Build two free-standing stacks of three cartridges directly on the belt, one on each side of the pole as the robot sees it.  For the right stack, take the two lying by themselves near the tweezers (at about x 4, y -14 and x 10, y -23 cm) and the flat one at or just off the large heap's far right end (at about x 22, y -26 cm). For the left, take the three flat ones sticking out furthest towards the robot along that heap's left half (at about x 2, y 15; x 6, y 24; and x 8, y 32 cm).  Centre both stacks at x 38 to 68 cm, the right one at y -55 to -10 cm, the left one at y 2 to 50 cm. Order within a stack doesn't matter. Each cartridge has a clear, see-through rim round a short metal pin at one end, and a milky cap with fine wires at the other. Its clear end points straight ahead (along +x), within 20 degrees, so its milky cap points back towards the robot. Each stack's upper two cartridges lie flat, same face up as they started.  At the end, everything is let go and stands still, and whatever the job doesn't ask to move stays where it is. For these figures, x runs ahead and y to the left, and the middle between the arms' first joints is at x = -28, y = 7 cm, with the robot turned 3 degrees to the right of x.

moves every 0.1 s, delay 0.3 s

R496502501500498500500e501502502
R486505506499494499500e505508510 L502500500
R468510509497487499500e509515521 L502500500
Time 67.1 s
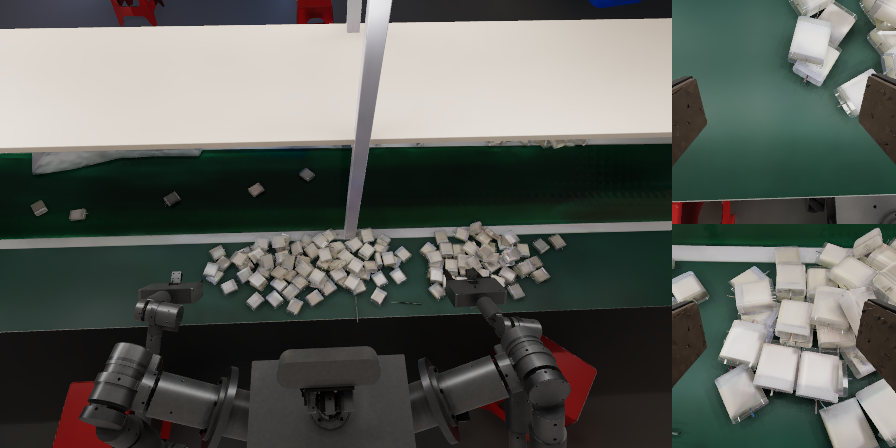C560 R601794378494564577600501507078e610769231 L385794368499583555600500503078e382785253

R451513511496480499500e513520531
R437515511496474498500e515524540 L502501500
R427515509496468496500e517526550
R421514504497463493500e517526560
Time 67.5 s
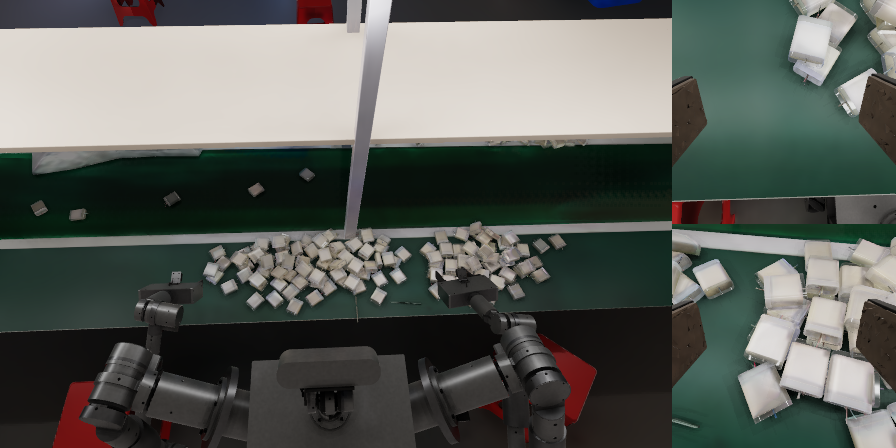C560 R591797379484566573598500521078e612772236 L385794368499584555600500503078e382785253

R419511498498458491500e516524568
R424509491499454489500e514520575
R433507486501452487500e512514580
R446506484503452486500e510507583
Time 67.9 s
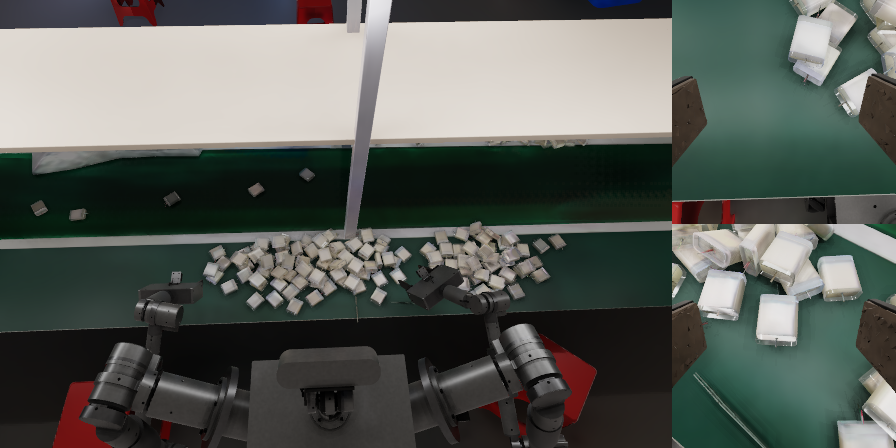C560 R559804378457573553575496566078e618781257 L385794368499584555600500503078e382785253

R461505484503452484500e507500584
R477503487504453483500e503493585
R491499493504455483500e500486580
R503496498504459483500e498481576
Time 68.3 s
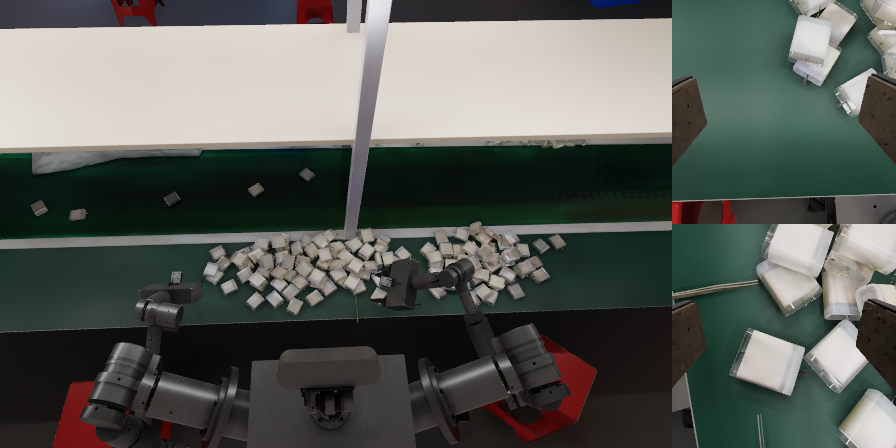C560 R533809368446582518511486598078e621786288 L385794368499584555600500503078e382785253

R511491504503463483500e496477568
R516489509502468484500e495475560
R517486512502474487500e495475550
R516485513502480489500e496477539
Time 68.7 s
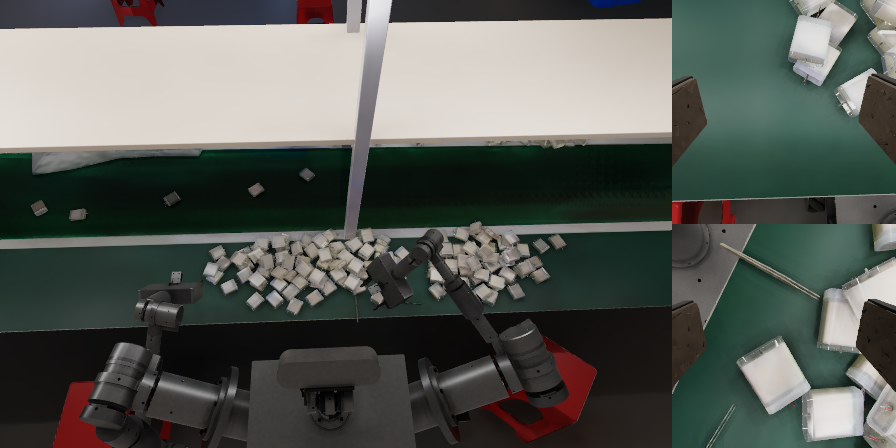C560 R530810363465593492446487583078e620781319 L385794368499584555600500503078e382785253

R513487512501486492500e496482529
R508490509501492495500e497488518
R503494506501497498500e499495508
R500497504
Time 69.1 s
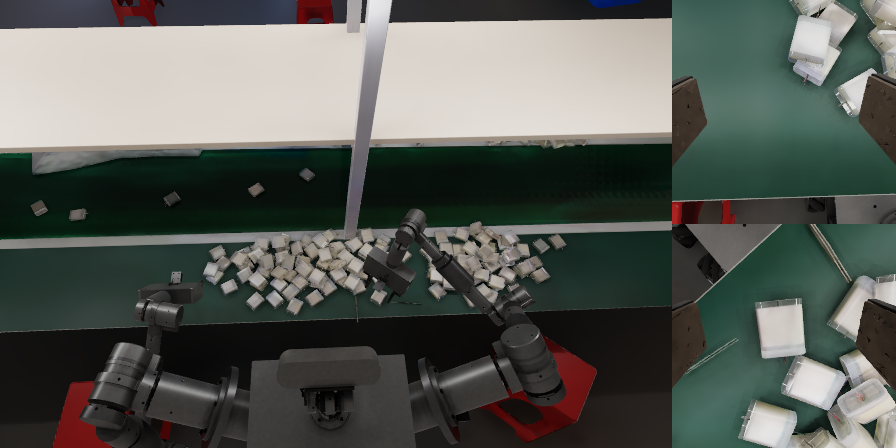C560 R537806365487598485418498558078e618773338 L385794368499584555600500503078e382785253

R500498504
R500497504
R500497504
R500498504
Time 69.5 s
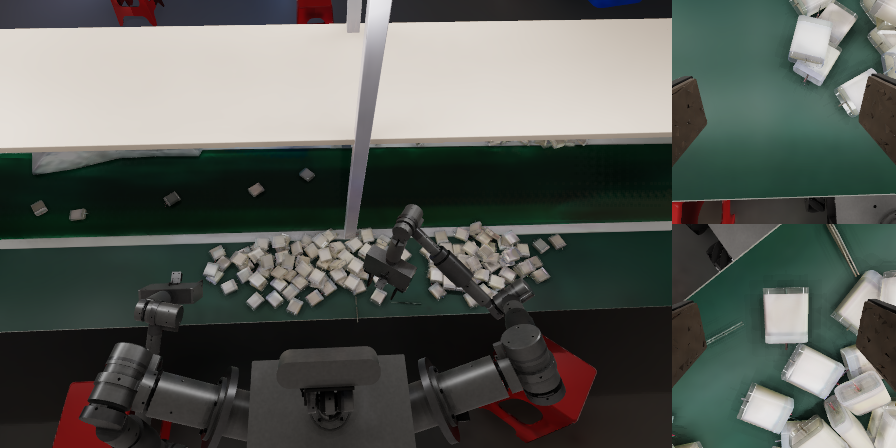C560 R539805366491598484415500553078e617770341 L385794368499584555600500503078e382785253

R500499503
R500499502
R500499501
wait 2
R500506501500500500472
R500512501500500500472
R500514501500499500489
R500514501
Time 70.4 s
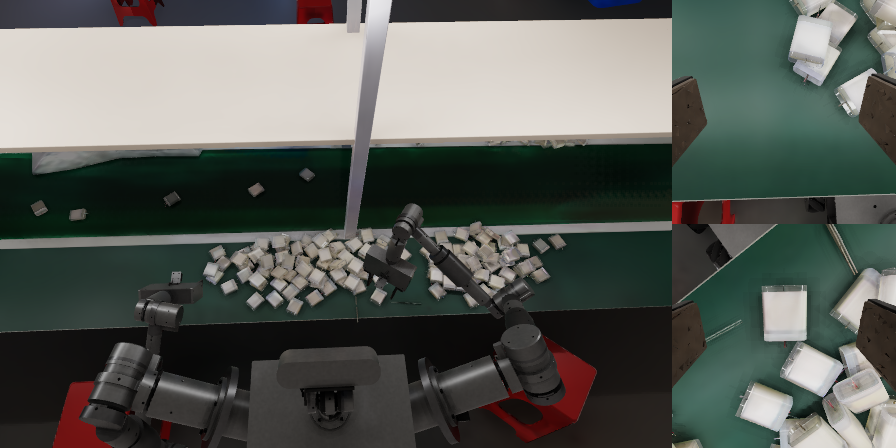C560 R539805367491598485415500553070e617770342 L385794368499584555600500503078e382785253

R500514502
R500514502
R500513501
R500513500
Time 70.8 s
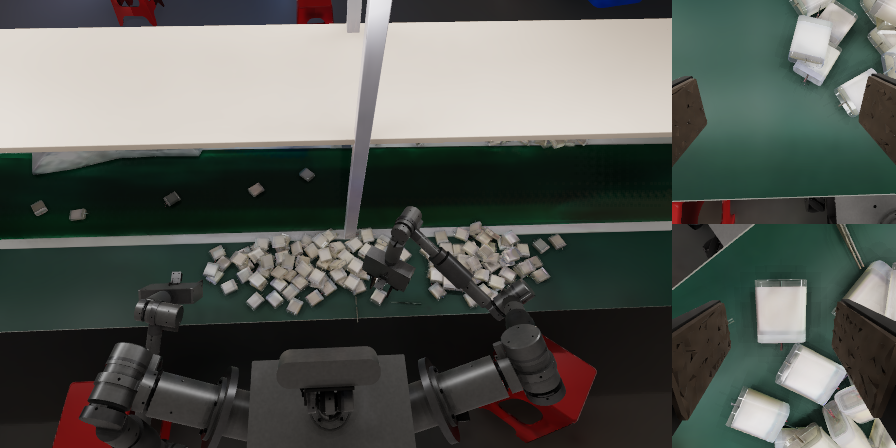C560 R538810368491598485415500552052e618771340 L385794368499584555600500503078e382785253

R500514500
R500514500
R500510500
R500510500
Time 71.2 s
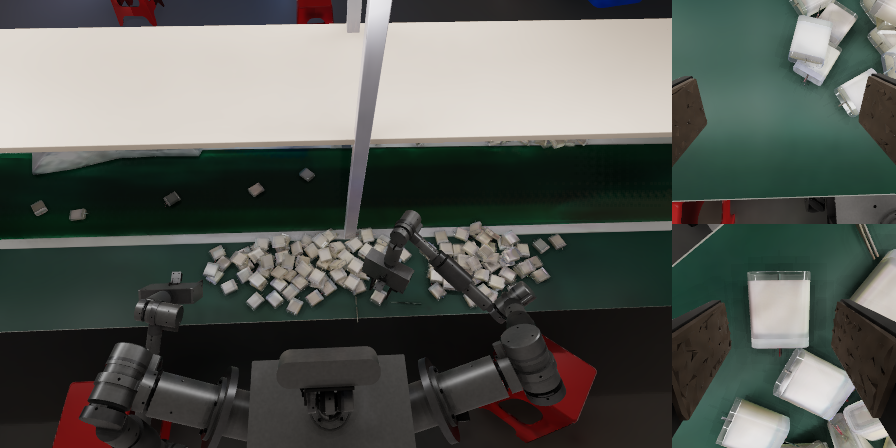C560 R539815369491598485415500552052e619772339 L385794368499584555600500503078e382785253

R500512500
R500511500
R500508500
R500506500
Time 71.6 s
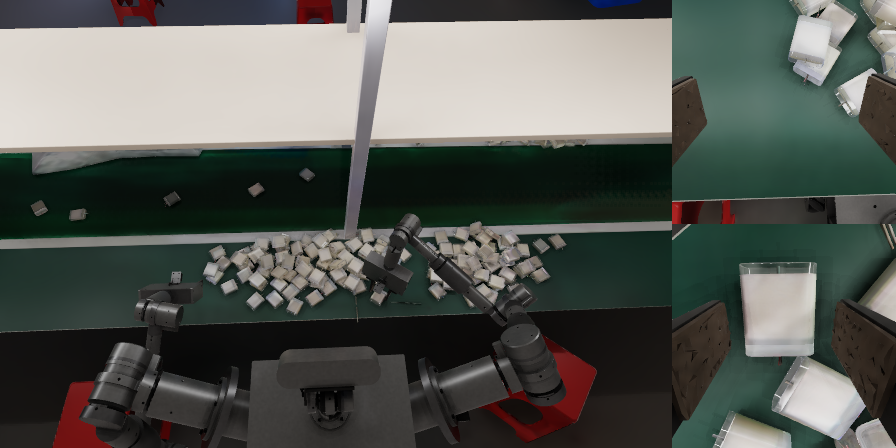C560 R539820369491599485415500552052e620773337 L385794368499584555600500503078e382785253

R500504500
R500502500500499500483
R500501500500499500483
R500500500500500500493
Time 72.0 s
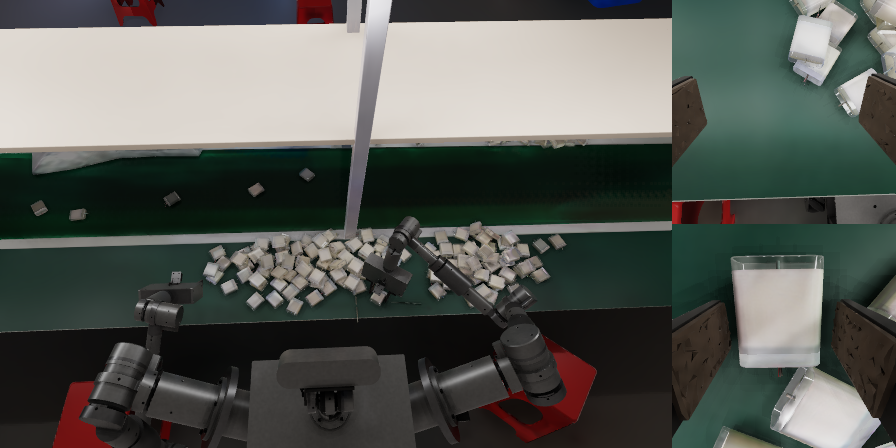C560 R539823369491598485415500553052e620774336 L385794368499584555600500503078e382785253

R500500500500500500495
hold
hold
R500494500500500500506
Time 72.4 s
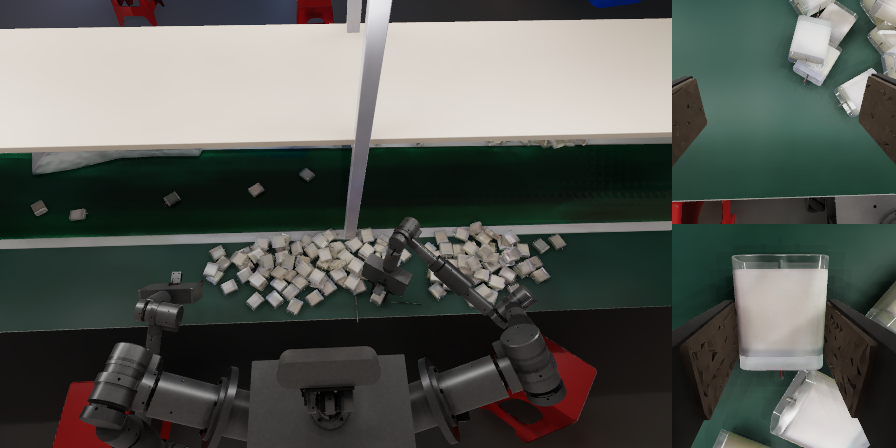C560 R539824369491598485414500552039e620774336 L385794368499584555600500503078e382785253

R500489500
R500473500
R500459500
R500461502500502501500
R502468504500504501500
R505471507500505500500
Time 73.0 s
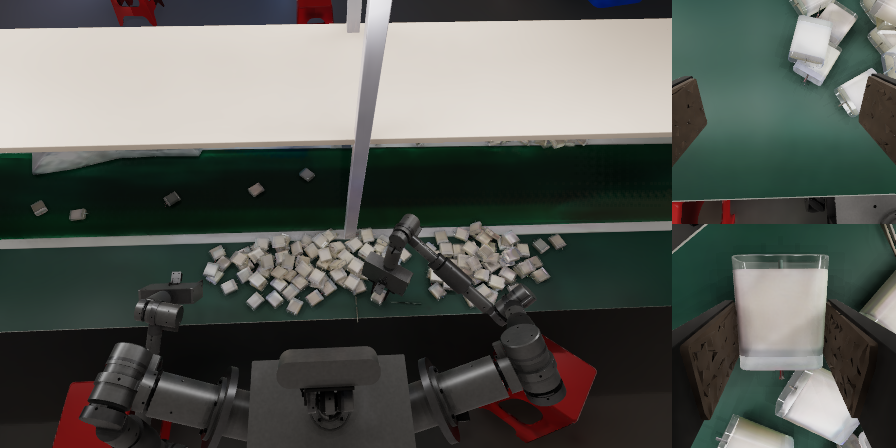C560 R539817368492598484414501552039e619773338 L385794368499584555600500503078e382785253

R506471509500505500500
R503483506500503500500
R501495502
hold
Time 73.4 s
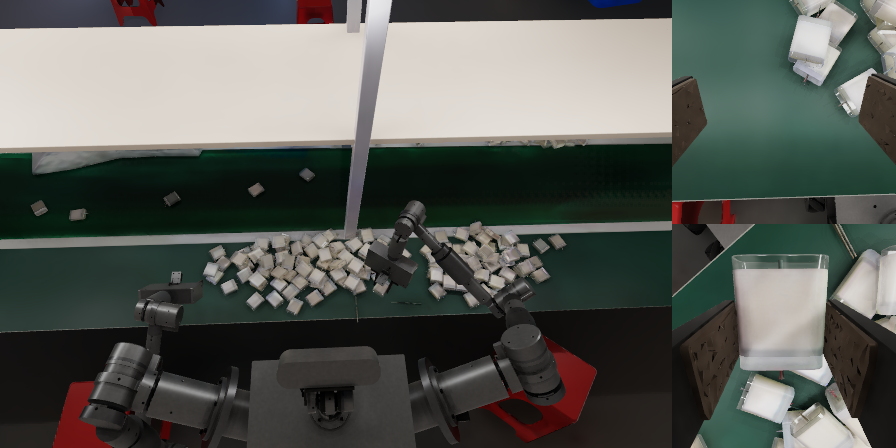C560 R540803370490598484418501557039e618770342 L385794368499584555600500503078e382785253

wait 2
R500500503500502500500e500500500
R501500514501508500500e500499501
R504500527502516500500e500497503
R508500540502523499500e500495505
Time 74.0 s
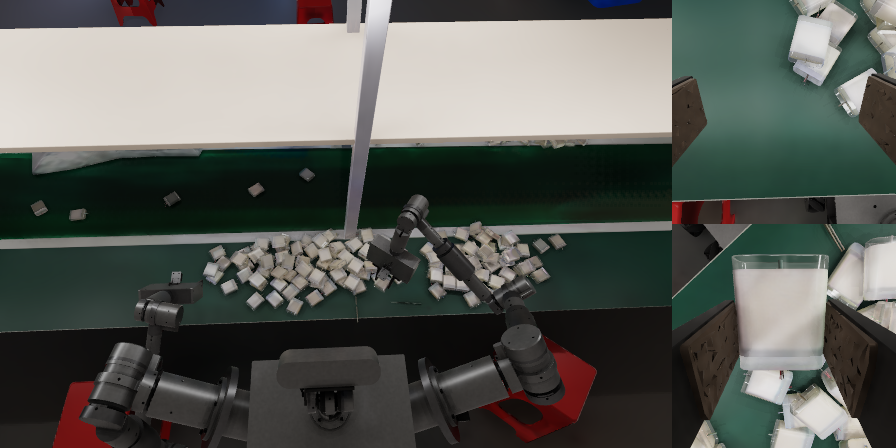C560 R541800372490598485419500559039e617768344 L385794368499584555600500503078e382785253

R512500551502529499500e500493507
R517500559502535500500e500492508
R524500565502539500500e500492509
R531500570502543500500e500490510
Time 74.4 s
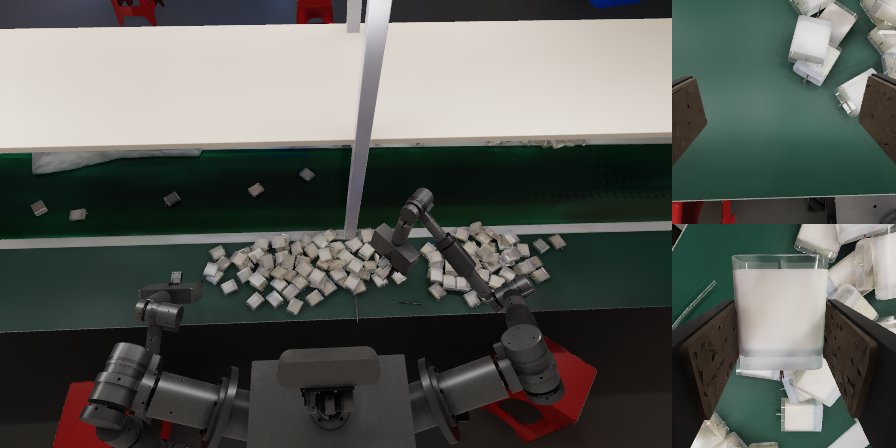C560 R542800384488599490438500578039e617767345 L385794368499584555600500503078e382785253

R537500570502545501500e500489510
R544501568502546501500e500489510
R549503564501546501500e500488511
R553504559500545502500e500488511
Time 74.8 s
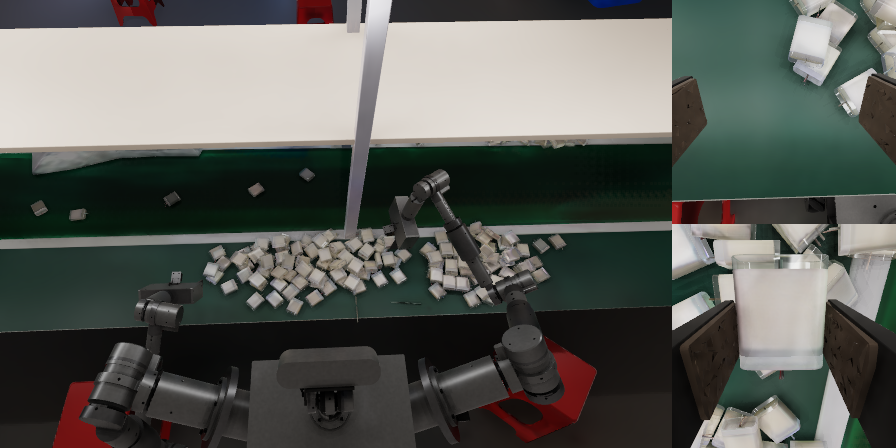C560 R552801413485599502494497600039e617763349 L385794368499584555600500503078e382785253

R554505552500543502500e500488510
R554507544500542502500e500488510
R552509536500539501500e500489509
R549510529500535501500e500489508
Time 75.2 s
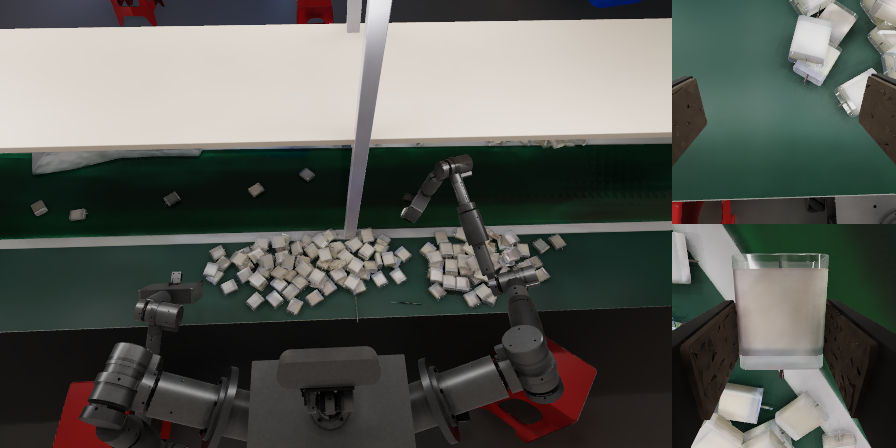C560 R572803440489599512558497581039e617759354 L385794368499584555600500503078e382785253

R542509523500530502500e500490507
R536509517499526501500e500491507
R528508511499520501500e500492506
R520505508500514501500e500495503
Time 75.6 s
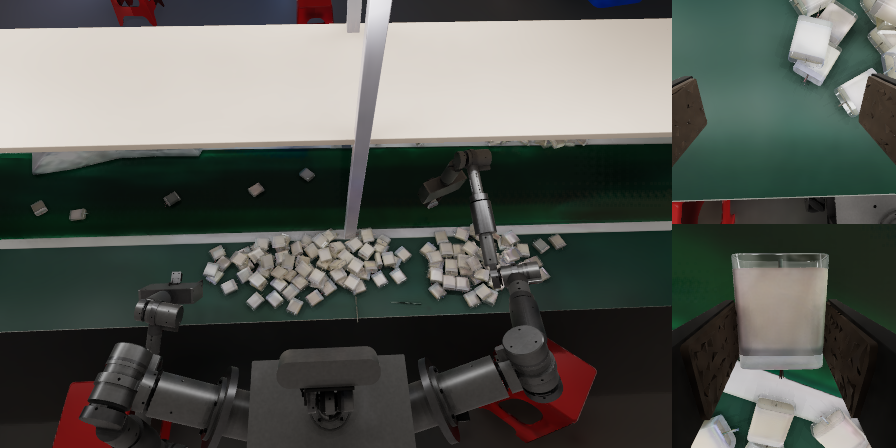C560 R592807455495598517593499537039e617754357 L385794368499584555600500503078e382785253

R512504504500508500500e500497502
R504501501500503500500e500499501
hold
hold
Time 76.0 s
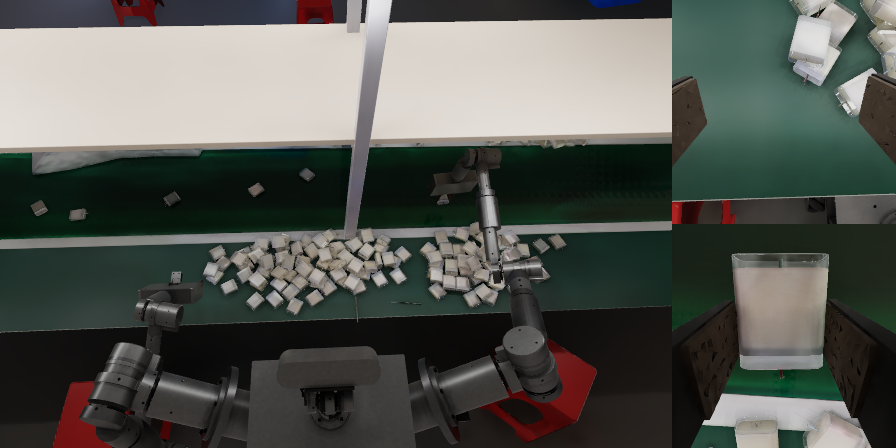C560 R603810460498599517599500511039e617752359 L385794368499584555600500503078e382785253

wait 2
R500506500
R501512499
R500515498
R500515498
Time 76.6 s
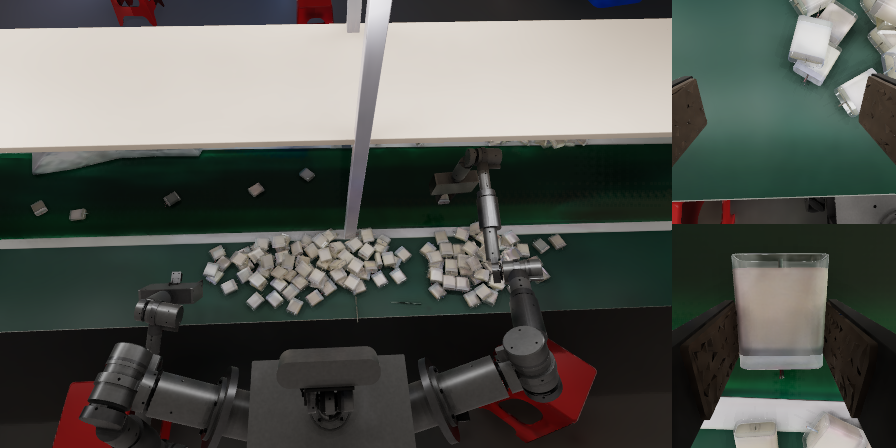C560 R604810460498599517600500510039e617752359 L385794368499584555600500503078e382785253

R500514498
R500514498
R500509498
R500509499
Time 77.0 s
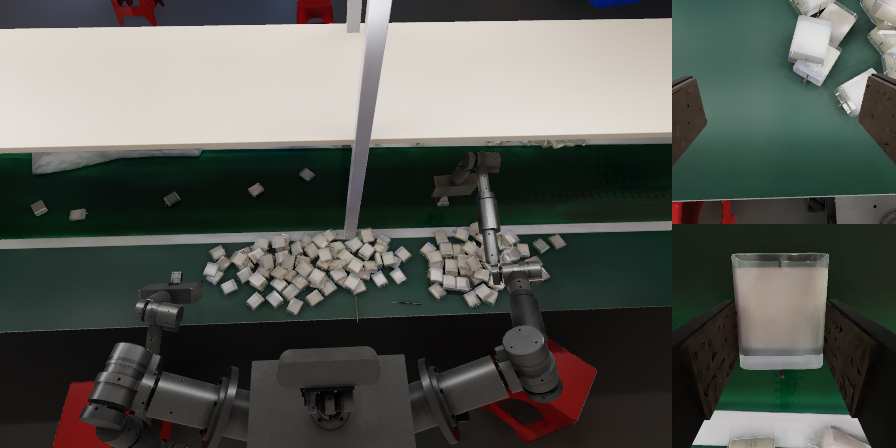C560 R604814460498598518600500509039e617753358 L385794368499584555600500503078e382785253

R500511499
R500510499
R500508499
R500505500
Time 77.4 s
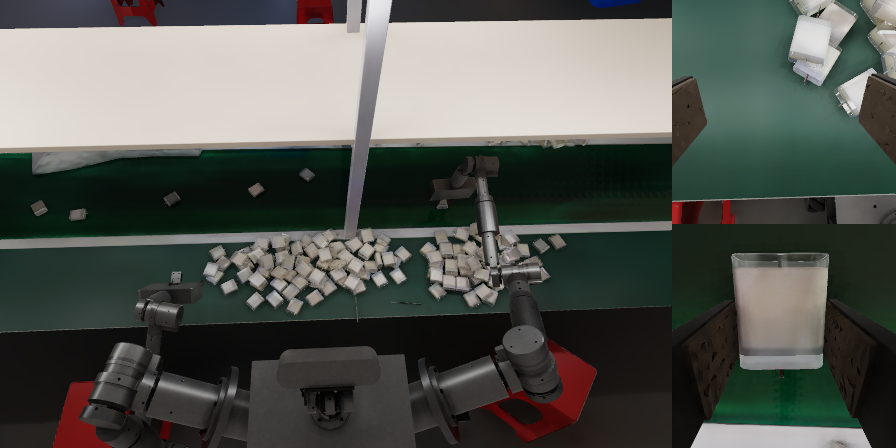C560 R604819460498598518600500509039e616754357 L385794368499584555600500503078e382785253

R500504500
R500502500500500500514
R500500500500500500512
hold
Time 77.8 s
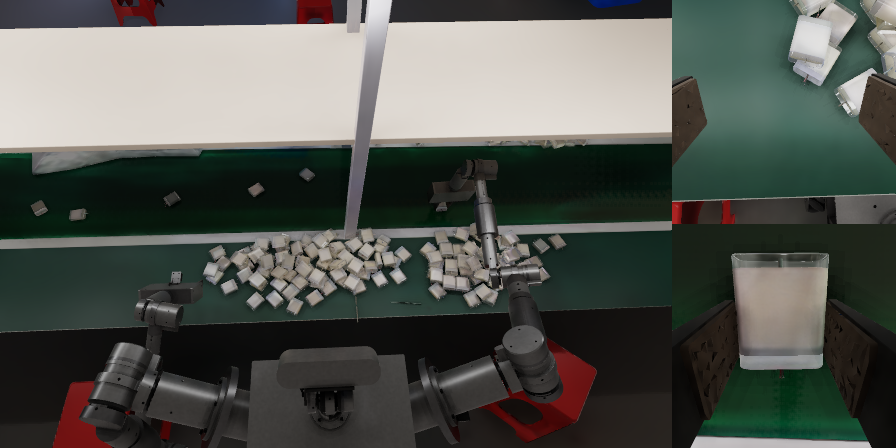C560 R604822460498598518600500509039e616755356 L385794368499584555600500503078e382785253

hold
hold
hold
R500495500
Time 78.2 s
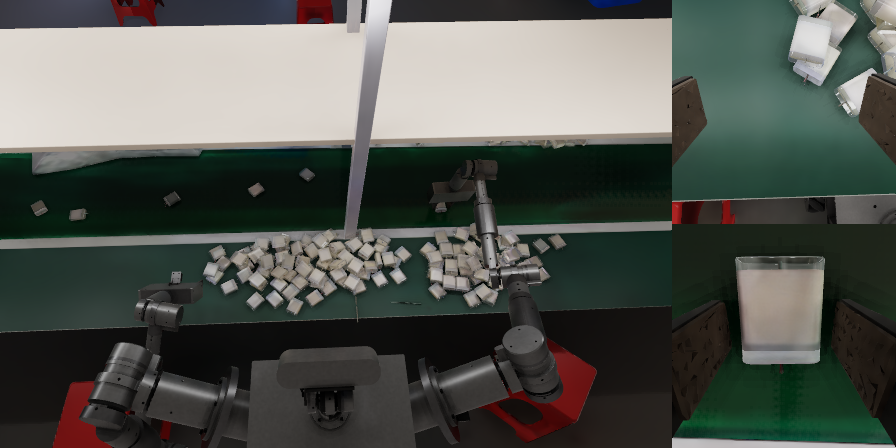C560 R604822460498598517600500509052e616755356 L385794368499584555600500503078e382785253

R500489500
R499473499
R497459498
R495451495
R493450491
R496471494
R499492499
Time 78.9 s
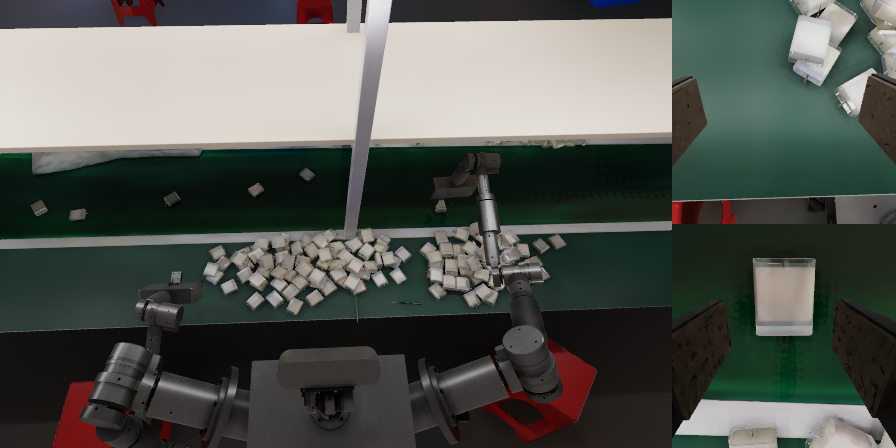C560 R603811458499599517600500509052e617754357 L385794368499584555600500503078e382785253

hold
hold
hold
R492501493498498500500e498502499
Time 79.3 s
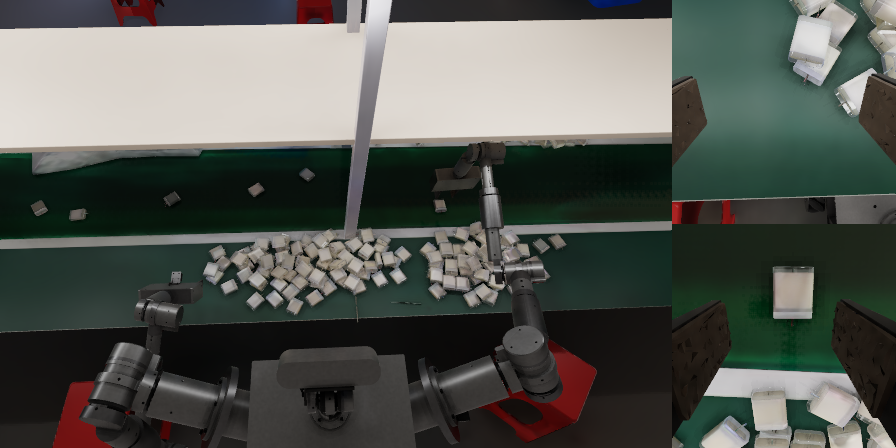C560 R601799457498598518600500510052e618752358 L385794368499584555600500503078e382785253

R470506475495494499500e492510495
R443511449491488498500e485521488
R424514425487483497500e480528483
R419512407485480496500e476530479
R425508398485479496500e476530477
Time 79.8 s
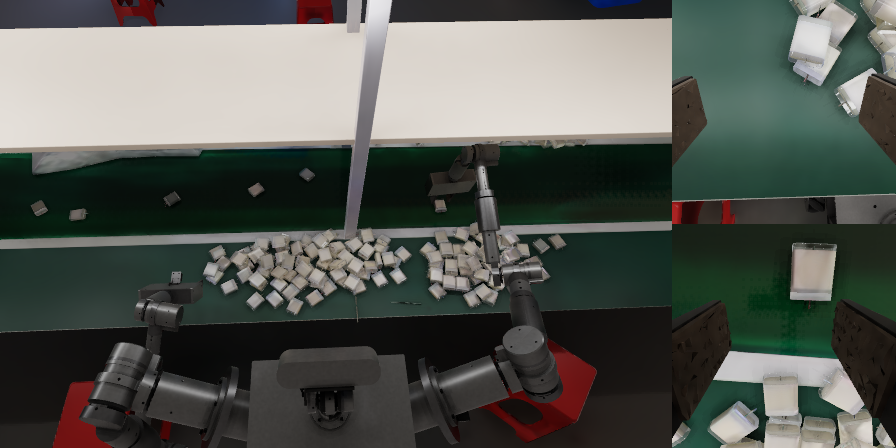C560 R594801449499599512599499515052e616755356 L385794368499584555600500503078e382785253

R439504400486480496500e478527476
R457501417490483496500e482521480
R475499448494489498500e489513487
R490500480497496499500e495505495
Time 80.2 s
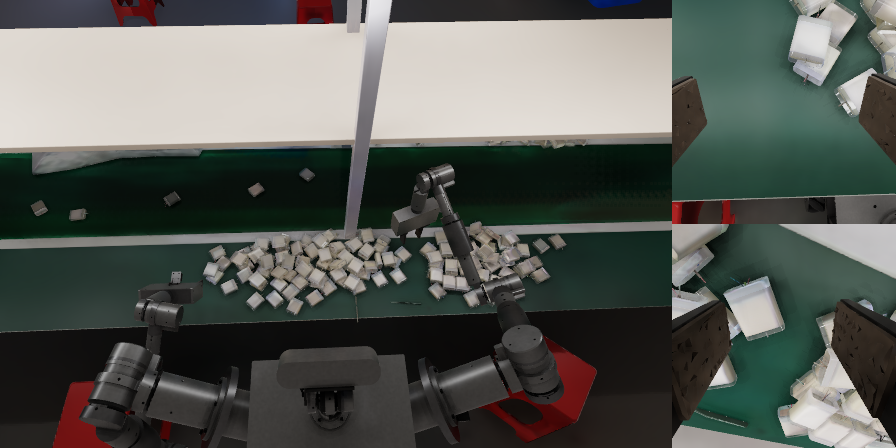C560 R564805409505600492590499543052e607766348 L385794368499584555600500503078e382785253

R498500497
hold
hold
hold
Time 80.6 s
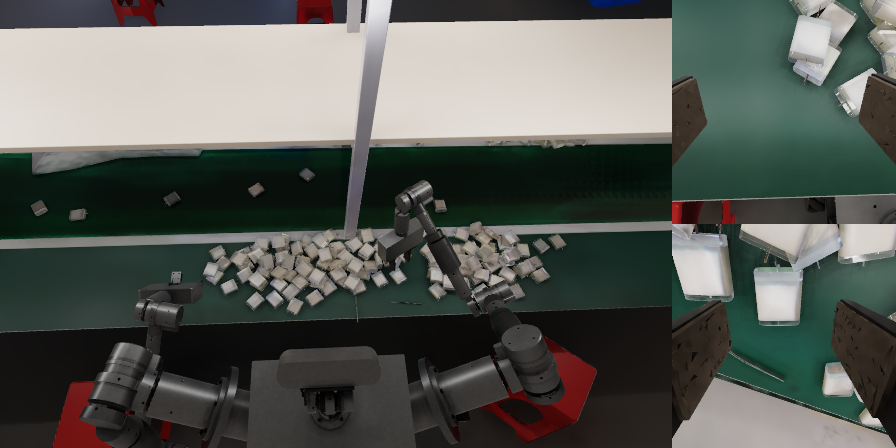C560 R556805390510598485584500555052e603771343 L385794368499584555600500503078e382785253

R501506498
R502511496
R502514495
R501514495
R501514495
R502513495
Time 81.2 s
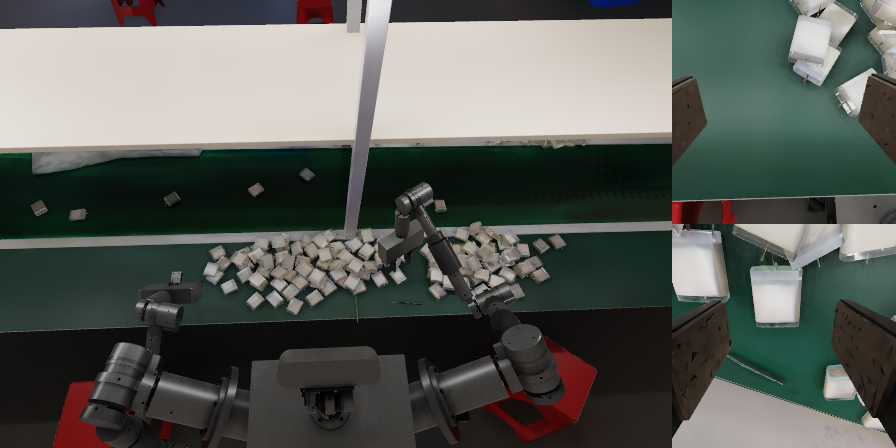C560 R556807389510598485584500554052e604772342 L385794368499584555600500503078e382785253

R502513496
R501513497
R501514498
R501514498
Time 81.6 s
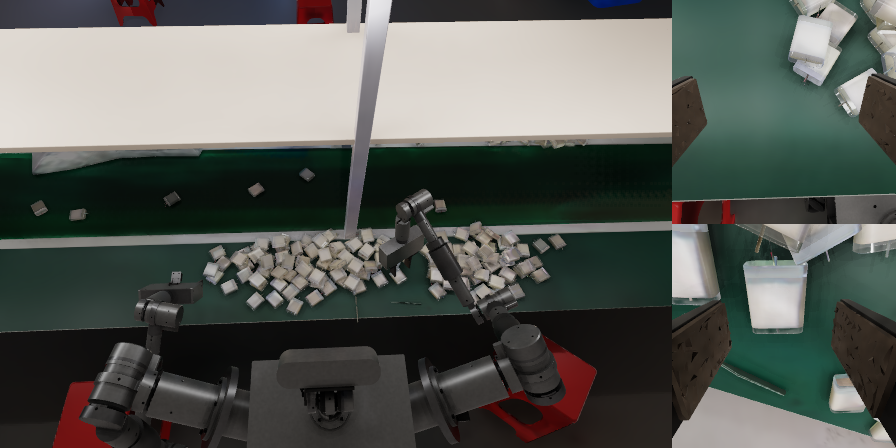C560 R557813388510598485584500554052e605775338 L385794368499584555600500503078e382785253

R500511499
R500510499
R500512500
R500511500
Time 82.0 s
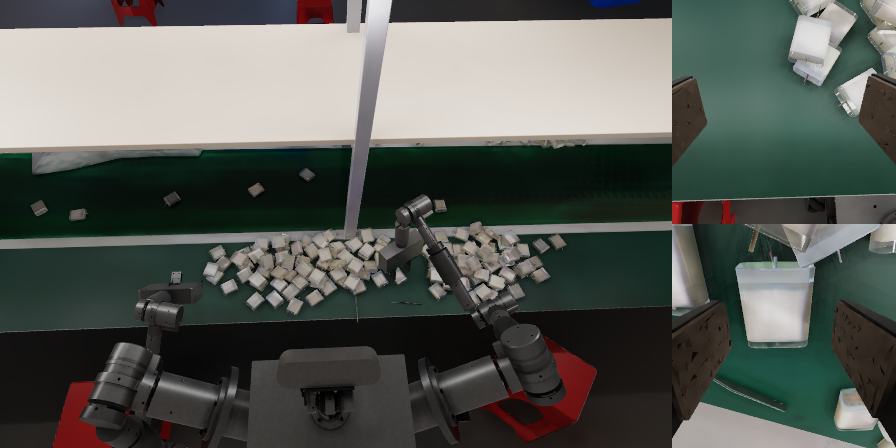C560 R557818387510598485584500554052e606776336 L385794368499584555600500503078e382785253

R500508499
R500506499
R500504500
R500502500500500500483
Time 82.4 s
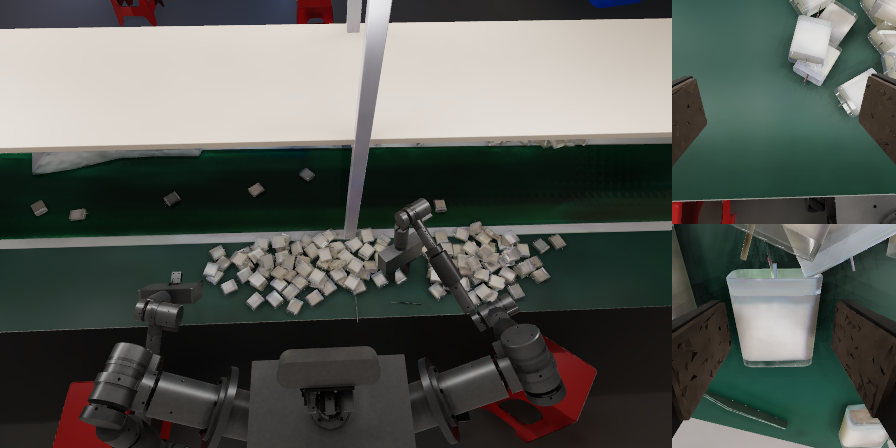C560 R557822387510598485584500554052e607777334 L385794368499584555600500503078e382785253

R500501500500500500483
R500500500500500500493
R500500500500500500495
hold
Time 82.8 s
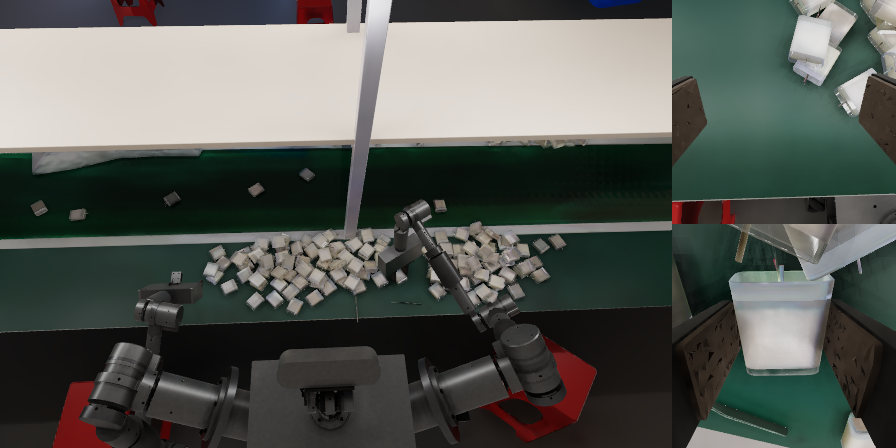C560 R557824387510598485584500554041e607777334 L385794368499584555600500503078e382785253

hold
R500495500500500500506
R500489500
R500473500
R500459501
R500460503501508501500
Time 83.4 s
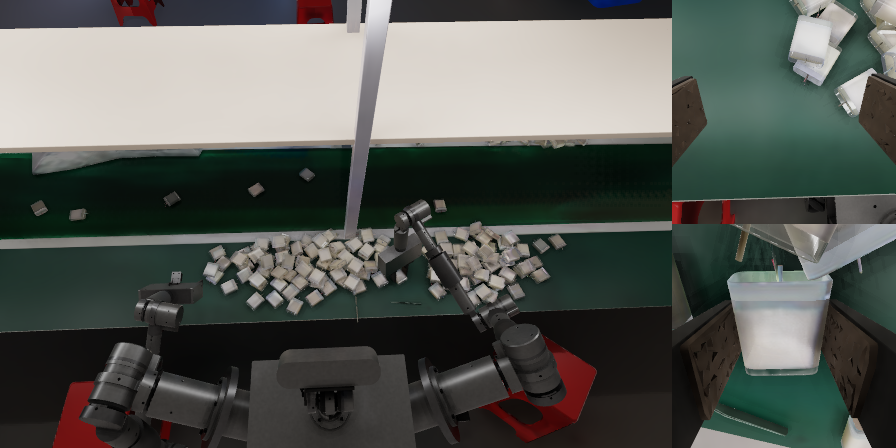C560 R558823386510598485584500554039e607777334 L385794368499584555600500503078e382785253

R502468504501516500500
R504472507500519500500
R505472509500519500500
R503483506500511500500
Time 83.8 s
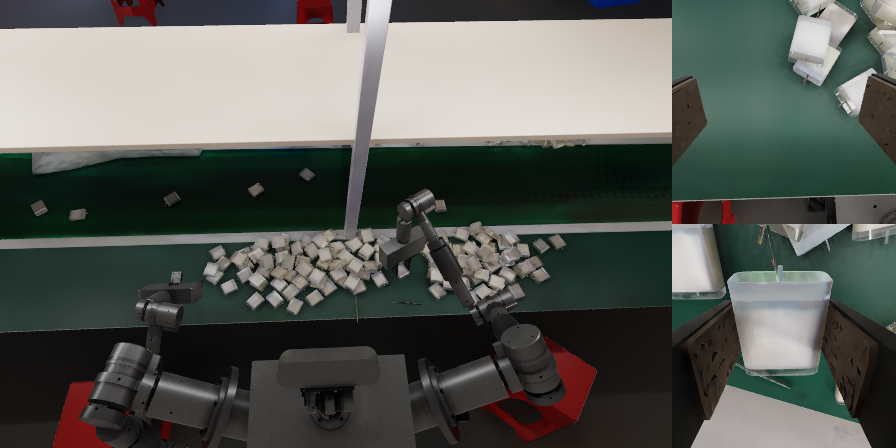C560 R558809387508598484588500547039e605774338 L385794368499584555600500503078e382785253

R501495502
hold
hold
hold
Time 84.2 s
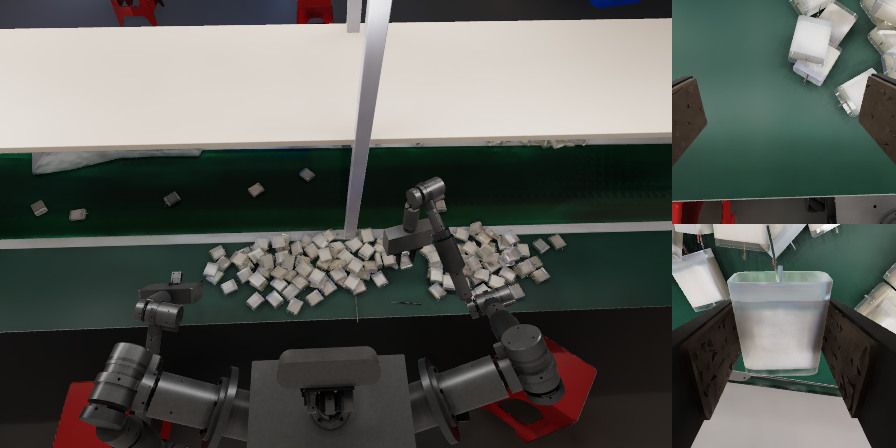C560 R559800390505599484596500528039e602772342 L385794368499584555600500503078e382785253

R500500501e500500500
R501500503501503500500e500500500
R502499507501507500500e500499501
R503499511502510500500e499498502
R503500514502513499500e499498503
R504500517502516499500e499497504
R506499520503519500500e499497504
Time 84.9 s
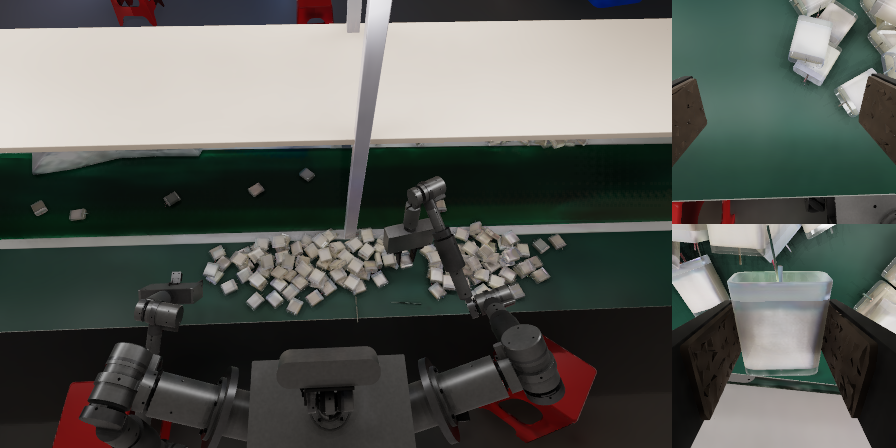C560 R560800391504599484598499521039e602772342 L385794368499584555600500503078e382785253

R507499522504521500500e499497504
R509500524504523499500e499496505
R510499527504526499500e498495506
R511499528503528499500e498494507
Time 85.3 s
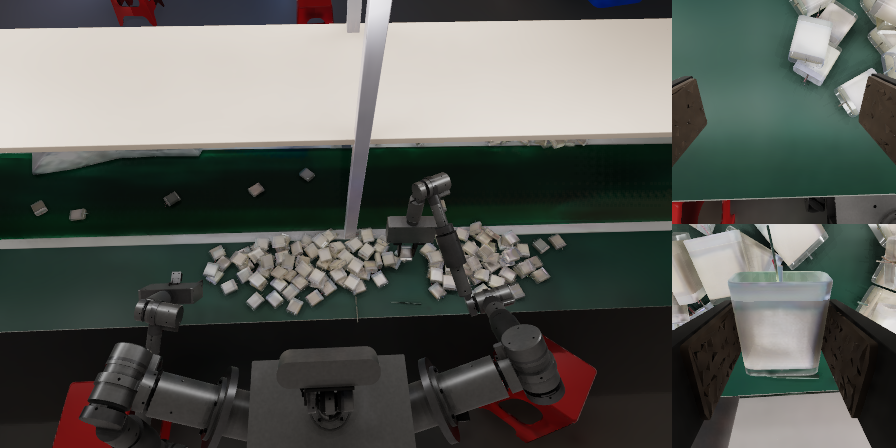C560 R561800398501599487600498496039e601771343 L385794368499584555600500503078e382785253

R513499529503529500500e498494507
R515499530504530500500e499494506
R516500530504531500500e499494506
R517500530503532501500e498493507
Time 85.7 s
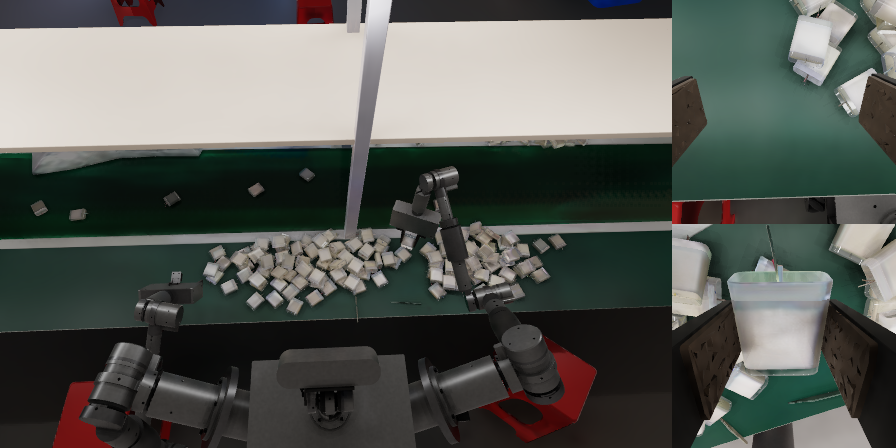C560 R565800410499600492590498457039e601769345 L385794368499584555600500503078e382785253

R518500530503533501500e498493507
R519500529503534501500e498493507
R520501528502534501500e498493507
R521502527502534501500e498492508
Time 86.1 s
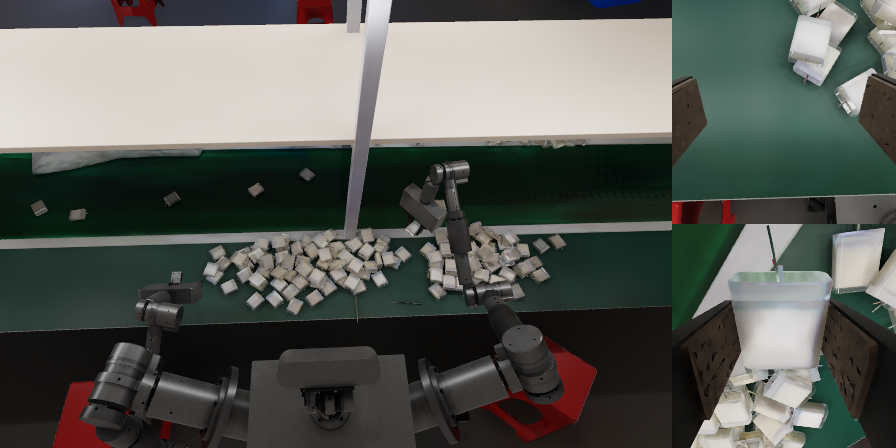C560 R571800423496600499560502420039e600766348 L385794368499584555600500503078e382785253

R521502527502534502500e498492507
R521503525502533502500e499493507
R521503523502533502500e499493506
R521504522502533503500e498493506
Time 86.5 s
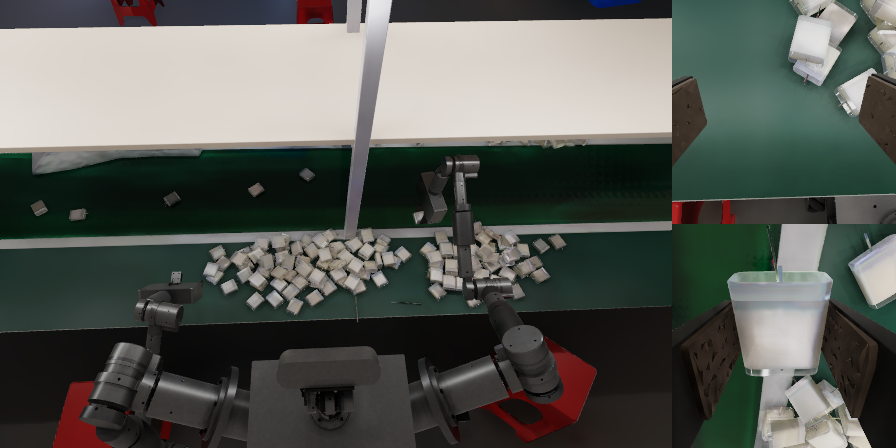C560 R579801435495600505512505401039e599763351 L385794368499584555600500503078e382785253

R520504521502531503500e498492506
R519505519501530503500e499492507
R518505517501529503500e499492507
R517505516501528503500e499493506
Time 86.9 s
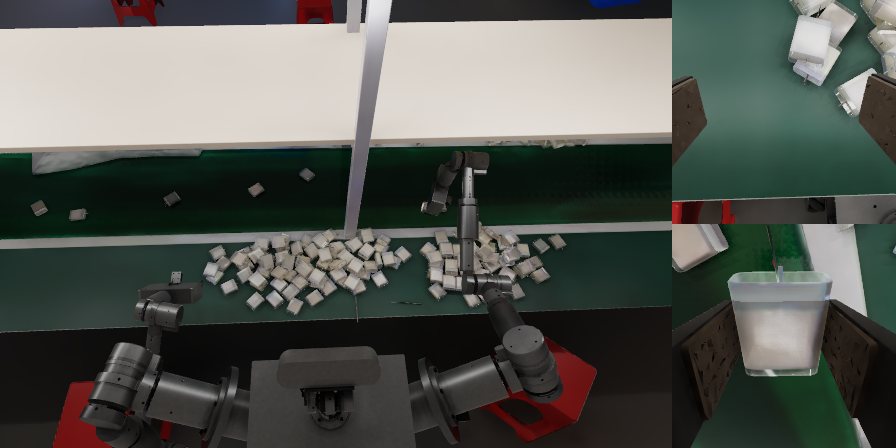C560 R588802445496599510463508407039e598760354 L385794368499584555600500503078e382785253

R515505515501527503500e499493506
R514505513501525502500e499493505
R513506511501523502500e499494505
R511506511501522503500e499494504
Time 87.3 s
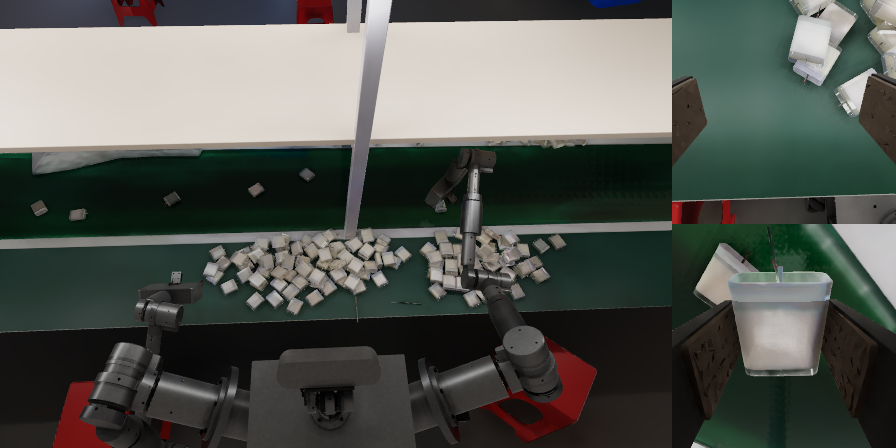C560 R595805453496599513427506432039e598757356 L385794368499584555600500503078e382785253

R510505509501520503500e499494505
R509504508501518502500e499494504
R507504507500516502500e500494504
R505504506500513502500e500495504
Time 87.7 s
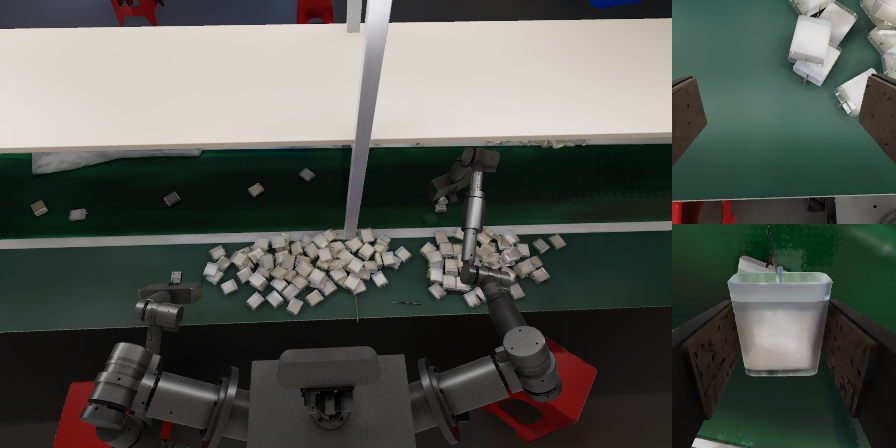C560 R600807458498599516408504461039e597755358 L385794368499584555600500503078e382785253

R505503505500511502500e500496502
R504503504500509501500e500498502
R502502503501506501500e499499501
R501501501501503501500e499500500
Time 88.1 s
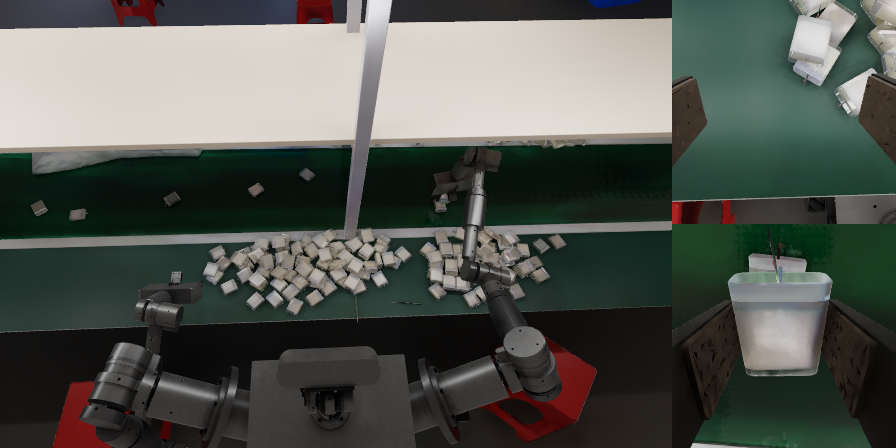C560 R603809461498599516401501483039e597753360 L385794368499584555600500503078e382785253

Re500499500
hold
hold
hold
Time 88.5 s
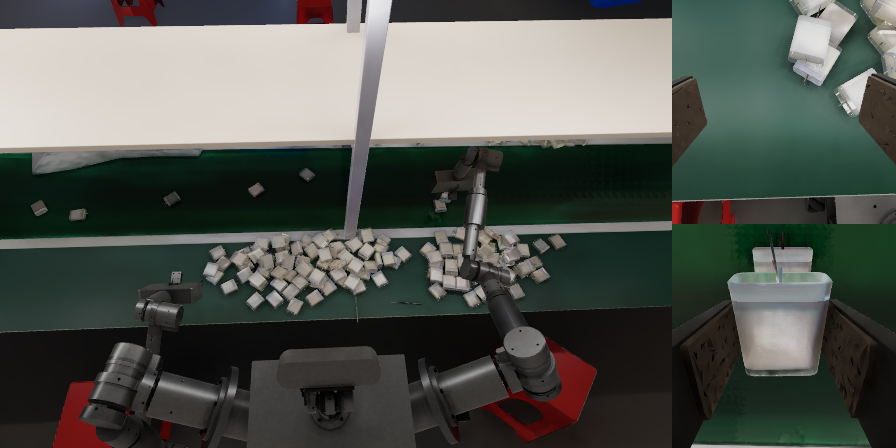C560 R604809462498598517400500491039e597752360 L385794368499584555600500503078e382785253

hold
R500506500
R500512499
R500514498
R500512498e491502499
R499511498e490501499
R498513498
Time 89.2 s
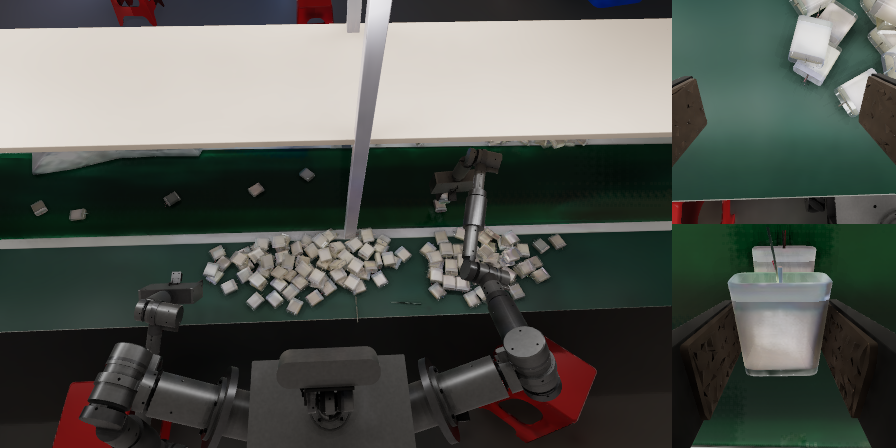C560 R604811462499598518400500491039e597753360 L385794368499584555600500503078e382785253

R499510500
R500508500
R500505500
R500504499e491498501
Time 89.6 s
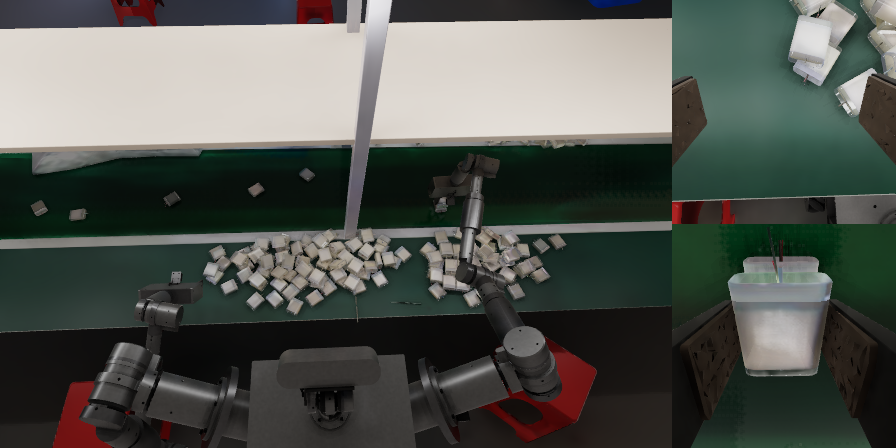C560 R604816462498598518400500491039e594754359 L385794368499584555600500503078e382785253

R500502500500500500514e491497502
R498501500499500500512
hold
hold
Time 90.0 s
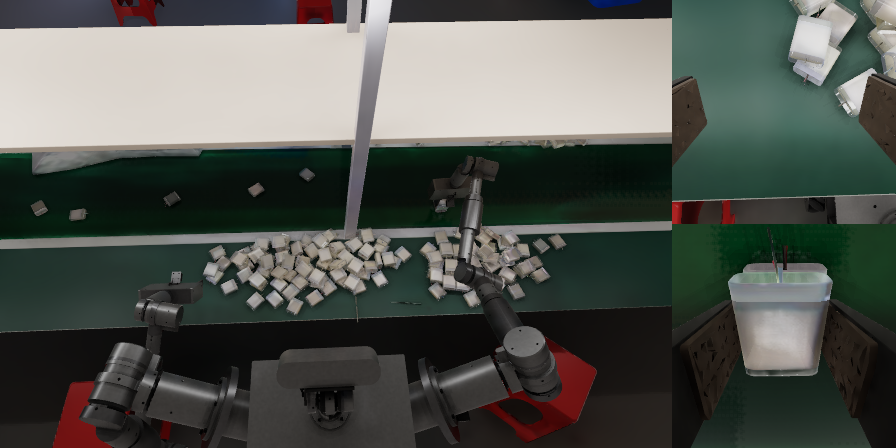C560 R605819461499598517400500491044e593754358 L385794368499584555600500503078e382785253

hold
hold
R500494500
R500489500
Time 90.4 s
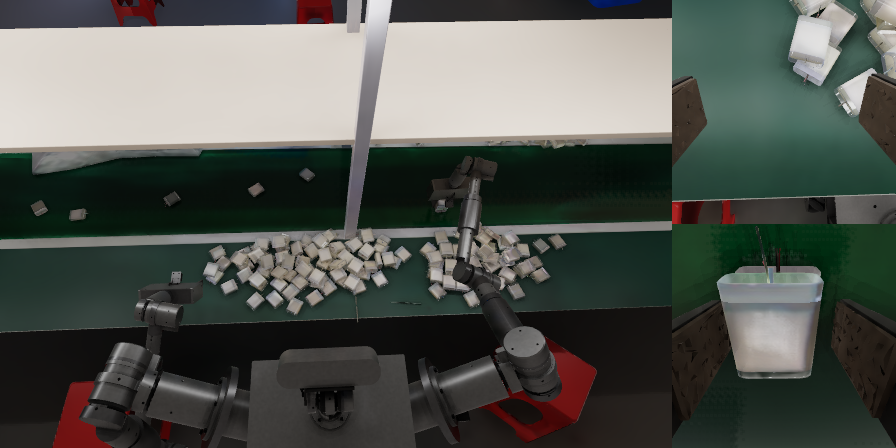C560 R604819461498599517400500491052e592754359 L385794368499584555600500503078e382785253

R499477499
R498467498
R495461495501499500500
R493460492501498500500e484496502
R495477495e488496502
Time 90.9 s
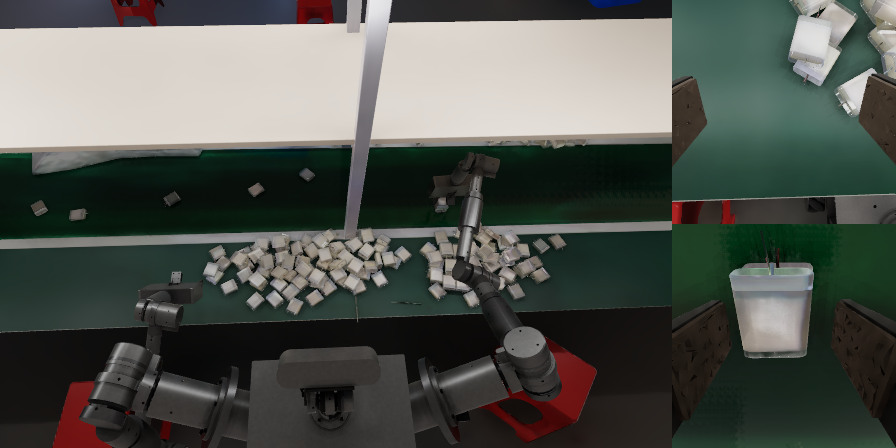C560 R604813460498599516400499491052e591753359 L385794368499584555600500503078e382785253

R497494499
R500499500
hold
R500500500500499500500e501500500
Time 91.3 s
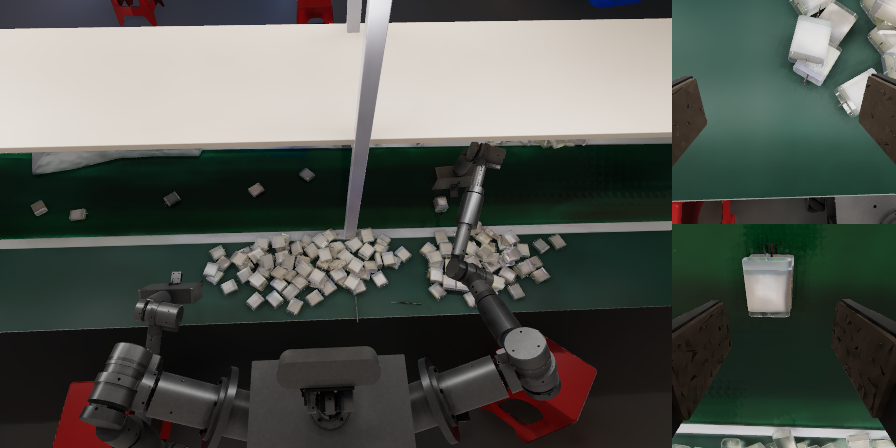C560 R602799459498598518401500489052e587751360 L385794368499584555600500503078e382785253

R498498499500495499500e502501499
R497496497500490498500e503504498
R495495496501486497500e505507496
R494494495502482496500e506509494
R491494493501477495500e507511493
R487494491501473495500e509511492
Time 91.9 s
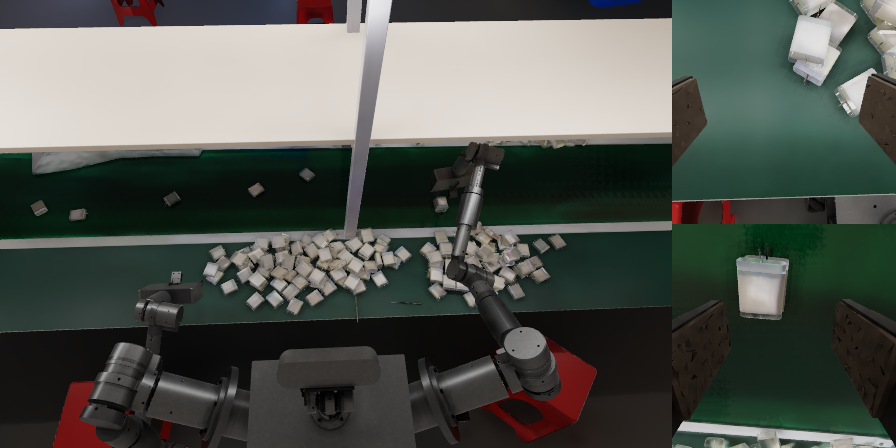C560 R600799458498598518402502479052e588752359 L385794368499584555600500503078e382785253

R483495488501470494500e510513490
R480498484500468494500e511514489
R476501480500465493500e511515488
R473503477499463493500e512515487
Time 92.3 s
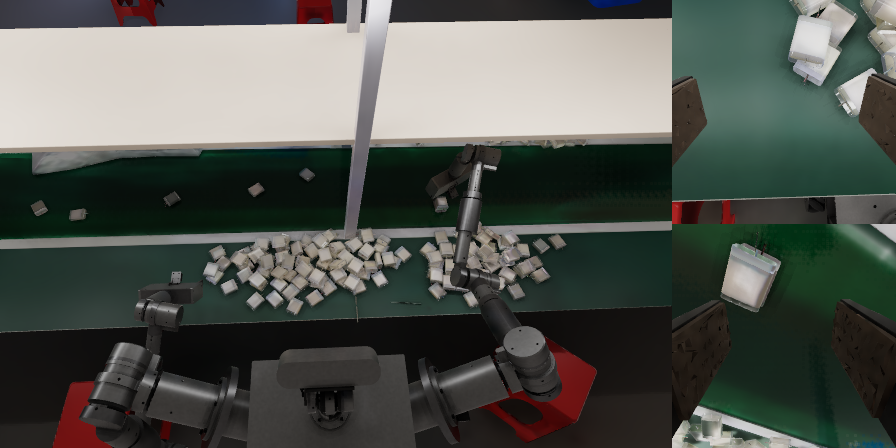C560 R595796455498598520417509445052e591757356 L385794368499584555600500503078e382785253

R471506473498461493500e513514487
R470509469497461494500e513514487
R470513464496461494500e513513486
R471514462495462494500e513512486
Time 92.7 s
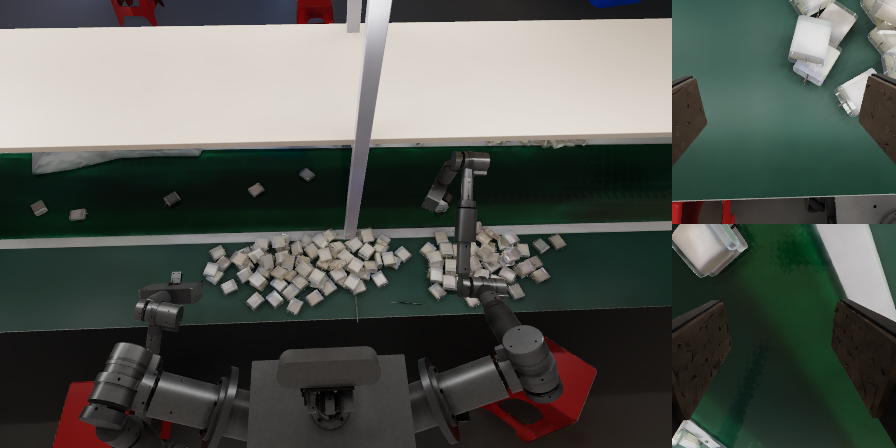C560 R585796445497598518458515411052e596763351 L385794368499584555600500503078e382785253

R474516461495463495500e512511487
R477516461494466496500e511510487
R480516462494470497500e510509489
R483514465495473498500e509507490
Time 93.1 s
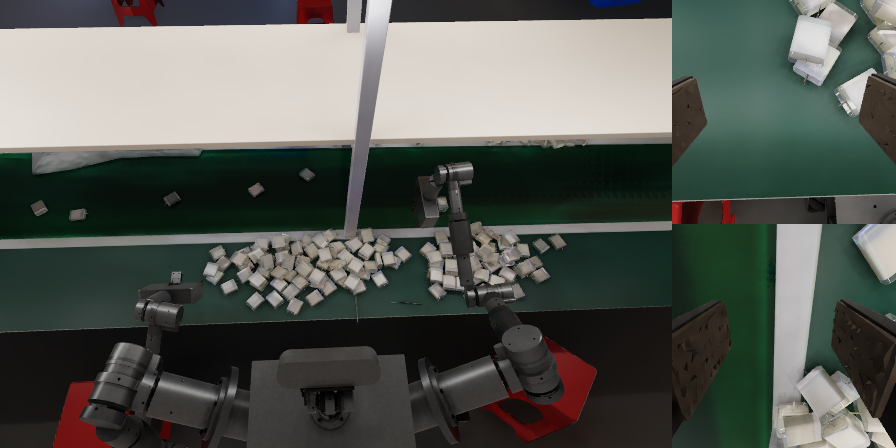C560 R573801430497599511515511402052e601768346 L385794368499584555600500503078e382785253

R488512470495478498500e508506492
R492508478496485499500e505504495
R495505487498491499500e503502497
R498502495499496500500e502501499
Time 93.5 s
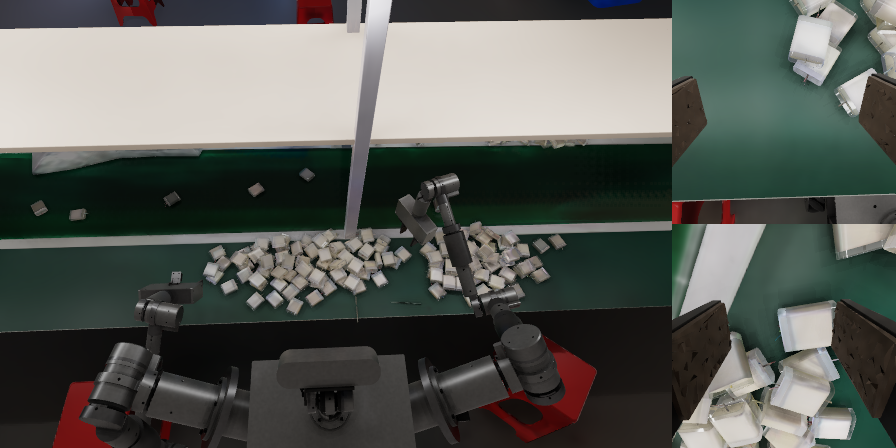C560 R565807415499600503556503417052e605772342 L385794368499584555600500503078e382785253

hold
hold
hold
hold
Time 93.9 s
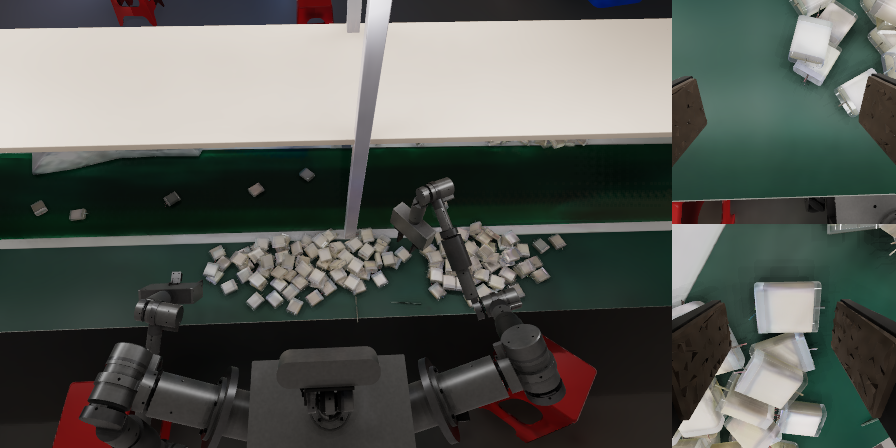C560 R563809410500600500565500424052e607772341 L385794368499584555600500503078e382785253

R503505501500500500508
R506511502500500500508
R506513501
R506513501500499500500
R504508501
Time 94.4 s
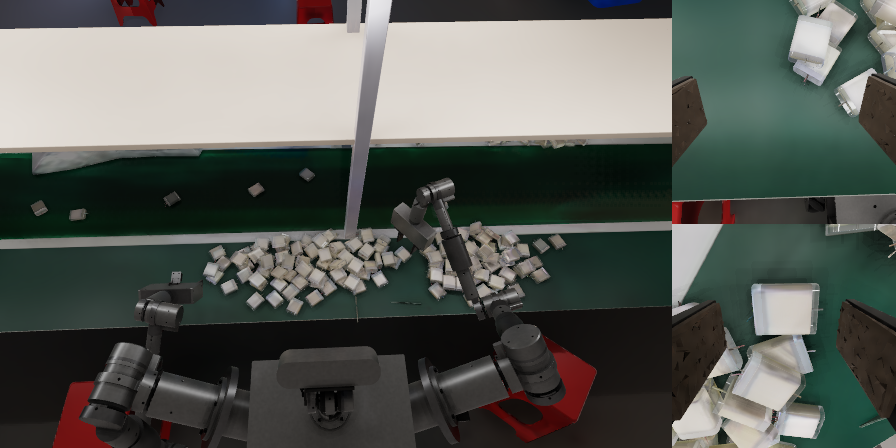C560 R564810410500600500565500424058e607773340 L385794368499584555600500503078e382785253

R502509501
R501513501
R501515500
R501510499
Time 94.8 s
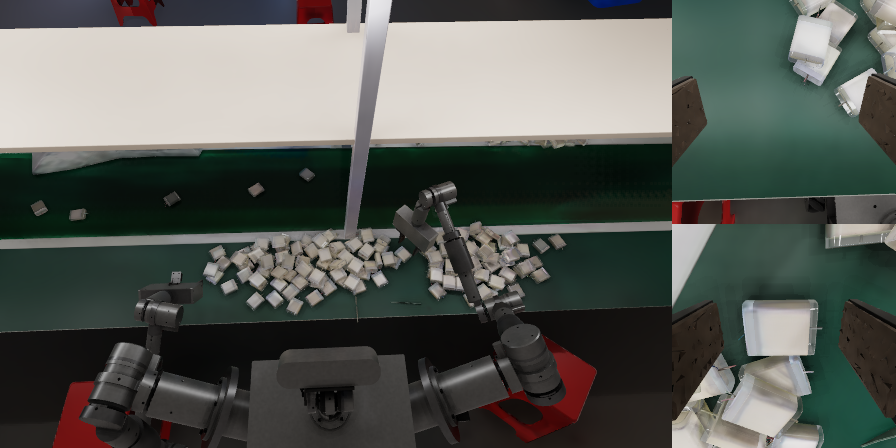C560 R566815411499600500566500425059e609774339 L385794368499584555600500503078e382785253

R501510499
R500512500
R500511500
R500508500
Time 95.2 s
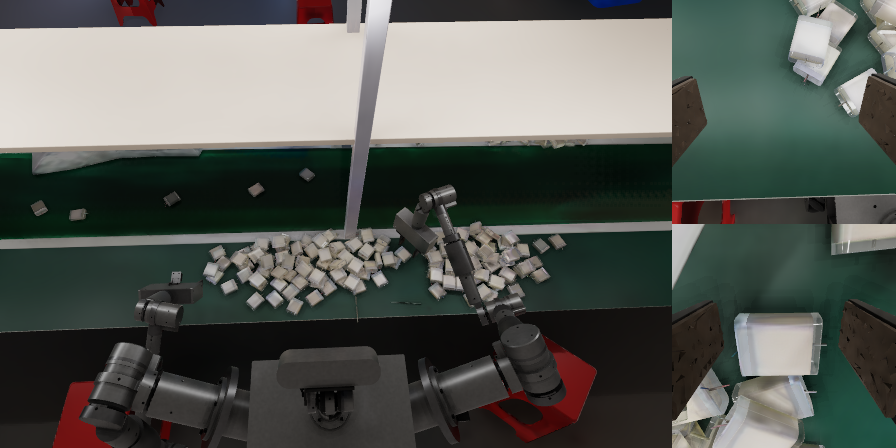C560 R567819411499600500566500424059e609775337 L385794368499584555600500503078e382785253

R500506500
R499504500
R499502499500500500484
R500501499500500500484
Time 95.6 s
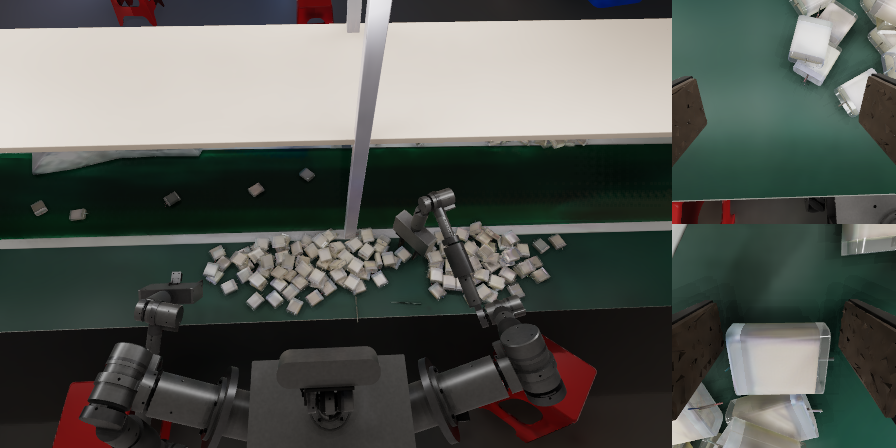C560 R567823411499600500565500424059e609775336 L385794368499584555600500503078e382785253

R500500500500500500494
R500500500500500500495
R500500500500500500495
R500500500500500500495
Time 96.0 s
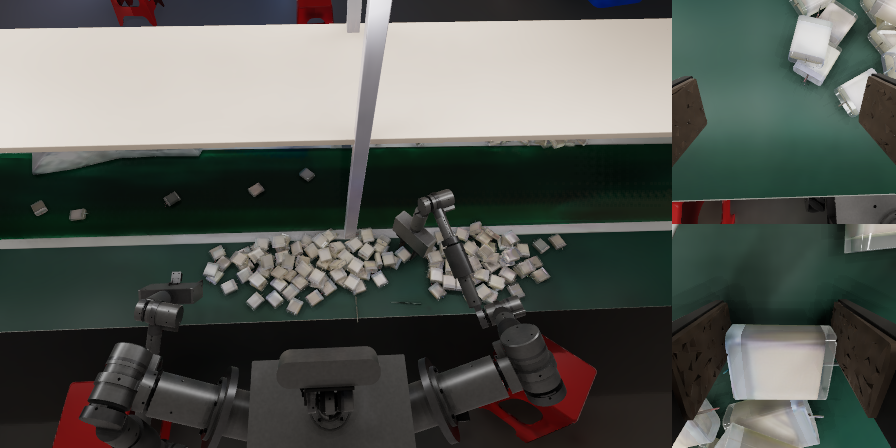C560 R567824411499600500565500424049e609775336 L385794368499584555600500503078e382785253

R500495500500500500505
R500489500
R500473500
R500459501
R501460503500491500500
R502467504500483500500
R505470508501481500500
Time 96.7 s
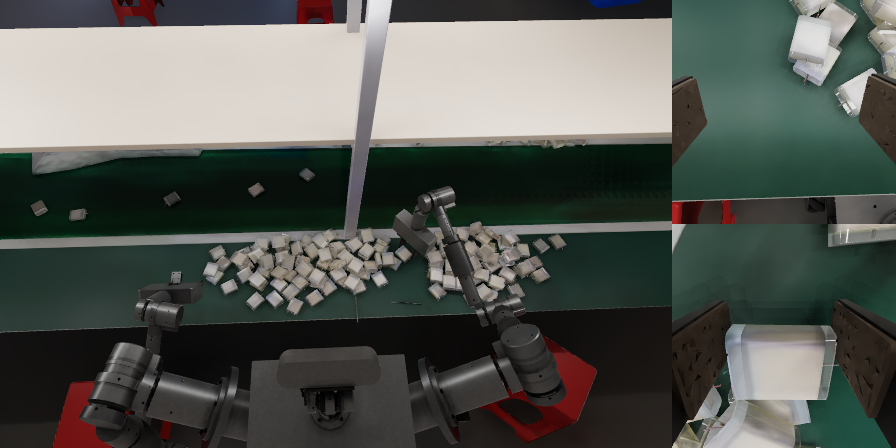C560 R567818410500600499566499425049e609774338 L385794368499584555600500503078e382785253

R507470510501481500500
R505482506500490500500
R501495502
hold
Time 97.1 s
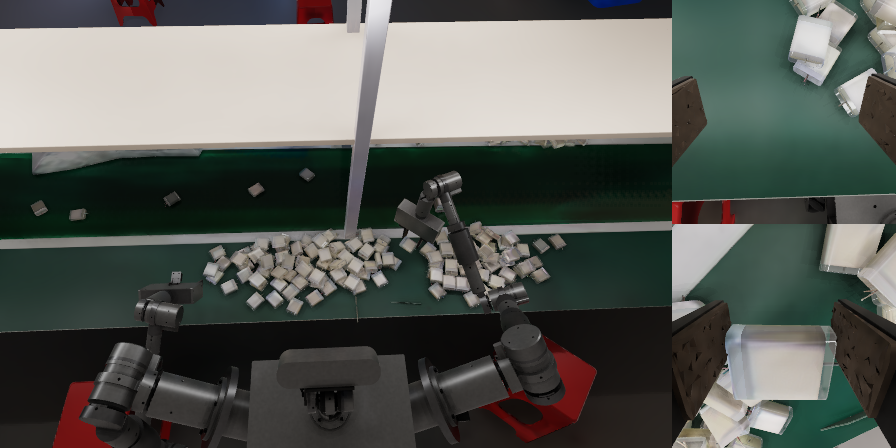C560 R568803412499600499581500442049e611769344 L385794368499584555600500503078e382785253

hold
hold
hold
R500500500e500500500
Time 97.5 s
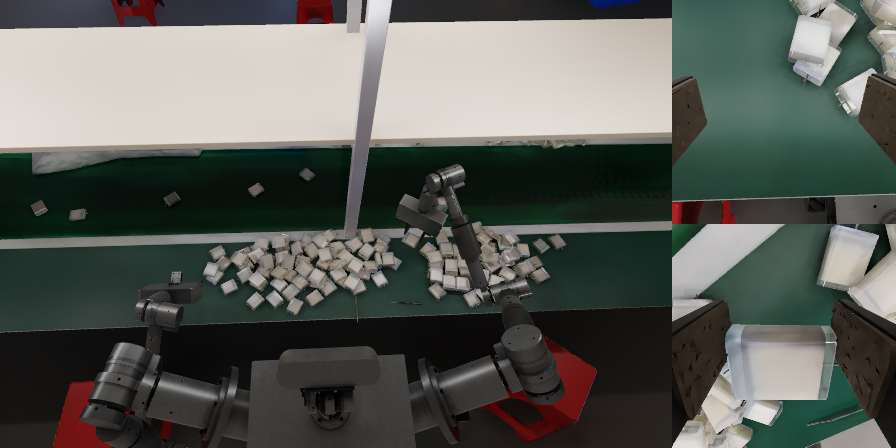C560 R569800414500600500585500447049e613766347 L385794368499584555600500503078e382785253

R501500502500498500500e500499501
R501501504500496500500e500499501
R502501505500494500500e501498502
R502501507500492500500e501497503
R502501508500490500500e500497504
R504502510501489500500e501496504
R505502512501487500500e501495504
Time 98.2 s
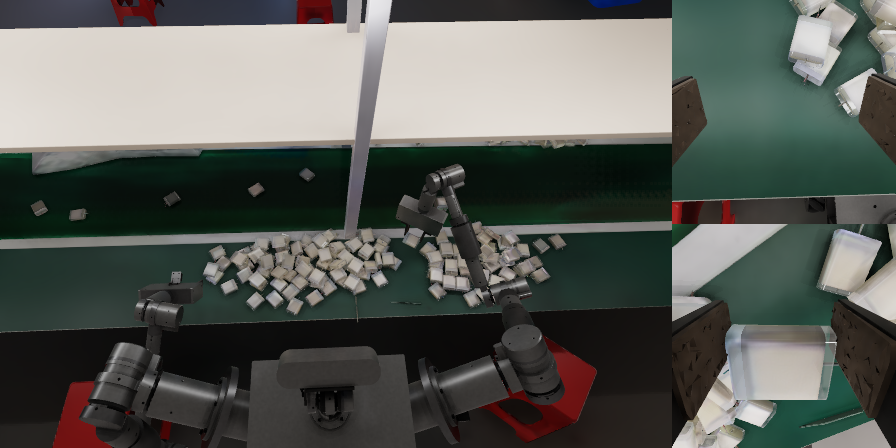C560 R570801415500600499588500453049e613766347 L385794368499584555600500503078e382785253

R505502512500486500500e501494506
R505502513500485500500e501493507
R506502515500484500500e501493507
R507503516500483500500e500493507
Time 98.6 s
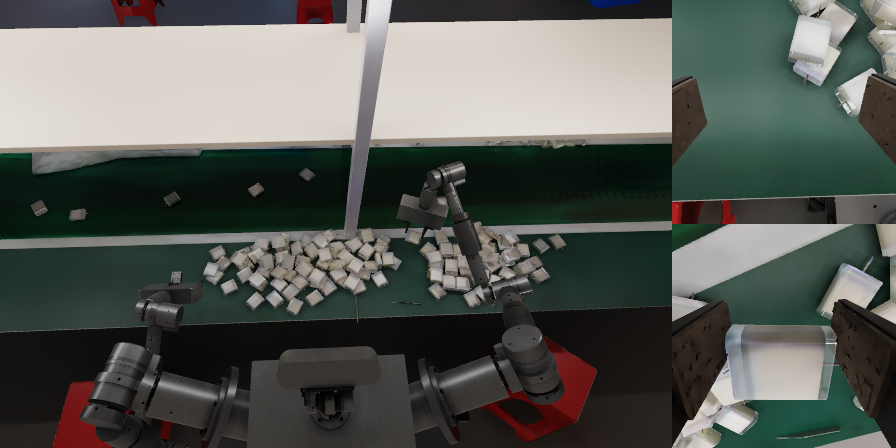C560 R571802419500600499595500470049e613764349 L385794368499584555600500503078e382785253

R508503516501481500500e501493507
R508502516501481500500e501492507
R509502516500481500500e501491508
R509502517500480500500e501491508
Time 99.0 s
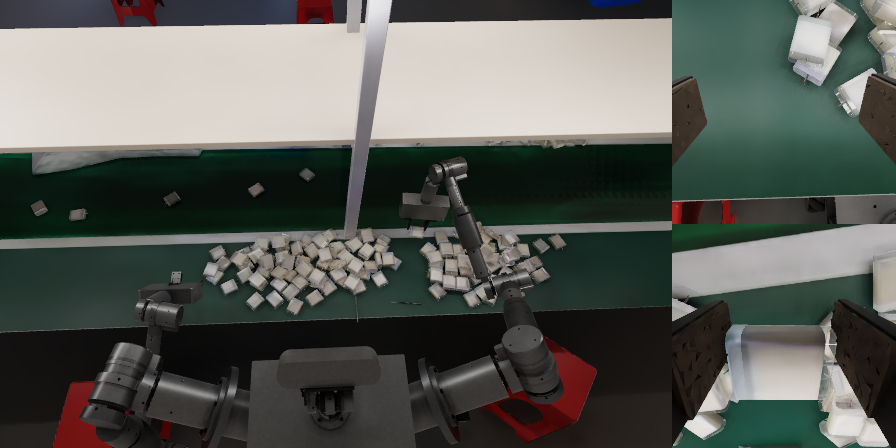C560 R573803425499600499600501495049e613761352 L385794368499584555600500503078e382785253

R510503518501479500500e501491508
R511502518501479500500e501491507
R512502517501479499500e501490508
R512502517501478499500e501490508
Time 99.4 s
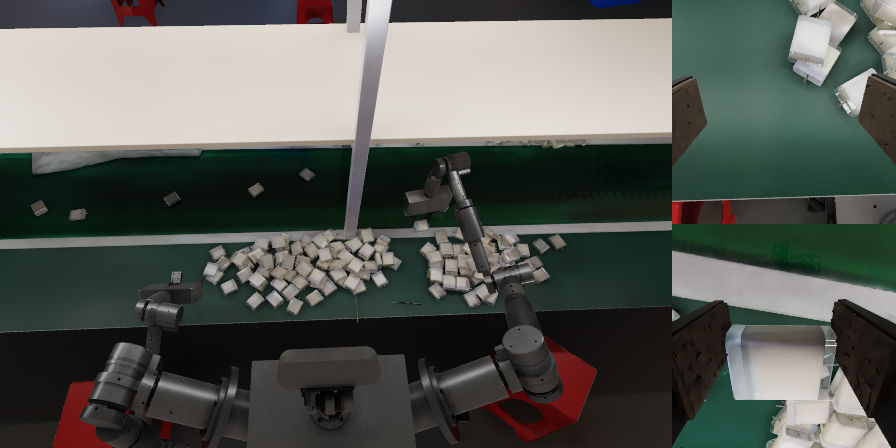C560 R577804433499600500597501525049e613758355 L385794368499584555600500503078e382785253

R512502517500478500500e501490508
R512502516500479500500e501490508
R513501516501479500500e501490507
R513501515501479499500e502491506
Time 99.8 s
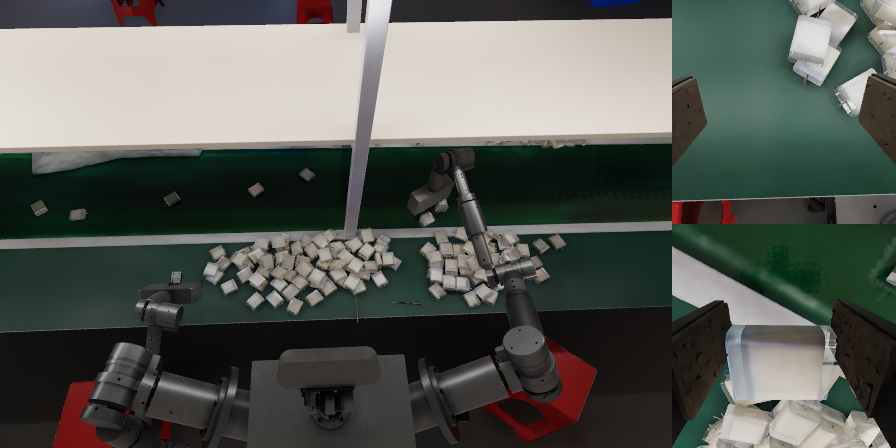C560 R582806440500600501583500556049e614754358 L385794368499584555600500503078e382785253

R513501515501480499500e501490506
R513501514501480500500e501490506
R513501513501480500500e501491506
R513501513501481499500e501491506
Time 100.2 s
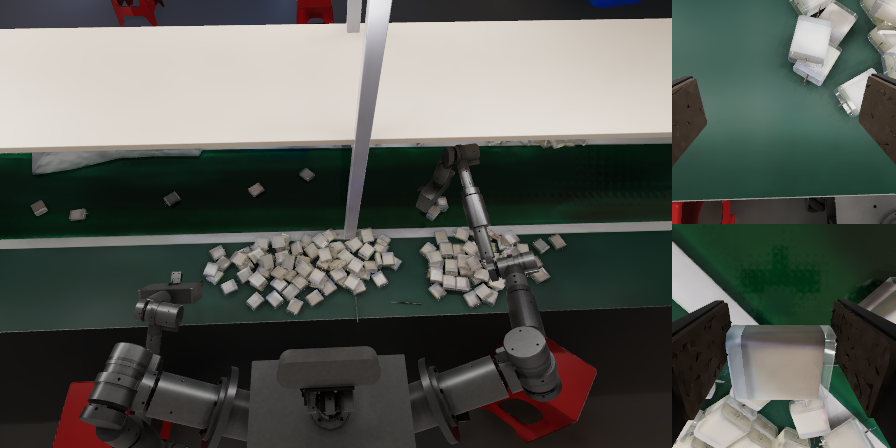C560 R587807446500600502561499579049e614750361 L385794368499584555600500503078e382785253

R513501512501483499500e501490506
R512500511501484499500e501491505
R511500510501484499500e500492505
R510500509500485500500e500492505
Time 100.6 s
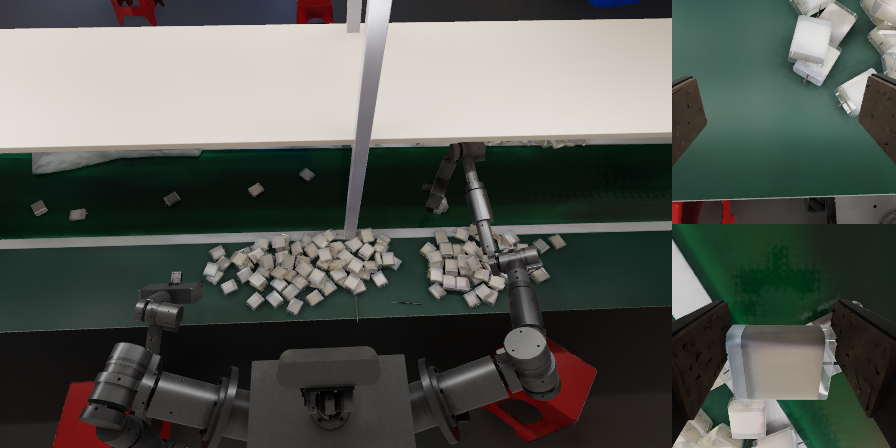C560 R592808452499600503535497594049e614746363 L385794368499584555600500503078e382785253

R510501508500486500500e501492504
R509500507501488499500e501494503
R509500506501489499500e501495502
R508500505500490500500e500495503
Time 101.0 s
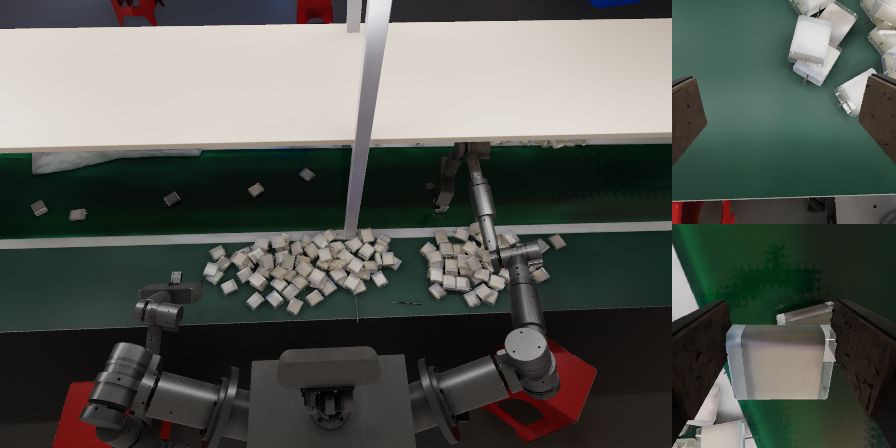C560 R597808456499600503512497599049e615743365 L385794368499584555600500503078e382785253

R506500504500492500500e500495502
R504500503501494500500e501497501
R503500503501496500500e501498501
R502500502e499498501
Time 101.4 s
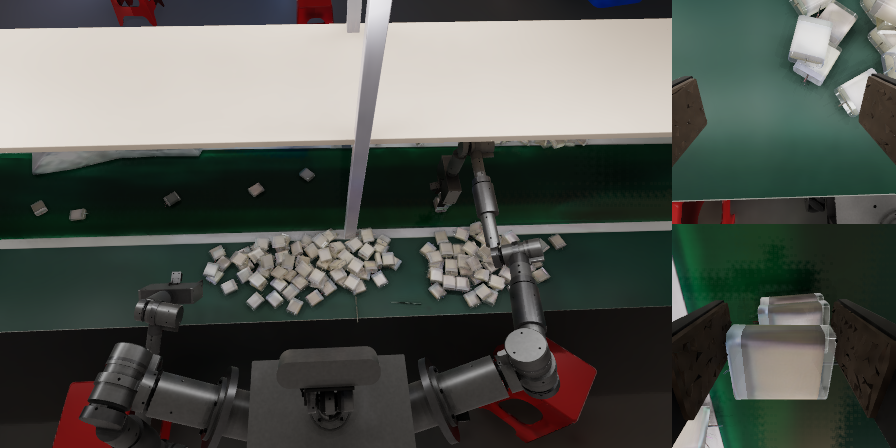C560 R600808458500600504496496600049e615741366 L385794368499584555600500503078e382785253

Re499498501
hold
hold
hold
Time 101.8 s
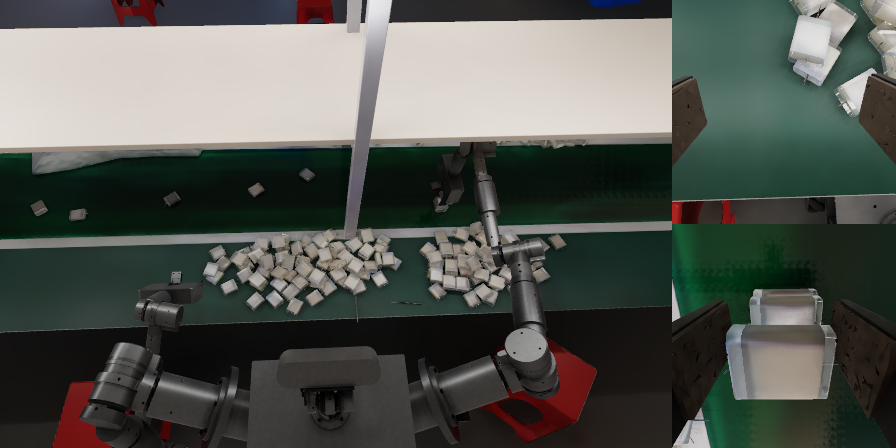C560 R601808460499600505491495600049e615740367 L385794368499584555600500503078e382785253

hold
R497503502
R494506504
R494510503
R496512502
R499510500
R499507500
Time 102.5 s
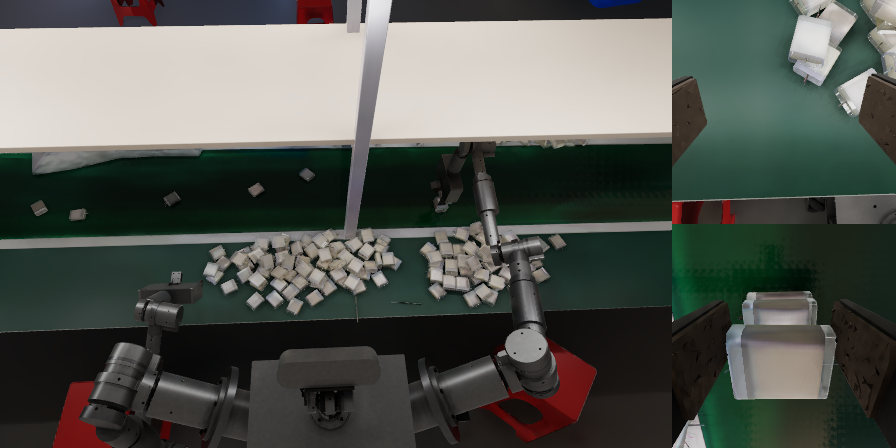C560 R600810461499600505492495600049e614740367 L385794368499584555600500503078e382785253

R499505500
R500504500
R500502500500499500514
R500501500500499500511
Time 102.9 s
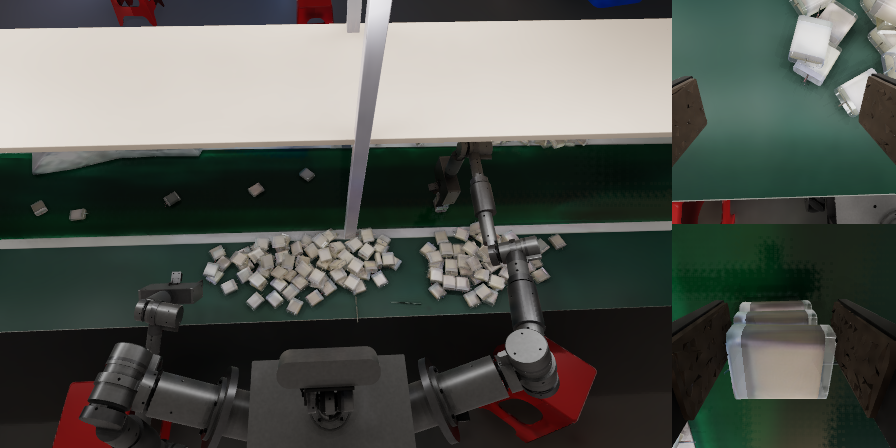C560 R599813461499600505492494600049e613740367 L385794368499584555600500503078e382785253

hold
hold
hold
hold
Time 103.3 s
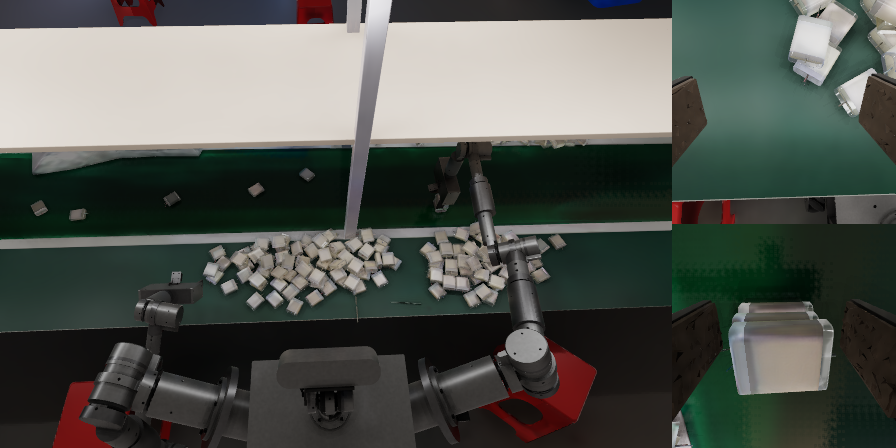C560 R599814461499600505491494599061e613740367 L385794368499584555600500503078e382785253

R500494500
R500489500
R500479499
R501471498
R501468492e504502497
R501469485e507508494
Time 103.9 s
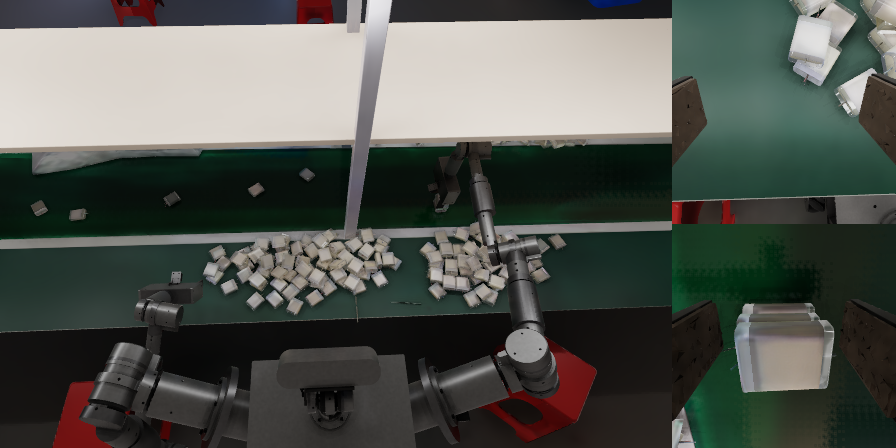C560 R599812461499600505490495599060e613740367 L385794368499584555600500503078e382785253

R501471478
R503475471
R502487482
R502497495
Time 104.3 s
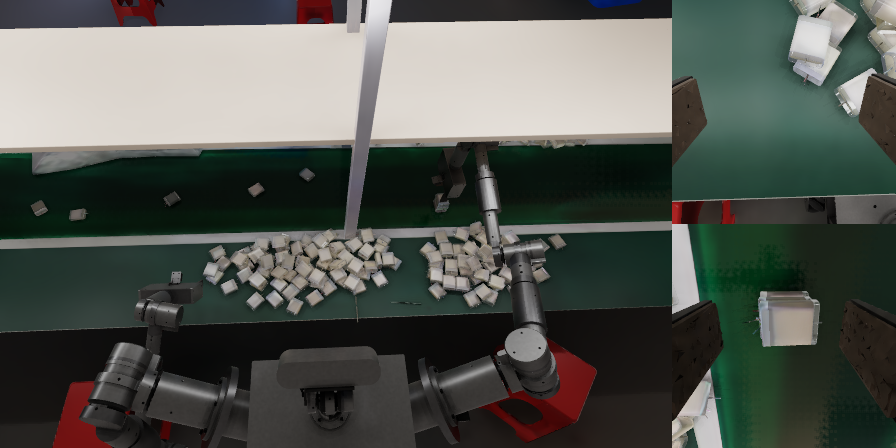C560 R599797457499600506490494599060e616741366 L385794368499584555600500503078e382785253

hold
hold
hold
L508503502499502499500e500501505
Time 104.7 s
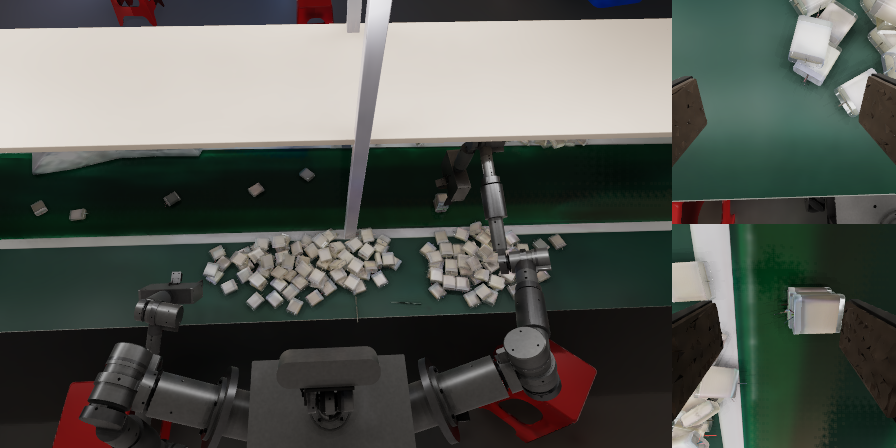C560 R600792451499600505490495599060e620744363 L385794368499584555600500503078e382785254

L528511505495507498500e499505519
L553521507490514497500e498508537
L573526507486520497500e499509554
L581525503483524499500e501507567
L578521498481526503500e504502577
L567515494481527507500e507495582
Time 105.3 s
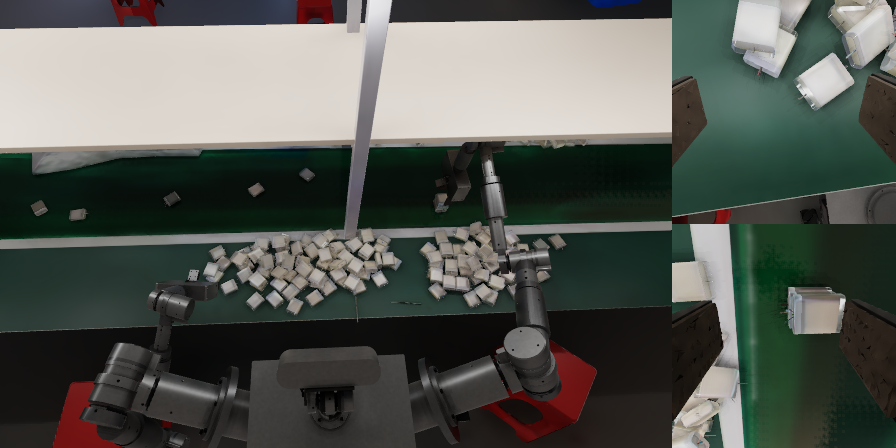C560 R600792451499600505490495599060e620745363 L400801370510589545599495489078e382787264

L551508492482526512500e510488581
L534500493483523515500e513482577
L519493497486519517500e515478569
L507488502490515516500e513477557
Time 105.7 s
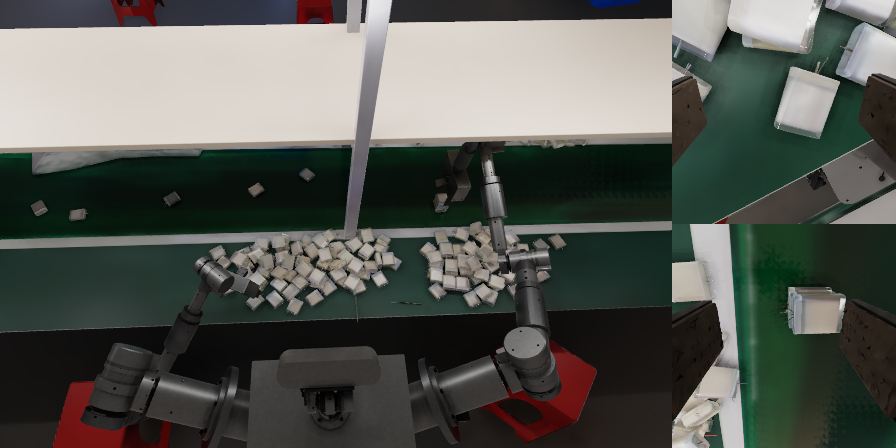C560 R600792451499600505490495599060e620745363 L431810368516598512589491455078e382787294

L502488504493511513500e511480542
L500491503496506508500e507487525
L500495502499502503500e503494510
hold
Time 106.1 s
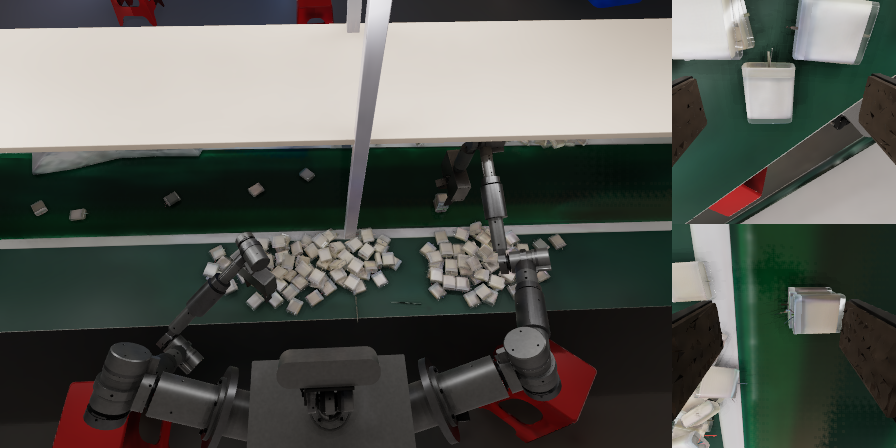C560 R600792451499600505490495599060e620745363 L438808367494599490575497434078e386779320

hold
hold
hold
L497505498500500500471
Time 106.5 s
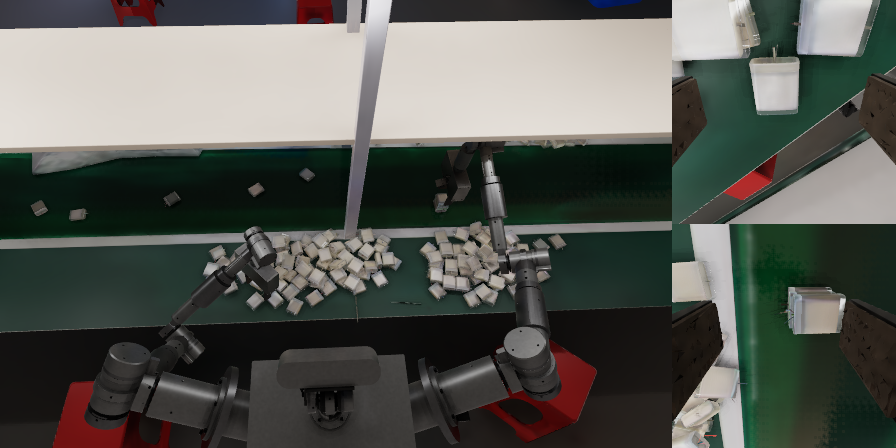C560 R600792451499600505490495599060e620745363 L438806368489599488573499432078e387777325

L493510496500499500471
L492512494500499500488
L492511494
L492511495
L492511495
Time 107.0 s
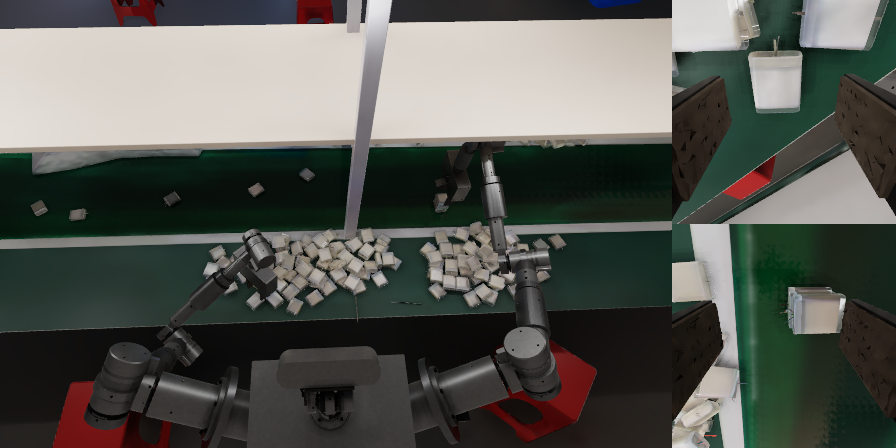C560 R600792451499600505490495599060e620745363 L436809366489599487574499432052e386777323

L493509496499499500500
L496511497
L498513498
L497514499
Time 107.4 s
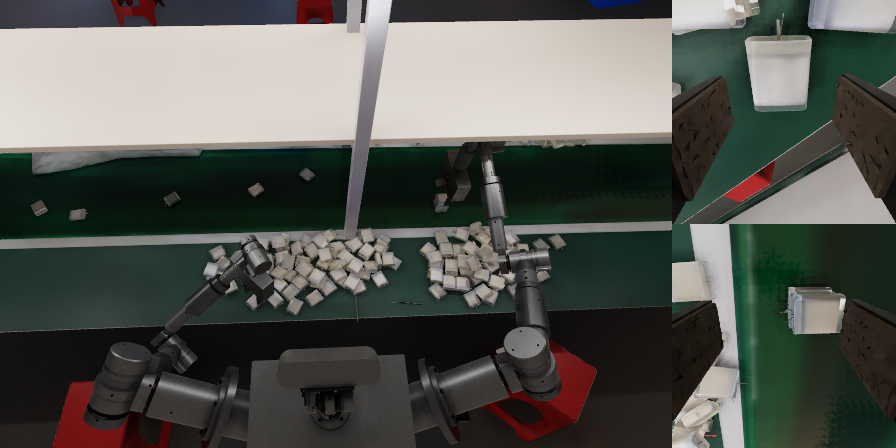C560 R600792451499600505490495599060e620745363 L433813364489599487574499433050e382779319

L498511499
L499510499
L500512500
L500511500
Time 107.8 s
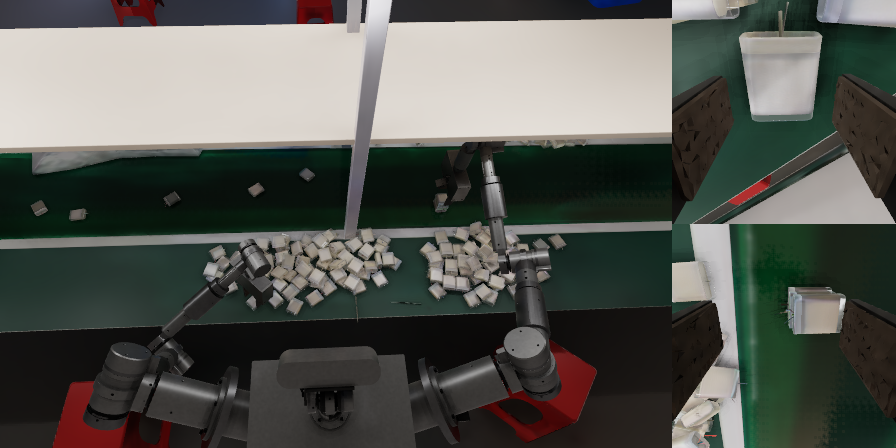C560 R600792451499600505490495599060e620745363 L432818363490599487574499433050e381780317

L499508500
L499506500
L500504500
L500502500500500500483
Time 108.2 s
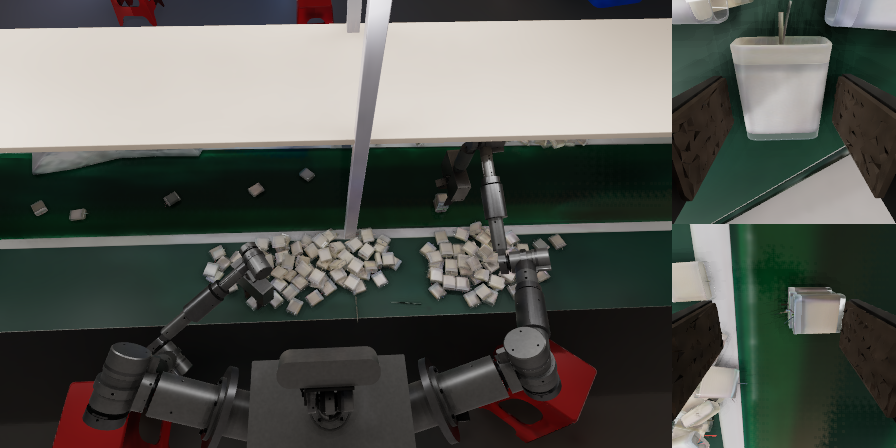C560 R600792451499600505490495599060e620745363 L432822363490599487574499433050e380780315

L500500500500500500483
L500500500500500500494
L500500500500500500495
L500500500500500500495
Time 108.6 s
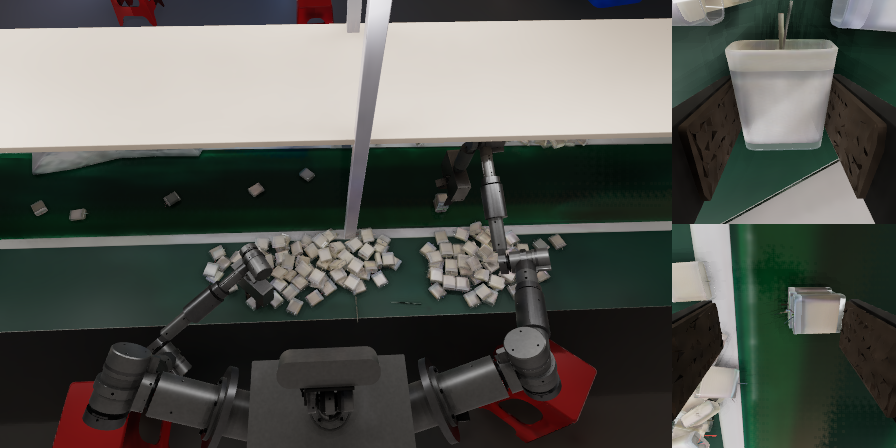C560 R600792451499600505490495599060e620745363 L432824363490599487574499433040e379780315

L500500500500500500495
L500495500500500500505
L500489500
L501473500
L501459500
L500461503501509500500
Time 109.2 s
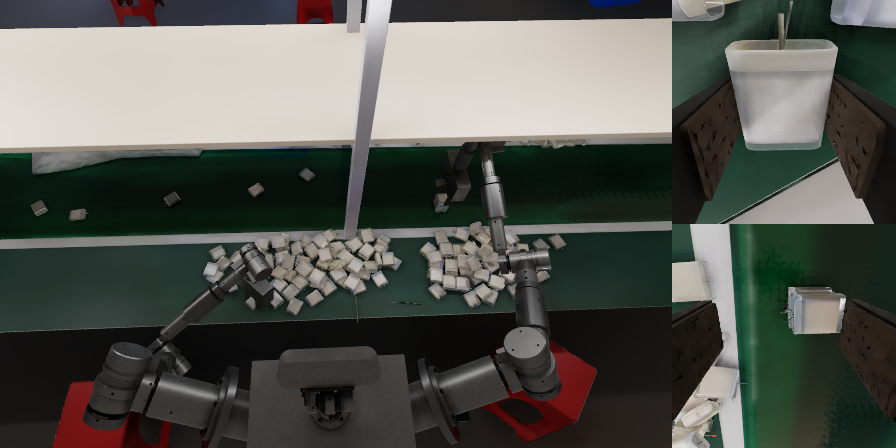C560 R600792451499600505490495599060e620745363 L432823363489598487574499433039e380780315

L500468505501517500500
L498471509500519500500
L497471511500519500500
L498483507501511500500
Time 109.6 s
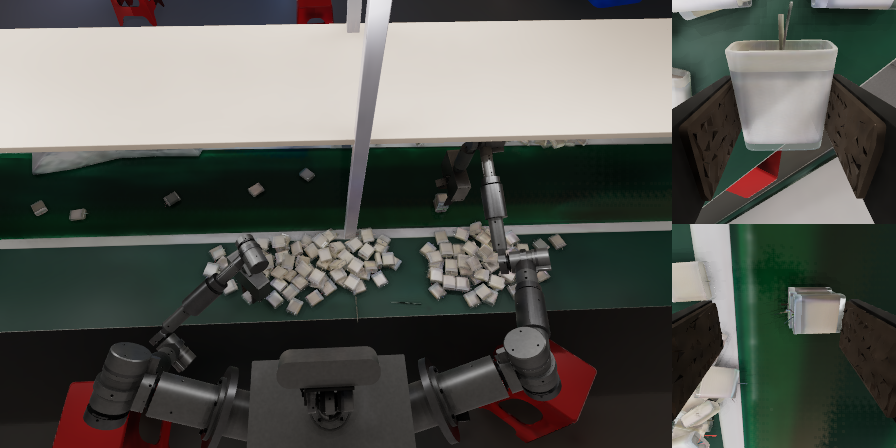C560 R600792451499600505490495599060e620745363 L432808364488599488568499427040e381778321

L500495503
hold
hold
hold
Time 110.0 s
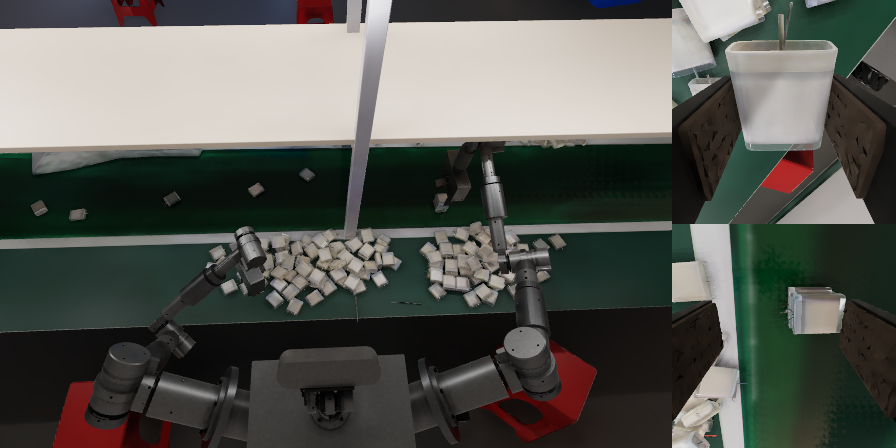C560 R600792451499600505490495599060e620745363 L431799367486599491552500414040e381773328

Le500500500
L500500502500501500500e501500501
L500500505500503499500e501499501
L501501508499504499500e500499502
L501501510499505499500e501498503
L501501512500507498500e500498503
L500501515500508498500e500498503
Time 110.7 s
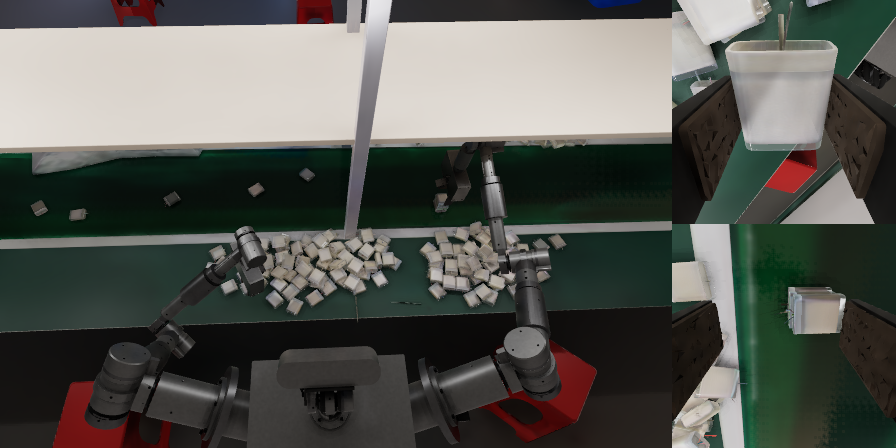C560 R600792451499600505490495599060e620745363 L431800368486599491549499413040e381773329

L500502517500509498500e501498503
L500502519500510497500e501498504
L500502520500511497500e501497504
L500501522501512497500e501497505
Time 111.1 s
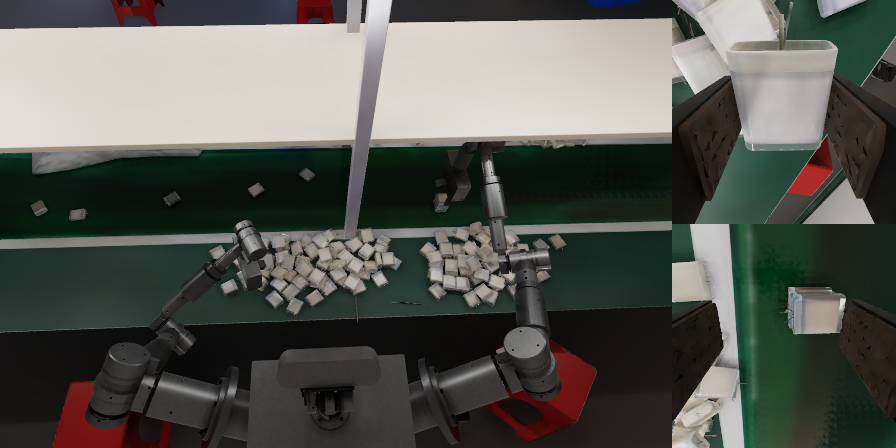C560 R600792451499600505490495599060e620745363 L431801373488599492539497408040e381772330

L499501524501513498500e502496506
L498502525501514498500e502496506
L498502526501515497500e502496506
L497502527501516497500e502496506
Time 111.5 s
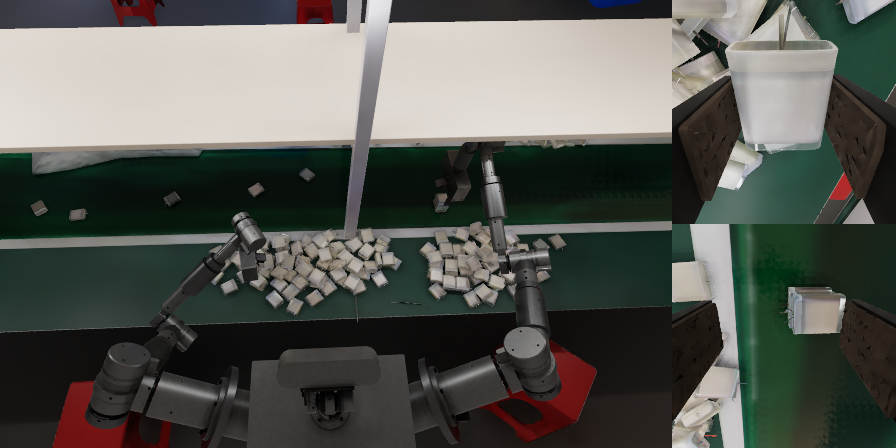C560 R600792451499600505490495599060e620745363 L431802382491599495521497402040e382771332

L496502528501516498500e502495507
L495501529501516498500e502495507
L494501529502517498500e502495507
L494502529502518499500e502495506
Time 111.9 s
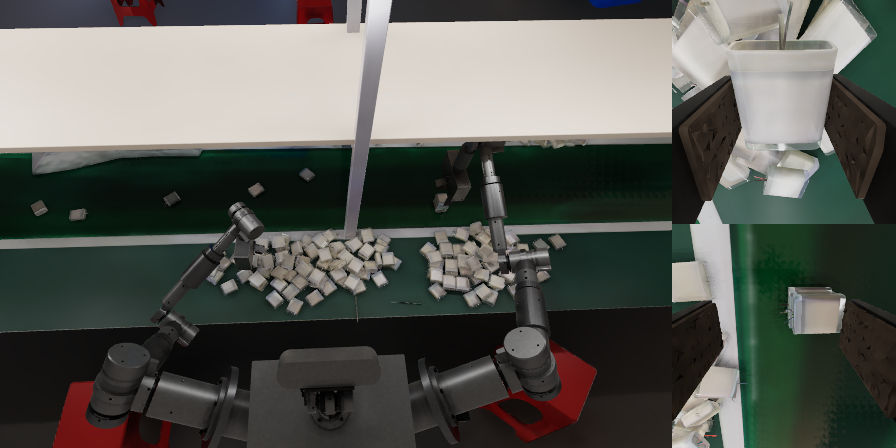C560 R600792451499600505490495599060e620745363 L429803393493600498497498400040e382770334

L493502529502518499500e503495507
L492501529502518499500e502495507
L491502529502518499500e502495507
L491502528502518500500e502495507
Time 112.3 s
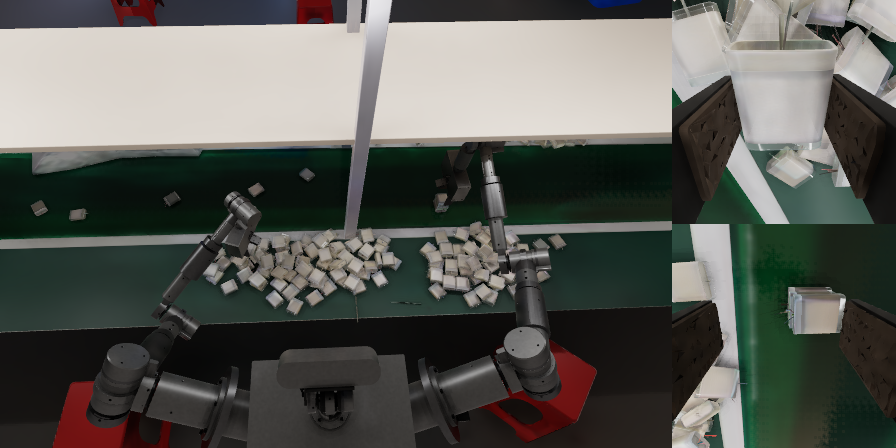C560 R600792451499600505490495599060e620745363 L426804405496600502471500404039e383768337

L491502527503518500500e503495506
L491502526503519500500e503495506
L490502525502519501500e503494507
L490502525502518501500e503494507
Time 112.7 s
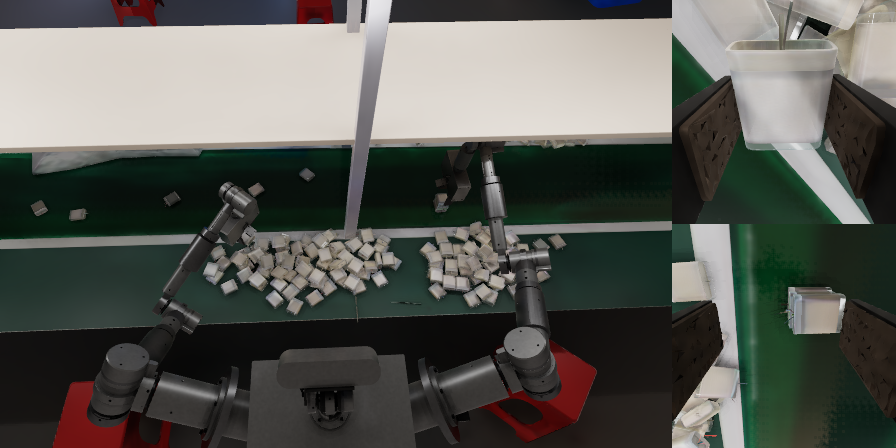C560 R600792451499600505490495599060e620745363 L422805417497600506445503417039e384766340

L490502524502517501500e502494506
L490502522502517502500e502495506
L490502521502517502500e502495505
L491502519502516501500e502496504
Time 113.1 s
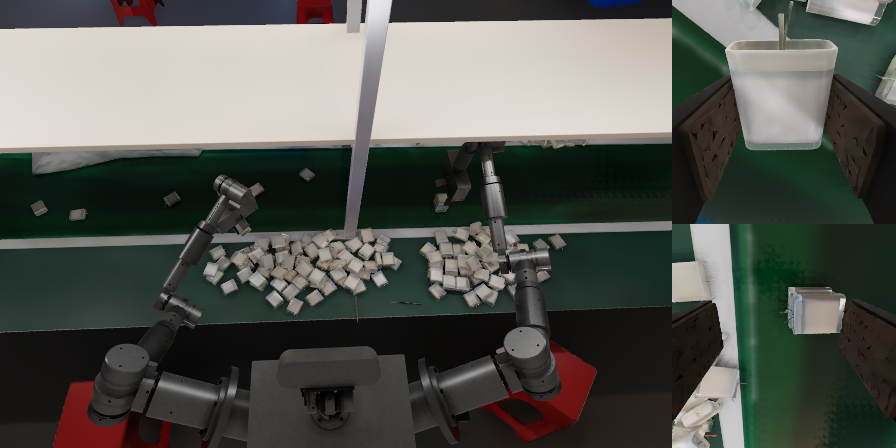C560 R600792451499600505490495599060e620745363 L417806427499600510424505436039e385764342

L491502517502515501500e502496504
L491503516502514502500e502496504
L492503515502513502500e502496504
L493502514501513502500e502496504
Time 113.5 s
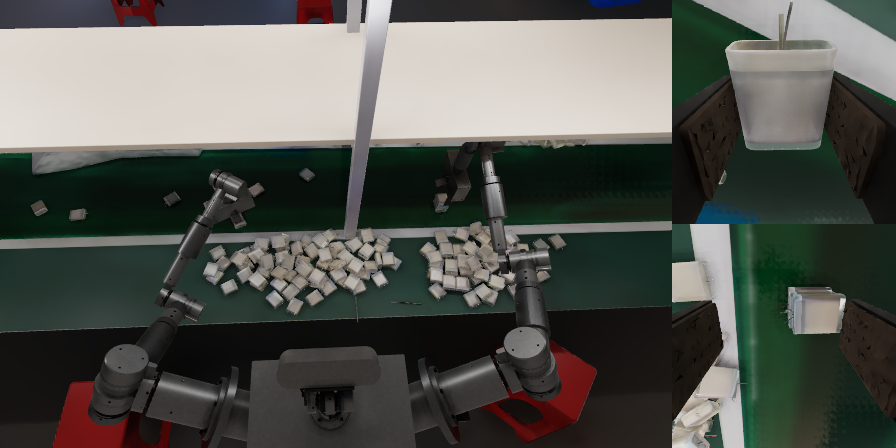C560 R600792451499600505490495599060e620745363 L413807435499599513410505457039e385762344

L493502512501512502500e502496504
L494501510501510502500e501497503
L495502508501508501500e501498502
L496501507501507501500e501498502
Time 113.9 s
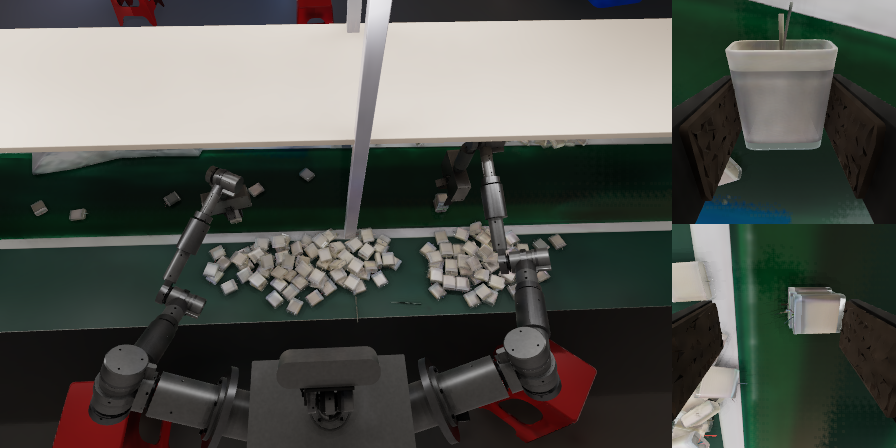C560 R600792451499600505490495599060e620745363 L409809441499599515403502476039e386760346

L497501506501506501500e501498502
L498501504500504501500e501498502
L498501502e501499501
Le500500500
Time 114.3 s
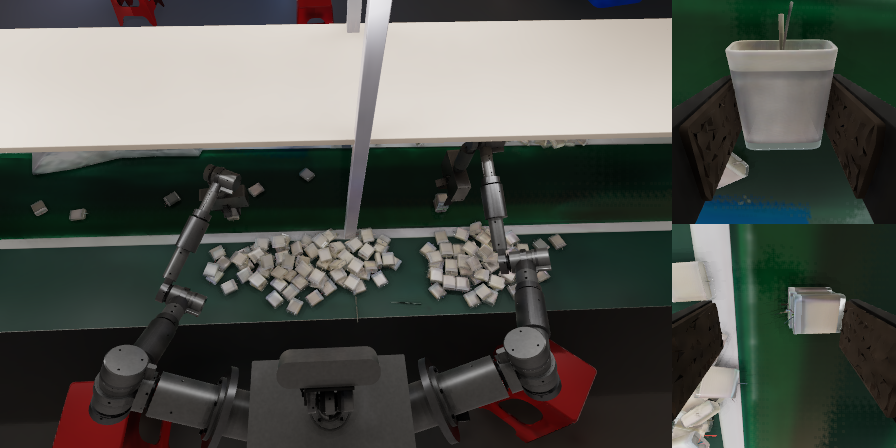C560 R600792451499600505490495599060e620745363 L407809444499599517401501489039e386759347

hold
hold
hold
hold
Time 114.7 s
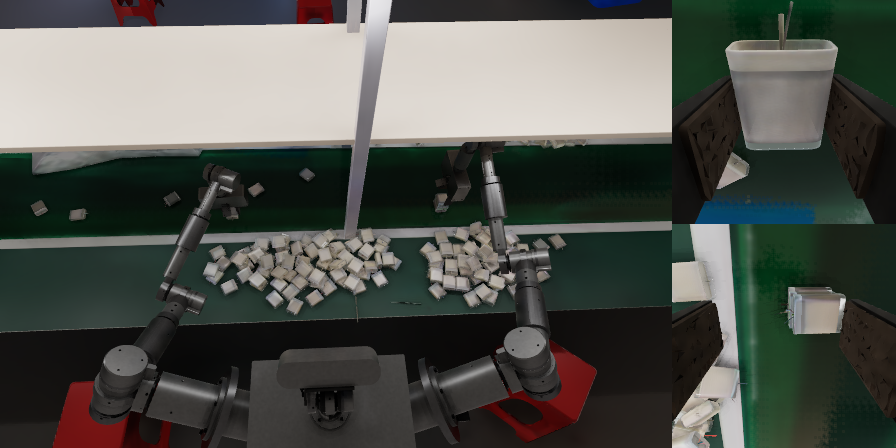C560 R600792451499600505490495599060e620745363 L406810445498599516400500491040e387759347

L500506500
L500512501
L500514501
L500514500
L500515500e490500498
L500515500e489499499
L498510500
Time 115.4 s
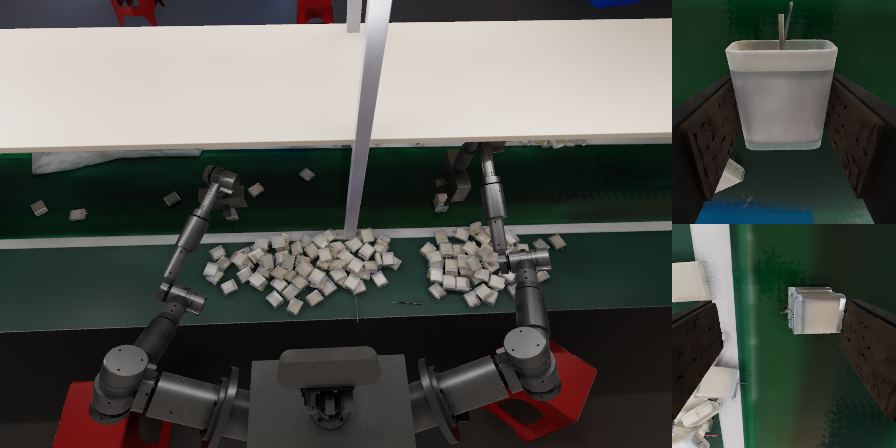C560 R600792451499600505490495599060e620745363 L405813446498599517400500490040e386759347

L499510500
L500512500
L500510500
L500508500e493498500
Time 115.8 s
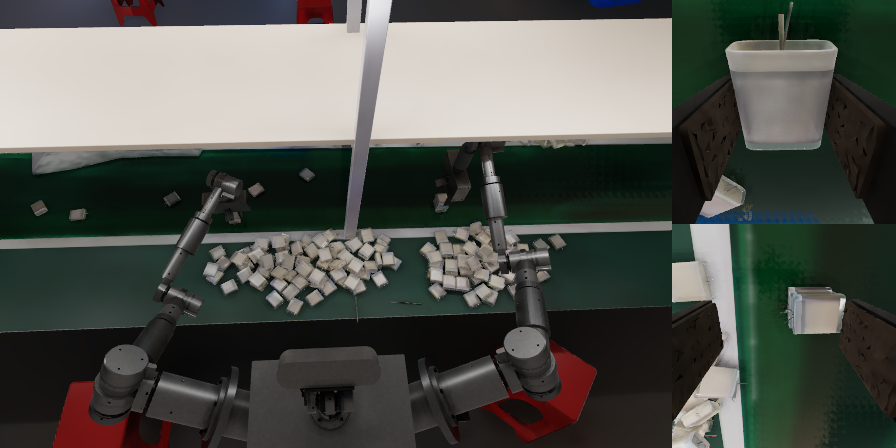C560 R600792451499600505490495599060e620745363 L407819446499599517400500491039e384759346

L500506500e491497501
L499504500
L499501500500500500514
L500500500500500500511
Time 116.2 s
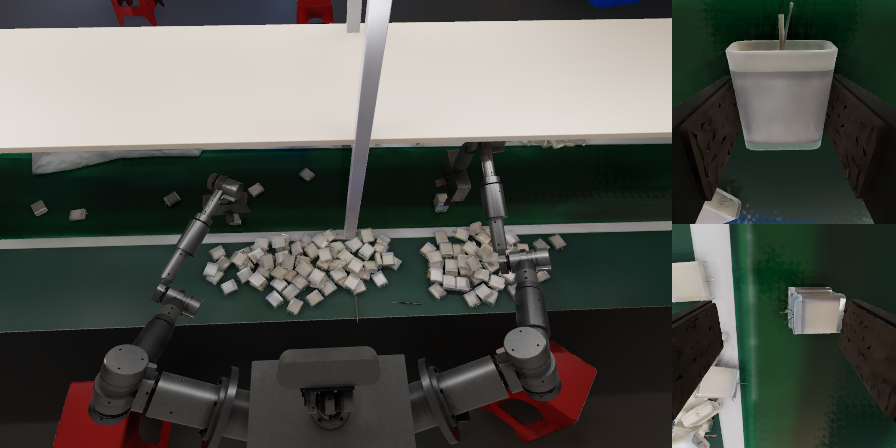C560 R600792451499600505490495599060e620745363 L407823446499599517400500491039e384759346

hold
hold
hold
hold
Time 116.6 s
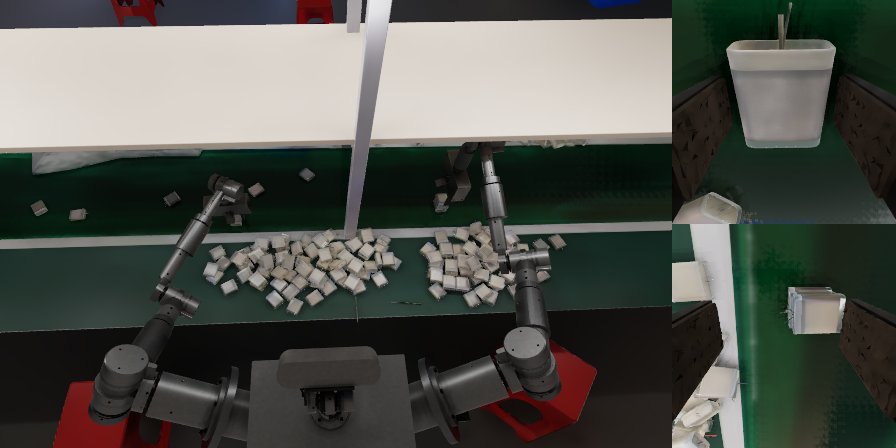C560 R600792451499600505490495599060e620745363 L407823446499599517400500491051e383759346

hold
L500495500
L500489500
L500473499
L501458498
L503450494e488488507
L505448490e488487507
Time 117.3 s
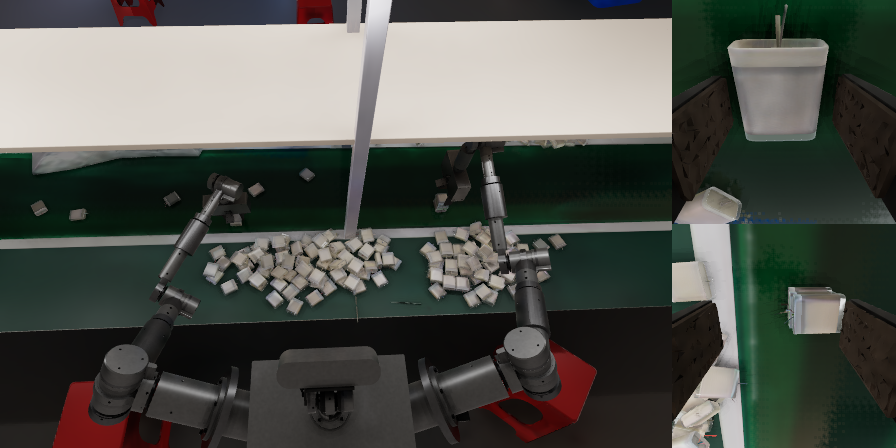C560 R600792451499600505490495599060e620745363 L406820445498599517400500491051e382758347

L502470494
L500492499
hold
hold
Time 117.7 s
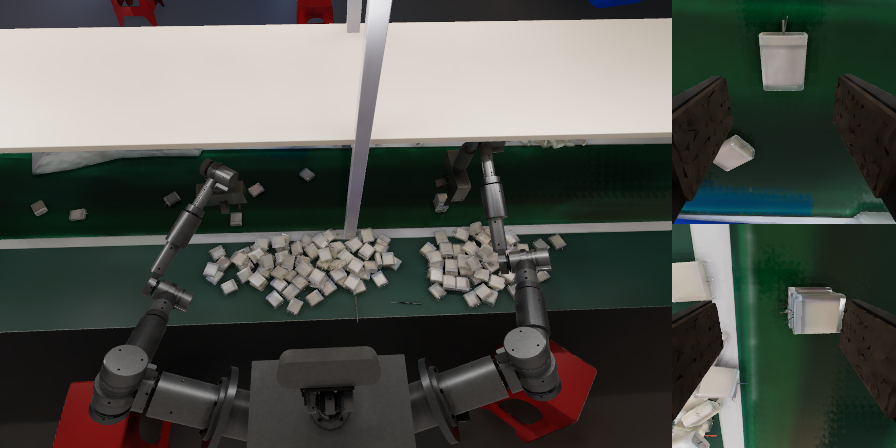C560 R600792451499600505490495599060e620745363 L407800443499598517400500490050e379754349

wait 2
L503499497500502500500e499501499
L512498490501506501500e497504496
L524498478501511502500e494507493
L534501463500516502500e492509490
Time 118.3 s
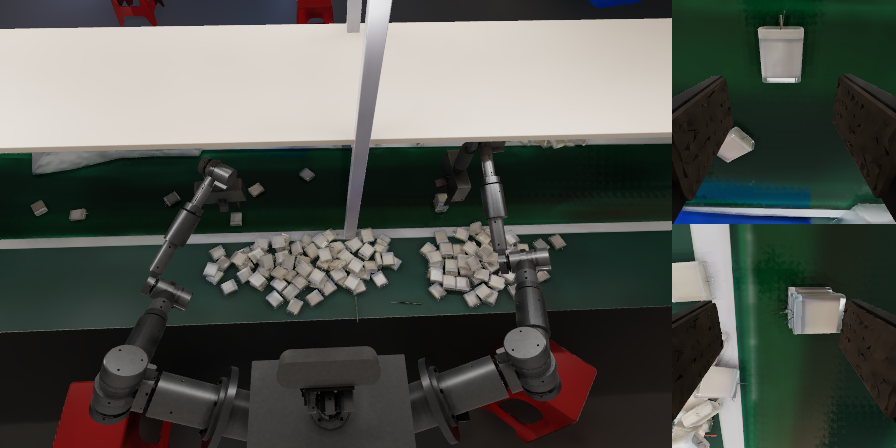C560 R600792451499600505490495599060e620745363 L407799443499598518400500491050e378754349

L541505448499521503500e490512487
L545510433497524504500e490513485
L546514419495527504500e490513484
L542516408494528503500e489513482
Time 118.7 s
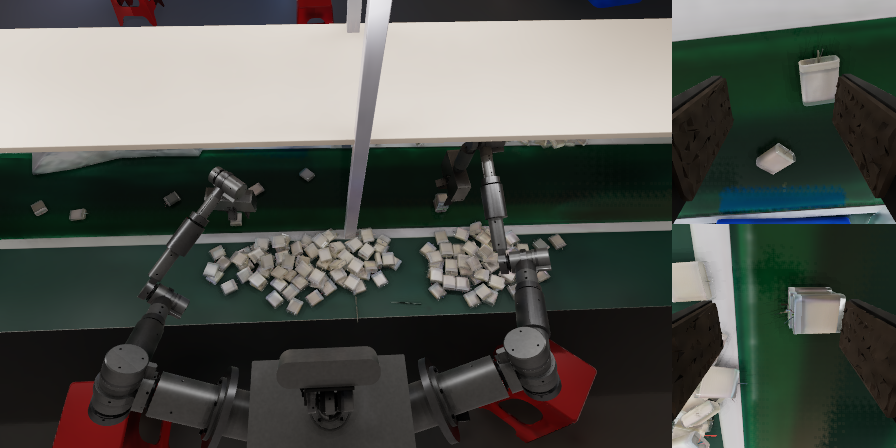C560 R600792451499600505490495599060e620745363 L420798432500598519400498510050e376757346

L534517403493528503500e489513482
L525517405492526503500e491511483
L517513415492522502500e493509486
L509509433493517501500e494507488
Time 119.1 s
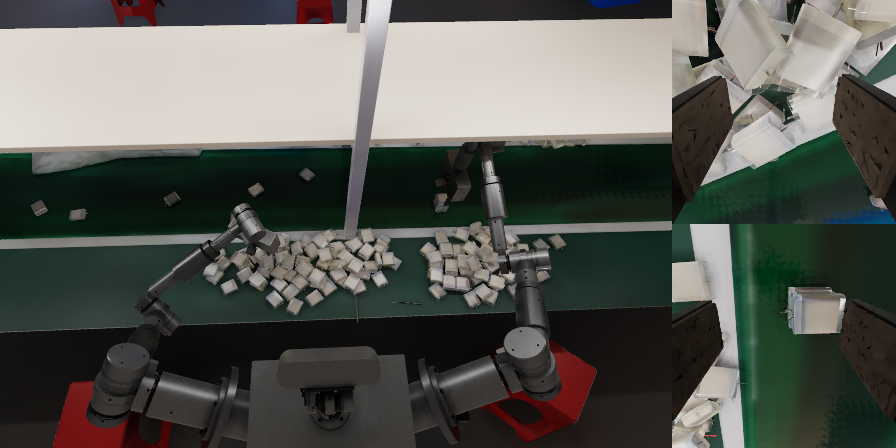C560 R600792451499600505490495599060e620745363 L441804398502599511412496548050e372762339

L503505460496511501500e496504493
L500502485499504500500e499502497
L500500497
hold
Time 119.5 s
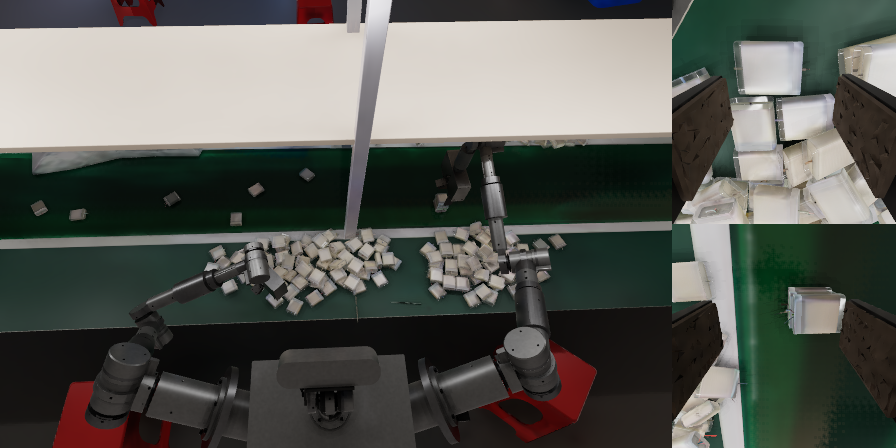C560 R600792451499600505490495599060e620745363 L448808366501600500430501572050e370765334

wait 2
L498506499500500500509
L496511498500500500509
L495513497
L495513496e488493501
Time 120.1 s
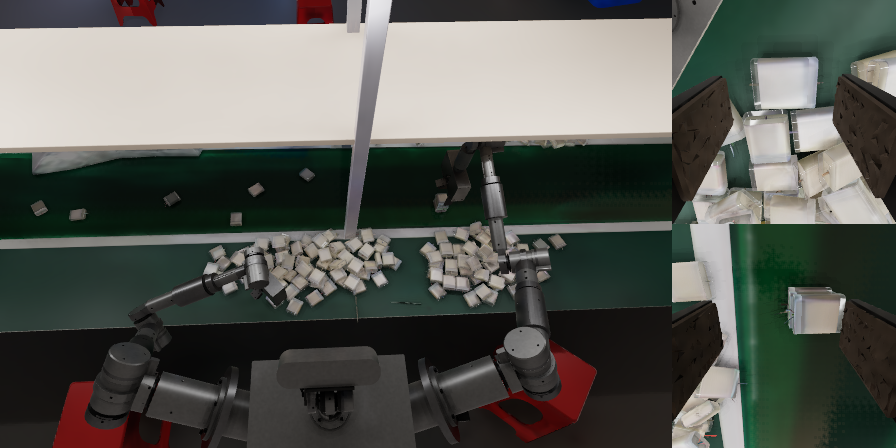C560 R600792451499600505490495599060e620745363 L448809364501600500432501573053e369766333

L497514497e488491504
L497514499
L498514500
L499511500
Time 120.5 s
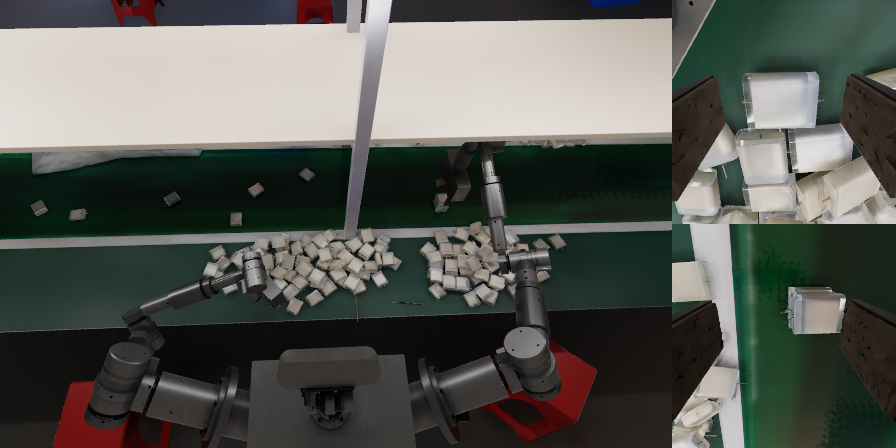C560 R600792451499600505490495599060e620745363 L446814363501600500432501573059e365766331

L500510500e495493505
L500512500e494491507
L499510501
L499508500
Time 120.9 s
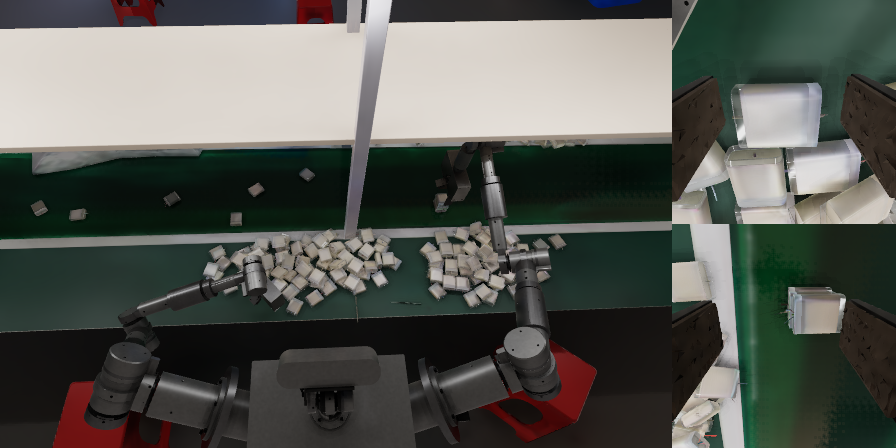C560 R600792451499600505490495599060e620745363 L446819362501600500432501573059e363765331

L500506499
L500504499e498493506
L500502500500499500484e498492507
L499500501500499501484
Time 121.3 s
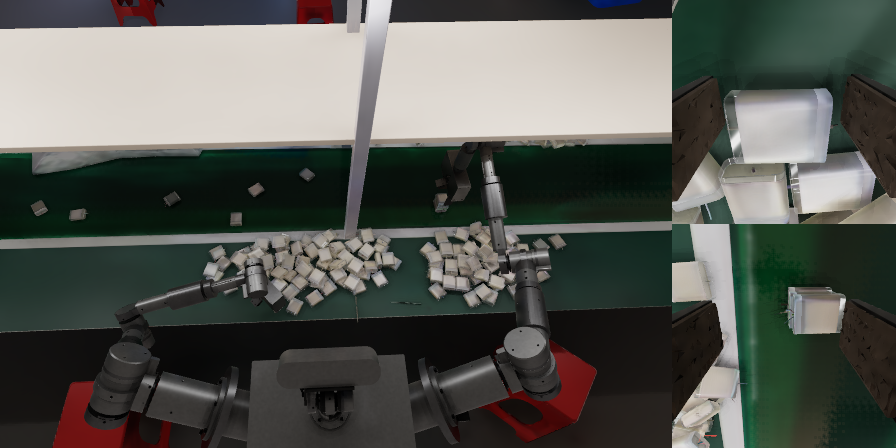C560 R600792451499600505490495599060e620745363 L446823363501600500432501573059e362763332

L500500500500500500493
L501500500500500500494
L500500500500500500494
L500500500500500500494
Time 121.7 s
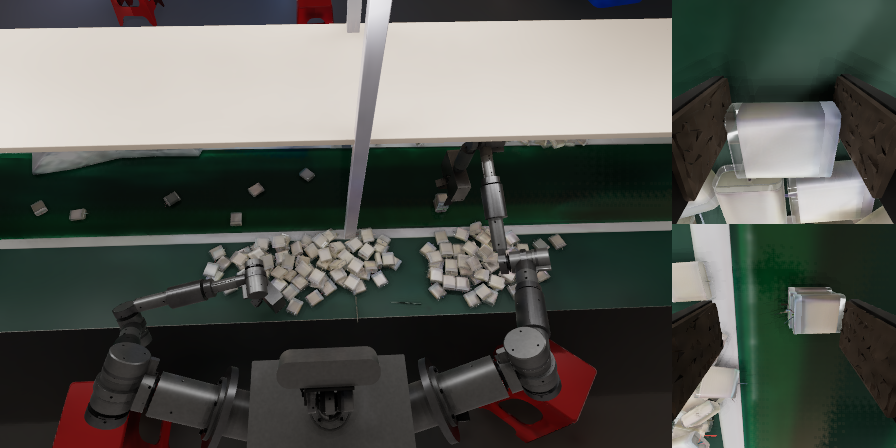C560 R600792451499600505490495599060e620745363 L446824363501600500431500572049e361761333

L500495500500500500504
L500489500
L500473500
L500459501
L500460504500498500500e503485516
L499467505500496500500e503487514
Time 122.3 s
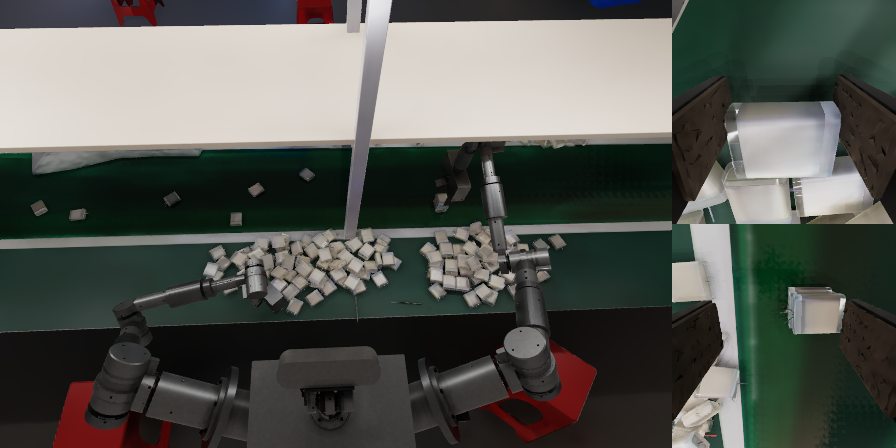C560 R600792451499600505490495599060e620745363 L446821362501600500431501573049e361760334

L498470508500495500500
L497471510500495500500
L498483507501497500500
L500495503
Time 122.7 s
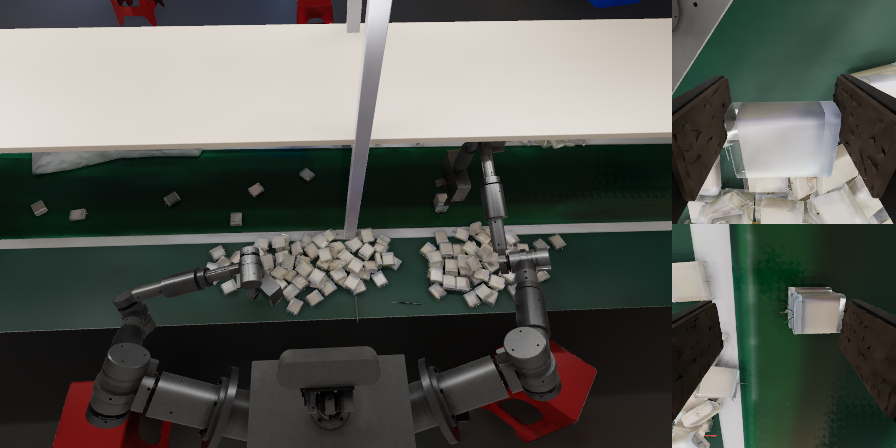C560 R600792451499600505490495599060e620745363 L445805363501600499428501570049e362756339

hold
hold
hold
L500500503500498500500e500500501
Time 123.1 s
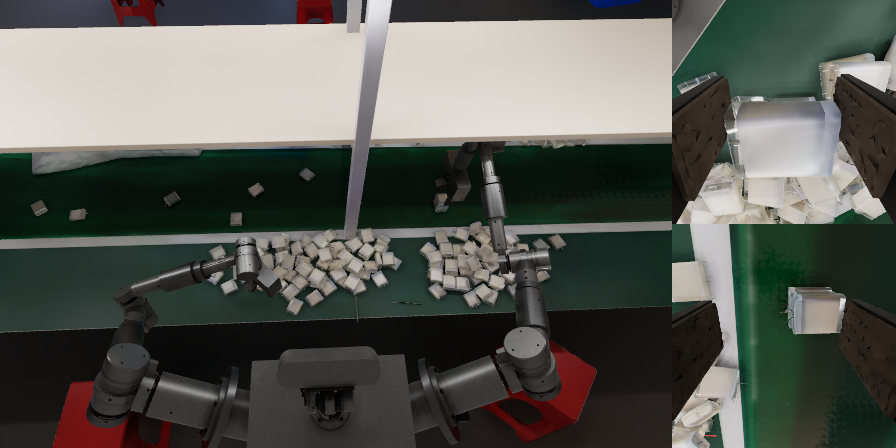C560 R600792451499600505490495599060e620745363 L445799366501600501426500567049e362754342

L500501510500493500500e502499502
L500502520500487500500e503498504
L500503530501481500500e505496506
L500503540501475500500e507495508
L498503547501470500500e508494509
L495502552501466499500e509493510
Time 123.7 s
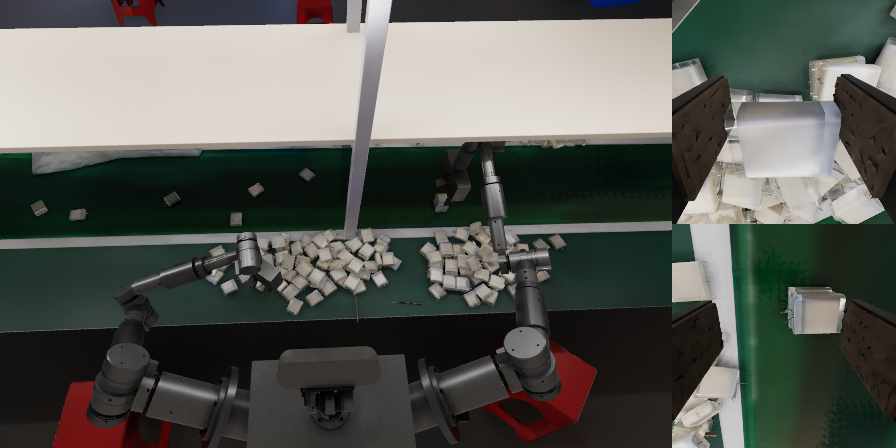C560 R600792451499600505490495599060e620745363 L444801371500600500417500556049e363753343

L492502555501463499500e510492510
L489503558501461499500e511491511
L486503559501459499500e512490512
L482502557501457499500e512490512
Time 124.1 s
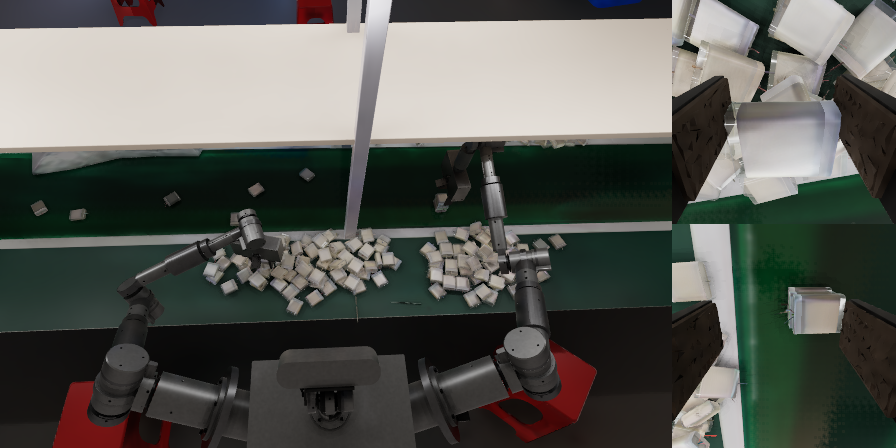C560 R600792451499600505490495599060e620745363 L441802392499600501401499511049e366750347

L480502555501457499500e513489511
L478503551500458499500e513489511
L476504546500459499500e513489510
L475504541500461499500e511490509
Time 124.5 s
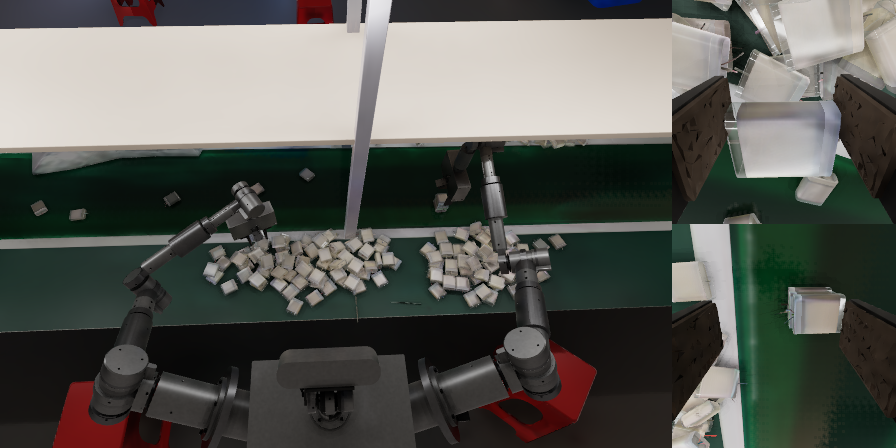C560 R600792451499600505490495599060e620745363 L433804416499600502413501450049e370746351

L475505535499463499500e511490509
L477505529499466499500e510490508
L479505523499470499500e509492506
L481504518499475500500e507493505
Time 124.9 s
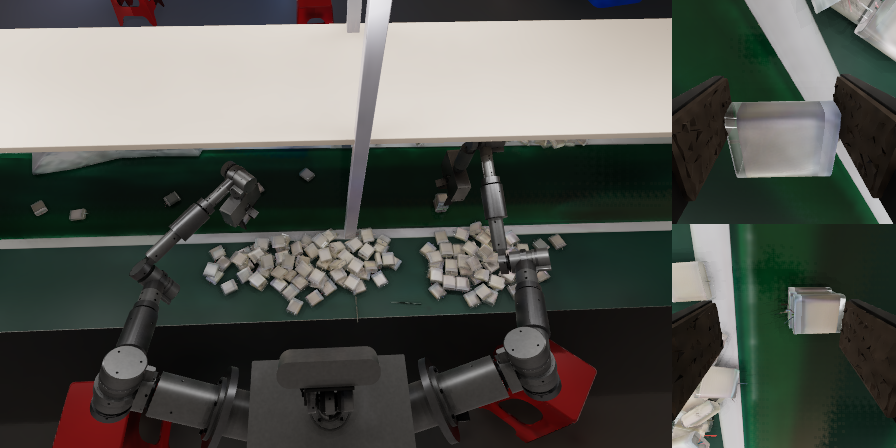C560 R600792451499600505490495599060e620745363 L421806434499600502457501409049e375742356

L485504513499480500500e506494504
L489502510500486500500e504496503
L494501505500492500500e502498502
L498501502500497500500e501499501
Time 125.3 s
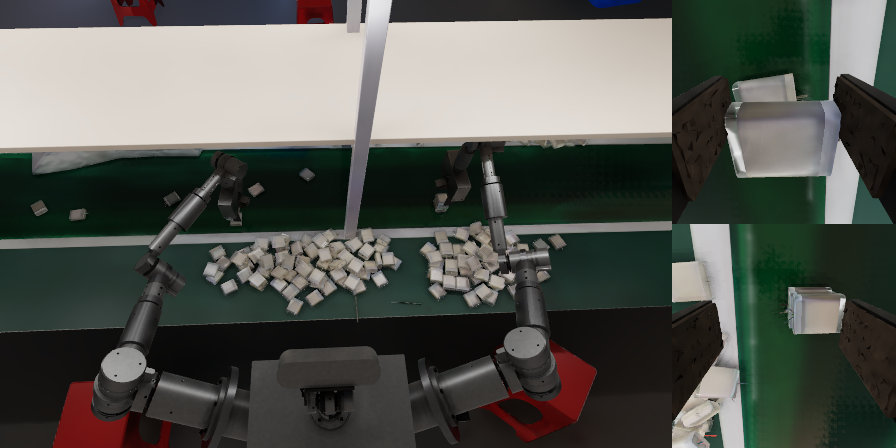C560 R600792451499600505490495599060e620745363 L412808442499600500499500400049e379739358

hold
hold
hold
hold
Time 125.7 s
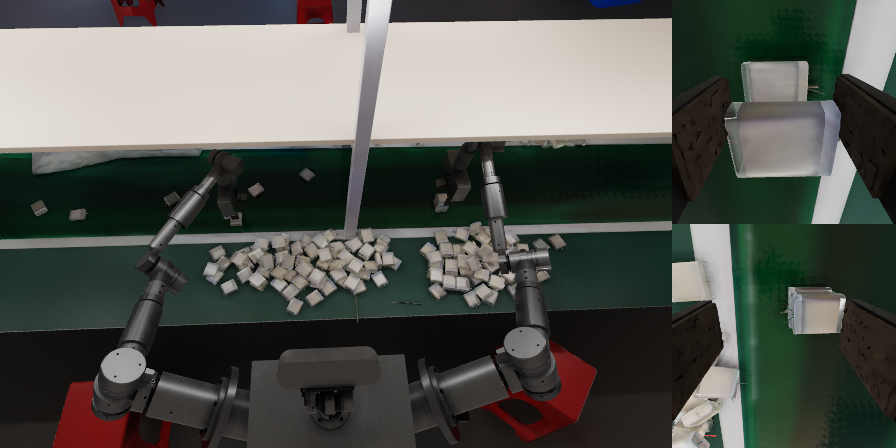C560 R600792451499600505490495599060e620745363 L410809444499600500509500400049e380738359

L501505501
L503511502
L503514502
L503514502
L502510501
L502509501
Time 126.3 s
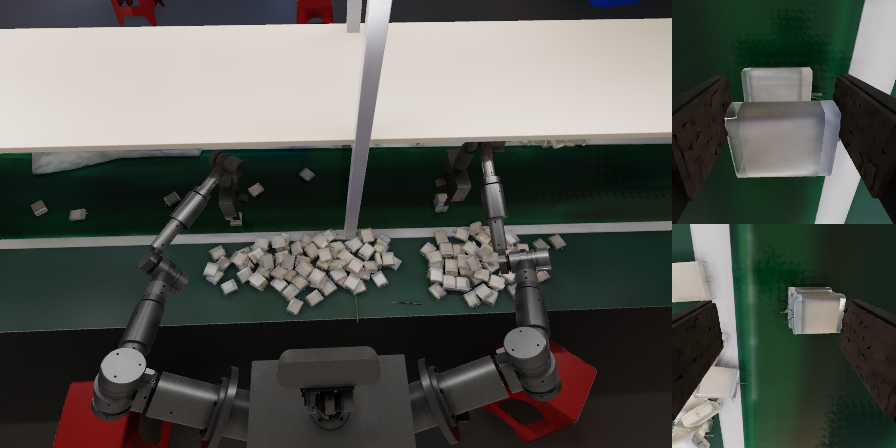C560 R600792451499600505490495599060e620745363 L410812445500600500510500400049e381738359

L502511502
L501510501
L501508500
L500505500
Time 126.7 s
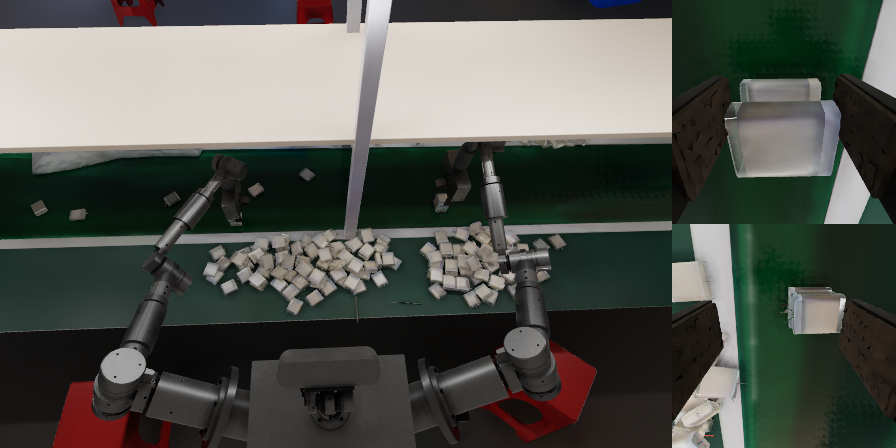C560 R600792451499600505490495599060e620745363 L411816446500600500510500400049e383739359

L500504500
L500502500500500500514
L500500500500500500511
hold
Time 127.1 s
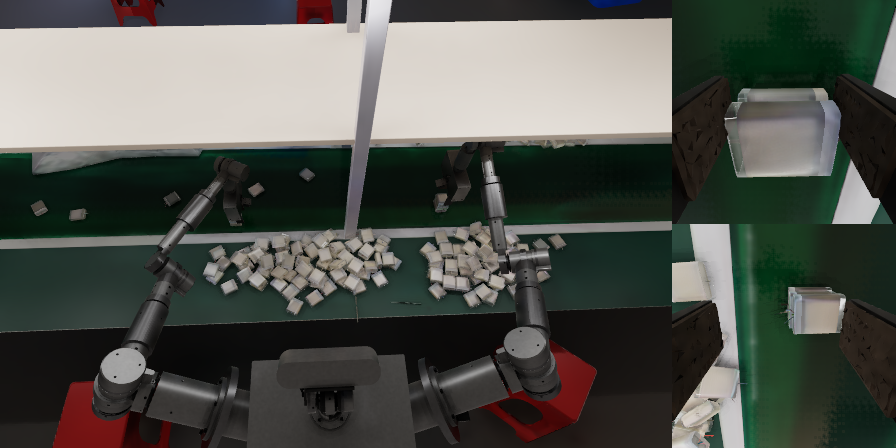C560 R600792451499600505490495599060e620745363 L412819446500600500510500400049e385739359

hold
hold
hold
hold
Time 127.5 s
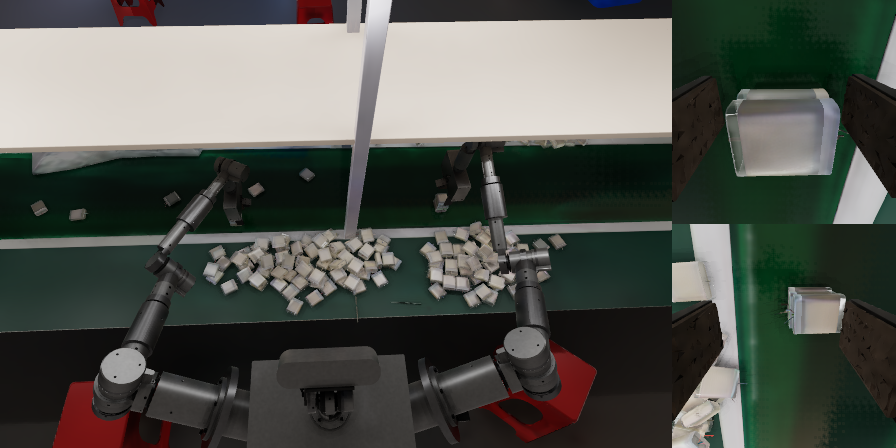C560 R600792451499600505490495599060e620745363 L412819446500600500510500400060e385739359

L500495500
L500490500
L500476499
L501465498
L503459494
L505458490
L503475494
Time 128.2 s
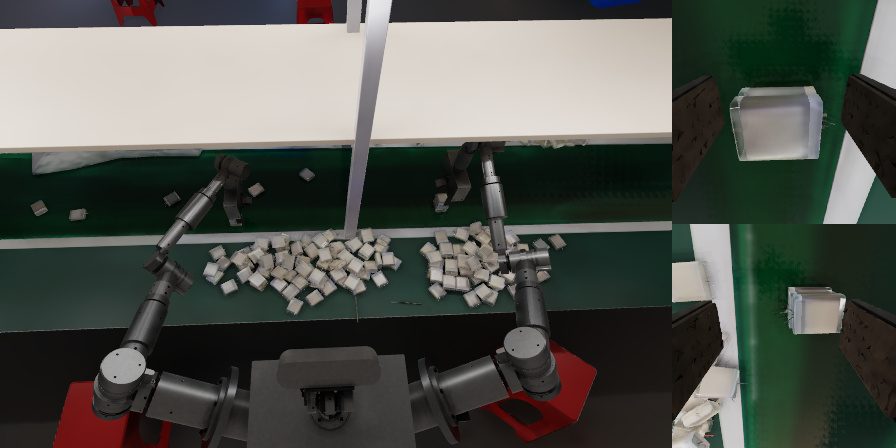C560 R600792451499600505490495599060e620745363 L413813445499600500508500400060e384738360

L500493499
hold
hold
hold
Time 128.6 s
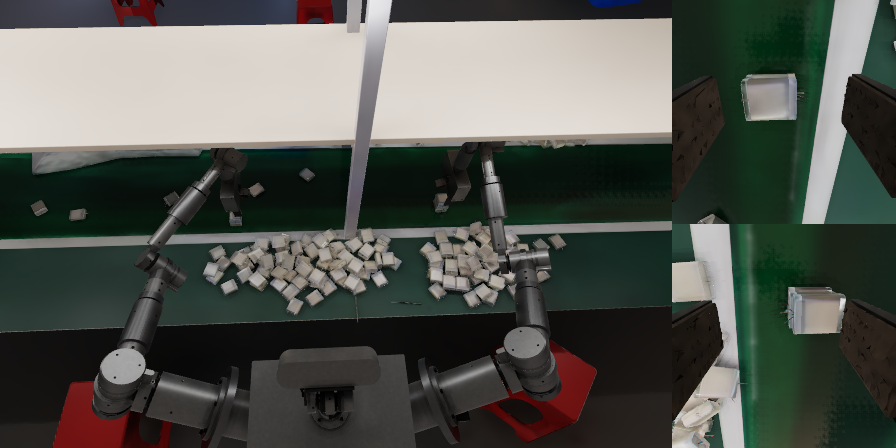C560 R600792451499600505490495599060e620745363 L414799443500600500508500400060e380736360

L504500498500503500500e500501500
L513500492500510500500e500503499
L525500484500519500500e500505497
L536501475500528500500e500507496
L545503464499536500500e501509495
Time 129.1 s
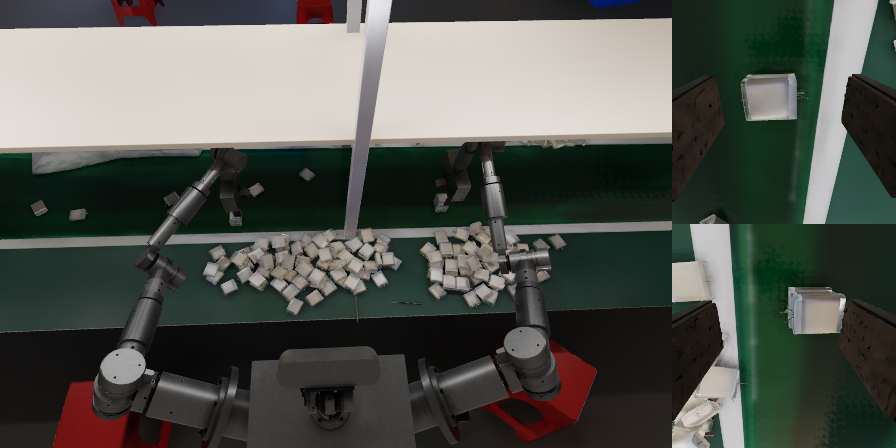C560 R600792451499600505490495599060e620745363 L415799443500600501505501400060e380736360

L550505452499543501500e501511494
L552508439498547501500e501512493
L550511428496550500500e501513493
L545513419494552500500e501513492
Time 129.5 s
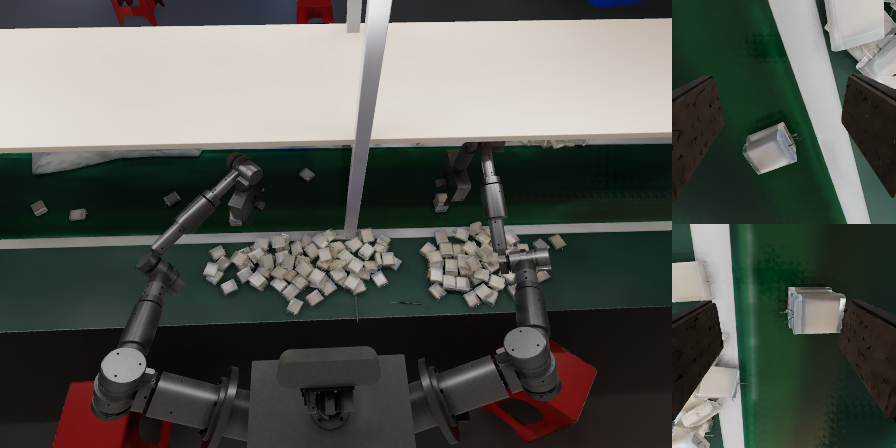C560 R600792451499600505490495599060e620745363 L432799431500600501460501408060e380739358

L538513412494552500500e502513492
L530512410493550499500e501513492
L520511414492546499500e501512492
L512508421493541499500e501510493
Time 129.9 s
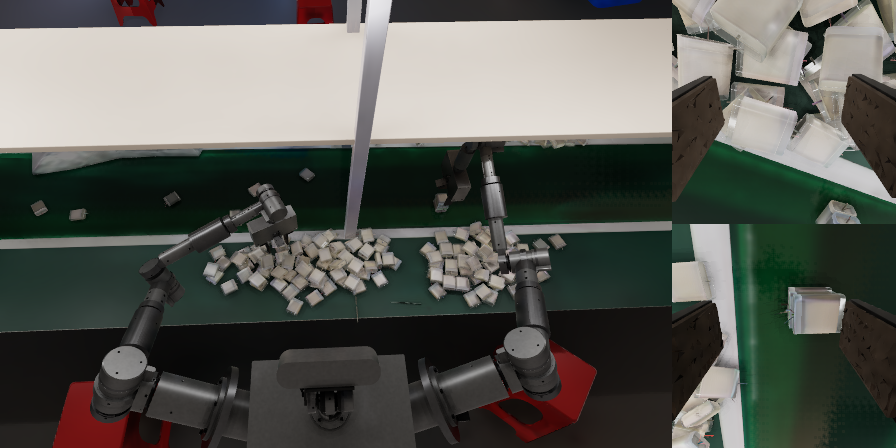C560 R600792451499600505490495599060e620745363 L454803401498600495408497461060e381744356

L506505433494534499500e500509494
L502503450495525499500e500507495
L500502471496514499500e499504497
L499501489498505499500e499501499
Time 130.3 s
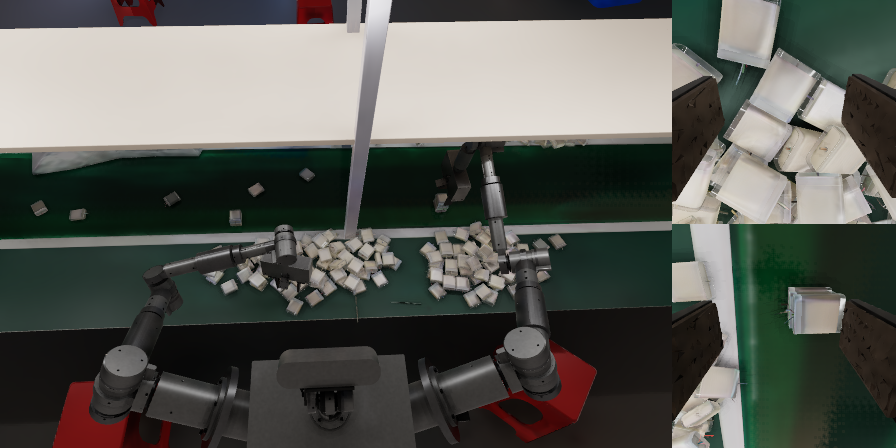C560 R600792451499600505490495599060e620745363 L463807367495599487403498526060e381748353

L500500498
hold
hold
hold
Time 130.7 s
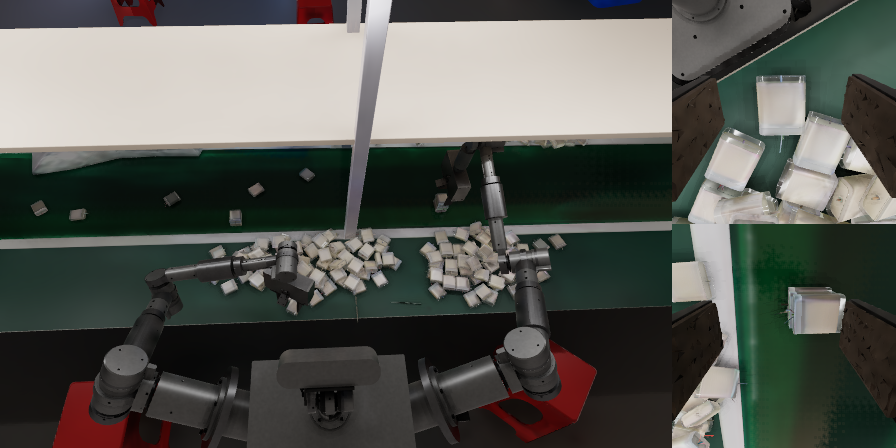C560 R600792451499600505490495599060e620745363 L464808355494598484410501543060e382750352

L500506500500500500490
L500512500500500500490
L500515499
L501515499
L501509500500499500500
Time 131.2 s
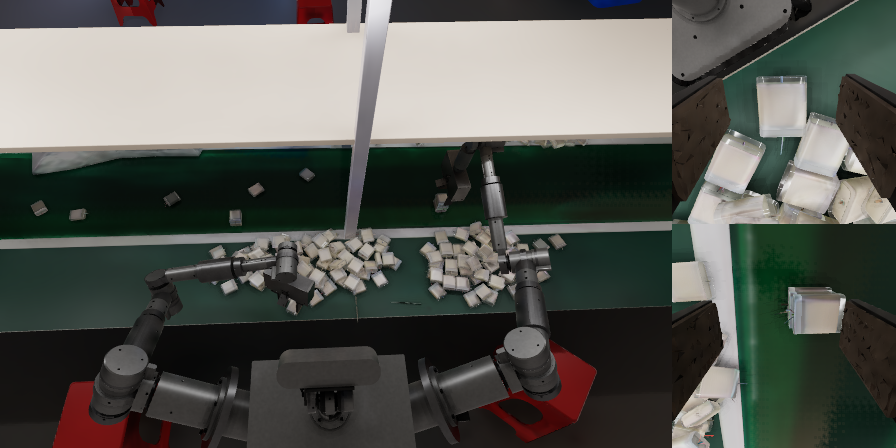C560 R600792451499600505490495599060e620745363 L464809355494598484410501543053e382751351

L500509500
L500512500
L500514499
L500510500
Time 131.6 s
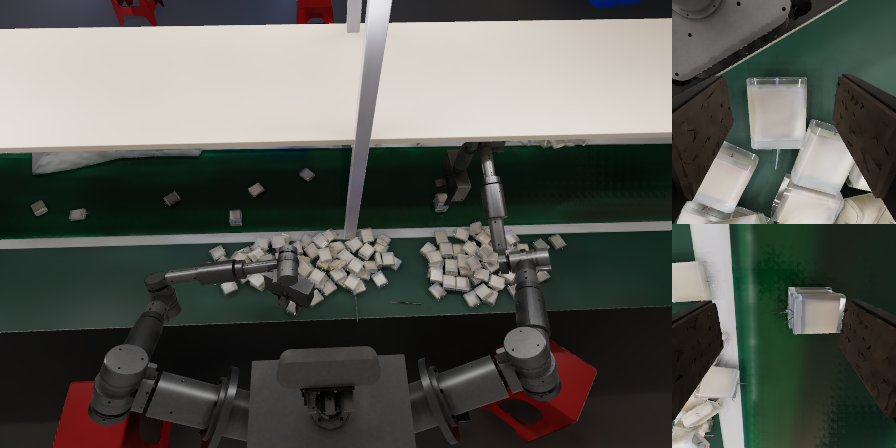C560 R600792451499600505490495599060e620745363 L464814356494599484409501542050e381752350

L500510500
L500512500
L499511499
L500509499
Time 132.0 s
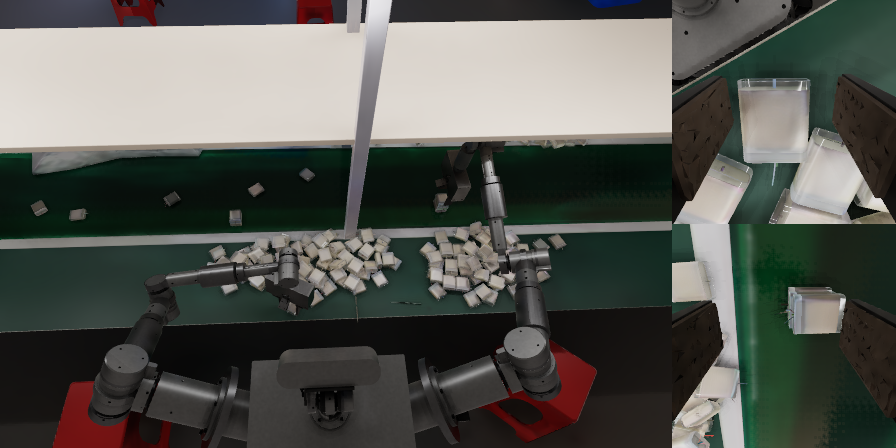C560 R600792451499600505490495599060e620745363 L464819356494599484409501542050e381754349

L500506500
L500504500
L500502500500500500483
L500501500500500500483
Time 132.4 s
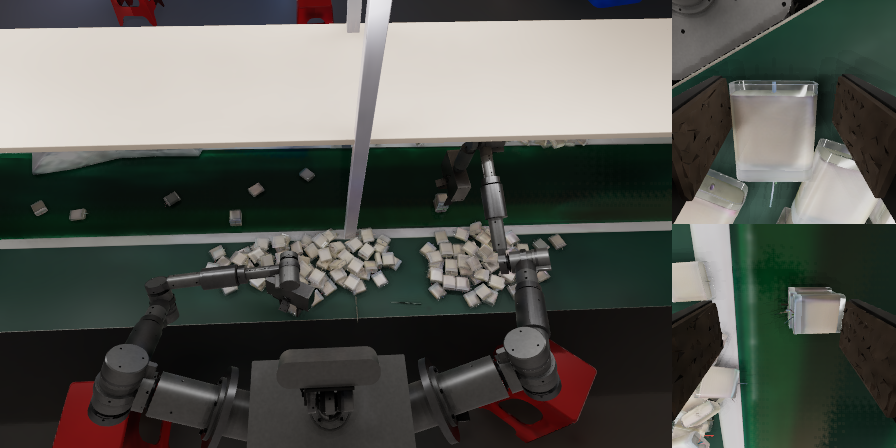C560 R600792451499600505490495599060e620745363 L464823356494599484409501542050e381755348

L500500500500500500493
L500500500500500500493
L500500500500500500493
L500494500
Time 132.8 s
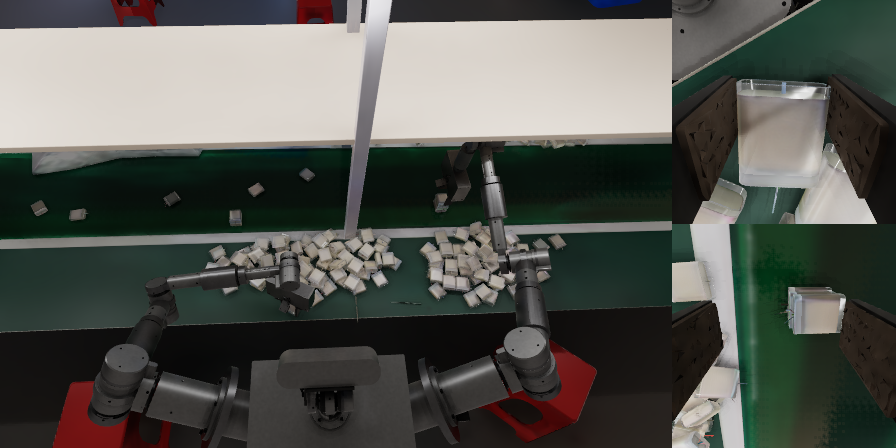C560 R600792451499600505490495599060e620745363 L464824356494599484409501542041e381755348

L500489500
L500473500
L500459500
L500461503501492500490
L499468505500484500490
L497471507500481500504
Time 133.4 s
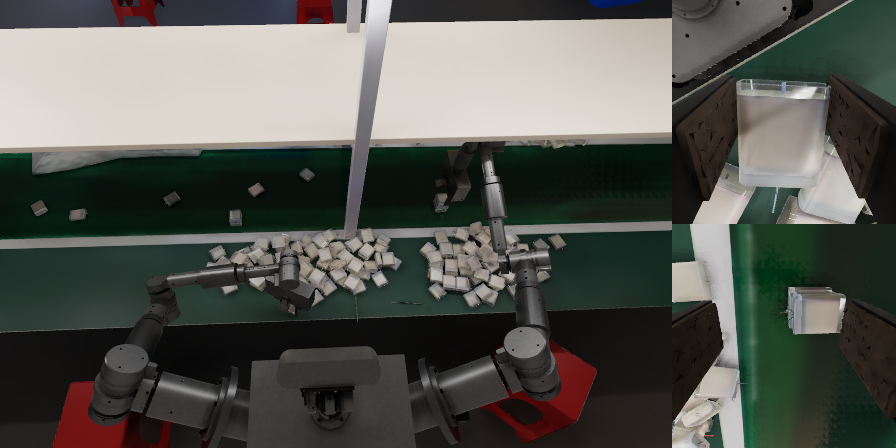C560 R600792451499600505490495599060e620745363 L464817354493598484410501543041e381753349

L495471509500481500500
L497483506500490500490
L499496502
L500500500500500500504
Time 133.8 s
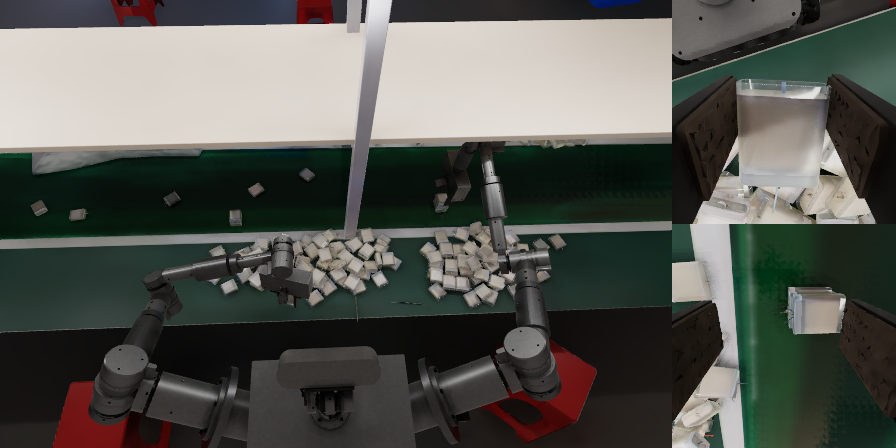C560 R600792451499600505490495599060e620745363 L463803357497598483402501521041e380751351

hold
L500500500500500500490
hold
L500500501500499500504e500500500
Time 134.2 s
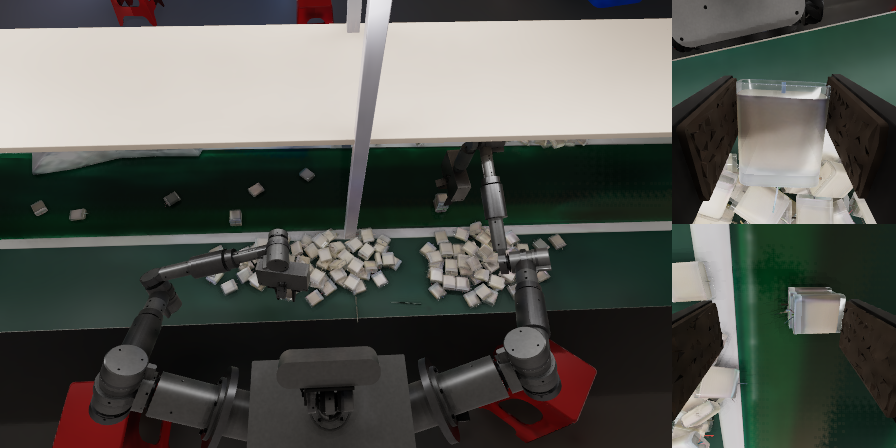C560 R600792451499600505490495599060e620745363 L463800359498599483401501515041e379750352

L500500504501496500500e500500500
L500500507501493500490e499500500
L500501511501490501490e499499500
L500501515501486501504e500499501
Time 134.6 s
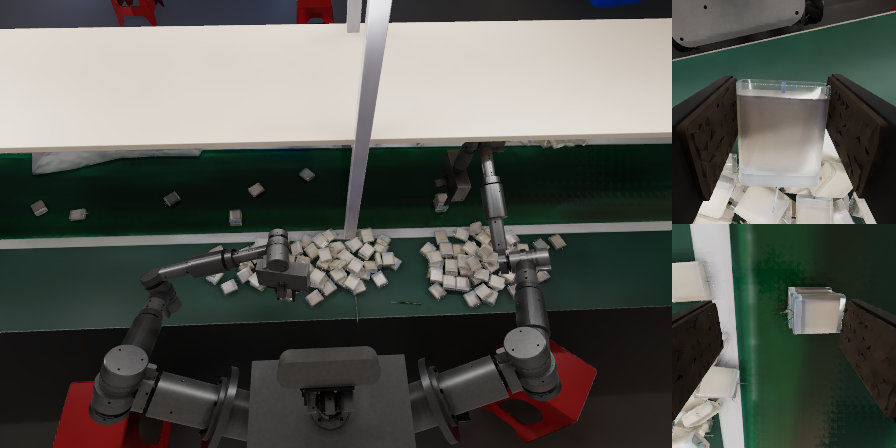C560 R600792451499600505490495599060e620745363 L463800359498599483401501514041e379750352

L500501518502483501500e498499500
L500501521502480501500e498499500
L499502524502478501500e498499500
L497502527503476501500e497499500
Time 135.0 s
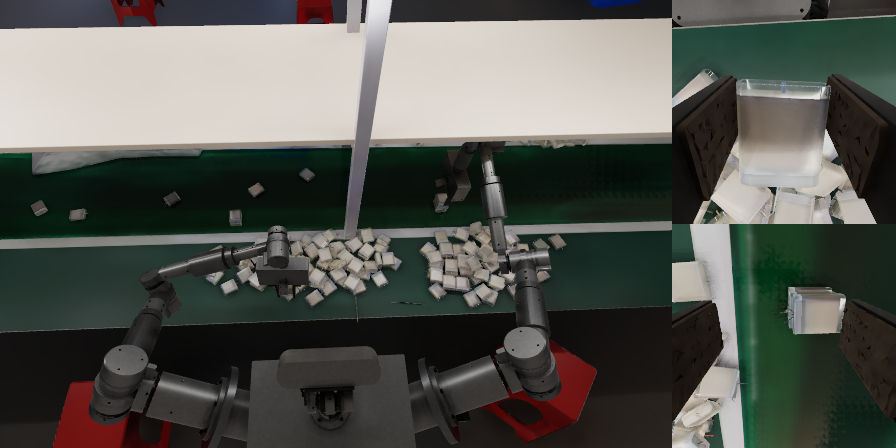C560 R600792451499600505490495599060e620745363 L462801363499599484400499497041e379750351

L496501530503473501500e497499500
L495501532502471501500e497499501
L493502533502470501500e497498501
L492502535503468501500e497498500
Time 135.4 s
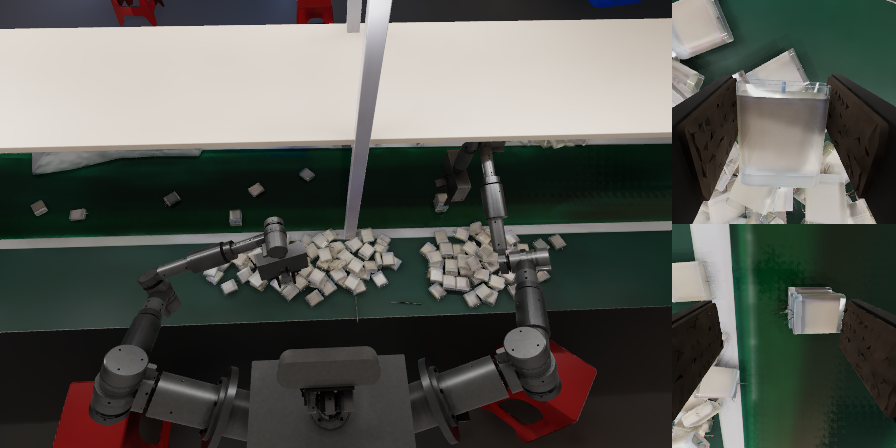C560 R600792451499600505490495599060e620745363 L461801373502599488407498463041e378749351

L490501536503467501500e497499500
L488501537502466500500e496498500
L486502538502465500500e496498500
L483502538502464500500e496498500
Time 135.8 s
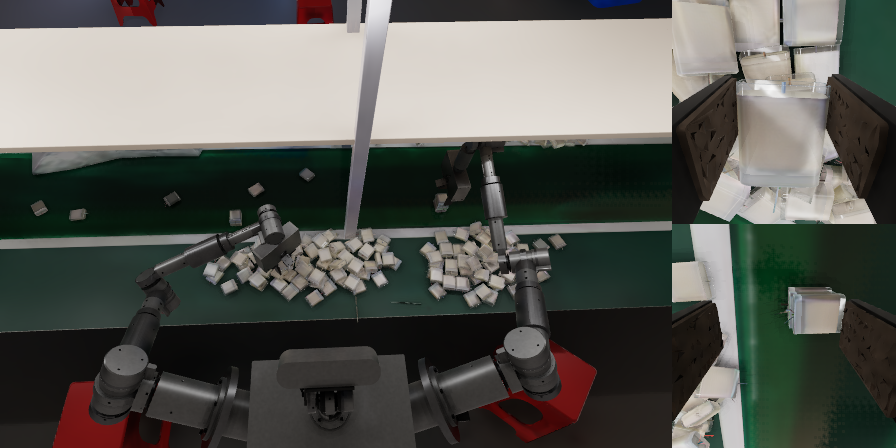C560 R600792451499600505490495599060e620745363 L458802387505600493434498425041e377749352

L482502537502464500500e496498500
L480502537502464500500e496498500
L478502536502464499500e496499500
L476502535502464499500e495499500
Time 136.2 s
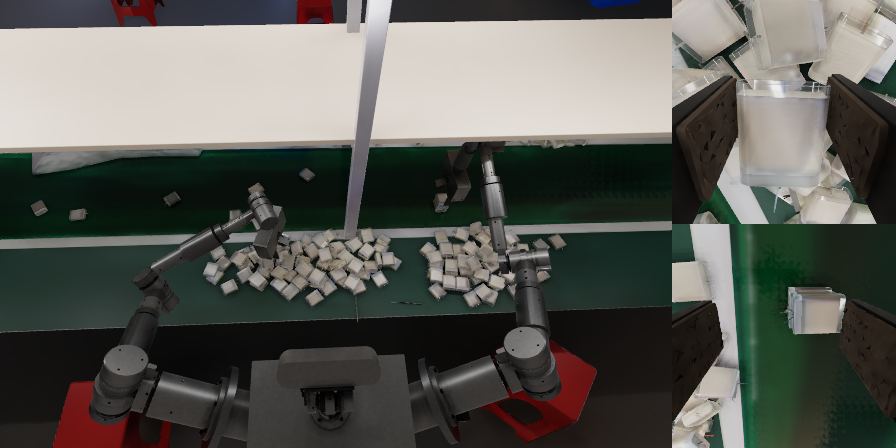C560 R600792451499600505490495599060e620745363 L451803403507600499481500402041e375748352

L476502534502464499500e496498500
L475502533502465499500e496498500
L474502530502467498500e496499500
L473502528502468498500e496499499
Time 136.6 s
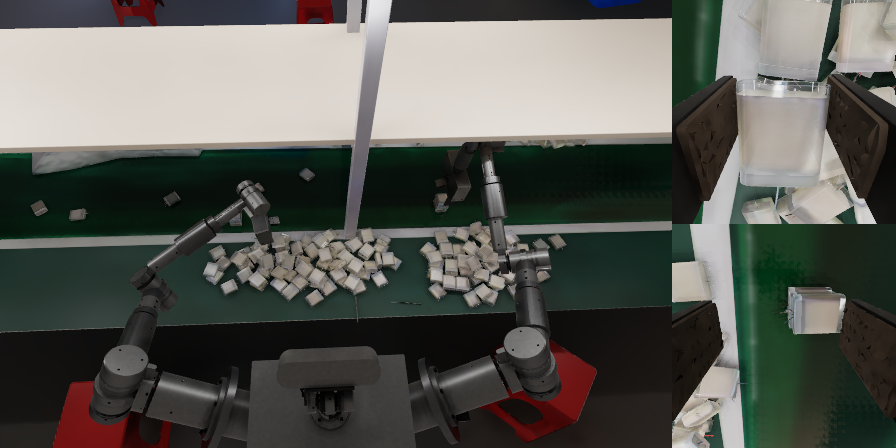C560 R600792451499600505490495599060e620745363 L441804418506600505535503407041e373747352

L473503526501469498500e496499500
L473503524501470498500e497499500
L474503522502472498500e496499500
L475503520502474498500e497499500
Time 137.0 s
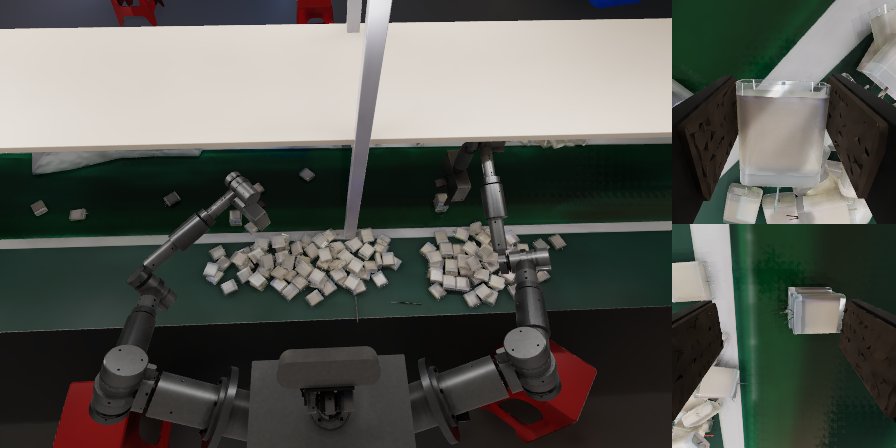C560 R600792451499600505490495599060e620745363 L430805430504599511576504435041e372747352

L476502518502476498500e497499500
L478502516501478499500e498499500
L480502513501480499500e499499501
L483502511501483498500e498499500
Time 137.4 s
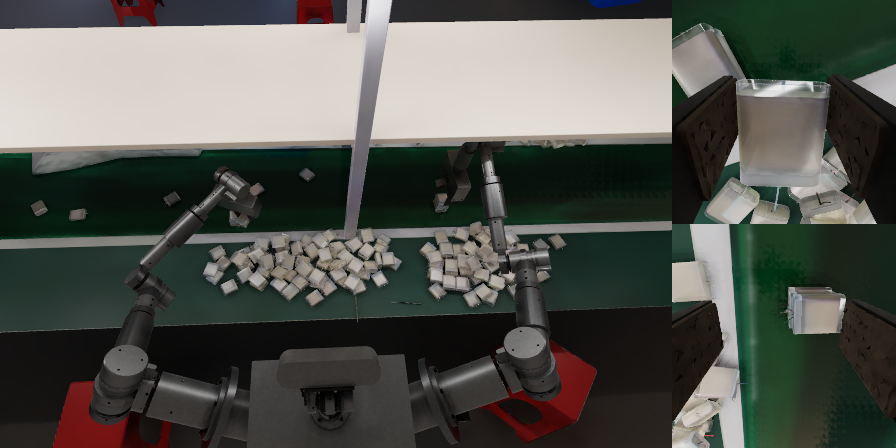C560 R600792451499600505490495599060e620745363 L419806438502599514596502471040e371746351

L485502509501486498500e497500499
L488502507501489499500e498500500
L492501505501493500500e499500500
L495501503500496500500e500500500
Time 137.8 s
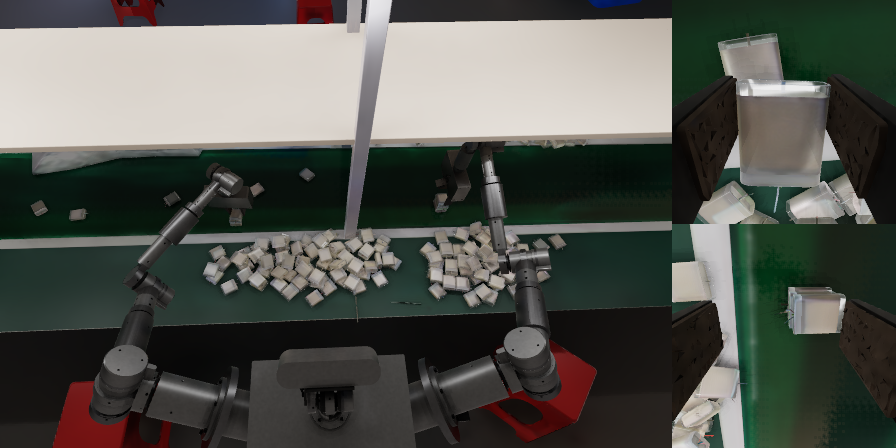C560 R600792451499600505490495599060e620745363 L411807443500599516600500499040e370746352

L498500501e500500500
hold
hold
hold
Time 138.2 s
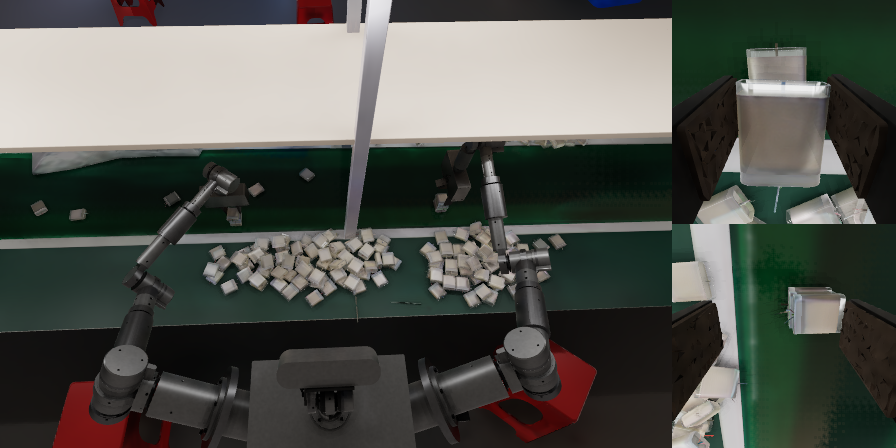C560 R600792451499600505490495599060e620745363 L407808445499599517600500508040e369746352

hold
L499503505
L498506510
L499507512
L500509509
L500511506
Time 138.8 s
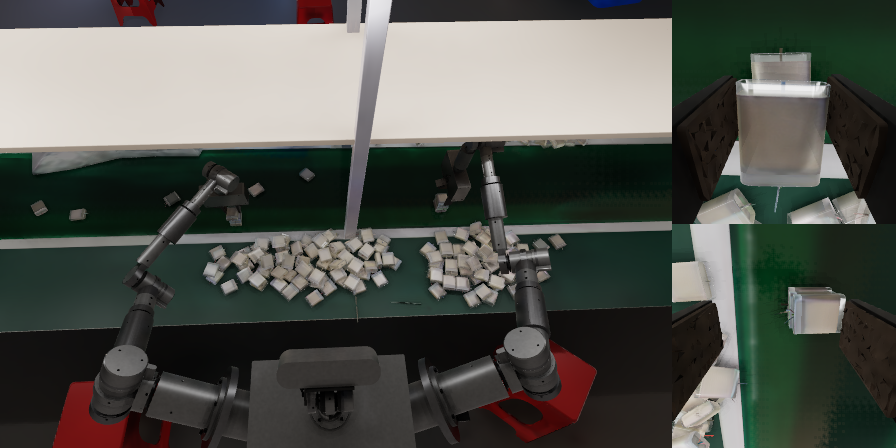C560 R600792451499600505490495599060e620745363 L406808446498599517600500509040e370745352

L500510503
L500508501
L501505501
L500504500
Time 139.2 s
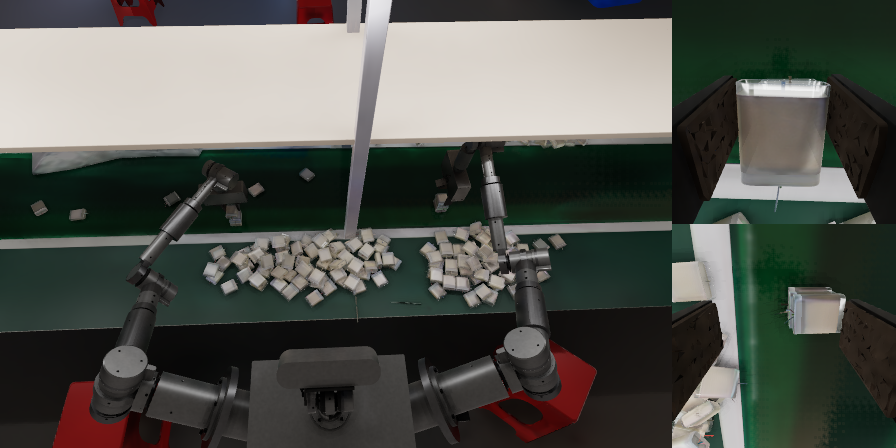C560 R600792451499600505490495599060e620745363 L405812450499599517600500510040e372745353

L500502500500500500514
L500501500500500500510
hold
hold
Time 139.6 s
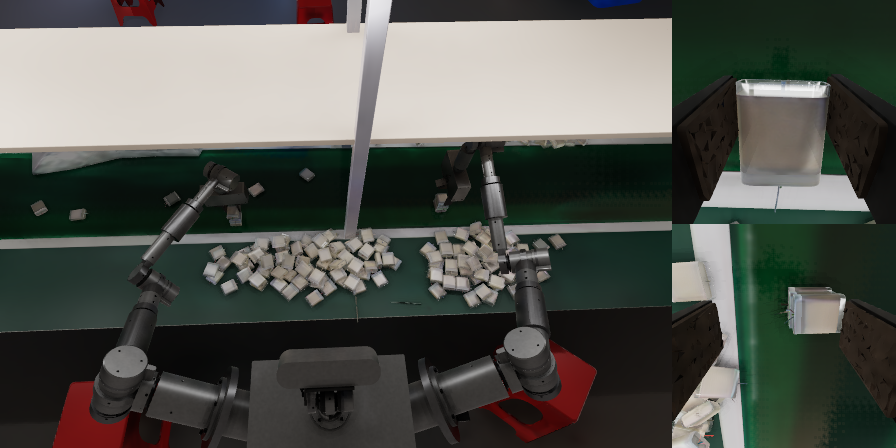C560 R600792451499600505490495599060e620745363 L405814450499599517600499510044e373745353

hold
hold
hold
L500494500
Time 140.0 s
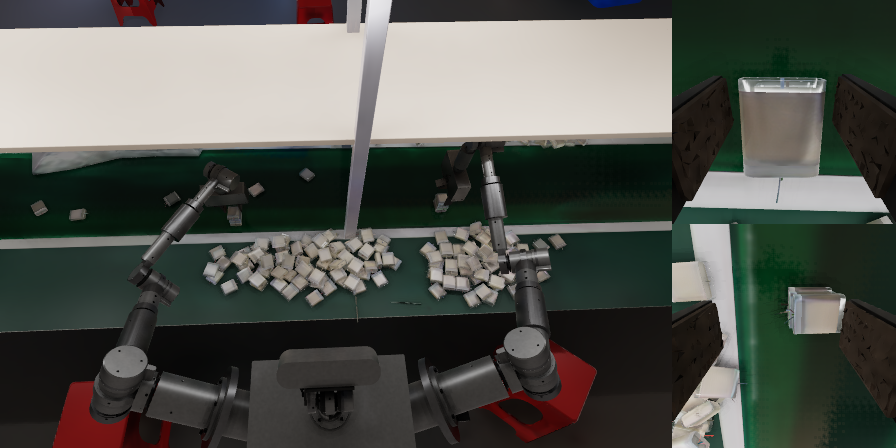C560 R600792451499600505490495599060e620745363 L405814450499599517600499510050e373745353

L500489500
L500479499
L500470498
L500468489
L500469480
L500472470
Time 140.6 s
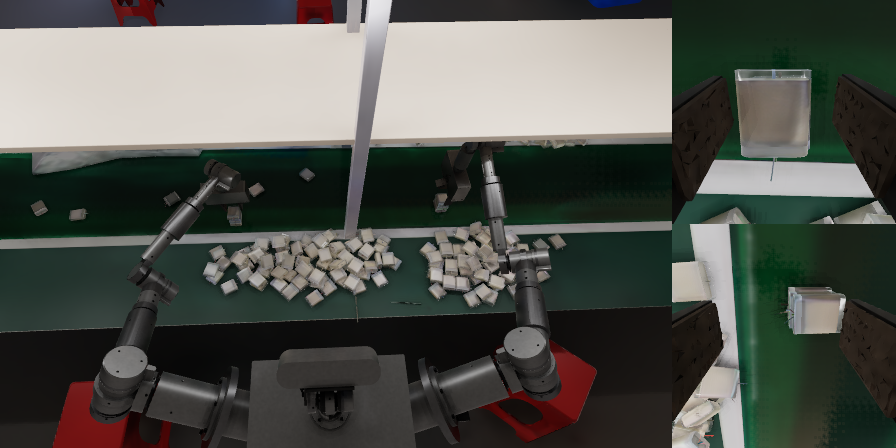C560 R600792451499600505490495599060e620745363 L407809450498599517600500508050e372744354

L500474463
L499486477
L499497494
hold
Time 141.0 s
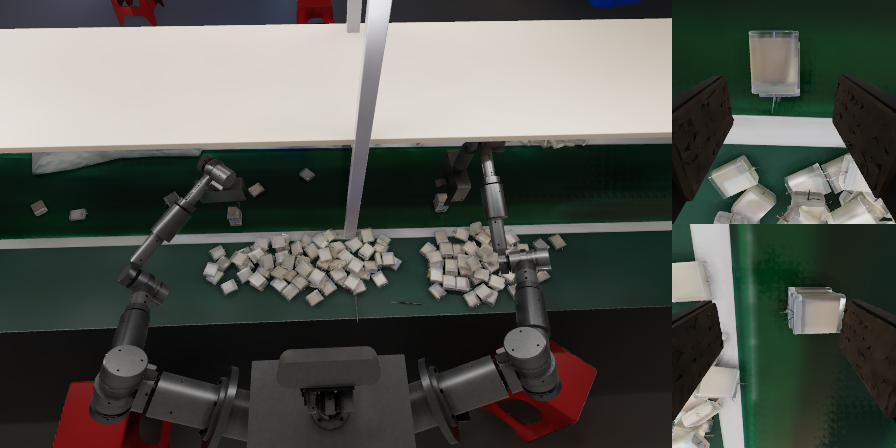C560 R600792451499600505490495599060e620745363 L408795440499598517600500509050e366744352

hold
hold
hold
hold
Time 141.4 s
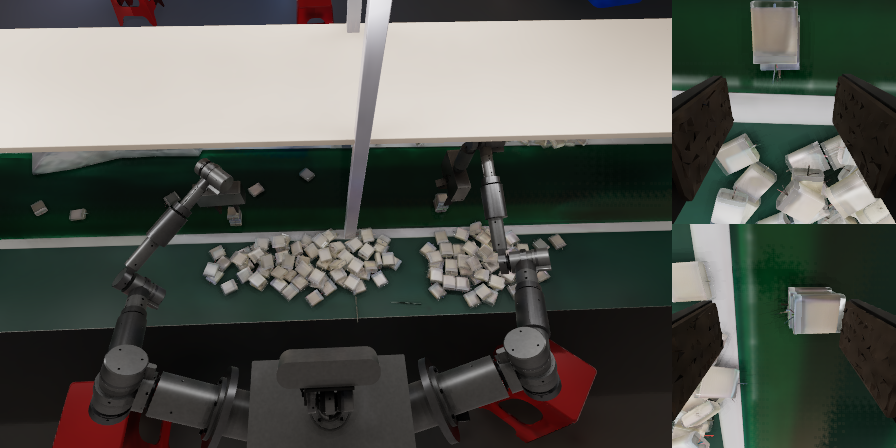C560 R600792451499600505490495599060e620745363 L408793436499599517600500508050e364745350

hold
hold
hold
hold
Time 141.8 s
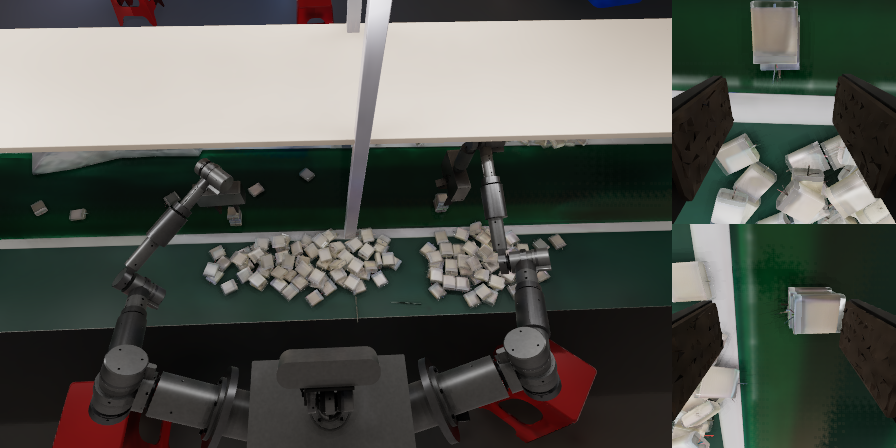C560 R600792451499600505490495599060e620745363 L408793436499599517600500508050e364745350

hold
hold
hold
hold
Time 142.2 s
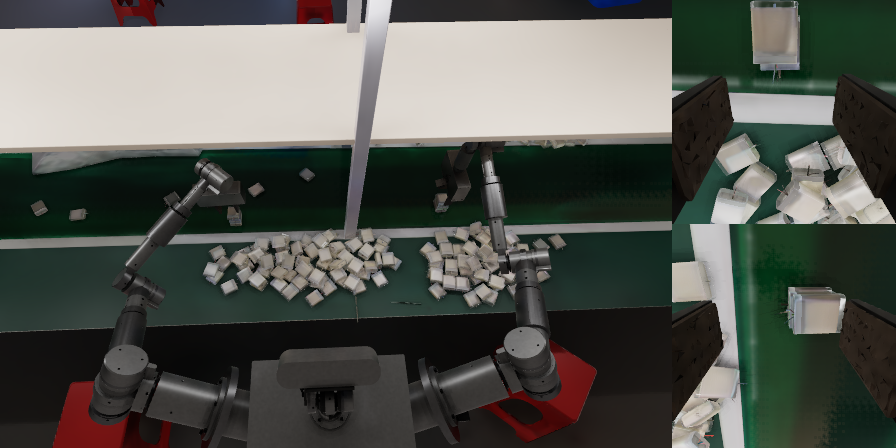C560 R600792451499600505490495599060e620745363 L408793436499599517600500508050e364745350

done
